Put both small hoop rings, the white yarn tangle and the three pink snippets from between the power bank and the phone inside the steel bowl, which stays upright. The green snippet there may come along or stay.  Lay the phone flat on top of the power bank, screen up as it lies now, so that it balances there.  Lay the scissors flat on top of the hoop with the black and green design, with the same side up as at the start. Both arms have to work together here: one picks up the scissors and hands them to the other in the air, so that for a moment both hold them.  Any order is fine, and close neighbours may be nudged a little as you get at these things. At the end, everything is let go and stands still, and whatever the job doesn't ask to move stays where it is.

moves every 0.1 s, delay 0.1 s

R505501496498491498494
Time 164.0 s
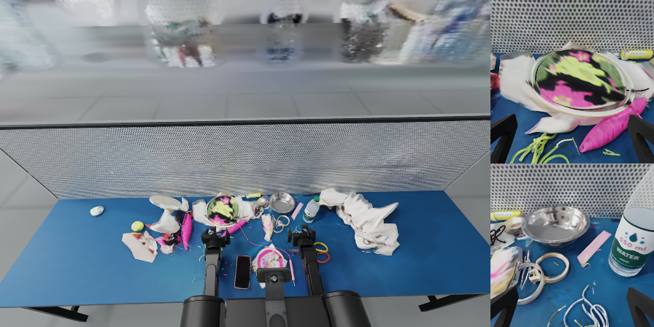C546 R573771386495536593600500505099e590770266 L461769384499533594600497502099e453771263

R511502491495482496494
R526501489494479491490
R528501489495478491493
R524503489494478491489
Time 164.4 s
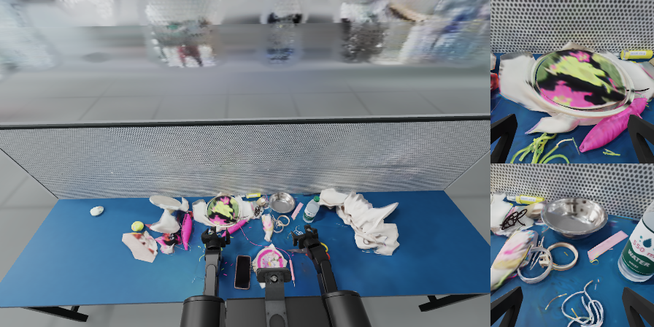C546 R574771383472542586594495533089e606764267 L461769384499533594600497502099e453771263

R526506490493479491493
R525505491493478492489
R525503494493478492493
R522504494493478493490
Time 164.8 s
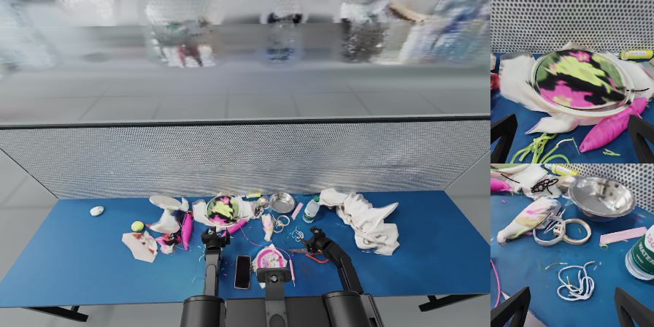C546 R582774376450554568577490564074e628751271 L461769384499533594600497502099e453771263

R521506494493478493494
R521509494493478493489
R521510495493478493493
R526518492493479493490
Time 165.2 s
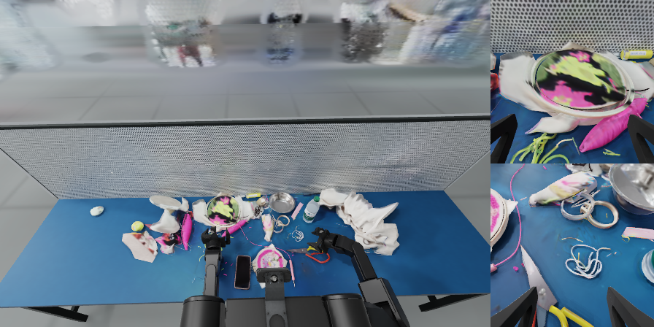C546 R588776371436565542548491587061e641737281 L461769384499533594600497502099e453771263

R531525491493479493494
R529529490492481494490
R524528494493483495494
R514519497495486498494e508473532
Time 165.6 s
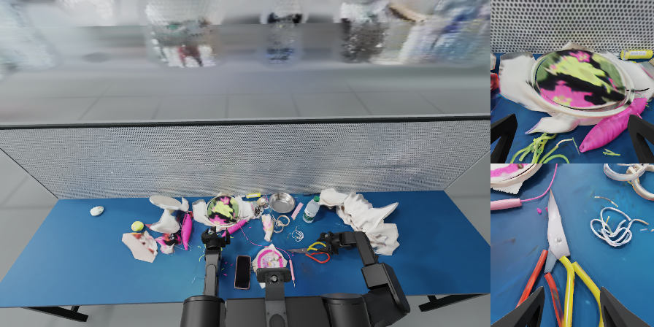C546 R600787366436575513516496599048e643730293 L461769384499533594600497502099e453771263

R506514496496488498500e510467530
R511509494497492495500
R509502498
hold
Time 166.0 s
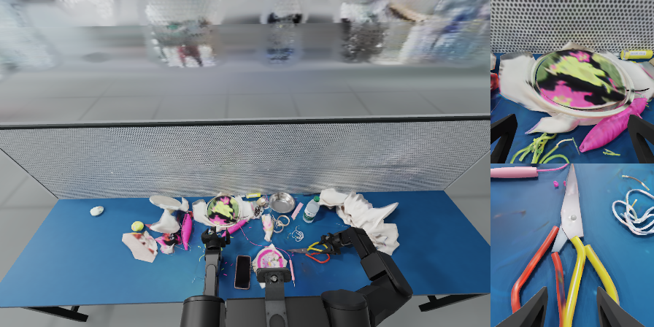C546 R602792364437578501501500600044e645723302 L461769384499533594600497502099e453771263

R499498502
R499498502
R499498502
R500499502
R500499502
hold
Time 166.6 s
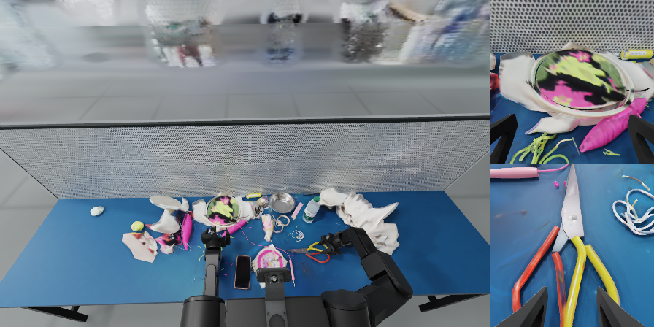C546 R602792364436577501501500600044e645722302 L461769384499533594600497502099e453771263

hold
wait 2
R498506497500502500500
R495511494500504500500
R495513493500504501500
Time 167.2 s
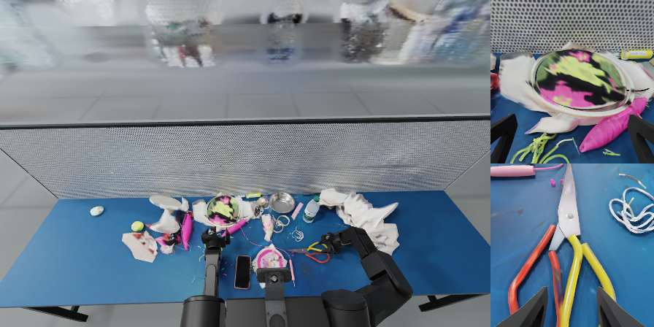C546 R603792365438578503504499600044e645723302 L461769384499533594600497502099e453771263

R494518488e500502498
R493515493e500498503
R499513491497499500500
R503507499
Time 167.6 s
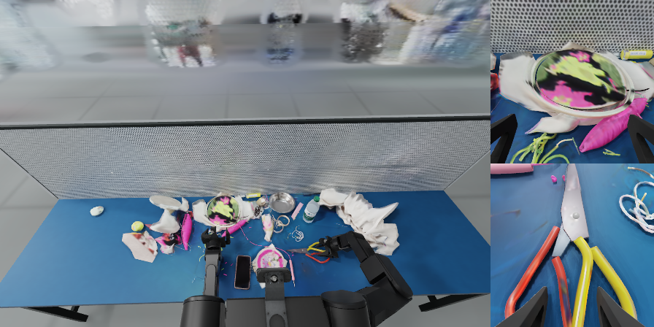C546 R600798362436577504506500600044e645724301 L461769384499533594600497502099e453771263

R502506501
R501504500
R501502499
hold
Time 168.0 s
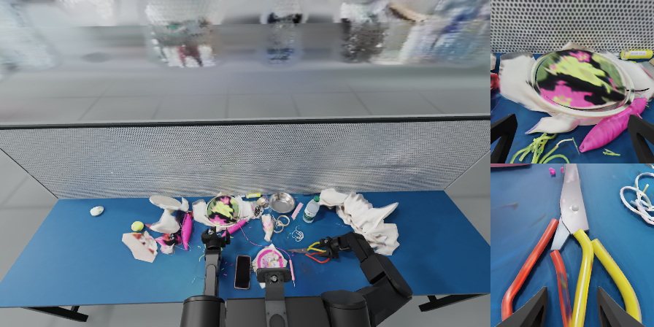C546 R601799362436577504506500600044e645724301 L461769384499533594600497502099e453771263

hold
hold
hold
R500503499
R500504500
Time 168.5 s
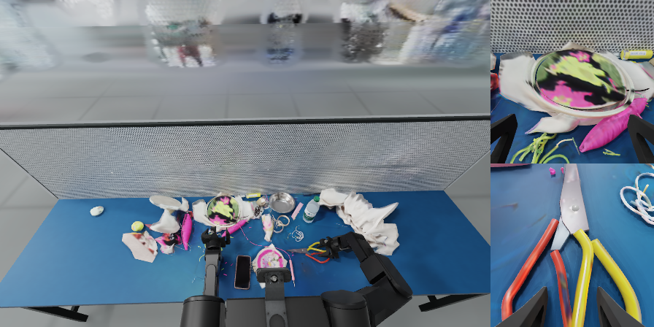C546 R601799362436577504506500600044e645724301 L461769384499533594600497502099e453771263

R500504499
R500504499
R500504499
R500504499
R500504499
R500504499
R500504499
R500504499
R500504499
R500504499
R500504499
R500504499
R500504499
R500504499500500499460
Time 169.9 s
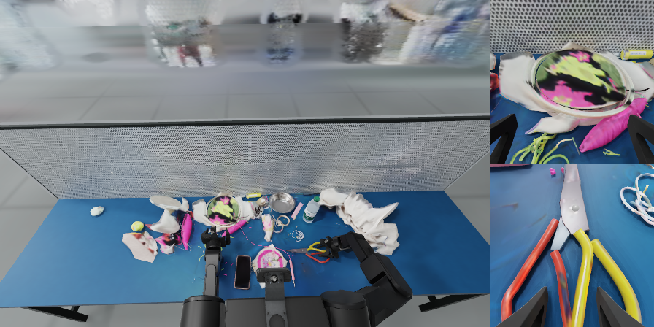C546 R601799363436576504506500600044e645724301 L461769384499533594600497502099e453771263

R500504499500500499460
R500504499499500499470
R499504498499500500475
R499504499499500500475
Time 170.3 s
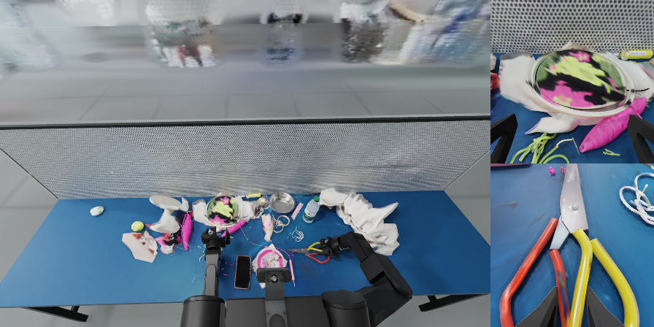C546 R601799363436577504506500600025e645723301 L461769384499533594600497502099e453771263

R500504499499500499475
R499491499
R499478499
R500467500
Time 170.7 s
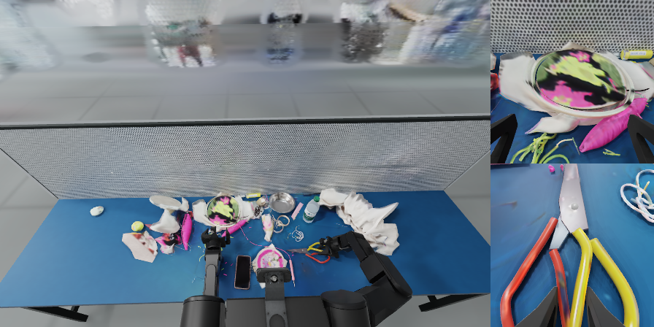C546 R602799363438579503506502600025e645723301 L461769384499533594600497502099e453771263

R497459502503499503490
R500472501503500502490e511483495
R500486499e507487498
R500497494
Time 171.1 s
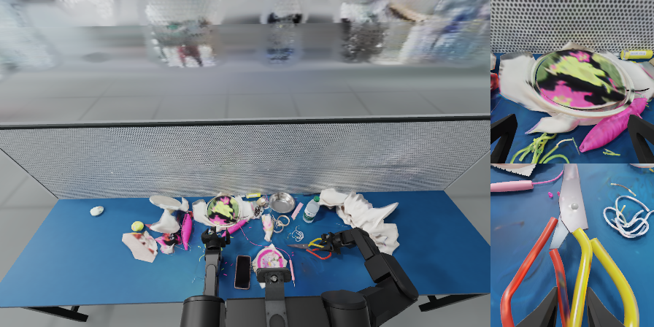C546 R602789363437577505508501600025e647720299 L461769384499533594600497502099e453771263

R496493501
R496492502
R496492502
R498494502
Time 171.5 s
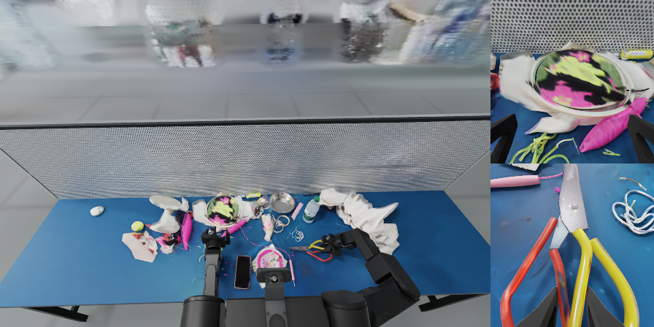C546 R602790362437578503507502600025e648719299 L461769384499533594600497502099e453771263

R500495502
R501496502
R501497502
R501498501
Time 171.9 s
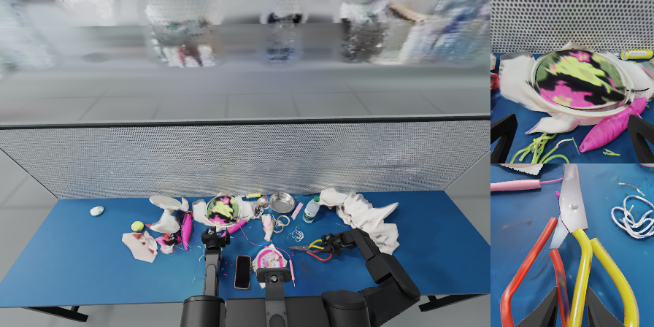C546 R601789362437577504507501600025e648719299 L461769384499533594600497502099e453771263

hold
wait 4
R487491505 L507496501498509502500
R475482510 L513491501497517504500
R464475515502498501490 L511484503498521507494
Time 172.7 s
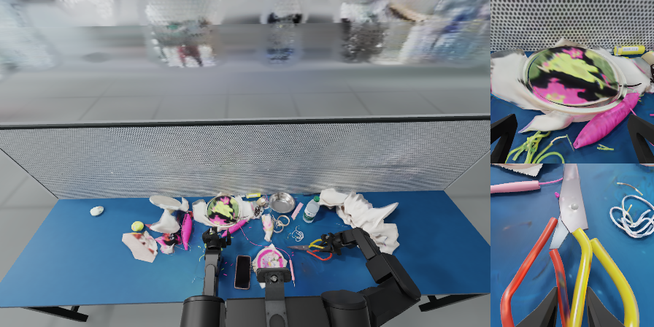C546 R600786363438578504508502600025e648718300 L464770383507536593600497494099e450770264

R459476514501497501490e496494520 L513478505498523507494
R456479512500497502490e495491523 L516478505498524508493
R460483508499496499490 L515480505498524507500
R460488509 L515484505498524507494
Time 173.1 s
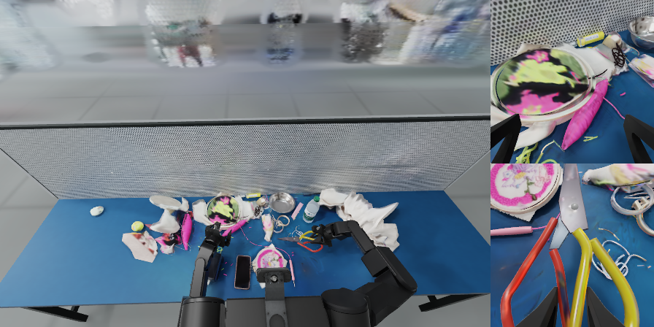C546 R586775369437578505507500600025e646716306 L471764383535543583592503460091e434765271

R453489511499497501490 L514489506497523508500
R450491511499497502490 L515495506495522507494
R452494512500497501490 L517497506495523507500
R452496511500497500490 L518499506495523507494
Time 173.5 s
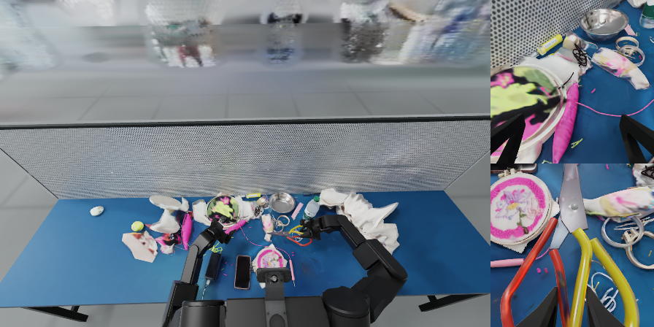C546 R571770375438578505507500600025e641717315 L480759384558550565571508430084e422757285

R451497511499497501490 L517502507495522508500
R450497511499497501490 L519504507494522508494
R452498513 L520504508494522507500
R454498513 L519504508494522507493
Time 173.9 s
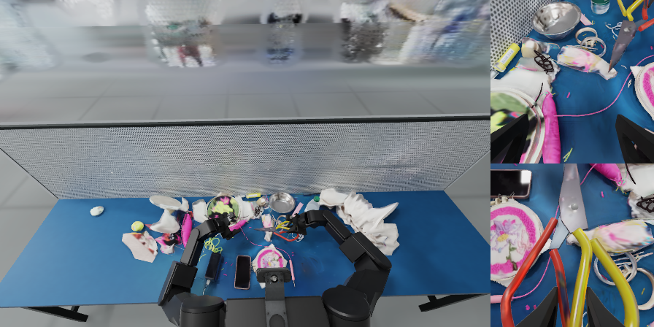C546 R554767380438578504505499600025e633720324 L490758384572559538541508409076e418748303

R455499514 L519506508494521507500
R462500512498498501490 L520506508494521507494
R468501509 L524505507494521506500
R483504506 L521504508495516505500
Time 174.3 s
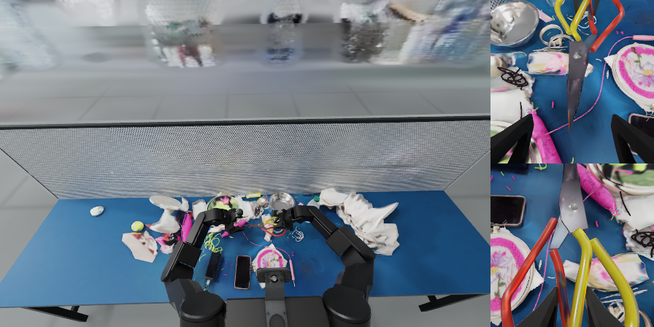C546 R538765385437578503503499600025e623722333 L498758385574567509508505400068e420738321

R493505501 L516503507496512504500
R499506499 L506505504497506503500
R499505499 L502503504
R498505499
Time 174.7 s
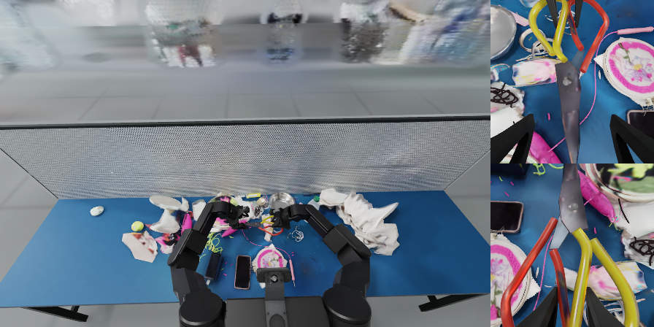C546 R535765386437578502503499600025e621722335 L503759386571571496493501400067e426731331

R498505499
R498504500
R497502499
R497501499
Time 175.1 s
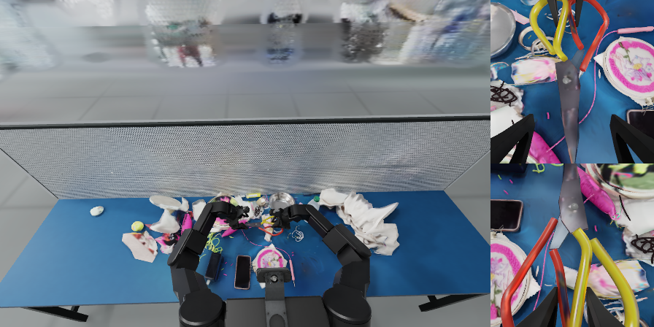C546 R536766386437578502503500600025e620722335 L503759387571571496494500400067e426731331

hold
hold
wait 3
L508508499500500500494
L515516499500500499494
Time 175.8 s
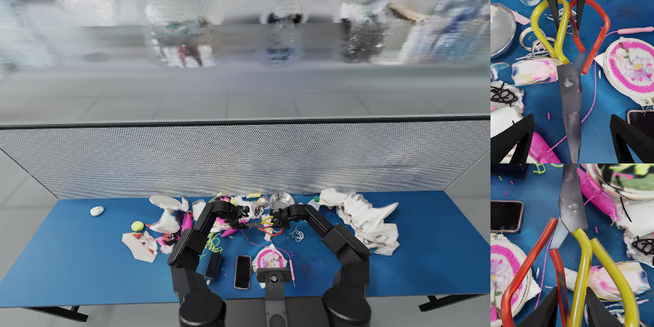C546 R535766386437578501503500600025e620723335 L503760387570571496493500400066e427732332

L521522498499500499493
L520525496497499498500
L515524496497499499500
L511519497e508507499
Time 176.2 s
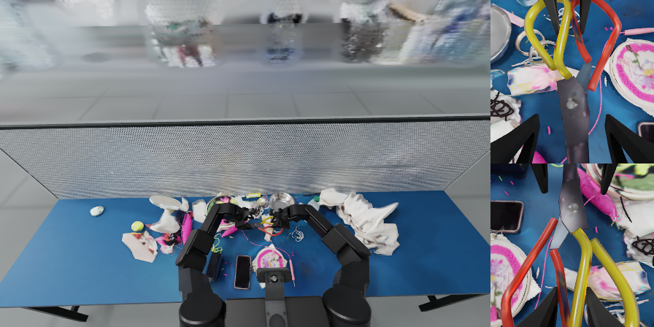C546 R535766386437578501503500600025e620723335 L511766387570571496492501400058e433735333

L505511498e502502499
L498508498
L497505499
L497504500
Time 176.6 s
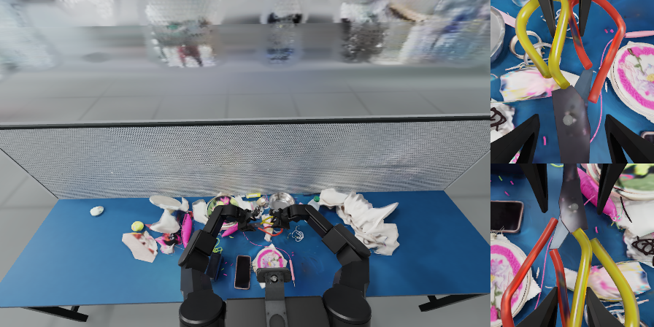C546 R535766386437578501503500600025e620723335 L514768387571570495492500400058e435737333

L497504499500499500460
L497504499500499500460
L498503499499500500460
L499502499500500500470
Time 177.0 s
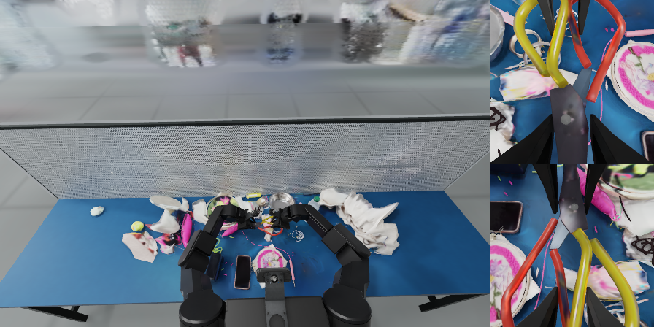C546 R535766386437578502503500600025e620723335 L514769387571570495492500400031e435737333

L498502500500499500470
L498502499500500500470
hold
hold
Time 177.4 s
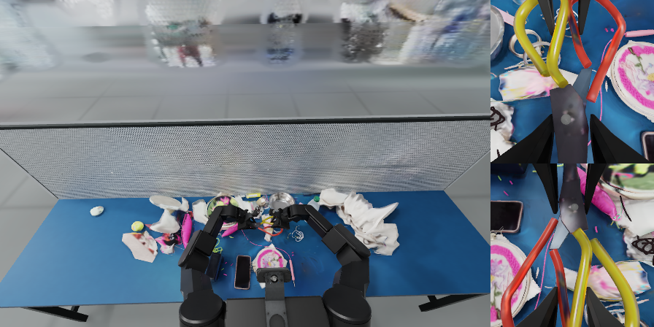C546 R535766386437578502503501600025e620723335 L514769387572570495493500400031e435737332

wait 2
R501500500500500500514
R501500500500500500513
R501501500500500500512
L501498501
L501497502
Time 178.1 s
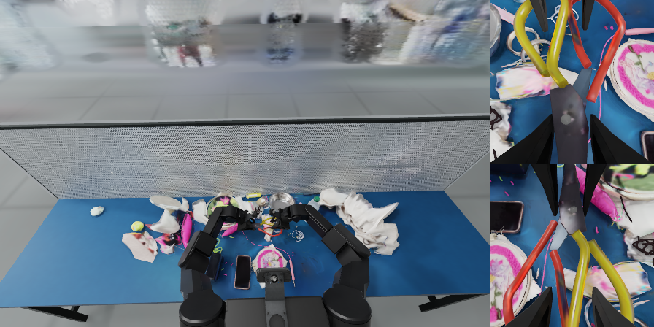C546 R535766386437578501503501600036e620723335 L513770386571570495493500400031e435738332

L501497502
L500498502
R506488500 L501498501
R510476500
R511471502 L485502510499493501490
R513472504503501499500 L469504520499487502490
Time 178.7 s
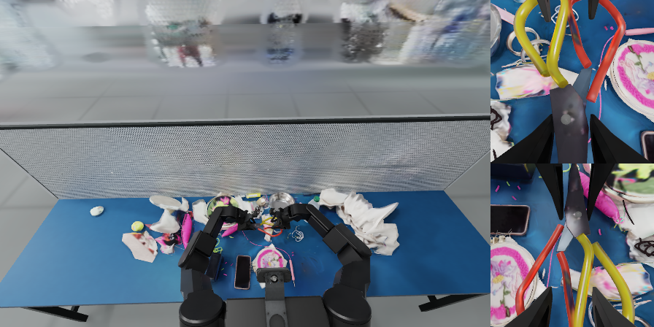C546 R536762385436577500502503600036e621721335 L513770387571570495494500400031e435738332

R507484502 L449508530499481503490
R503493500 L440511534499478504490
R501496501 L440512533498477503490e475494489
R501496501 L443512532499478503490e479493491
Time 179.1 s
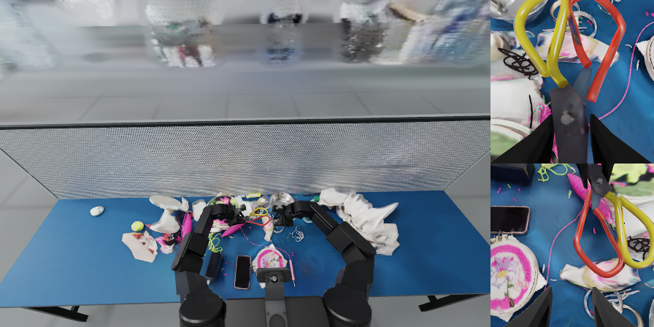C546 R538757386437577501503501600036e624718335 L495772399568572513519499402031e428736328

R501496501 L444511530499480504490
R501496501 L448508530498480503490
R501496501 L456509525499484502490
R502497501 L462508523500487502490
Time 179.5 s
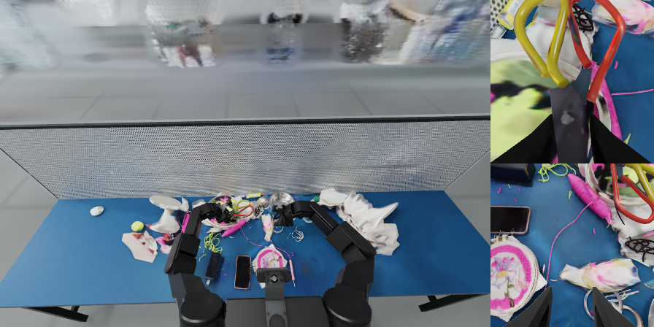C546 R538757386437577502503501600036e624718335 L475778409559576529546499411031e422734326

L467507522500491501490
L470507520500493501490
L472509517499494501490
L475510514499496501490
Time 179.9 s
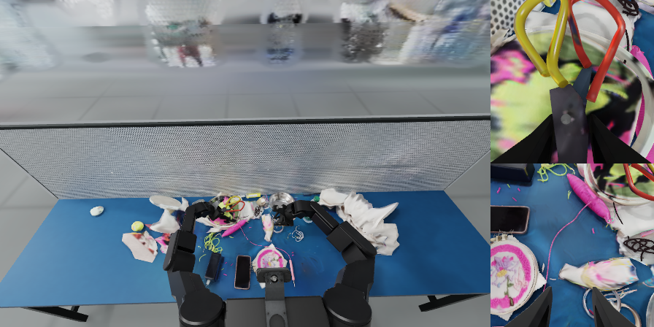C546 R538756386437578502503500600036e624718335 L464782417554576536556499417031e421731328

L483511508499497502490
L491509505
L499505501
L499501501
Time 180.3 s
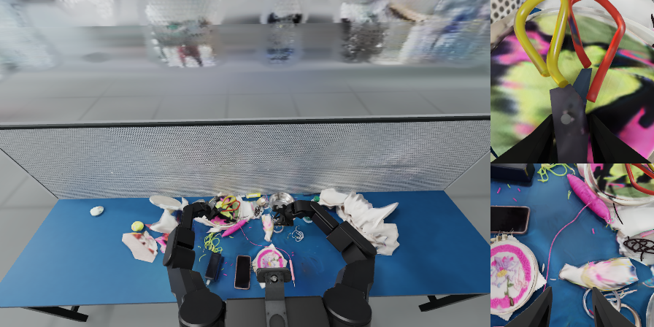C546 R538756386437578502503500600036e624718335 L458786419552577537559499419031e421728331

L501497503501501500522
L502497503501501500522
L501497503500500500520
L502498501
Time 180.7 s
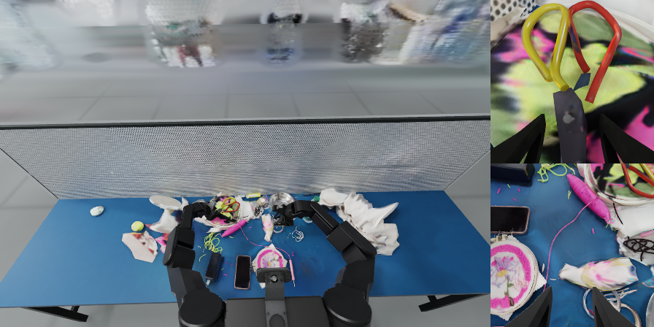C546 R538756386437578502503500600036e624718335 L457786420552576538559500419049e422727332

L502502499
L502502499
L502501500
hold
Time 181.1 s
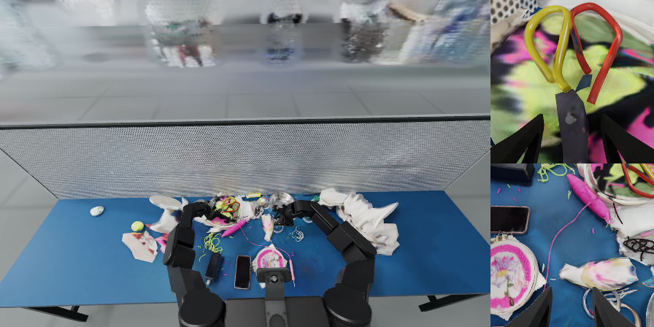C546 R538756386437578502503500600036e624718335 L457786420552577538559500419051e422727332

hold
hold
hold
hold
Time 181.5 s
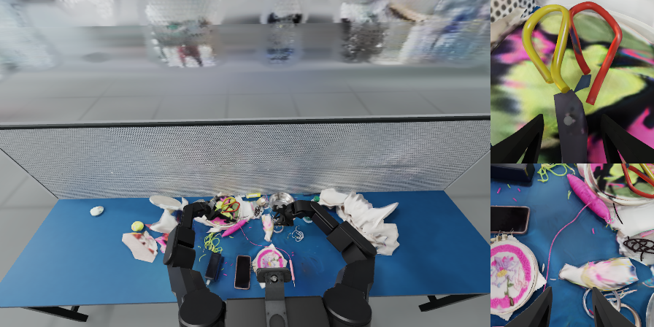C546 R538756386437578502503500600036e624718335 L458786420552577538559499419051e422727332

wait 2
R486508491501494496500 L495491496
R472515482502489492500 L490482492
R455522472504483489496 L484473490
R443524465504479489500 L476474484
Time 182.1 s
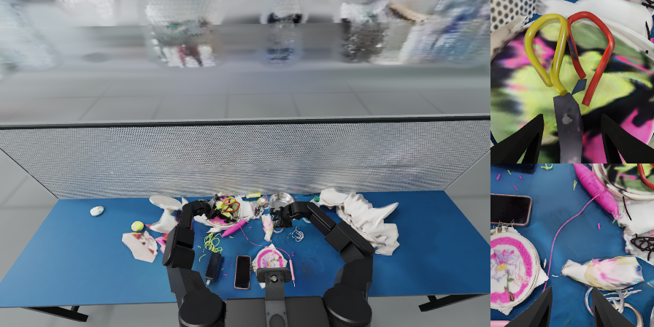C546 R535761383444583499496498600036e620718337 L457781419553577536559498419051e420727330

R442524464503479489494 L474477481502500501507
R446524467504480488500 L477477481502501501507
R448524468504480488495 L482481484502501501506
R447524467504481488500 L484485487
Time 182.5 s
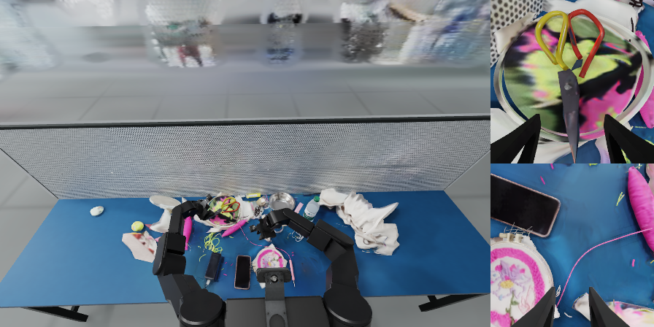C546 R515770369461592491468496595029e603722345 L449772413553577537559498419057e413728323

R448526468504481487495 L491492491
R450528469503481487500 L495497495
R452528472503485489500 L498500497
R456529475503489490500e438497507 L498500497
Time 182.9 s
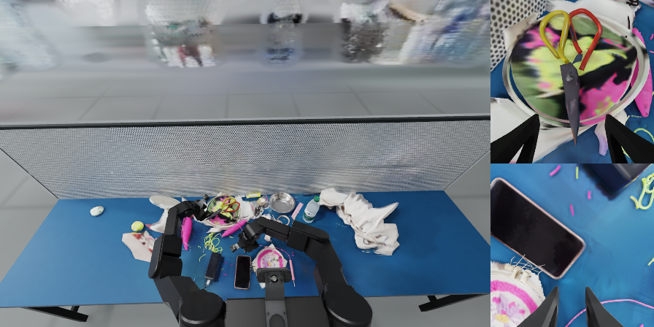C546 R496779356480597489443498582024e580724351 L446770411552577537559499419058e410727320

R465529478501494494500e453499501 L498500497
R472527483501498496500 L497500497
R479520488 L497500498
R484520487 L498500499
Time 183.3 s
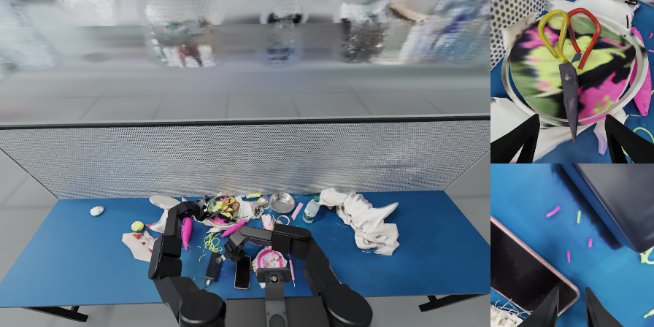C546 R482787349487599491437498577024e563724352 L446770410552577538559500419058e409728319

R490516487
R494510489
R498507494
R498507494
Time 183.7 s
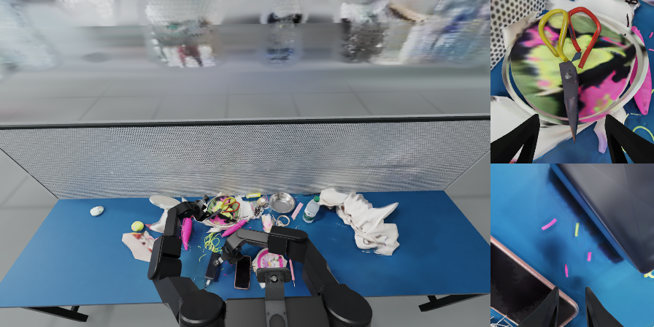C546 R480790348487599491437499578024e560726350 L446770410552577538559500419058e409728319

R498507494
R498507494
R498505494
R498502496
hold
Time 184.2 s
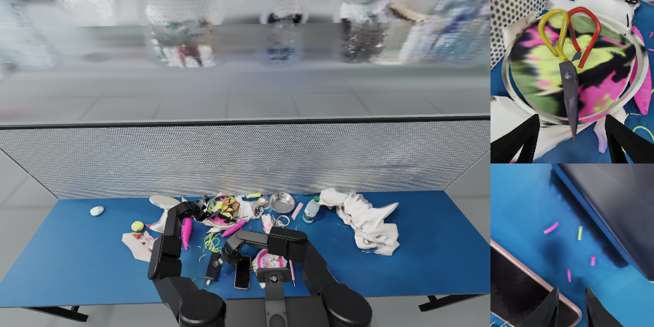C546 R480791346488599490437500578024e559727350 L446770410552577538559500419058e409728319

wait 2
R500509497
R500517496
R501520494
R501517497
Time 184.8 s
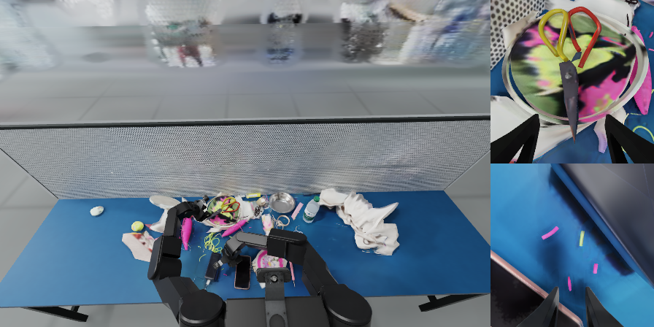C546 R479796345487599490437500578024e558728349 L446770410552577538559500419058e409728319

R500511499
R500507500
R500506500
R501507500
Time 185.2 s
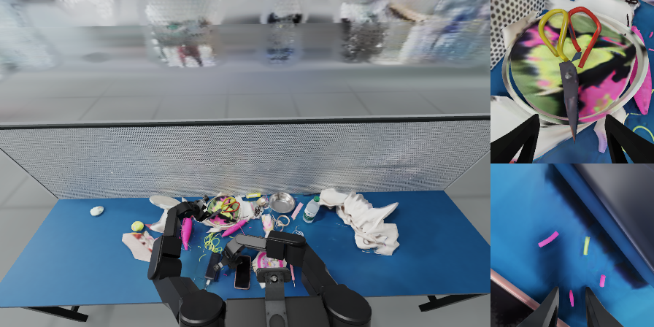C546 R479800345487599490437500578024e557730347 L446770410552577538559500419058e409728319

R501505499
R501504499
R502504499
R502504499
R501504499
R501504499
R501504499
R502504499
R502504499
R501504499
R501504499
R501504499
R502504499
R501504499500500500476
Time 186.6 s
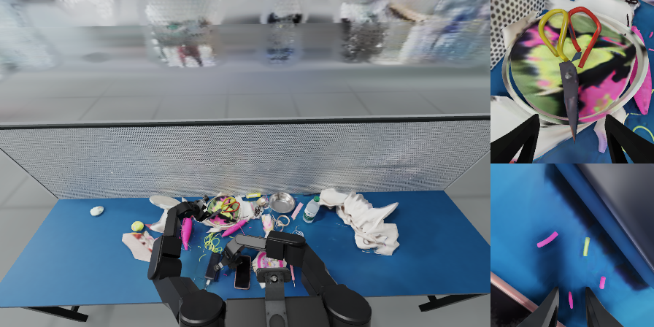C546 R479800345487599490437500577024e557730347 L446770410552577538559500419058e409728319

R502504499500500500476
R502503501500502500488
R502503502
R502502501
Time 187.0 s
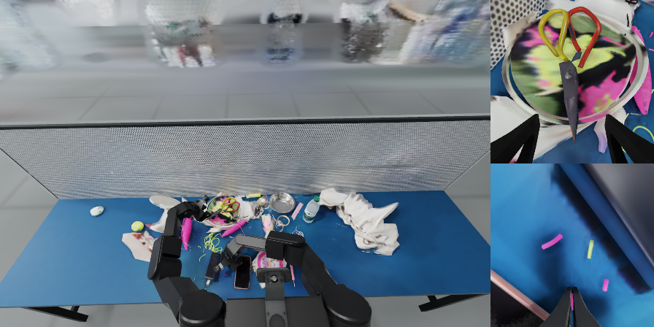C546 R479800344487599490435500576002e557730347 L446770410552577538559500419058e409728319

R502502501
R502488501
R502475501
R499463501
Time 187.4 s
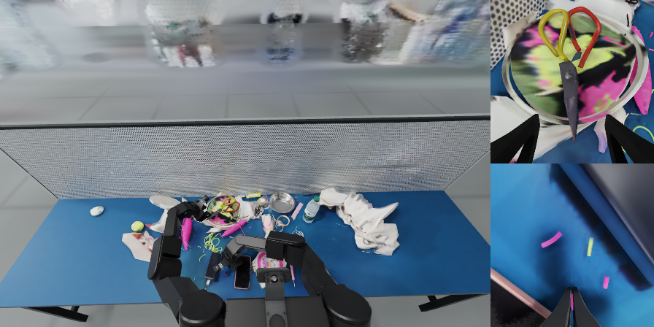C546 R480799344489599489437501578002e557730347 L446770410552577538559500419058e409728319

R500460504
R501471510503500502498
R501484510503500502498e505487508
R503493507e503491506
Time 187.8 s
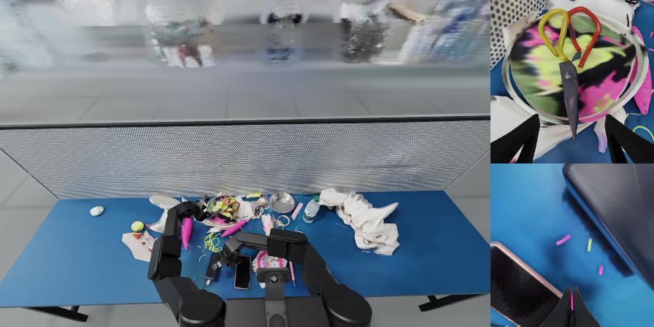C546 R478789342487599488437501578002e559728349 L446770410552577538559500419058e409728319

R505494508
R504494508
R503494506
R502495505
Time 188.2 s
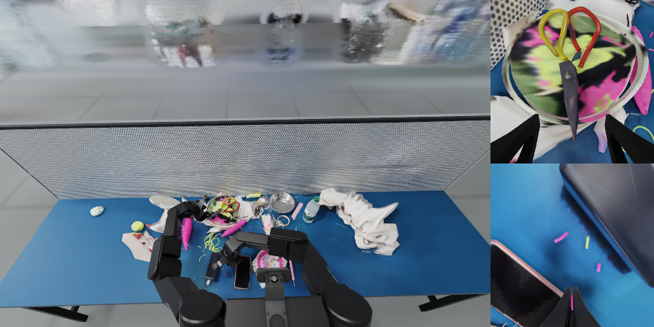C546 R479789343487599489437500578002e559727350 L446770410552577538559500419058e409728319

R501497502
hold
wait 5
R511492513500507501499
R522485525501514503499
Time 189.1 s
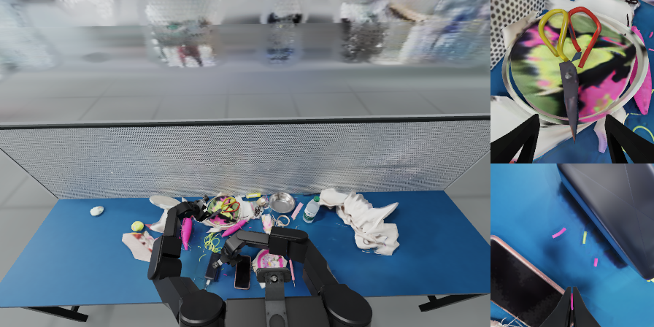C546 R480787344487599490438500579002e562726350 L446770410552577538559500419058e409728319

R536482542502521504499
R539482547502525506499e553490503
R539488548502526507499e550492499
R540493547503525506499
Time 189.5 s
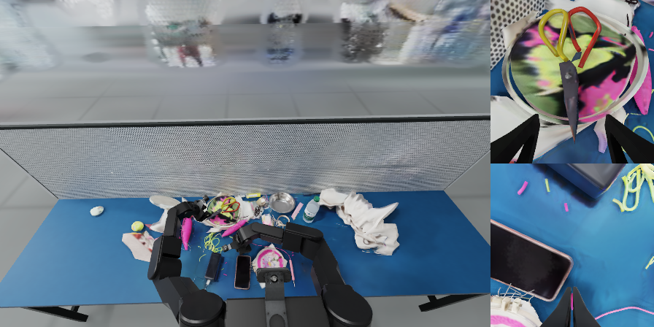C546 R493782360479598497466496594002e578724351 L446770410552577538559500419058e409728319

R539498546502527506499
R539500544501526506499
R540504542500526506499
R542508542500528505499
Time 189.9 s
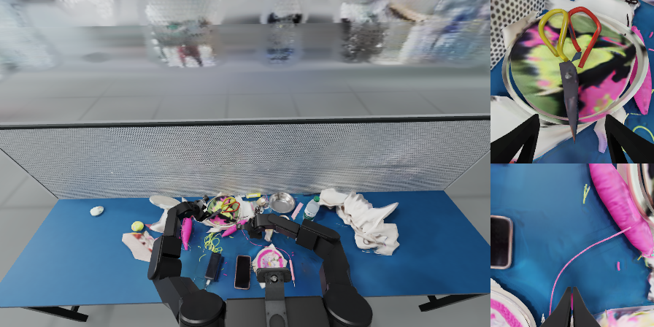C546 R508778381471595510502490599002e594722349 L446770410552577538559500419058e409728319

R544510544500529505499
R545510545500528505499
R546510545500528505499
R547510545499528505499
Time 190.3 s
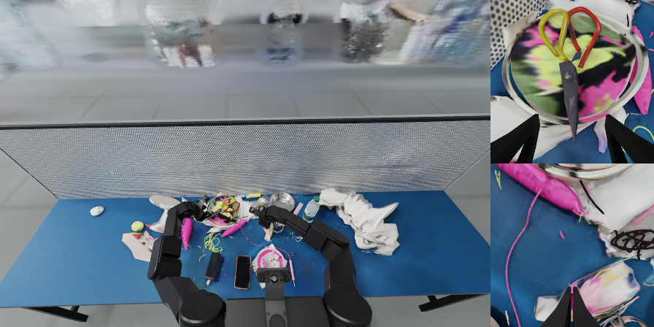C546 R523777400469592524540489591002e603723345 L446770410552577538559500419058e409728319

R547512544499528505499
R548513544499529505499e500511493
R547513543498529506499e496511495
R546514543498529506499
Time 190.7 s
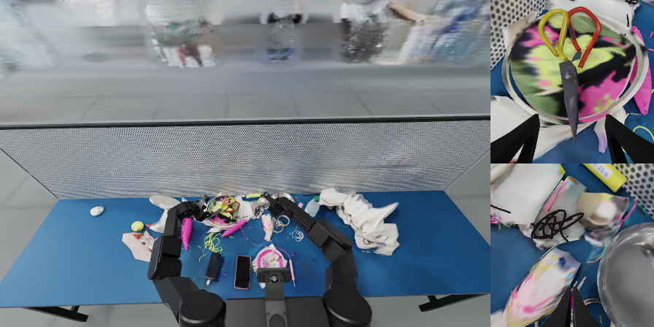C546 R540776420473588538572492569002e605724344 L446770410552577538559500419058e409728319

R539519539498528506499
R534519538499527505499
R524529527499516503499
R515536517499505501499
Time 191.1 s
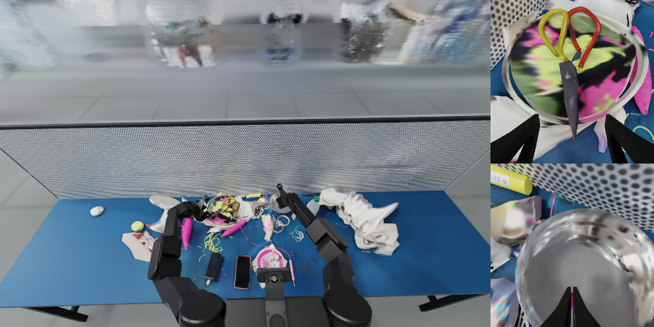C546 R555782435482586547592498540002e601725345 L446770410552577538559500419058e409728319

R511539506497502500499
R510536501496503499499
R505521500497502499499
R501510499
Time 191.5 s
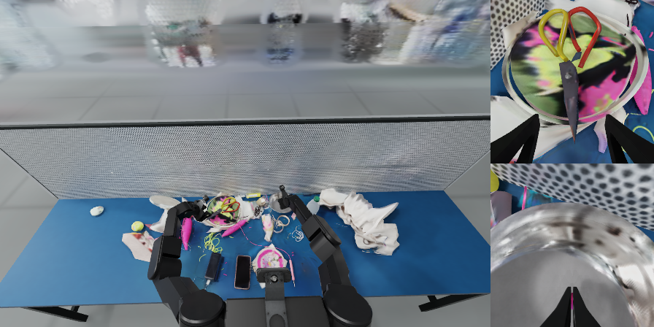C546 R559793439482586547593500537002e594724348 L446770410552577538559500419058e409728319

R498503499499500499533
R497503499500500499533
R496503499500500500524
R496503498499499500505
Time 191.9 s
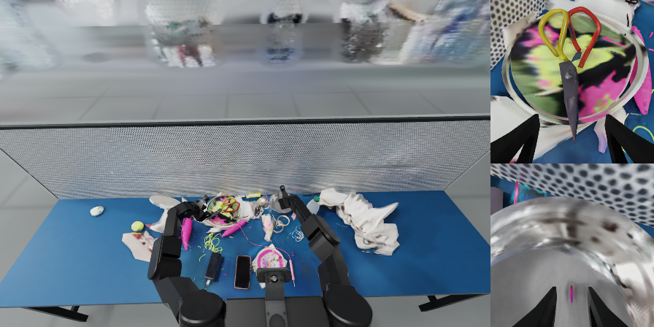C546 R560794439483587547593500536030e593724349 L446770410552577538559500419058e409728319

R495503498
R498503499
R501502500
R502501500
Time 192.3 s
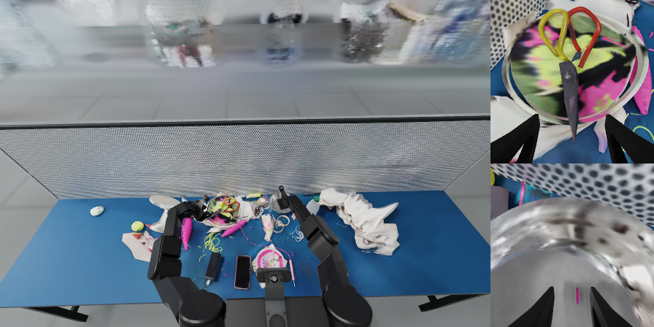C546 R559795439482587546593500537032e592724349 L446770410552577538559500419058e409728319

hold
hold
hold
R497484498
R495468495
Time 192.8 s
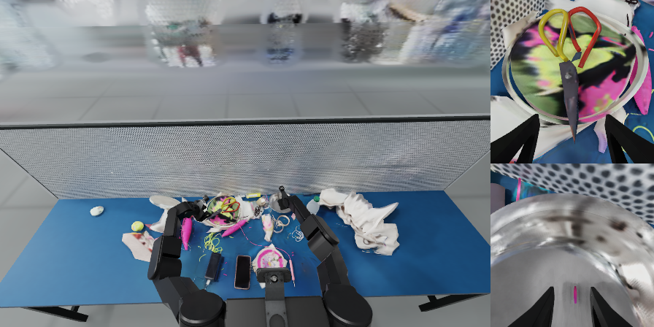C546 R559795438483588545593499536032e593724348 L446770410552577538559500419058e409728319

R480459485502495501500
R477462474501494500500
R462485456498489499500
R452500446497486499500
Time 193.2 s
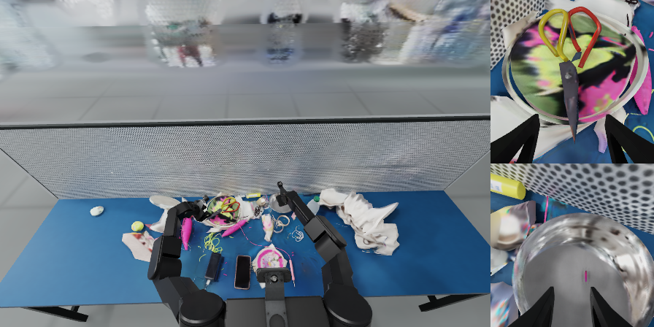C546 R554779433484588544592497539032e600725346 L446770410552577538559500419058e409728319

R451507442497485498500
R454508442496485498500
R457506444496486497500
R457505444496486497500e493520488
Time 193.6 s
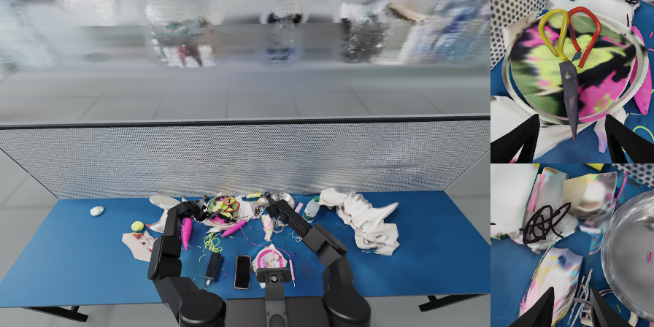C546 R536779414480591537584496554032e601731341 L446770410552577538559500419058e409728319

R453506442496486497495e489520489
R450507440495486499495
R447505440495484499495
R451504442496486498500
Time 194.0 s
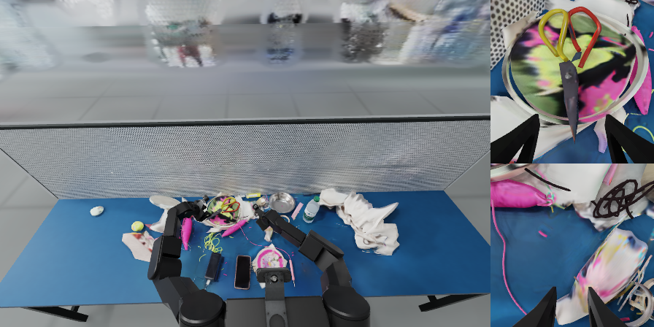C546 R521781394481594529573494568028e597736339 L446770410552577538559500419058e409728319

R453506441495486497500
R452506439494485498500e475505504
R453505440495486498500e473502506
R456503441495485497500
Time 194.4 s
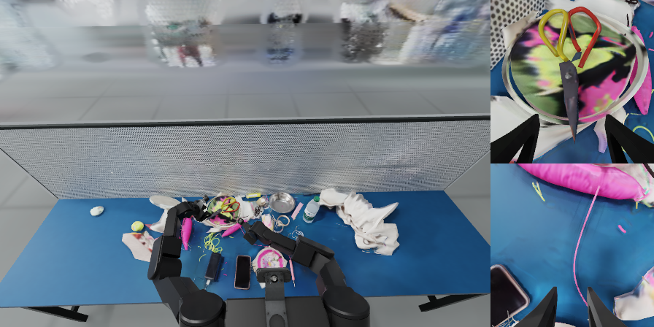C546 R504783373482596520560495579027e587740339 L446770410552577538559500419058e409728319

R453499445496486498500
R453500445496487498500
R456506445496487498495e460495507
R459512445495489498495e460494506
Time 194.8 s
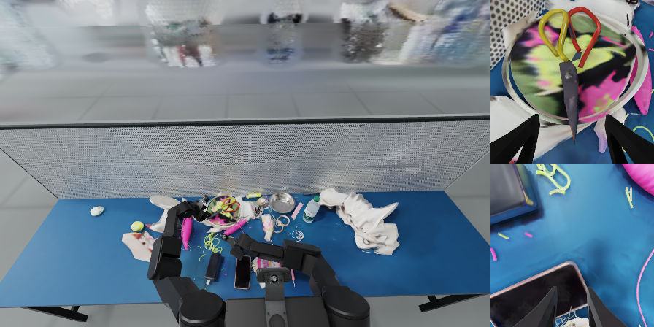C546 R487783353483598512546497589026e573740340 L446770410552577538559500419058e409728319

R471517456498492497500
R474517471
R485522477e479501497
R491524476497500498500e483499498
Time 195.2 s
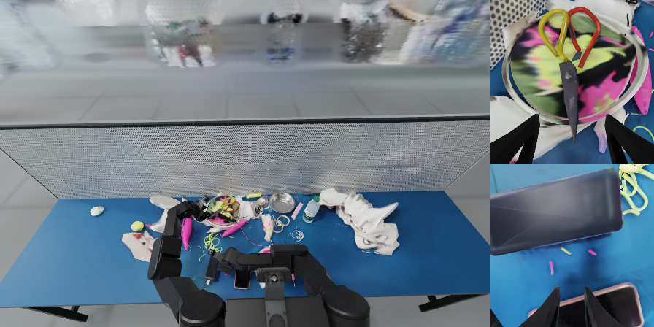C546 R474787339483598510539498592022e561740341 L446770410552577538559500419058e409728319

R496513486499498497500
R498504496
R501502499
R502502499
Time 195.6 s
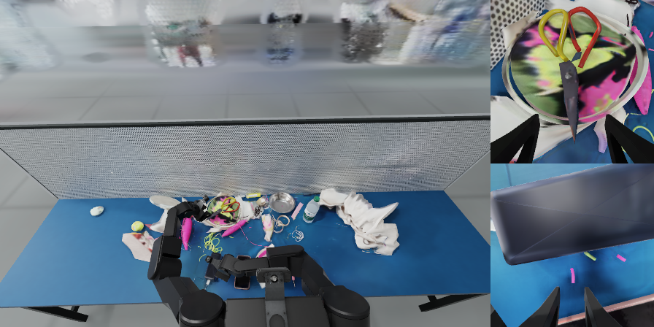C546 R472792334484598508538499593022e557740340 L446770410552577538559500419058e409728319

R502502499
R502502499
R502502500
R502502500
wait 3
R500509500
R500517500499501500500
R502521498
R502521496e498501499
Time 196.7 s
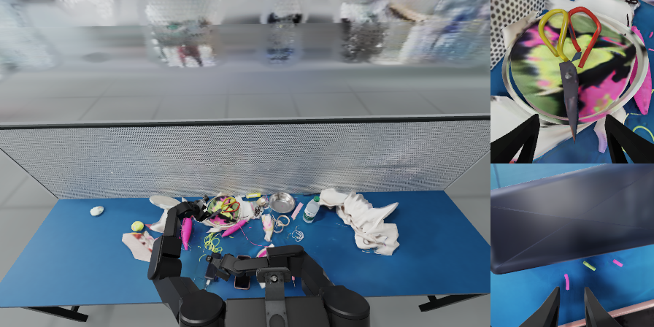C546 R472794336484598509539497592022e556740340 L446770410552577538559500419058e409728319

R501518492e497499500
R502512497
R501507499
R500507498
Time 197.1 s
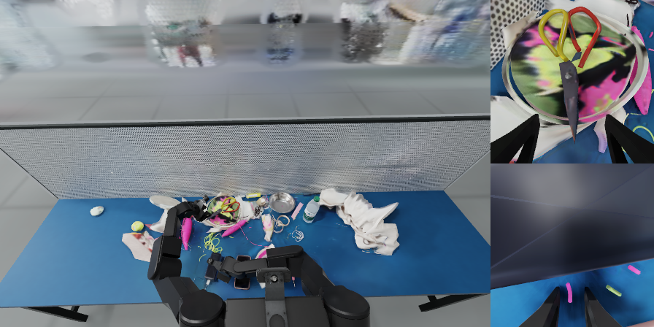C546 R473800334485599508539499592022e556740340 L446770410552577538559500419058e409728319

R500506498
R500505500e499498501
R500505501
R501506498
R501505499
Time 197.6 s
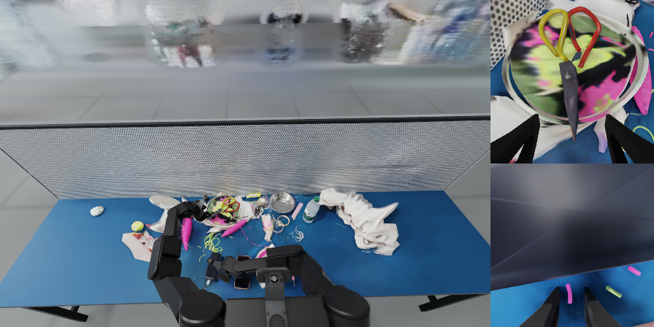C546 R473800334485599507539500592022e556740340 L446770410552577538559500419058e409728319

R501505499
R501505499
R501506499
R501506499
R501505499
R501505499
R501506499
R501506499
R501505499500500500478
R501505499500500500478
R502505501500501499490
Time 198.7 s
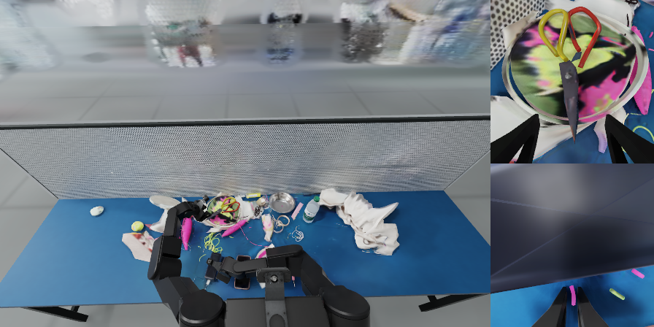C546 R472800334484598507538500593006e555740340 L446770410552577538559500419058e409728319

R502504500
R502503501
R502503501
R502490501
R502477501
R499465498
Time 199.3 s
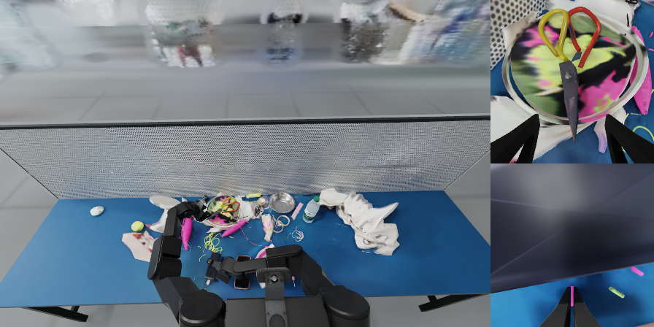C546 R473800334486599507540499592002e555739340 L446770410552577538559500419058e409728319

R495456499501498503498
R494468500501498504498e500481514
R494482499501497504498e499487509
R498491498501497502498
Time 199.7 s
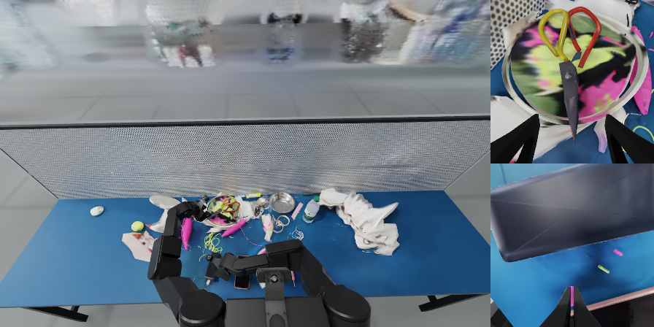C546 R473790334486599507541500591002e555735344 L446770410552577538559500419058e409728319

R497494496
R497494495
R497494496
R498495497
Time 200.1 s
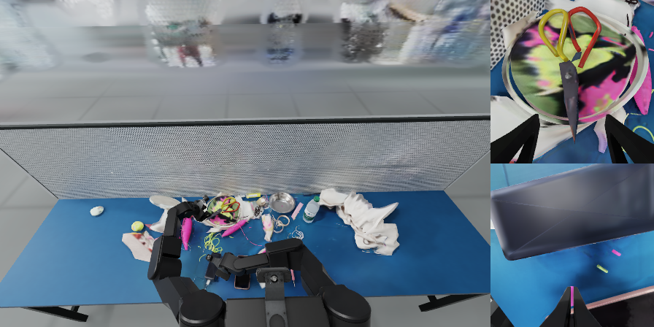C546 R473790334485599507540500592002e555734344 L446770410552577538559500419058e409728319

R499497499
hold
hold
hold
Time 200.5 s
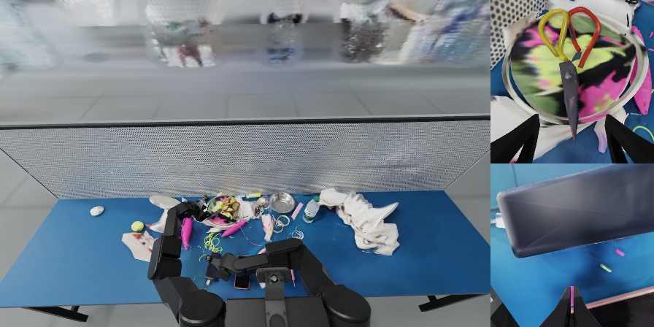C546 R473789333485599506539500592002e556733345 L446770410552577538559500419058e409728319

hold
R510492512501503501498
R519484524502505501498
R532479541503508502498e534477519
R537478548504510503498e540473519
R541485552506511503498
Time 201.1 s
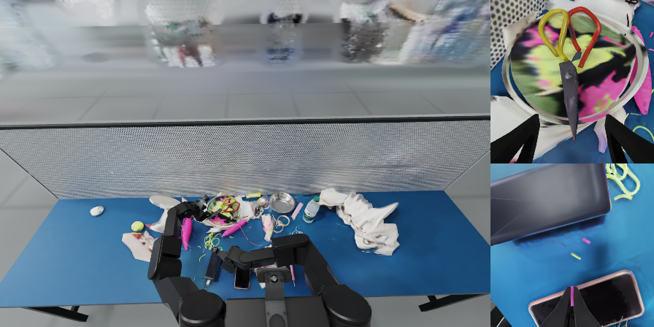C546 R481783344483598510546499589002e564729348 L446770410552577538559500419058e409728319

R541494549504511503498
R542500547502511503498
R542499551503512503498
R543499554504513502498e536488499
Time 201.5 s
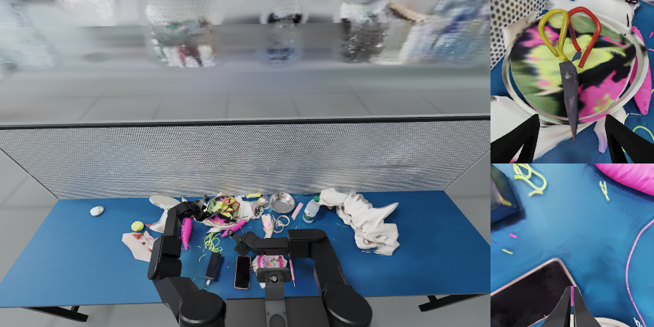C546 R496781362479596518557498582002e582724351 L446770410552577538559500419058e409728319

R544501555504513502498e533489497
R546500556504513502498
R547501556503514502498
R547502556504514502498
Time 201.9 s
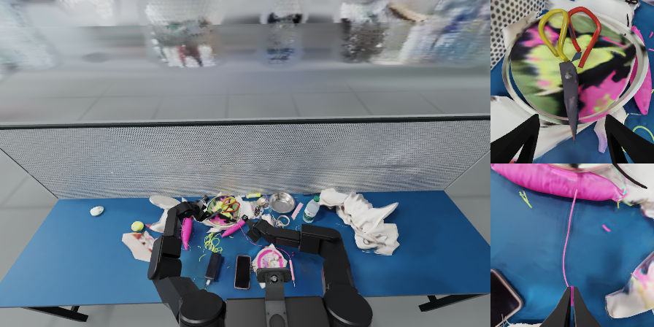C546 R511780382477594526569497572002e595721349 L446770410552577538559500419058e409728319

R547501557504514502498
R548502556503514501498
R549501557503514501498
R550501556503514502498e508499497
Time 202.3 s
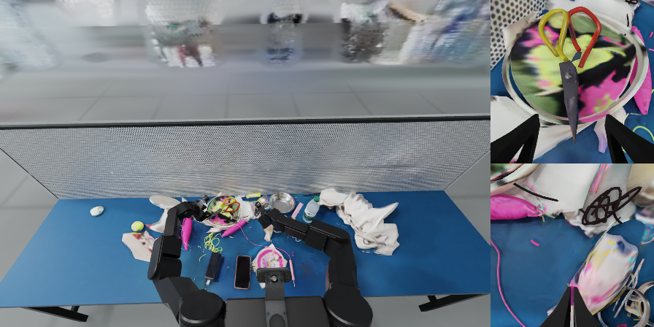C546 R527780403477591534579497561002e602718348 L446770410552577538559500419058e409728319

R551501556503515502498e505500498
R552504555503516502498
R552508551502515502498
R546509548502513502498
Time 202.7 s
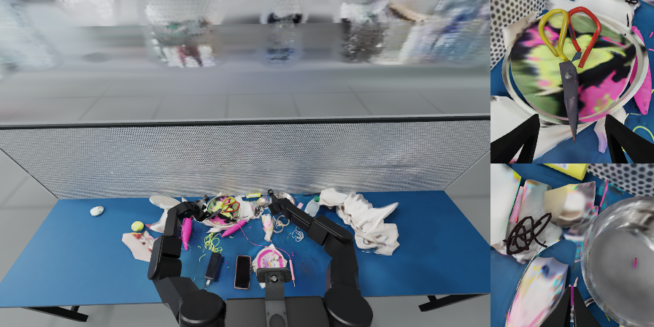C546 R544780423479588542588498548002e604717348 L446770410552577538559500419058e409728319

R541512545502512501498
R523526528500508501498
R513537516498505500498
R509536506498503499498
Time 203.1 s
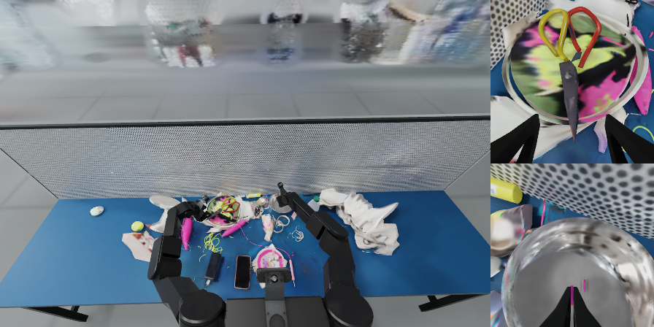C546 R556785438481586548592499538002e599715351 L446770410552577538559500419058e409728319

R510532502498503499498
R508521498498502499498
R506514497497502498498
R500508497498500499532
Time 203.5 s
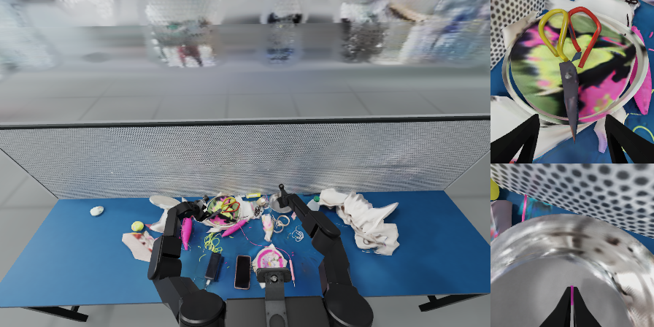C546 R558792441482586548593499536002e592716352 L446770410552577538559500419058e409728319

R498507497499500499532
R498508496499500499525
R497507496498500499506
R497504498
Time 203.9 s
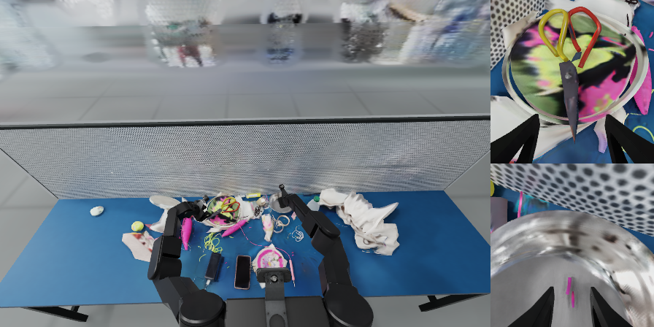C546 R559792441483586548593499536033e592716353 L446770410552577538559500419058e409728319

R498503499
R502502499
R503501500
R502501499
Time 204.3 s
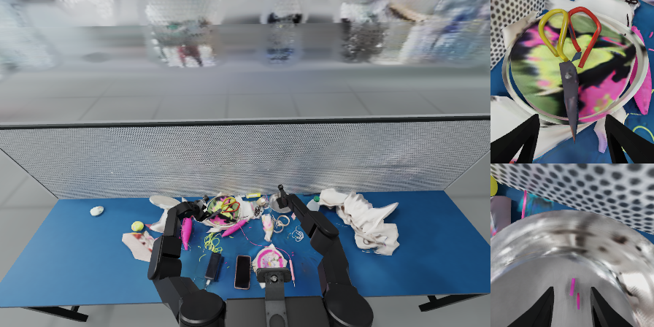C546 R558793440483586547593499536033e591717353 L446770410552577538559500419058e409728319

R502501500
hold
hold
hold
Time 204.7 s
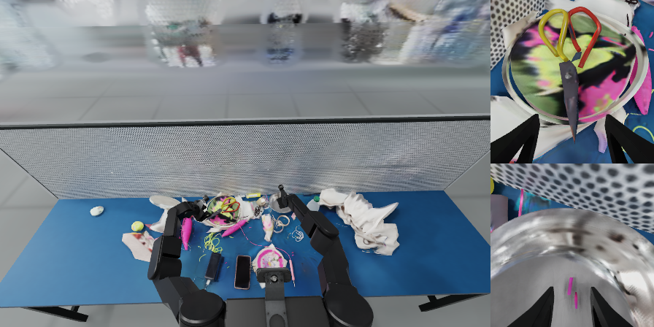C546 R558793440483587547593499536033e591716353 L446770410552577538559500419058e409728319

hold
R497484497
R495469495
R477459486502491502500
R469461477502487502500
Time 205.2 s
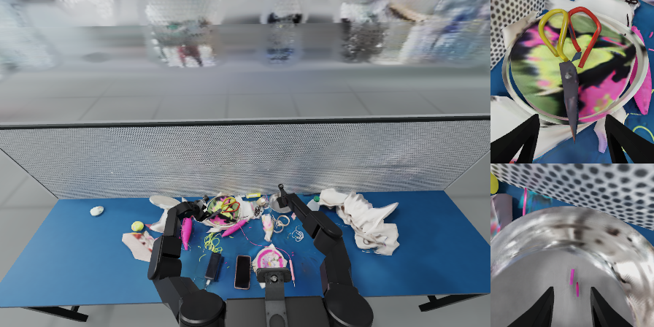C546 R558789438486588545594497535033e595716352 L446770410552577538559500419058e409728319

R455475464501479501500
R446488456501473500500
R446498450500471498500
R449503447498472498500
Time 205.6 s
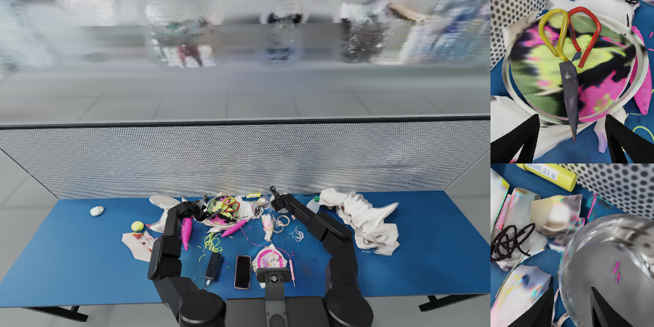C546 R542780425474588540580497559033e603715349 L446770410552577538559500419058e409728319

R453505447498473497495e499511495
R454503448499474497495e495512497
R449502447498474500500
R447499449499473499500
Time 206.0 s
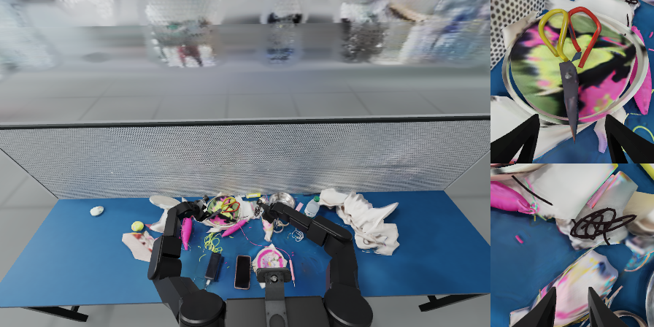C546 R527782406467591527554495584029e602717348 L446770410552577538559500419058e409728319

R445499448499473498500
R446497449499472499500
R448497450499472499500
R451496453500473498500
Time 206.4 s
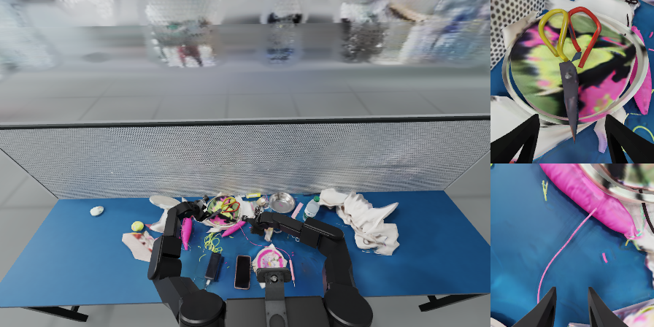C546 R507784384463592509519498598028e594718351 L446770410552577538559500419058e409728319

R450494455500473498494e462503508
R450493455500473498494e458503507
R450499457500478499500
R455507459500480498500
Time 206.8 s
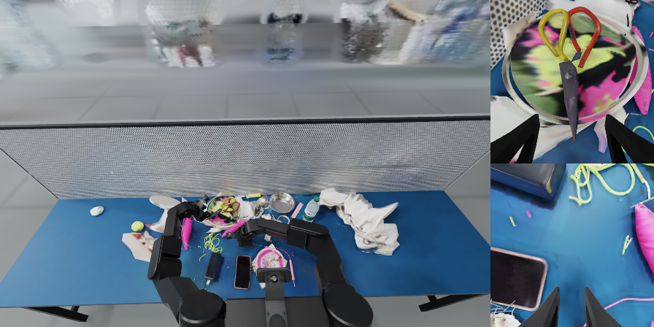C546 R488783365465594494481499598022e580720353 L446770410552577538559500419058e409728319

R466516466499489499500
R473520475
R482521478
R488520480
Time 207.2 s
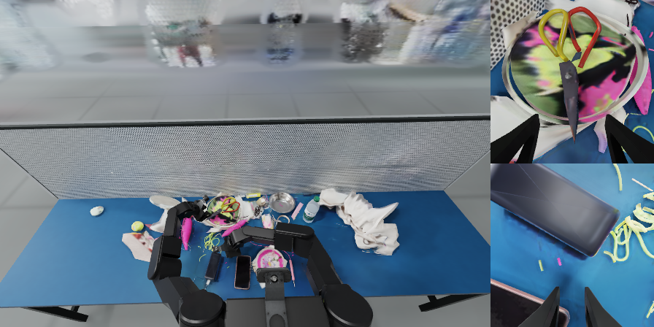C546 R475788353467594490468499595022e566722353 L446770410552577538559500419058e409728319

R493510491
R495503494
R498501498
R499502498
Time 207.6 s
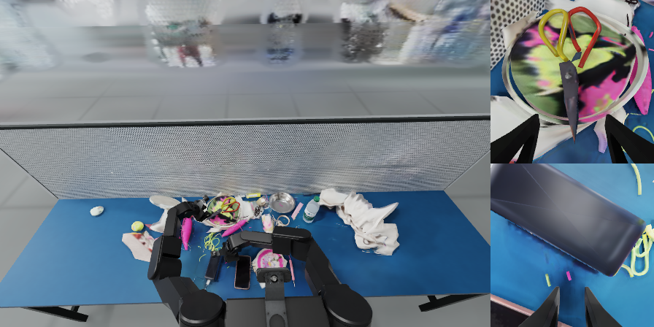C546 R473791350468594490468500595022e563725351 L446770410552577538559500419058e409728319

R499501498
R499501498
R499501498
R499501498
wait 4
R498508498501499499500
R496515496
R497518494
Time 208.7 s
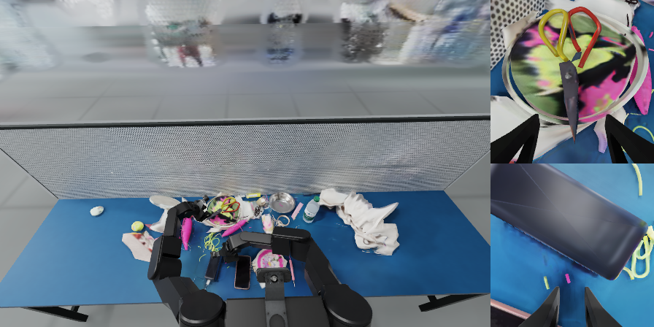C546 R472793349468594490467498595022e562726351 L446770410552577538559500419058e409728319

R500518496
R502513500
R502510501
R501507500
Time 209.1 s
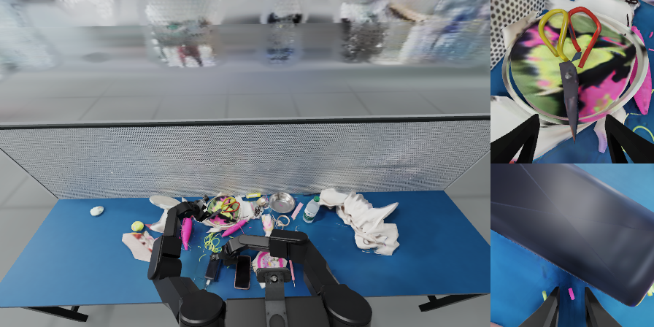C546 R472799348468594490467499595022e560728349 L446770410552577538559500419058e409728319

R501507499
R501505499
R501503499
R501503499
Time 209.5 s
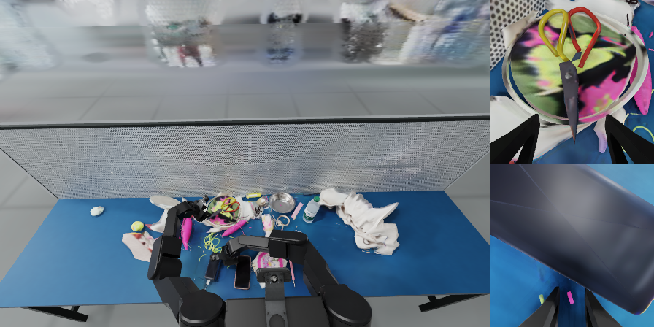C546 R472800348468594490467499595022e560728349 L446770410552577538559500419058e409728319

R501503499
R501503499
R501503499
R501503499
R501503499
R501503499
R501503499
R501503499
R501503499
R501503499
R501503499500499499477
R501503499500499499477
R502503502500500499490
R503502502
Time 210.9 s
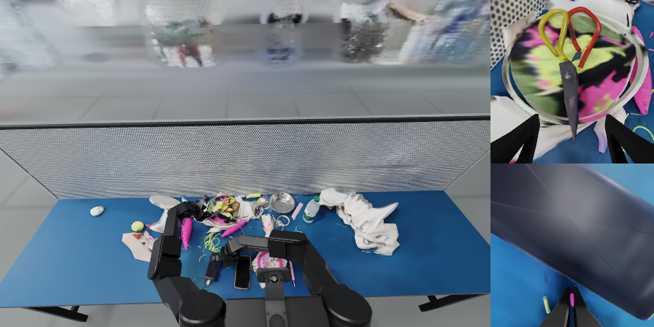C546 R471800347468594489466499594003e559728349 L446770410552577538559500419058e409728319

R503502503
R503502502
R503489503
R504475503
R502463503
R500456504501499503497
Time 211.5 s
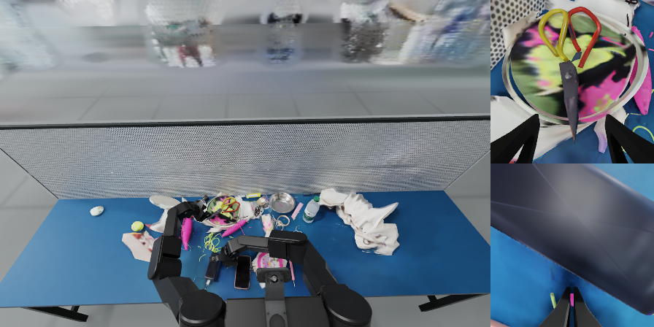C546 R472797346471595488466502594003e560728349 L446770410552577538559500419058e409728319

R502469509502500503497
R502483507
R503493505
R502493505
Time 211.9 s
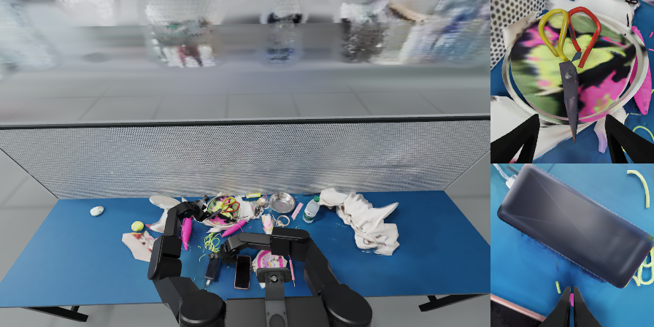C546 R471790346469594488467501594003e562725351 L446770410552577538559500419058e409728319

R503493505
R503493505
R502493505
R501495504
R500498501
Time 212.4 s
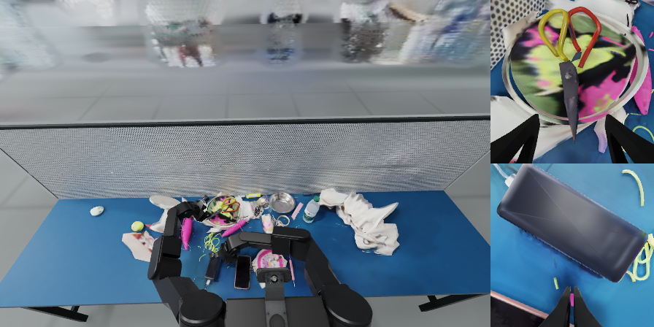C546 R472788347468594489467500594003e563725351 L446770410552577538559500419058e409728319

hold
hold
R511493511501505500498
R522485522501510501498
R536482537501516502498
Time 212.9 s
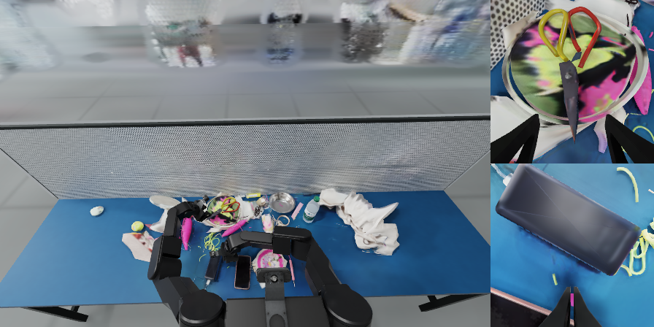C546 R474786349468594491471500596003e566724351 L446770410552577538559500419058e409728319

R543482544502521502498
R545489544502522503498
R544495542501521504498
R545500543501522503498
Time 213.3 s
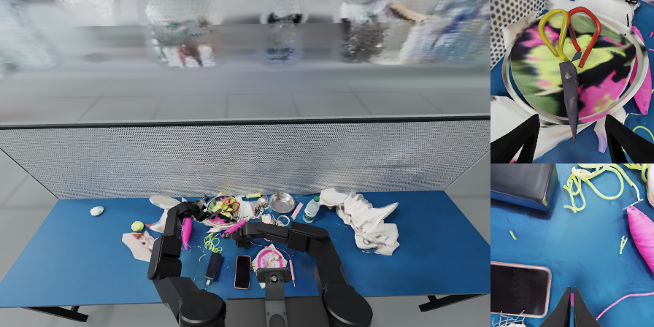C546 R491781368464593503500496600003e584723351 L446770410552577538559500419058e409728319

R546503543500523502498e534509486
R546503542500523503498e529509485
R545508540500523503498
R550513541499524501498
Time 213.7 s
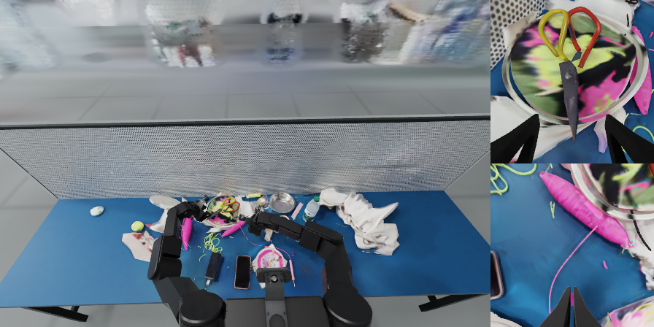C546 R507777387462591518531495595003e597722348 L446770410552577538559500419058e409728319

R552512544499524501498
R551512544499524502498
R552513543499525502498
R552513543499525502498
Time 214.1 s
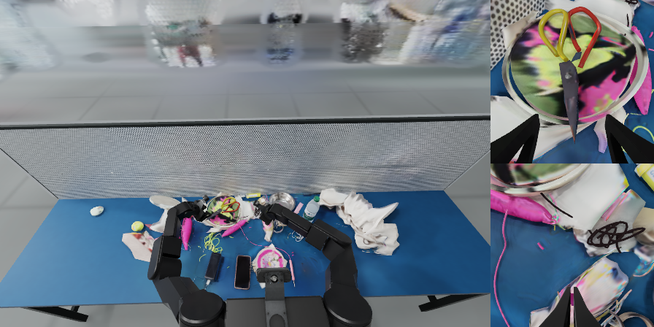C546 R526776406466589532560494580003e604722345 L446770410552577538559500419058e409728319

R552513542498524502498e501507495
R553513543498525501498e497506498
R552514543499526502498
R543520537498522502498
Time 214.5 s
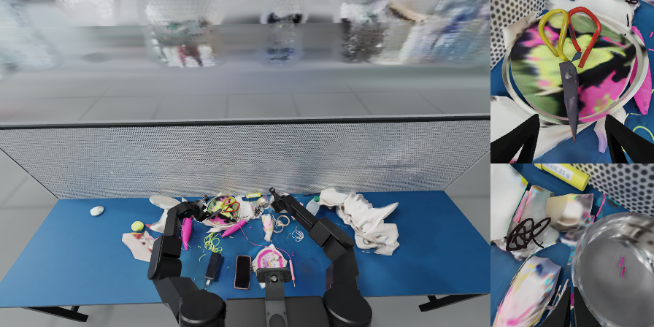C546 R546777425475587543583497555003e606722345 L446770410552577538559500419058e409728319

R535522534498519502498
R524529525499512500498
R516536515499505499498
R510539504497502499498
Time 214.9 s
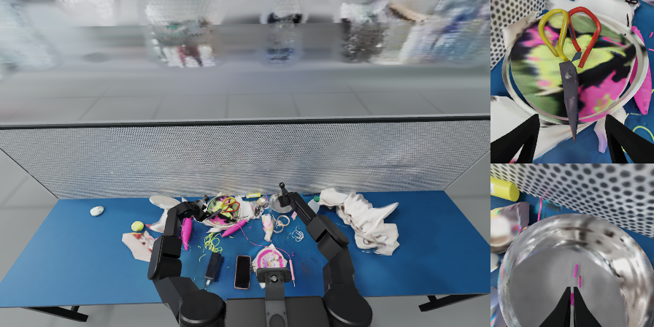C546 R558784438481586548593499538003e601721347 L446770410552577538559500419058e409728319

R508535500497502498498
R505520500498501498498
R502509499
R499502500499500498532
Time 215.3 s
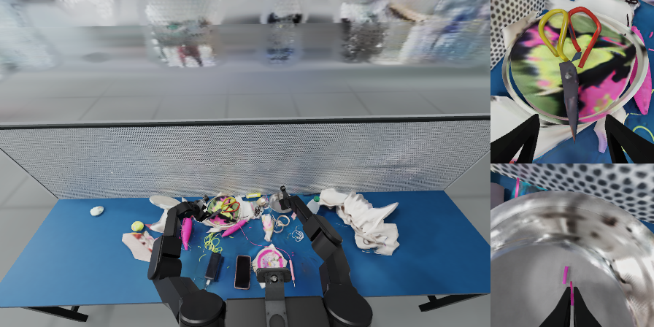C546 R561794438482587546593500536002e595722349 L446770410552577538559500419058e409728319

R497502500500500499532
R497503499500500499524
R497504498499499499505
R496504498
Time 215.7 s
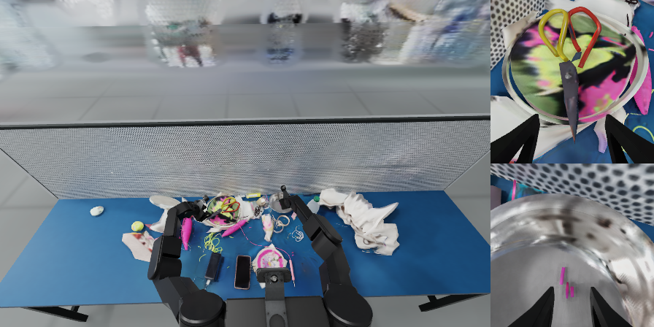C546 R561794439482587546593500536032e595722349 L446770410552577538559500419058e409728319

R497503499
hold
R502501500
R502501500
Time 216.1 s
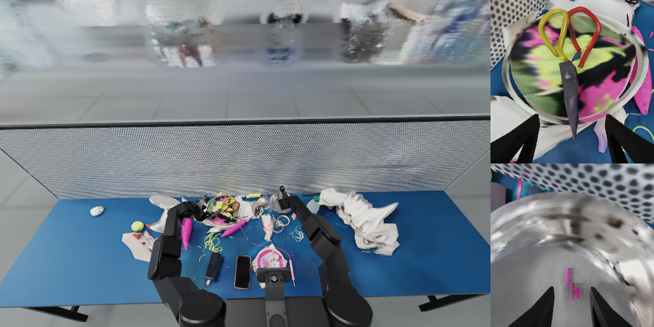C546 R560794438482587546593500536032e594722349 L446770410552577538559500419058e409728319

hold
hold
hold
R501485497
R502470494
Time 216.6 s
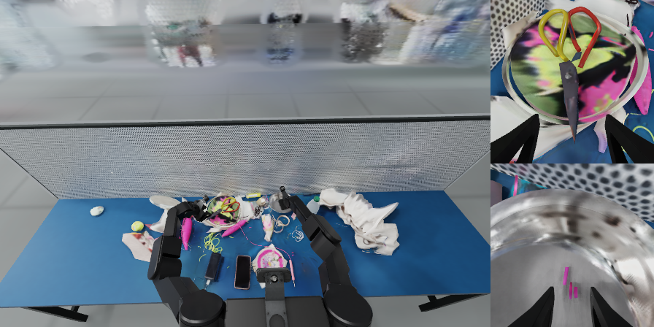C546 R561794438484588545594499535032e596722349 L446770410552577538559500419058e409728319

R501460483502497502508
R508463471501496501508
R511482452500493502522
R511502438498491501518
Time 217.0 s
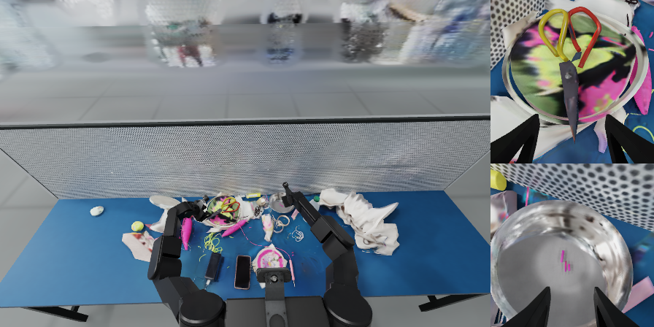C546 R564779432485588546593497537043e609721343 L446770410552577538559500419058e409728319

R513511431496490500526
R513507433496490501518
R513506438497491501522e536510455
R514510441497493500514e531509455
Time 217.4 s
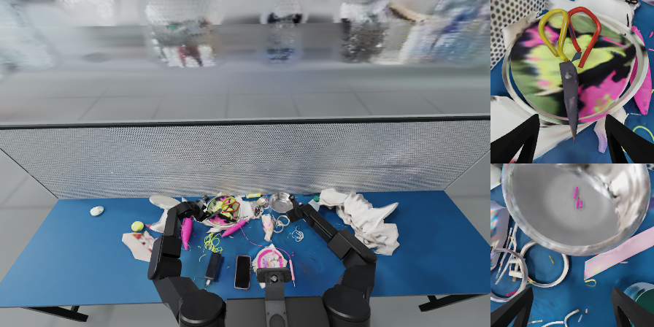C546 R572782409481590540588497548074e626724329 L446770410552577538559500419058e409728319

R510518450498496501508
R509520459
R507518471
R506516476
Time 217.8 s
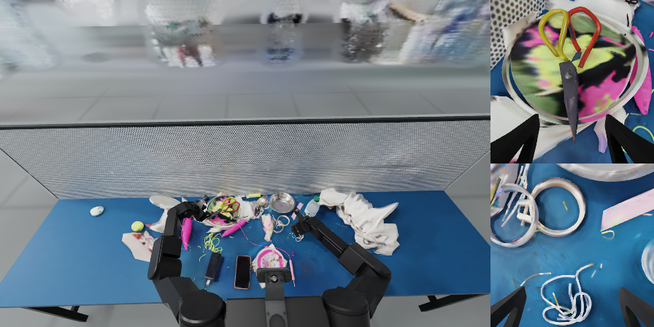C546 R576788393479591537585499552085e634727317 L446770410552577538559500419058e409728319

R504508486
R502504491
R501501494
R501501495
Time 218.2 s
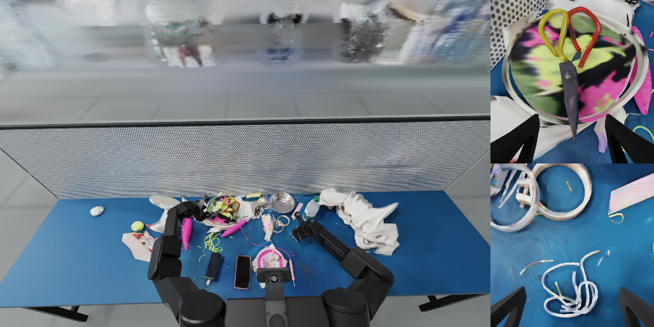C546 R577791390479591537585499552085e636727314 L446770410552577538559500419058e409728319

R501501495
R502502495
R502502495
R502501497
hold
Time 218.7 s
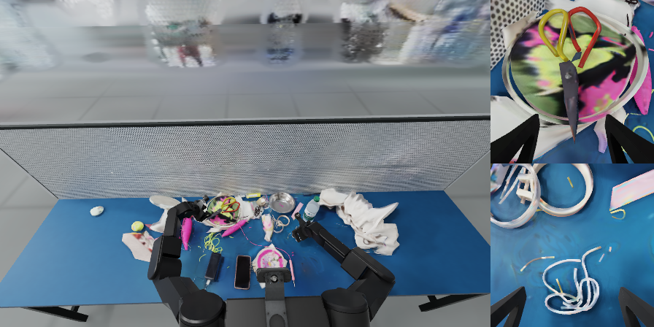C546 R577791389479591536585499552085e636727313 L446770410552577538559500419058e409728319

hold
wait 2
R499509499
R498518499
R498523498
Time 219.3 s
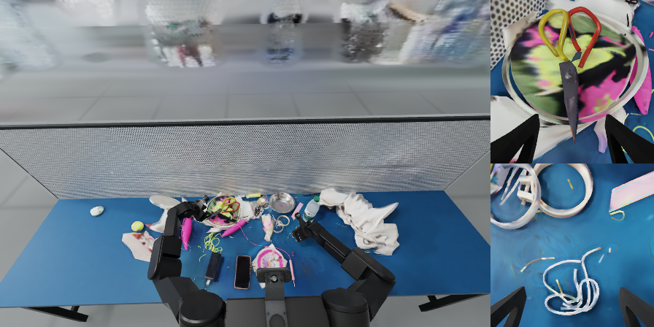C546 R578792389478590538585499553085e636728313 L446770410552577538559500419058e409728319

R500524498498502500500
R497519498
R497516497
R498513499
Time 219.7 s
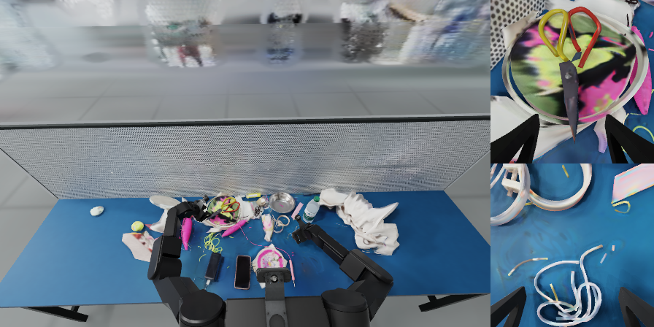C546 R578797389478590538586499551085e635730312 L446770410552577538559500419058e409728319

R497513498
R496511498
R497508498
R497506498
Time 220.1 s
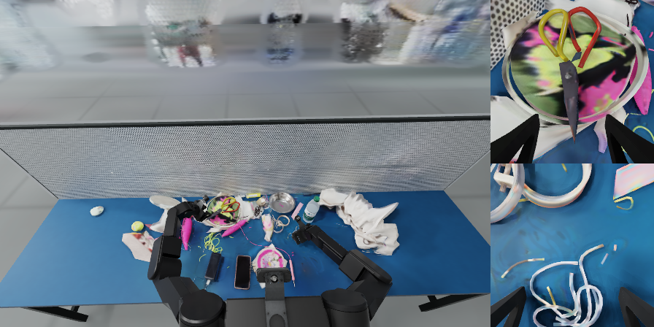C546 R579799389479590538586499551085e634730313 L446770410552577538559500419058e409728319

R497506498
R497506499
R496506498
R497504499
R497504499
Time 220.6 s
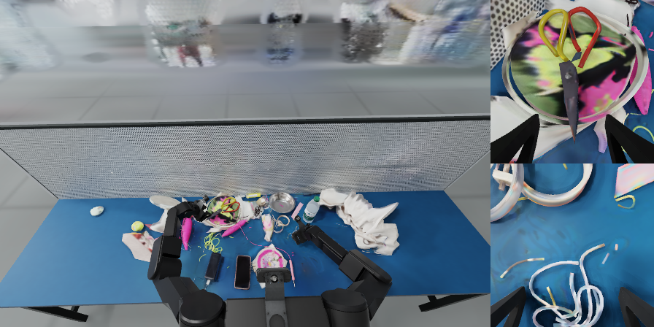C546 R578799389479590538586499551085e634731313 L446770410552577538559500419058e409728319

R497504499
R497504499
R497504499
R497504499
R497504499
R497504499
R497504499
R497504499
R497504499499499499495
R497504499499499499495
R497504499499500500492
R498504500499500500492
R499504500499500500492
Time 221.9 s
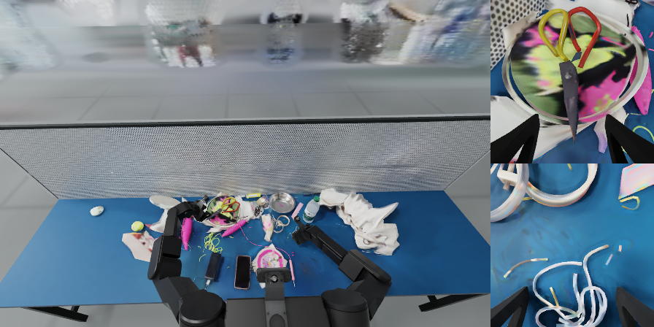C546 R578800388478590537585499552077e634731313 L446770410552577538559500419058e409728319

R501504500499501499492
R502504501499501499492
R503504501499501499492
R504504502500502499492
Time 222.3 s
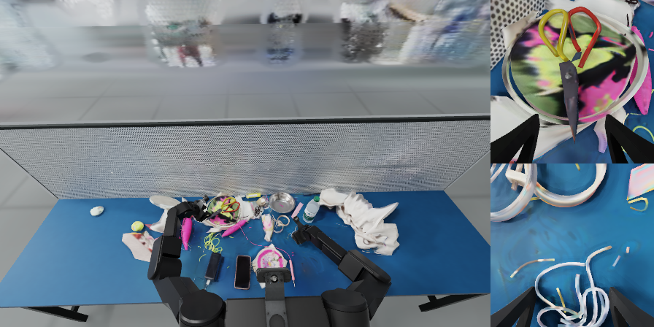C546 R576800388477590536585500553066e634731313 L446770410552577538559500419058e409728319

R505504502500502499495
R505504501499502499495
R504492501499501499506
R504479501
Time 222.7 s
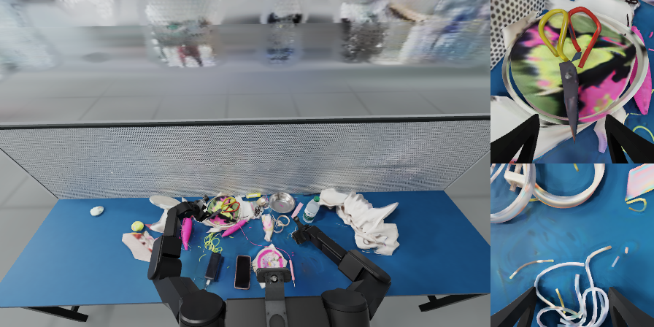C546 R577800388478590537585500552065e634731313 L446770410552577538559500419058e409728319

R502468502
R500461504
R498454508504499501500
R497452510504499502500
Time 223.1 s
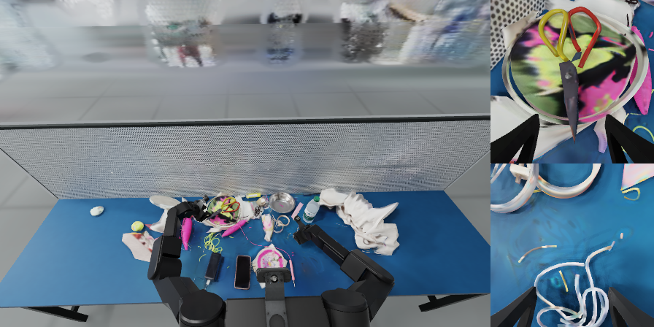C546 R578794385481592533586500551065e636729312 L446770410552577538559500419058e409728319

R497465509504499502500
R499479508504500501500
R499488505
R499489505
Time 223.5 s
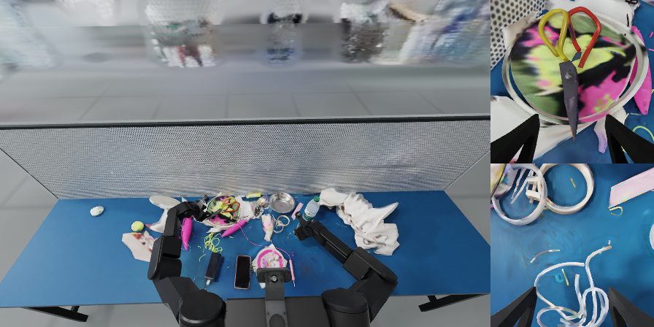C546 R577786387479592534586500551065e638726312 L446770410552577538559500419058e409728319

R499489505
R499489505
R500490505
R501492504
R501497502
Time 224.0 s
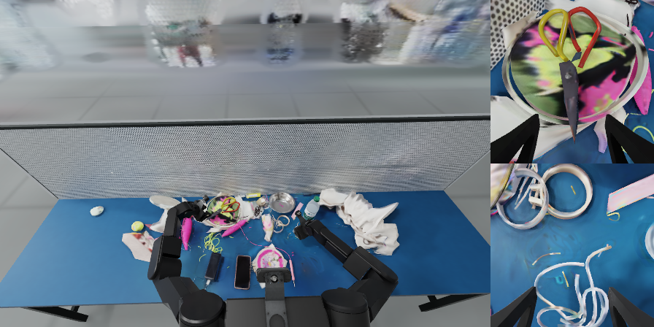C546 R577784388479591536586499552065e638726313 L446770410552577538559500419058e409728319

hold
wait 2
R494499516501501501500
R488498531501503501500
R482498549502505501500
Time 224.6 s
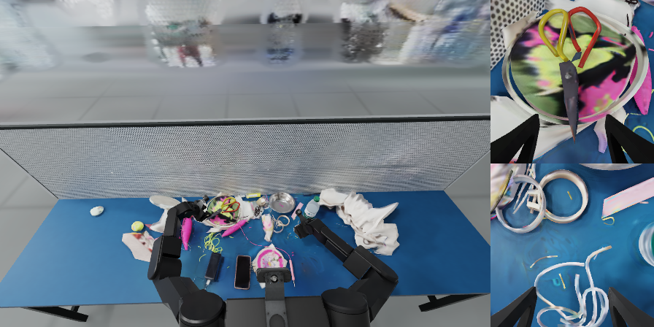C546 R577782391479590537586499551065e636725315 L446770410552577538559500419058e409728319

R476501554502505502500
R480504557501506501500
R483506556501507500500
R483507556501507499500
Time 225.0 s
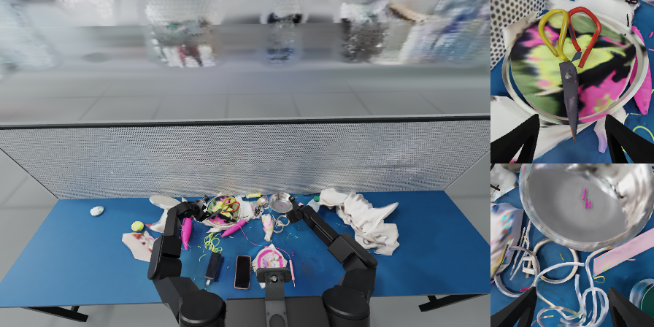C546 R568779412479588543589500545065e623727329 L446770410552577538559500419058e409728319

R482507554500506500500
R485512548500506500500e452496534
R490519542499506499500e452495529
R495532525497505500500
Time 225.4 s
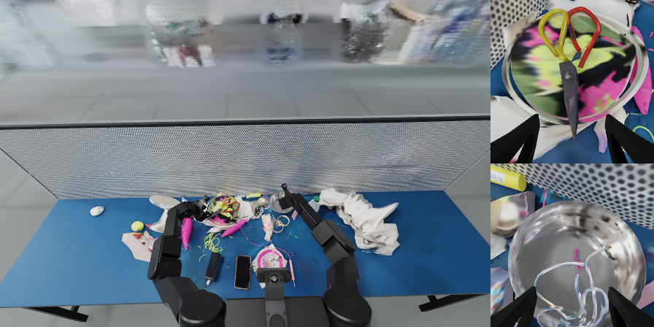C546 R559779433480586547592499540065e607725342 L446770410552577538559500419058e409728319

R500539514497504499500
R505537505497503498500
R507533500497502497500
R502519499
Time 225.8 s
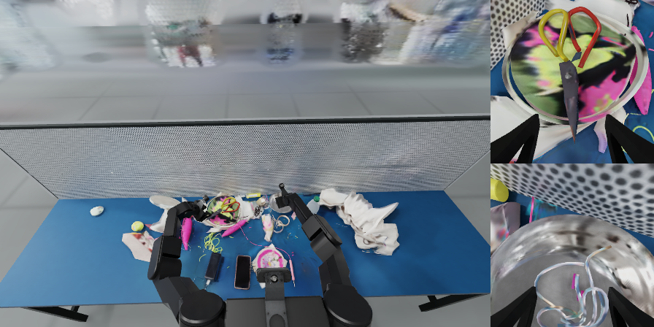C546 R558790440481586548593501536065e595724348 L446770410552577538559500419058e409728319

R498509499
R498503499499500499514
R497503499499500499510
R496504499499499499506
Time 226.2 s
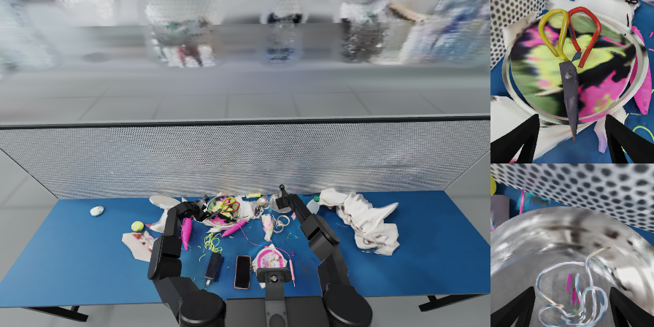C546 R559792440482586547593500536071e593723349 L446770410552577538559500419058e409728319

R496503499
R497503499
R499502499
R500502499
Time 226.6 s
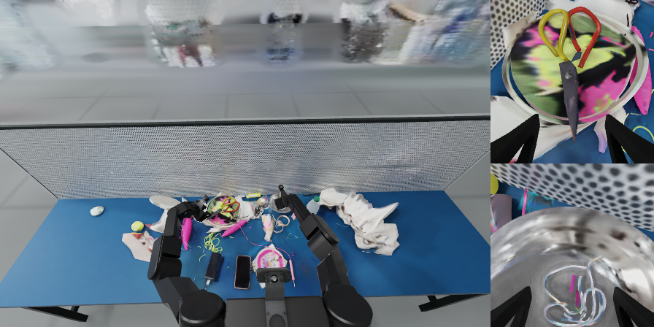C546 R558793440482587546593500536074e592723349 L446770410552577538559500419058e409728319

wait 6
R500485496
R500470492
R493462484503504502495
R497471473502511503495
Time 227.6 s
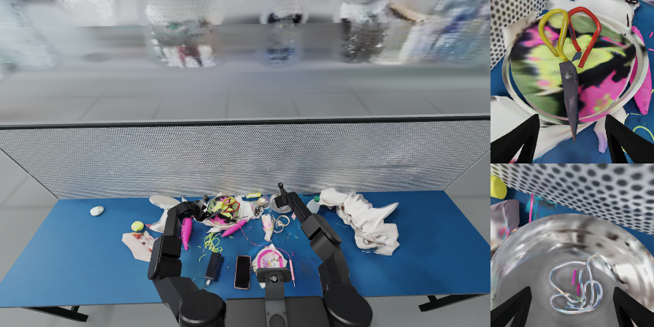C546 R558785439486588546594497533074e596724347 L446770410552577538559500419058e409728319

R490491458499515504492
R488499454499519503492
R487499455499520503492
R488499455499520503492
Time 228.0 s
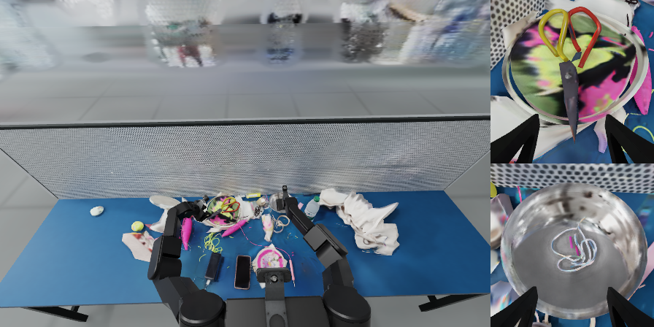C546 R559780425500588547600498504062e602732340 L446770410552577538559500419058e409728319

R489500456499521503492
R486502454498521503492
R483505454497520503492
R485507456497520502492
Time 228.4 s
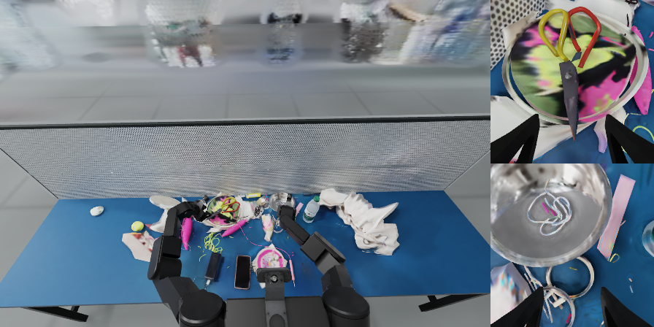C546 R560779409516589543594499467050e599739335 L446770410552577538559500419058e409728319

R490519468498513501492
R492531479498504501492
R496536484497502502492
R501533489496502502492
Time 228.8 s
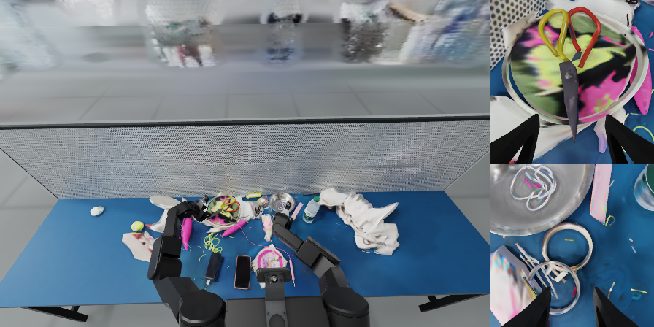C546 R556784400522589541588500453037e595743333 L446770410552577538559500419058e409728319

R503520493497502501492
R502510494498502501492
R501507494498501501493
R501507494
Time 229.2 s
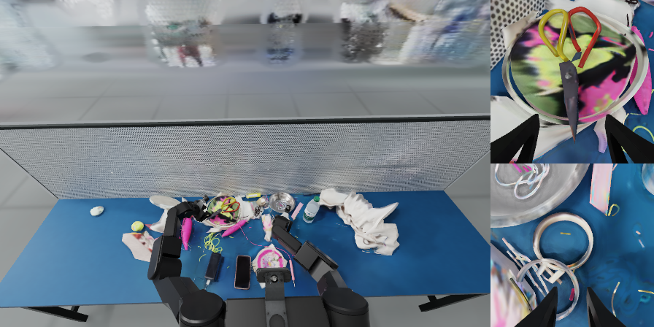C546 R556789399522589540588499452025e593747330 L446770410552577538559500419058e409728319

R501506494
R501506494
R501505495
R501504497
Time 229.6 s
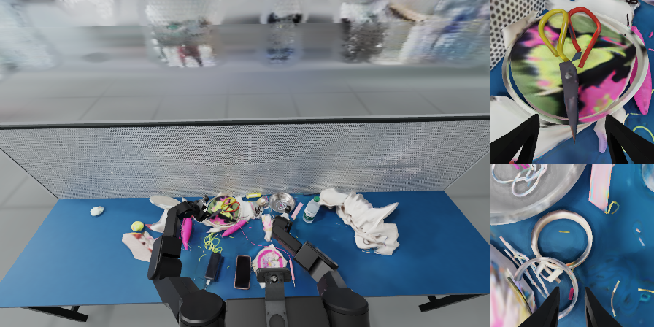C546 R557790399522589539588499452023e593747330 L446770410552577538559500419058e409728319

R501502499
hold
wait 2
R500507498
R500513497
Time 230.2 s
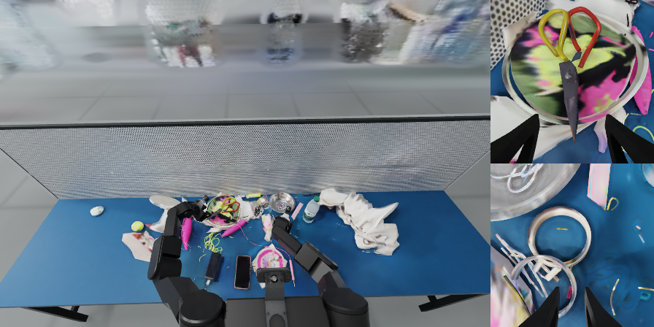C546 R557791398522590538588500452023e593748329 L446770410552577538559500419058e409728319

R499517495
R498515496
R498510499
R499507500
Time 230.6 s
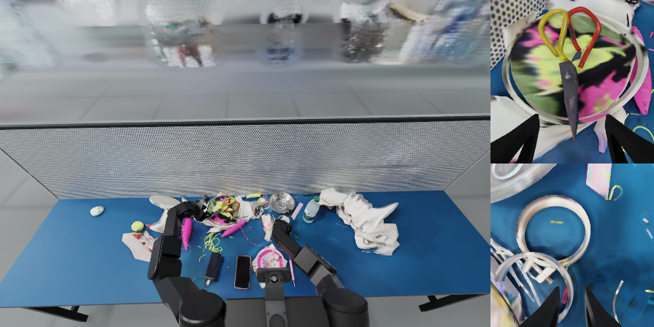C546 R557796397522590538588499452023e592751326 L446770410552577538559500419058e409728319

R498506500
R498507500e493507493
R498505500e493506494
R498503499
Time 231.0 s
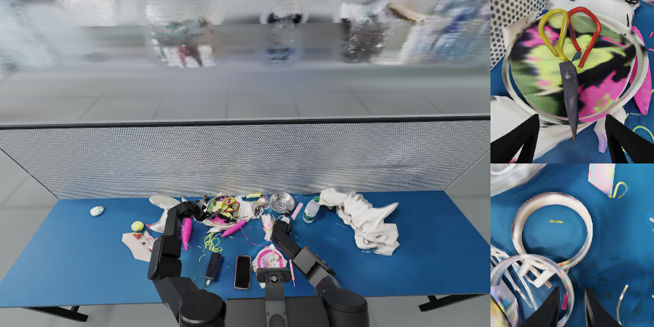C546 R557798397521590538588499452023e590752325 L446770410552577538559500419058e409728319

hold
hold
hold
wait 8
R500499500500500500477
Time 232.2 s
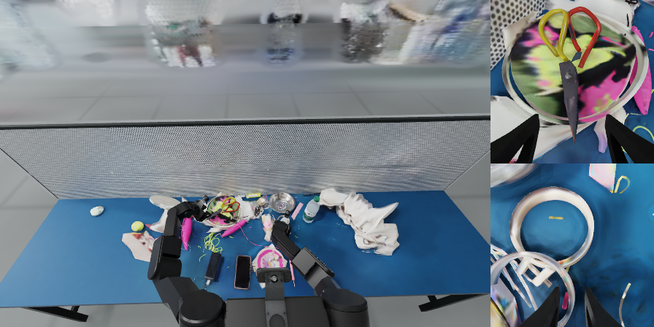C546 R557799397521590538588499452023e589753324 L446770410552577538559500419058e409728319

R500499500500500500477
R500500500500500500491
R500500500
hold
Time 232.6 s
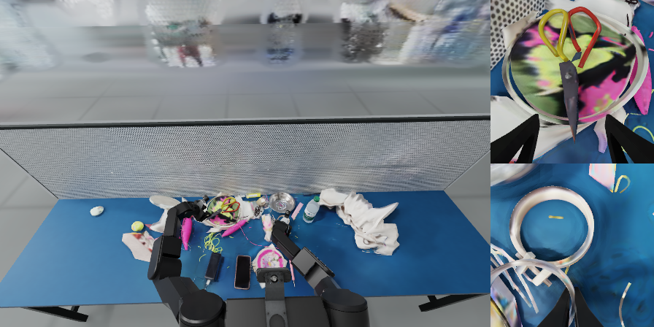C546 R557799397521590537588499452004e589753324 L446770410552577538559500419058e409728319

hold
R506493500
R512486500
R510474501
R509462506
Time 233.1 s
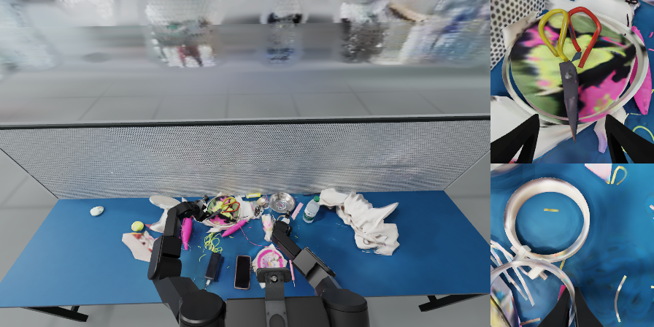C546 R558798394521592534587499451004e591752324 L446770410552577538559500419058e409728319

R501455510504498500496
R499455508504498500496
R501472505503498499496
R502487505503498499496
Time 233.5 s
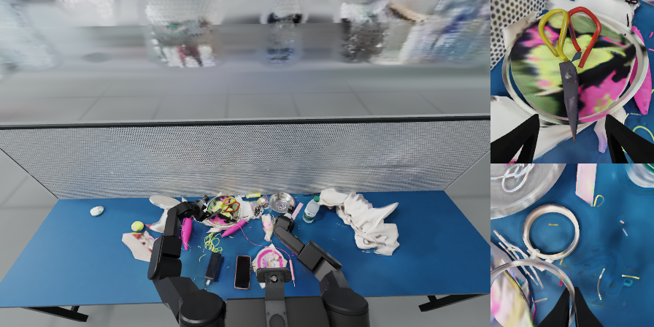C546 R559785396520591535587499451004e596746330 L446770410552577538559500419058e409728319

R501497501
R501498500
R501498499
R501498499
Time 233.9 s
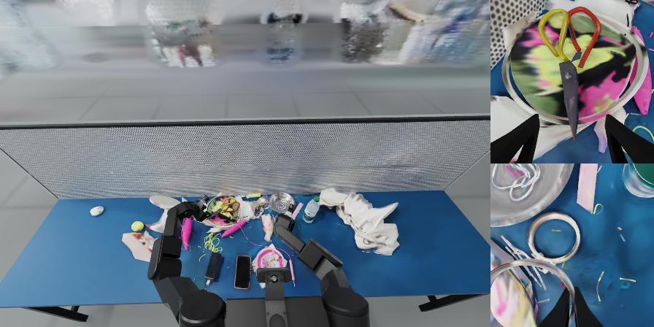C546 R559783396521591536587500451004e597744331 L446770410552577538559500419058e409728319

hold
hold
hold
hold
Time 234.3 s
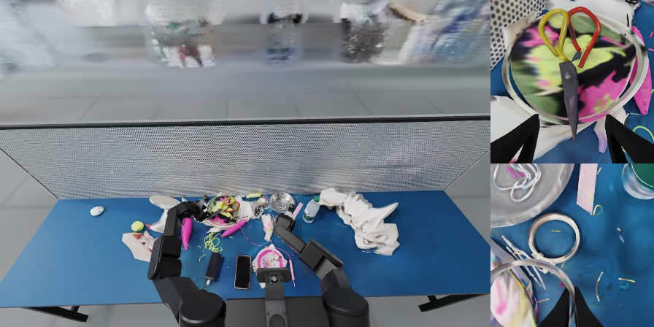C546 R559782396521591537587500451004e598744331 L446770410552577538559500419058e409728319

hold
R503499515501495499496
R505499531501490499496
R511497546502489500496
R514495556503487499496
R517493560504487499496
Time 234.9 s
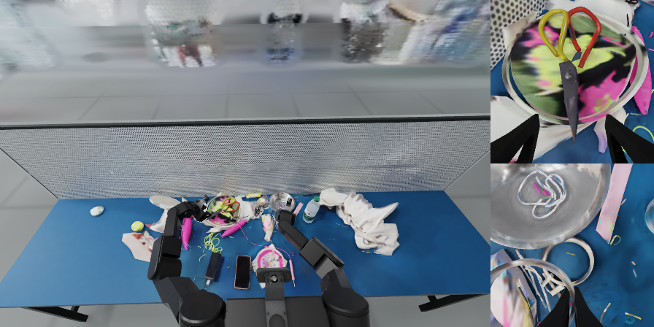C546 R560783409514589543595499470004e599742332 L446770410552577538559500419058e409728319

R516495559503487499496
R516503551501490499496
R514509545501491499496
R509521529500496500496
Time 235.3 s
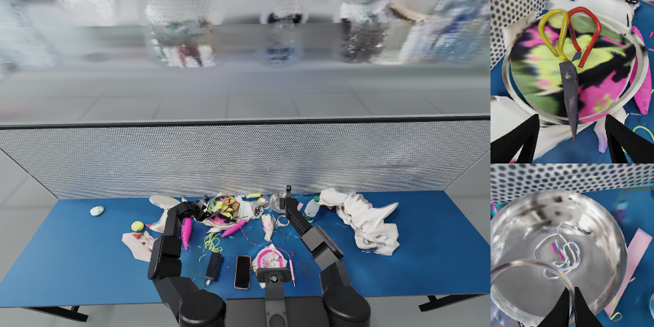C546 R564781431505586551600498493004e598735340 L446770410552577538559500419058e409728319

R507530516498502500496
R502530507497503501496
R500523505497502501496
R500508505
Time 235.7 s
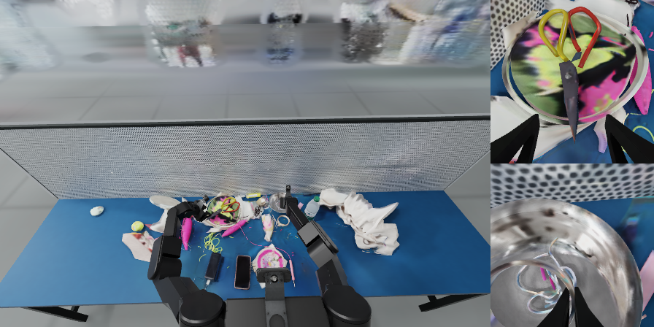C546 R566791437505586550600498495004e593732343 L446770410552577538559500419058e409728319

R501500504
R497496504500501501518
R497496504500501501518
R496496504500501501515
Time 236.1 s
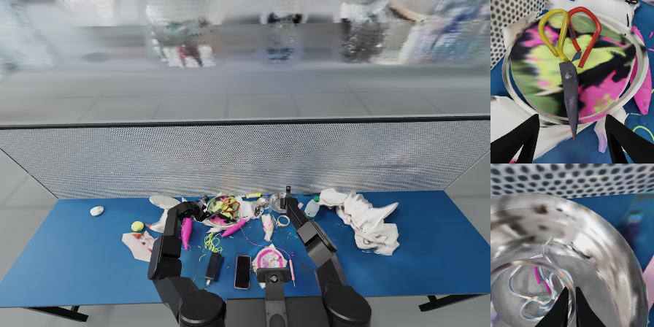C546 R567793437505587549600497494013e591732344 L446770410552577538559500419058e409728319

R496498502
R497500500
hold
hold
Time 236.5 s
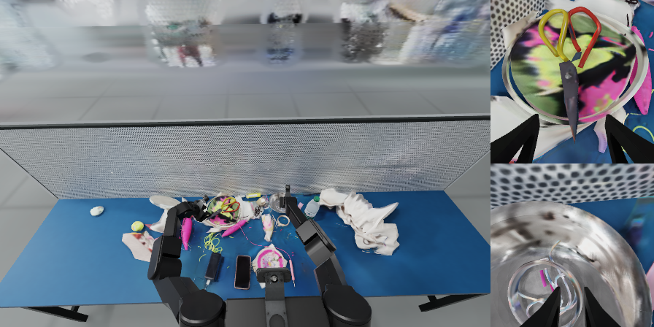C546 R566792438505587549600498494021e591731345 L446770410552577538559500419058e409728319

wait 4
R500484497
R500468493
R498463477502501501500
R506472458500506500500
R504493440498506501500
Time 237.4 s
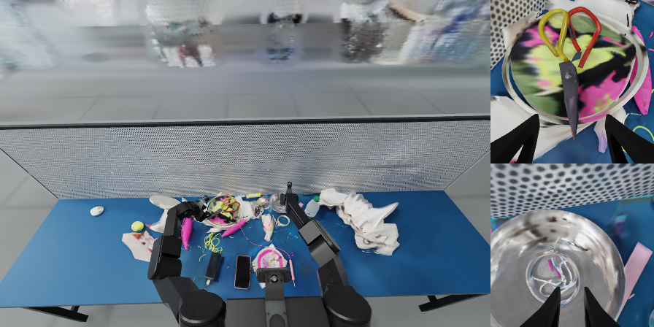C546 R567780433507588547599500486021e596732342 L446770410552577538559500419058e409728319

R498505434496506501500
R496517451498503500500
R496526471500500500500
R500530483
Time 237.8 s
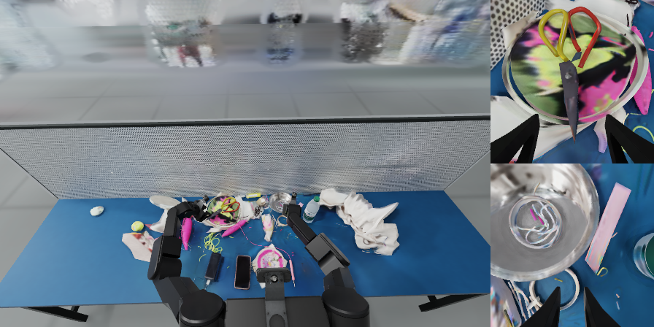C546 R568782414510590543597501477021e604740332 L446770410552577538559500419058e409728319

R501530489
R502519494
R500513493
R500509493
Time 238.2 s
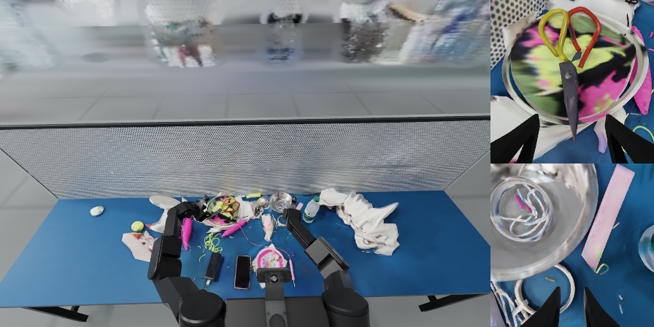C546 R569788412511590543597500476021e604743329 L446770410552577538559500419058e409728319

R501509493
R500507495
R500503498
hold
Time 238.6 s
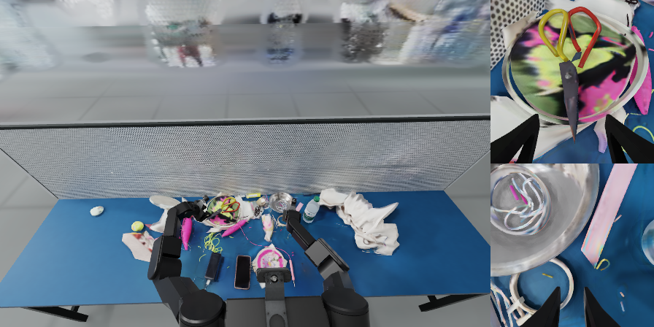C546 R569790410511590542597499476021e604744328 L446770410552577538559500419058e409728319

hold
R500508499
R499516499
R499520496
R499520496
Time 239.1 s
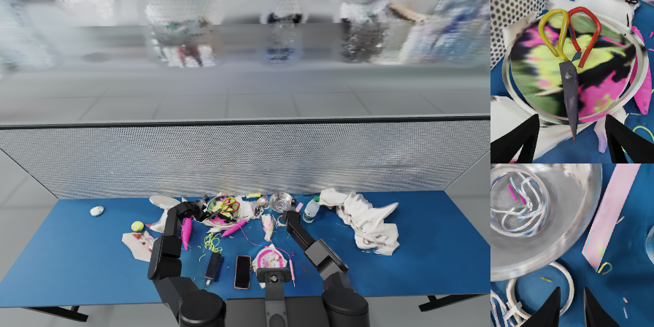C546 R568793411511590543597499477021e603745328 L446770410552577538559500419058e409728319

R500513498
R500509499
R500507499
R500507499
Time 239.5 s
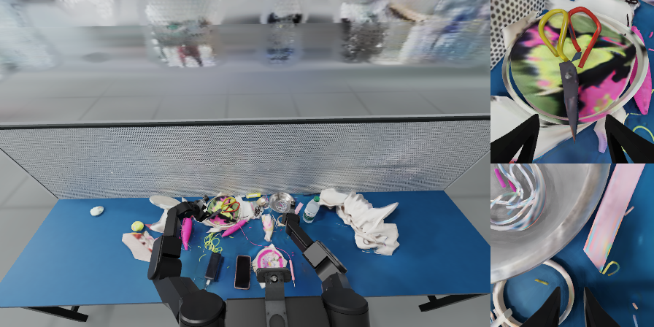C546 R568798410511590542597499477021e601746327 L446770410552577538559500419058e409728319

R500506499
R499503499
R499501499
hold
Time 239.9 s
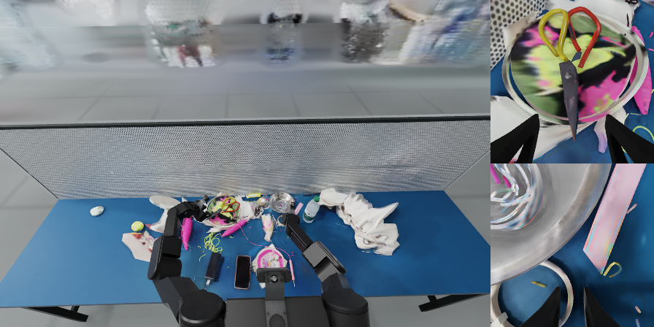C546 R569799410511590542597499476021e601747327 L446770410552577538559500419058e409728319

hold
R499501499499500500478
R499501499499500500478
R499500500500500500491
R500500500500500500494
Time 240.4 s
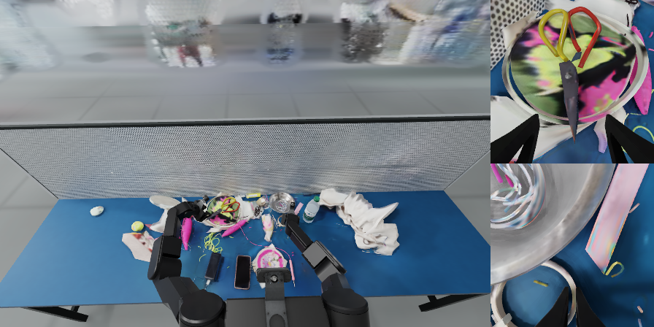C546 R568800410511590542597499477006e601747327 L446770410552577538559500419058e409728319

R501500500500500500494
R501501500499500500494
R501489495
R501478489
R499469490
R501465491504498499494
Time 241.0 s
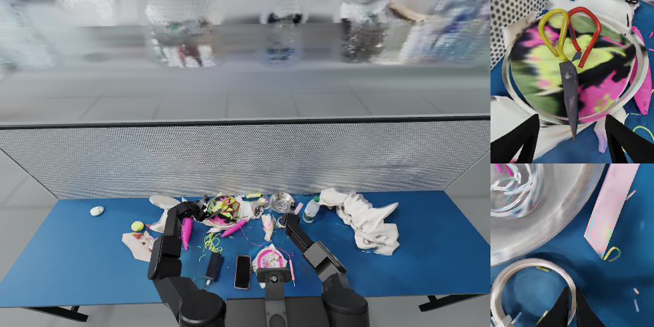C546 R567796407510592538597500475006e602746326 L446770410552577538559500419058e409728319

R500465494503498499494
R498464498503498499494
R499474504504498499494
R501481508504498499494
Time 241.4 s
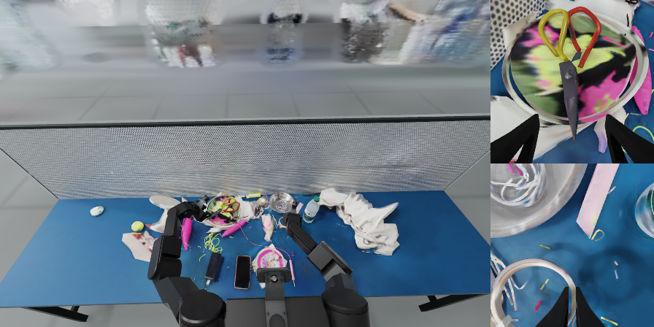C546 R567788402510592537597499475006e607744326 L446770410552577538559500419058e409728319

R502486508503499499494
R503488507503499499494
R502489507503499499494
R503489507503499498494
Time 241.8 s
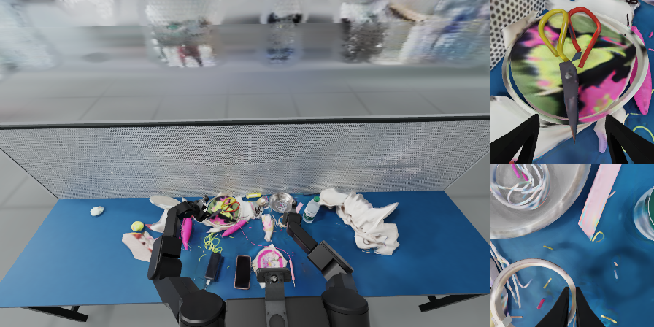C546 R567786402510592538597500475006e607744326 L446770410552577538559500419058e409728319

R501491505
R500494503
R500498501
hold
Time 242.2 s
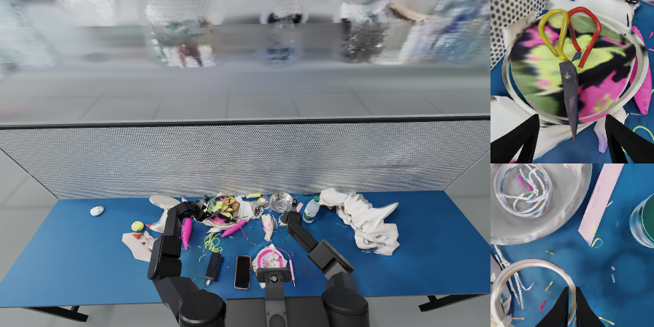C546 R567784404511591540597499476006e607743327 L446770410552577538559500419058e409728319

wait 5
R500499516502498500494
R500497532503496500494
R501497548502496501494
R499497557503494501494
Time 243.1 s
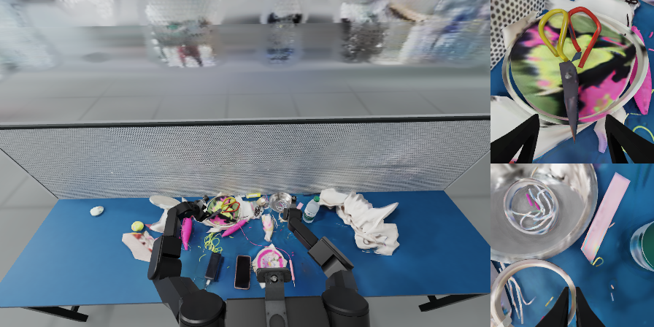C546 R568782412509589545599498483006e606740330 L446770410552577538559500419058e409728319

R498500555503495500494
R502504550502496500494
R502520535
R504532522497502501494
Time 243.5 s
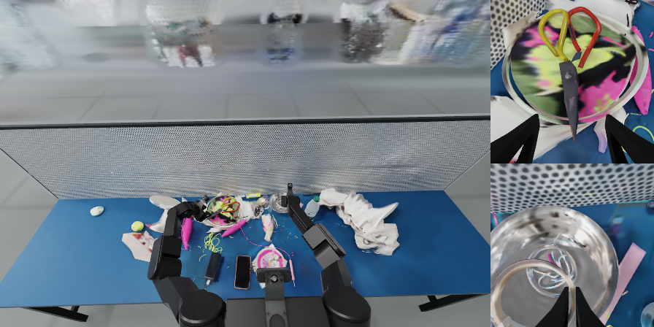C546 R566779434505585553600498494006e599733341 L446770410552577538559500419058e409728319

R501536507496502501494
R501532501496502501494
R499517500498501502494
R498508500498502502494
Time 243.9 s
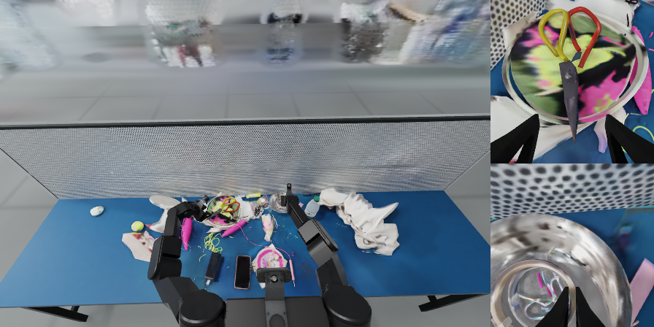C546 R568789439505586551600497494006e593730345 L446770410552577538559500419058e409728319

R495502500499501502516
R494502500499501502516
R493502499500500502514
R493502499
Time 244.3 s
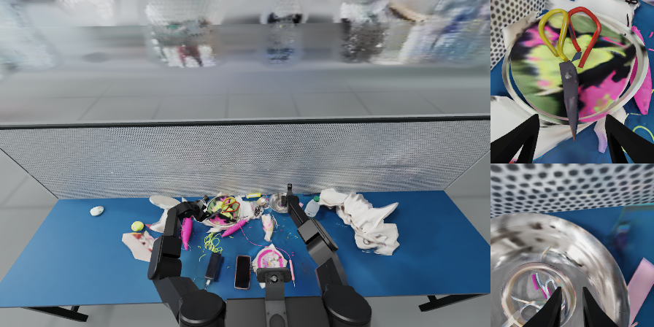C546 R568790439506586550600497493019e592730345 L446770410552577538559500419058e409728319

R495502499
R497503499
R498503499
R500503498
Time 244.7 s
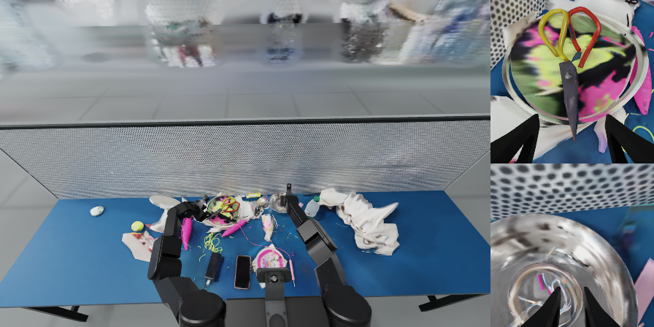C546 R567790439504586551600499493021e592730345 L446770410552577538559500419058e409728319

R501502498
R501502499
hold
hold
R501502499
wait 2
R501484497 L510502485499494500506
R501468495 L520504469498488501506
R491451491503498500500 L535508448500488502511
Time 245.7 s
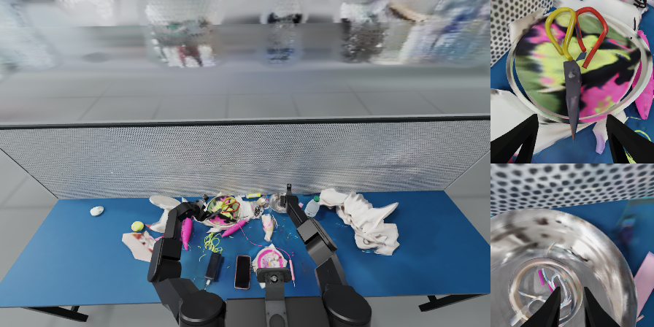C546 R567787438505588548600500491021e592730345 L446770408548578541566498425062e409731315

R489449483503498499500 L542504445501487501508
R479458475503496500500 L546495445502487500511
R473469470503496500500 L549494446502487500508
R476481473502496499500 L553496445502487499511
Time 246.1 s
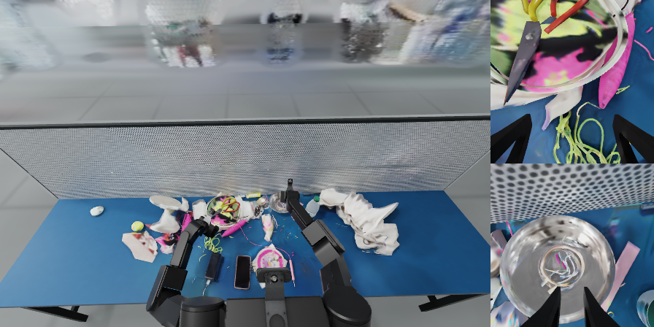C546 R563769431505587549599501490021e599730343 L456776388532582548584499445074e411746293

R481486478501496499500 L551497445501487498508
R492492488 L548497445501486498511
R498498494 L547498446501485498508
R502504496 L549501443499486497511
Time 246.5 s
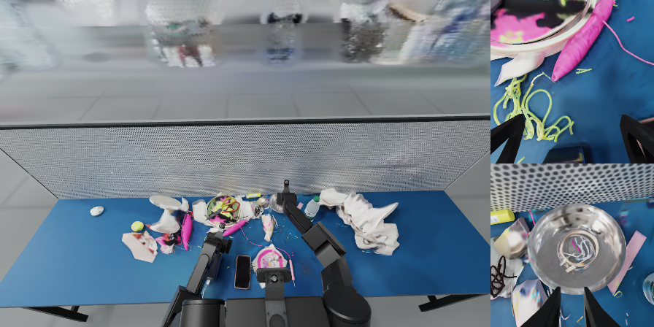C546 R557764425503586550600501493021e600731341 L470778368516583554595502469087e425760277

R502504496 L549503443498486496507e552523457
R502504496 L544508448499488496508e547515456
R502504496 L541515451499491497505
R501503497 L532521459498496498500
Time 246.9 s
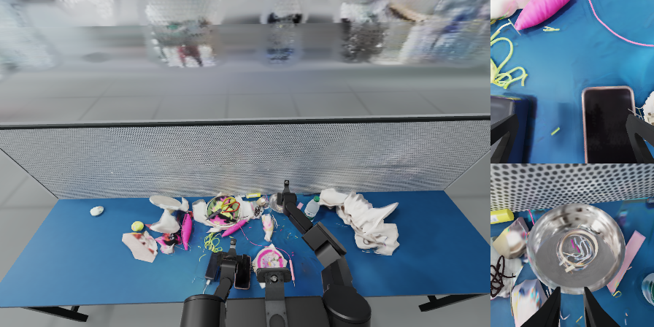C546 R557764425503586551600501493021e601731341 L485781348504583555599502490097e443768260

R500502498 L528524467498500497500
Re503494503 L516521479
Re504493503 L511521481
R501497502 L509513489
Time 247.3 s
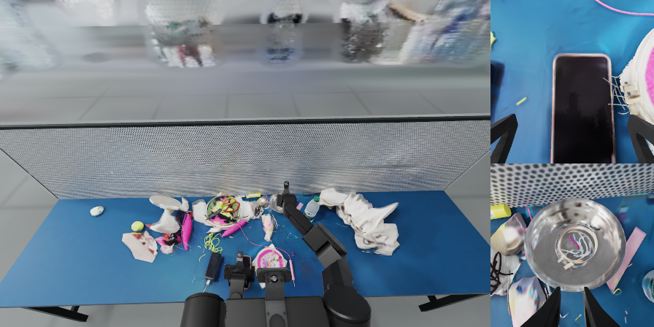C546 R557766423504587549600500493021e601731341 L494788338504583556600500492099e451768248

R500494503 L505507494
R499495503 L503503499
R498495503 L503503499
R499495503 L503503499
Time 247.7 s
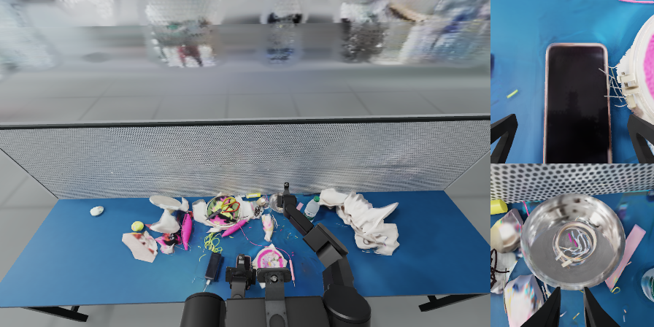C546 R558767423504587549600499493021e602731341 L495790336504584555600500492099e452768246

R499497502 L503503499
L503502499
L502501499
hold
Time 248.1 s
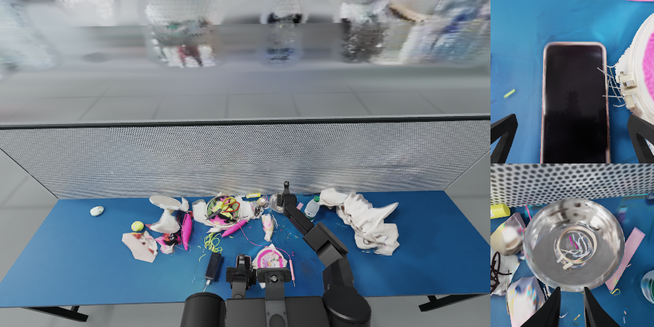C546 R558766424504587550600499493021e602730341 L495790336504584554600500492099e452768246

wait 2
L501509499
L501518499
L501523496
L500522496
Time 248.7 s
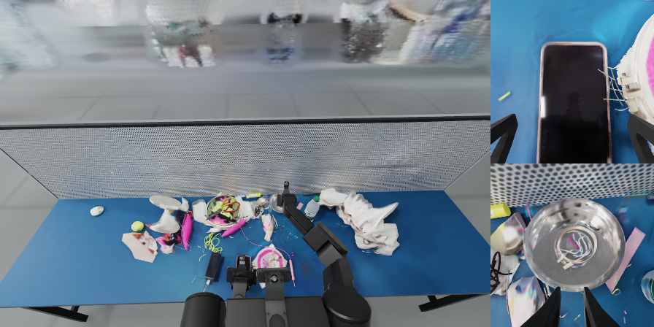C546 R557766424504587550600499493021e602730341 L496794336504583556600500492099e452768246

L500515498
L498511498
L499508499
L499508498
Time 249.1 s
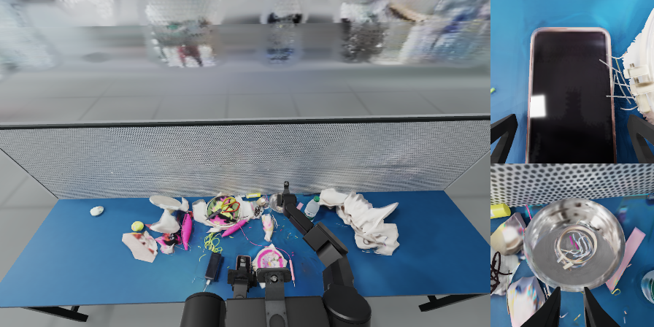C546 R557766424504587550600499493021e602730341 L496799336504583555600500492099e452768245

L499506499
L499503499
L499503499
L499503499
L499503498
L499503498
L499503499
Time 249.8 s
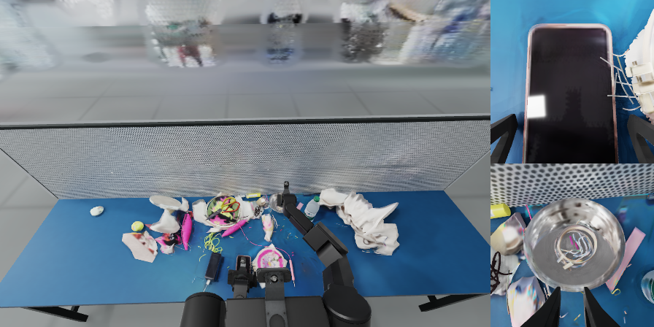C546 R557766424504587550600499493021e602730341 L496800336504583555600500492099e452768245

L499502499
L498502499
L498502499
L498502499
L498502499
L498502499
L498502499499500500460
L498502499499500500460
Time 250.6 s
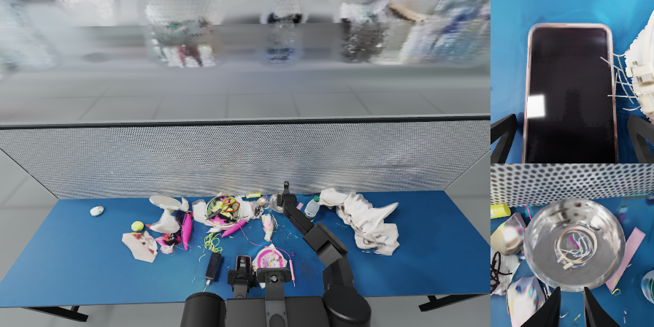C546 R557766424504587550600499493021e602730341 L496800336504583555600500493092e452768245

L499502499499501500460
L500501499499501500460
L501501499499500500460
L501501499499500500460
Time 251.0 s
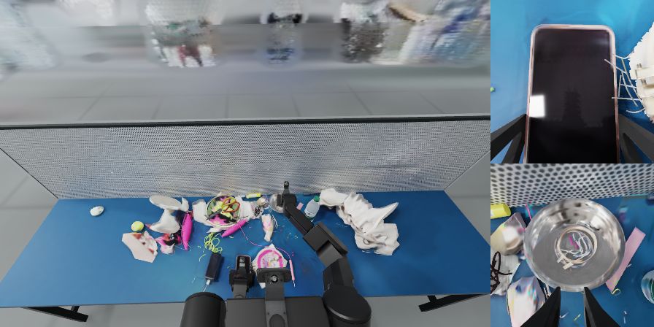C546 R557766424504587550600499493021e602730341 L496800336504583555600500493078e452767245

L496492500
L492483500
L492470502501502500490
L493460505504503500490
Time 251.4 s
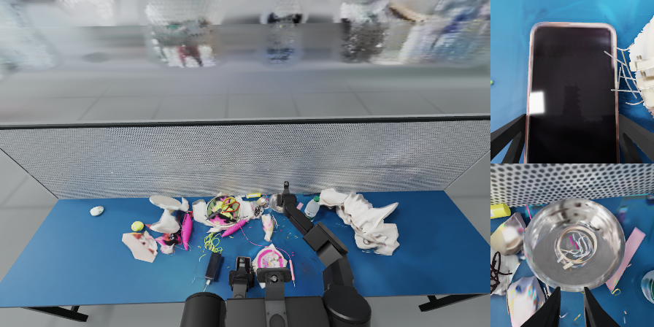C546 R557766424504587550600499493021e602730341 L495799334505586550600499492078e451767245

L493453510507507499490
L492451510507510498490
L492463512506507499490
L495473513508502499490
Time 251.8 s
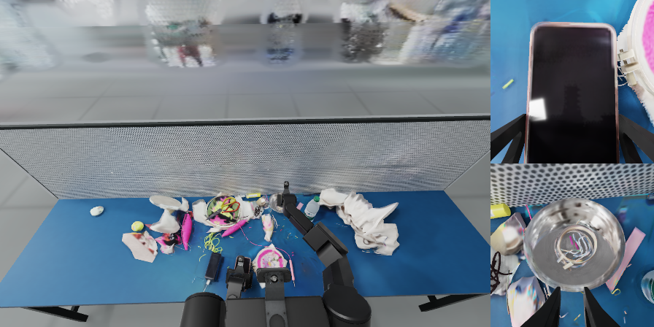C546 R557766424504587550600499493021e602730341 L493790332510587548598499482078e445766247

L500483509505500498490
L500486507504499499490
L500485508505499499490
L500485507505500499490
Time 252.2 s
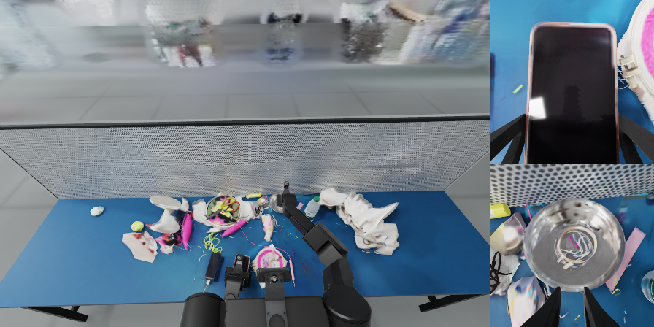C546 R557766424504587550600499493021e602730341 L492788333510586549598499481078e443766248

L500488506504500499490
L499492505
L499496503
L499498502
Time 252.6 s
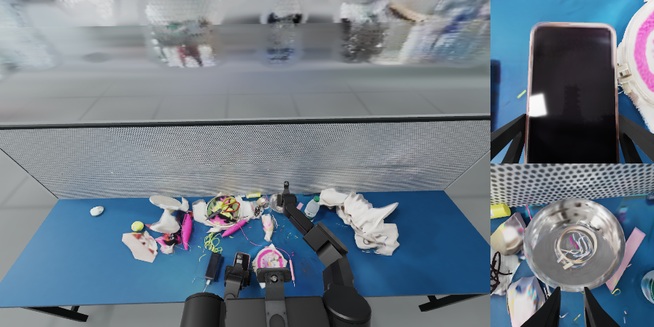C546 R557766424504587550600499493021e602730341 L492785334511585552598499481078e443766249

hold
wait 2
L483499503
L467498507
L450498510
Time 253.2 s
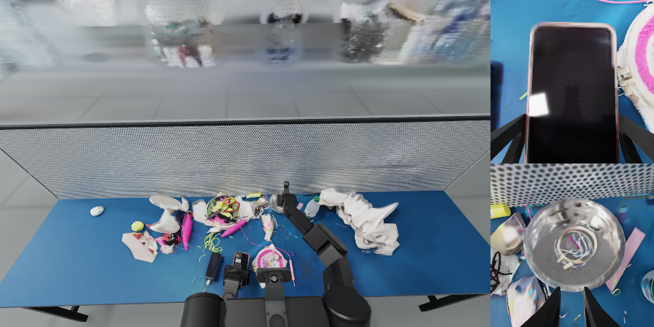C546 R557766424504587550600499493021e602730341 L490784335512585552598497481078e440765249

L446497511
L447497511
L448498510
L455503507
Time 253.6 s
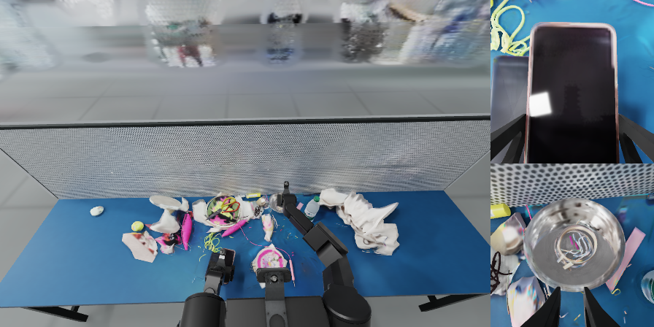C546 R557766424504587550600499493021e602730341 L470783339513584553598498480078e424757249

L462509503498499502490
L475519499497499501490
L480527496496499502490
L489527493495499501490
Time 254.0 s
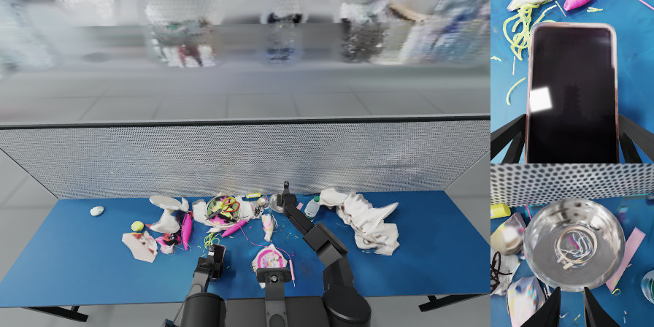C546 R557766424504587550600499493021e602730341 L459782343512582556598499480078e415751249

L492522493495499501490
L494515494496500501490
L495512494497500501490
L496510494497499501490
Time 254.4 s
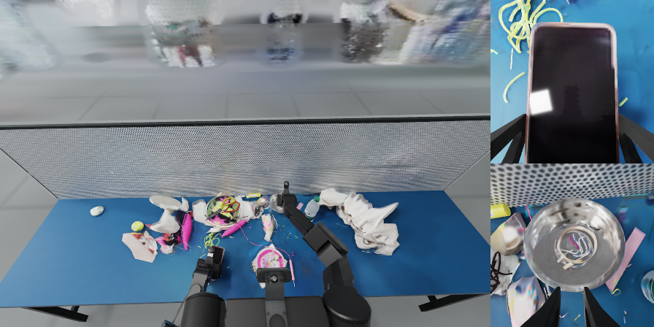C546 R557766424504587550600499493021e602730341 L458786343512583555598499480078e415751248

L496511493496499501490
L497511493497500500490
L497510494
L496509494497499501490
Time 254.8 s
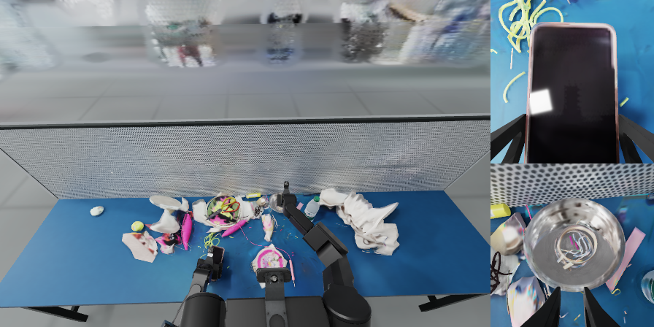C546 R557766424504587550600499493021e602730341 L458787343512583555598499480078e415751248

L498504497
hold
hold
L500501499499500500521
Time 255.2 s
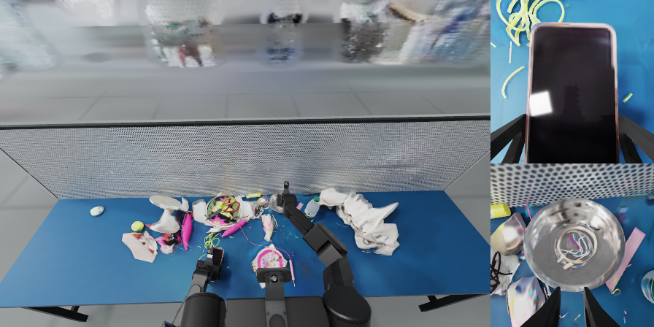C546 R557766424504587550600499493021e602730341 L457788342511584554598499481078e414751248

L500501499499500500521
L500500500500500500519
hold
hold
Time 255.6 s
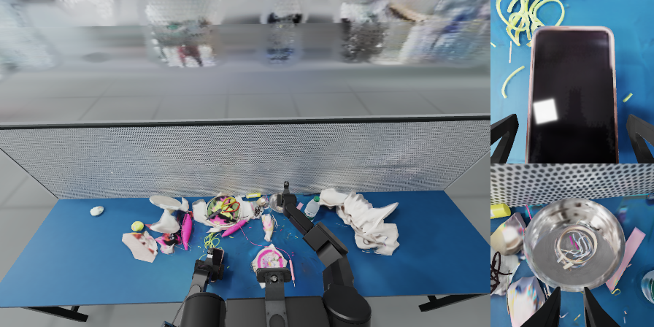C546 R557766424504587550600499493021e602730341 L457788342511584554598499481097e414750248

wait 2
L499487500
L499474500
L498461499
L498455495504501499500
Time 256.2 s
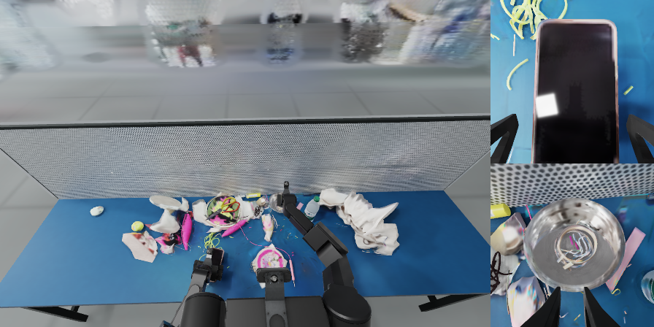C546 R557766424504587550600499493021e602730341 L456785340510586550598499481097e413749248

L497461494504501499500
L499469493503501499500
L501484495
L502491499
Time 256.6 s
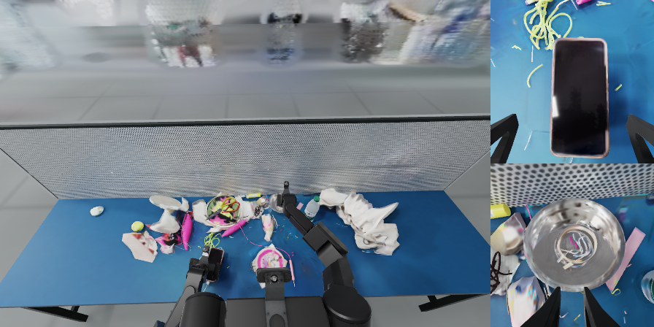C546 R557766424504587550600499493021e602730341 L454773338510584553598500481097e410746247

L502496499
L502496499
L502496499
L502496499
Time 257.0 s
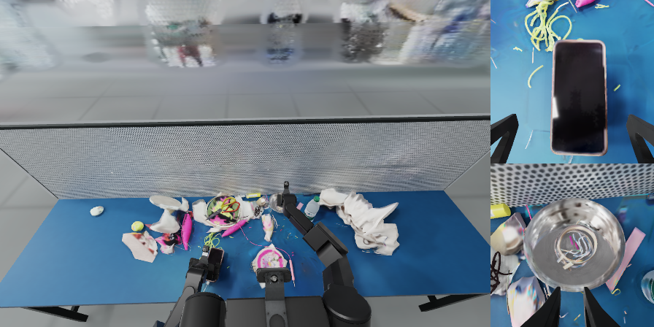C546 R557766424504587550600499493021e602730341 L454772338511584553598500481097e409746247

L501497499
hold
hold
hold
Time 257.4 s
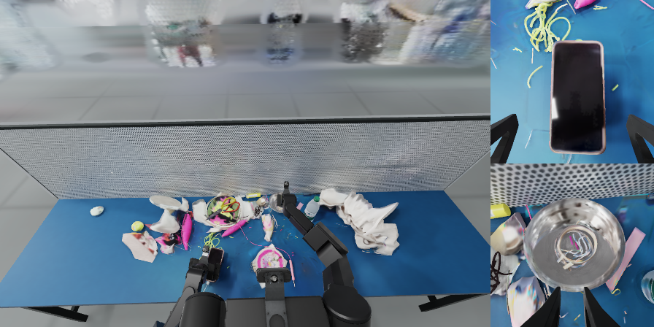C546 R557766424504587550600499493021e602730341 L454771338511584553598499480097e409746247

hold
hold
hold
hold
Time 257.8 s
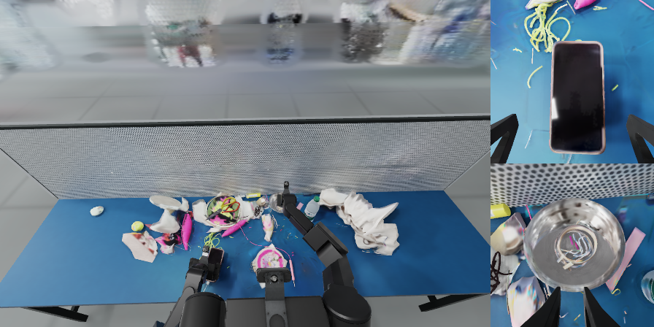C546 R557766424504587550600499493021e602730341 L454771338511584553598499480097e409746247

hold
hold
hold
hold
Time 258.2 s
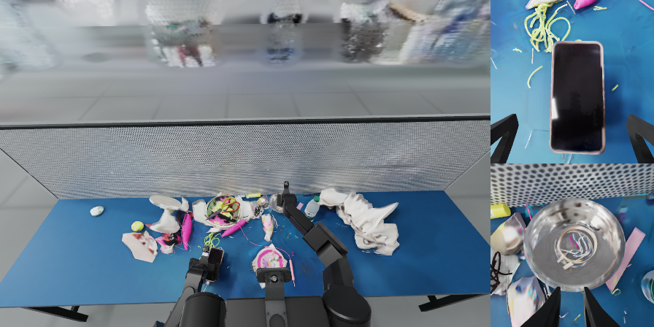C546 R557766424504587550600499493021e602730341 L454771338511584553598499480097e409746247

hold
hold
hold
hold
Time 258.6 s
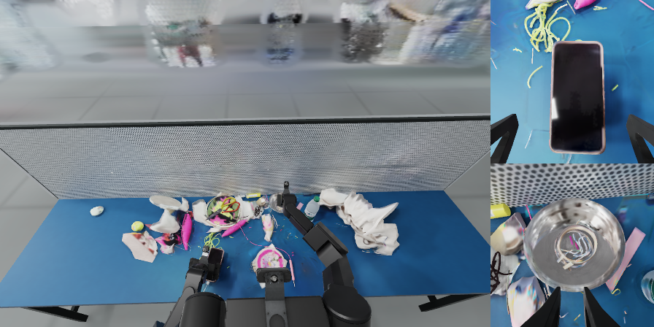C546 R557766424504587550600499493021e602730341 L454771338511584553598499480097e409746247

done
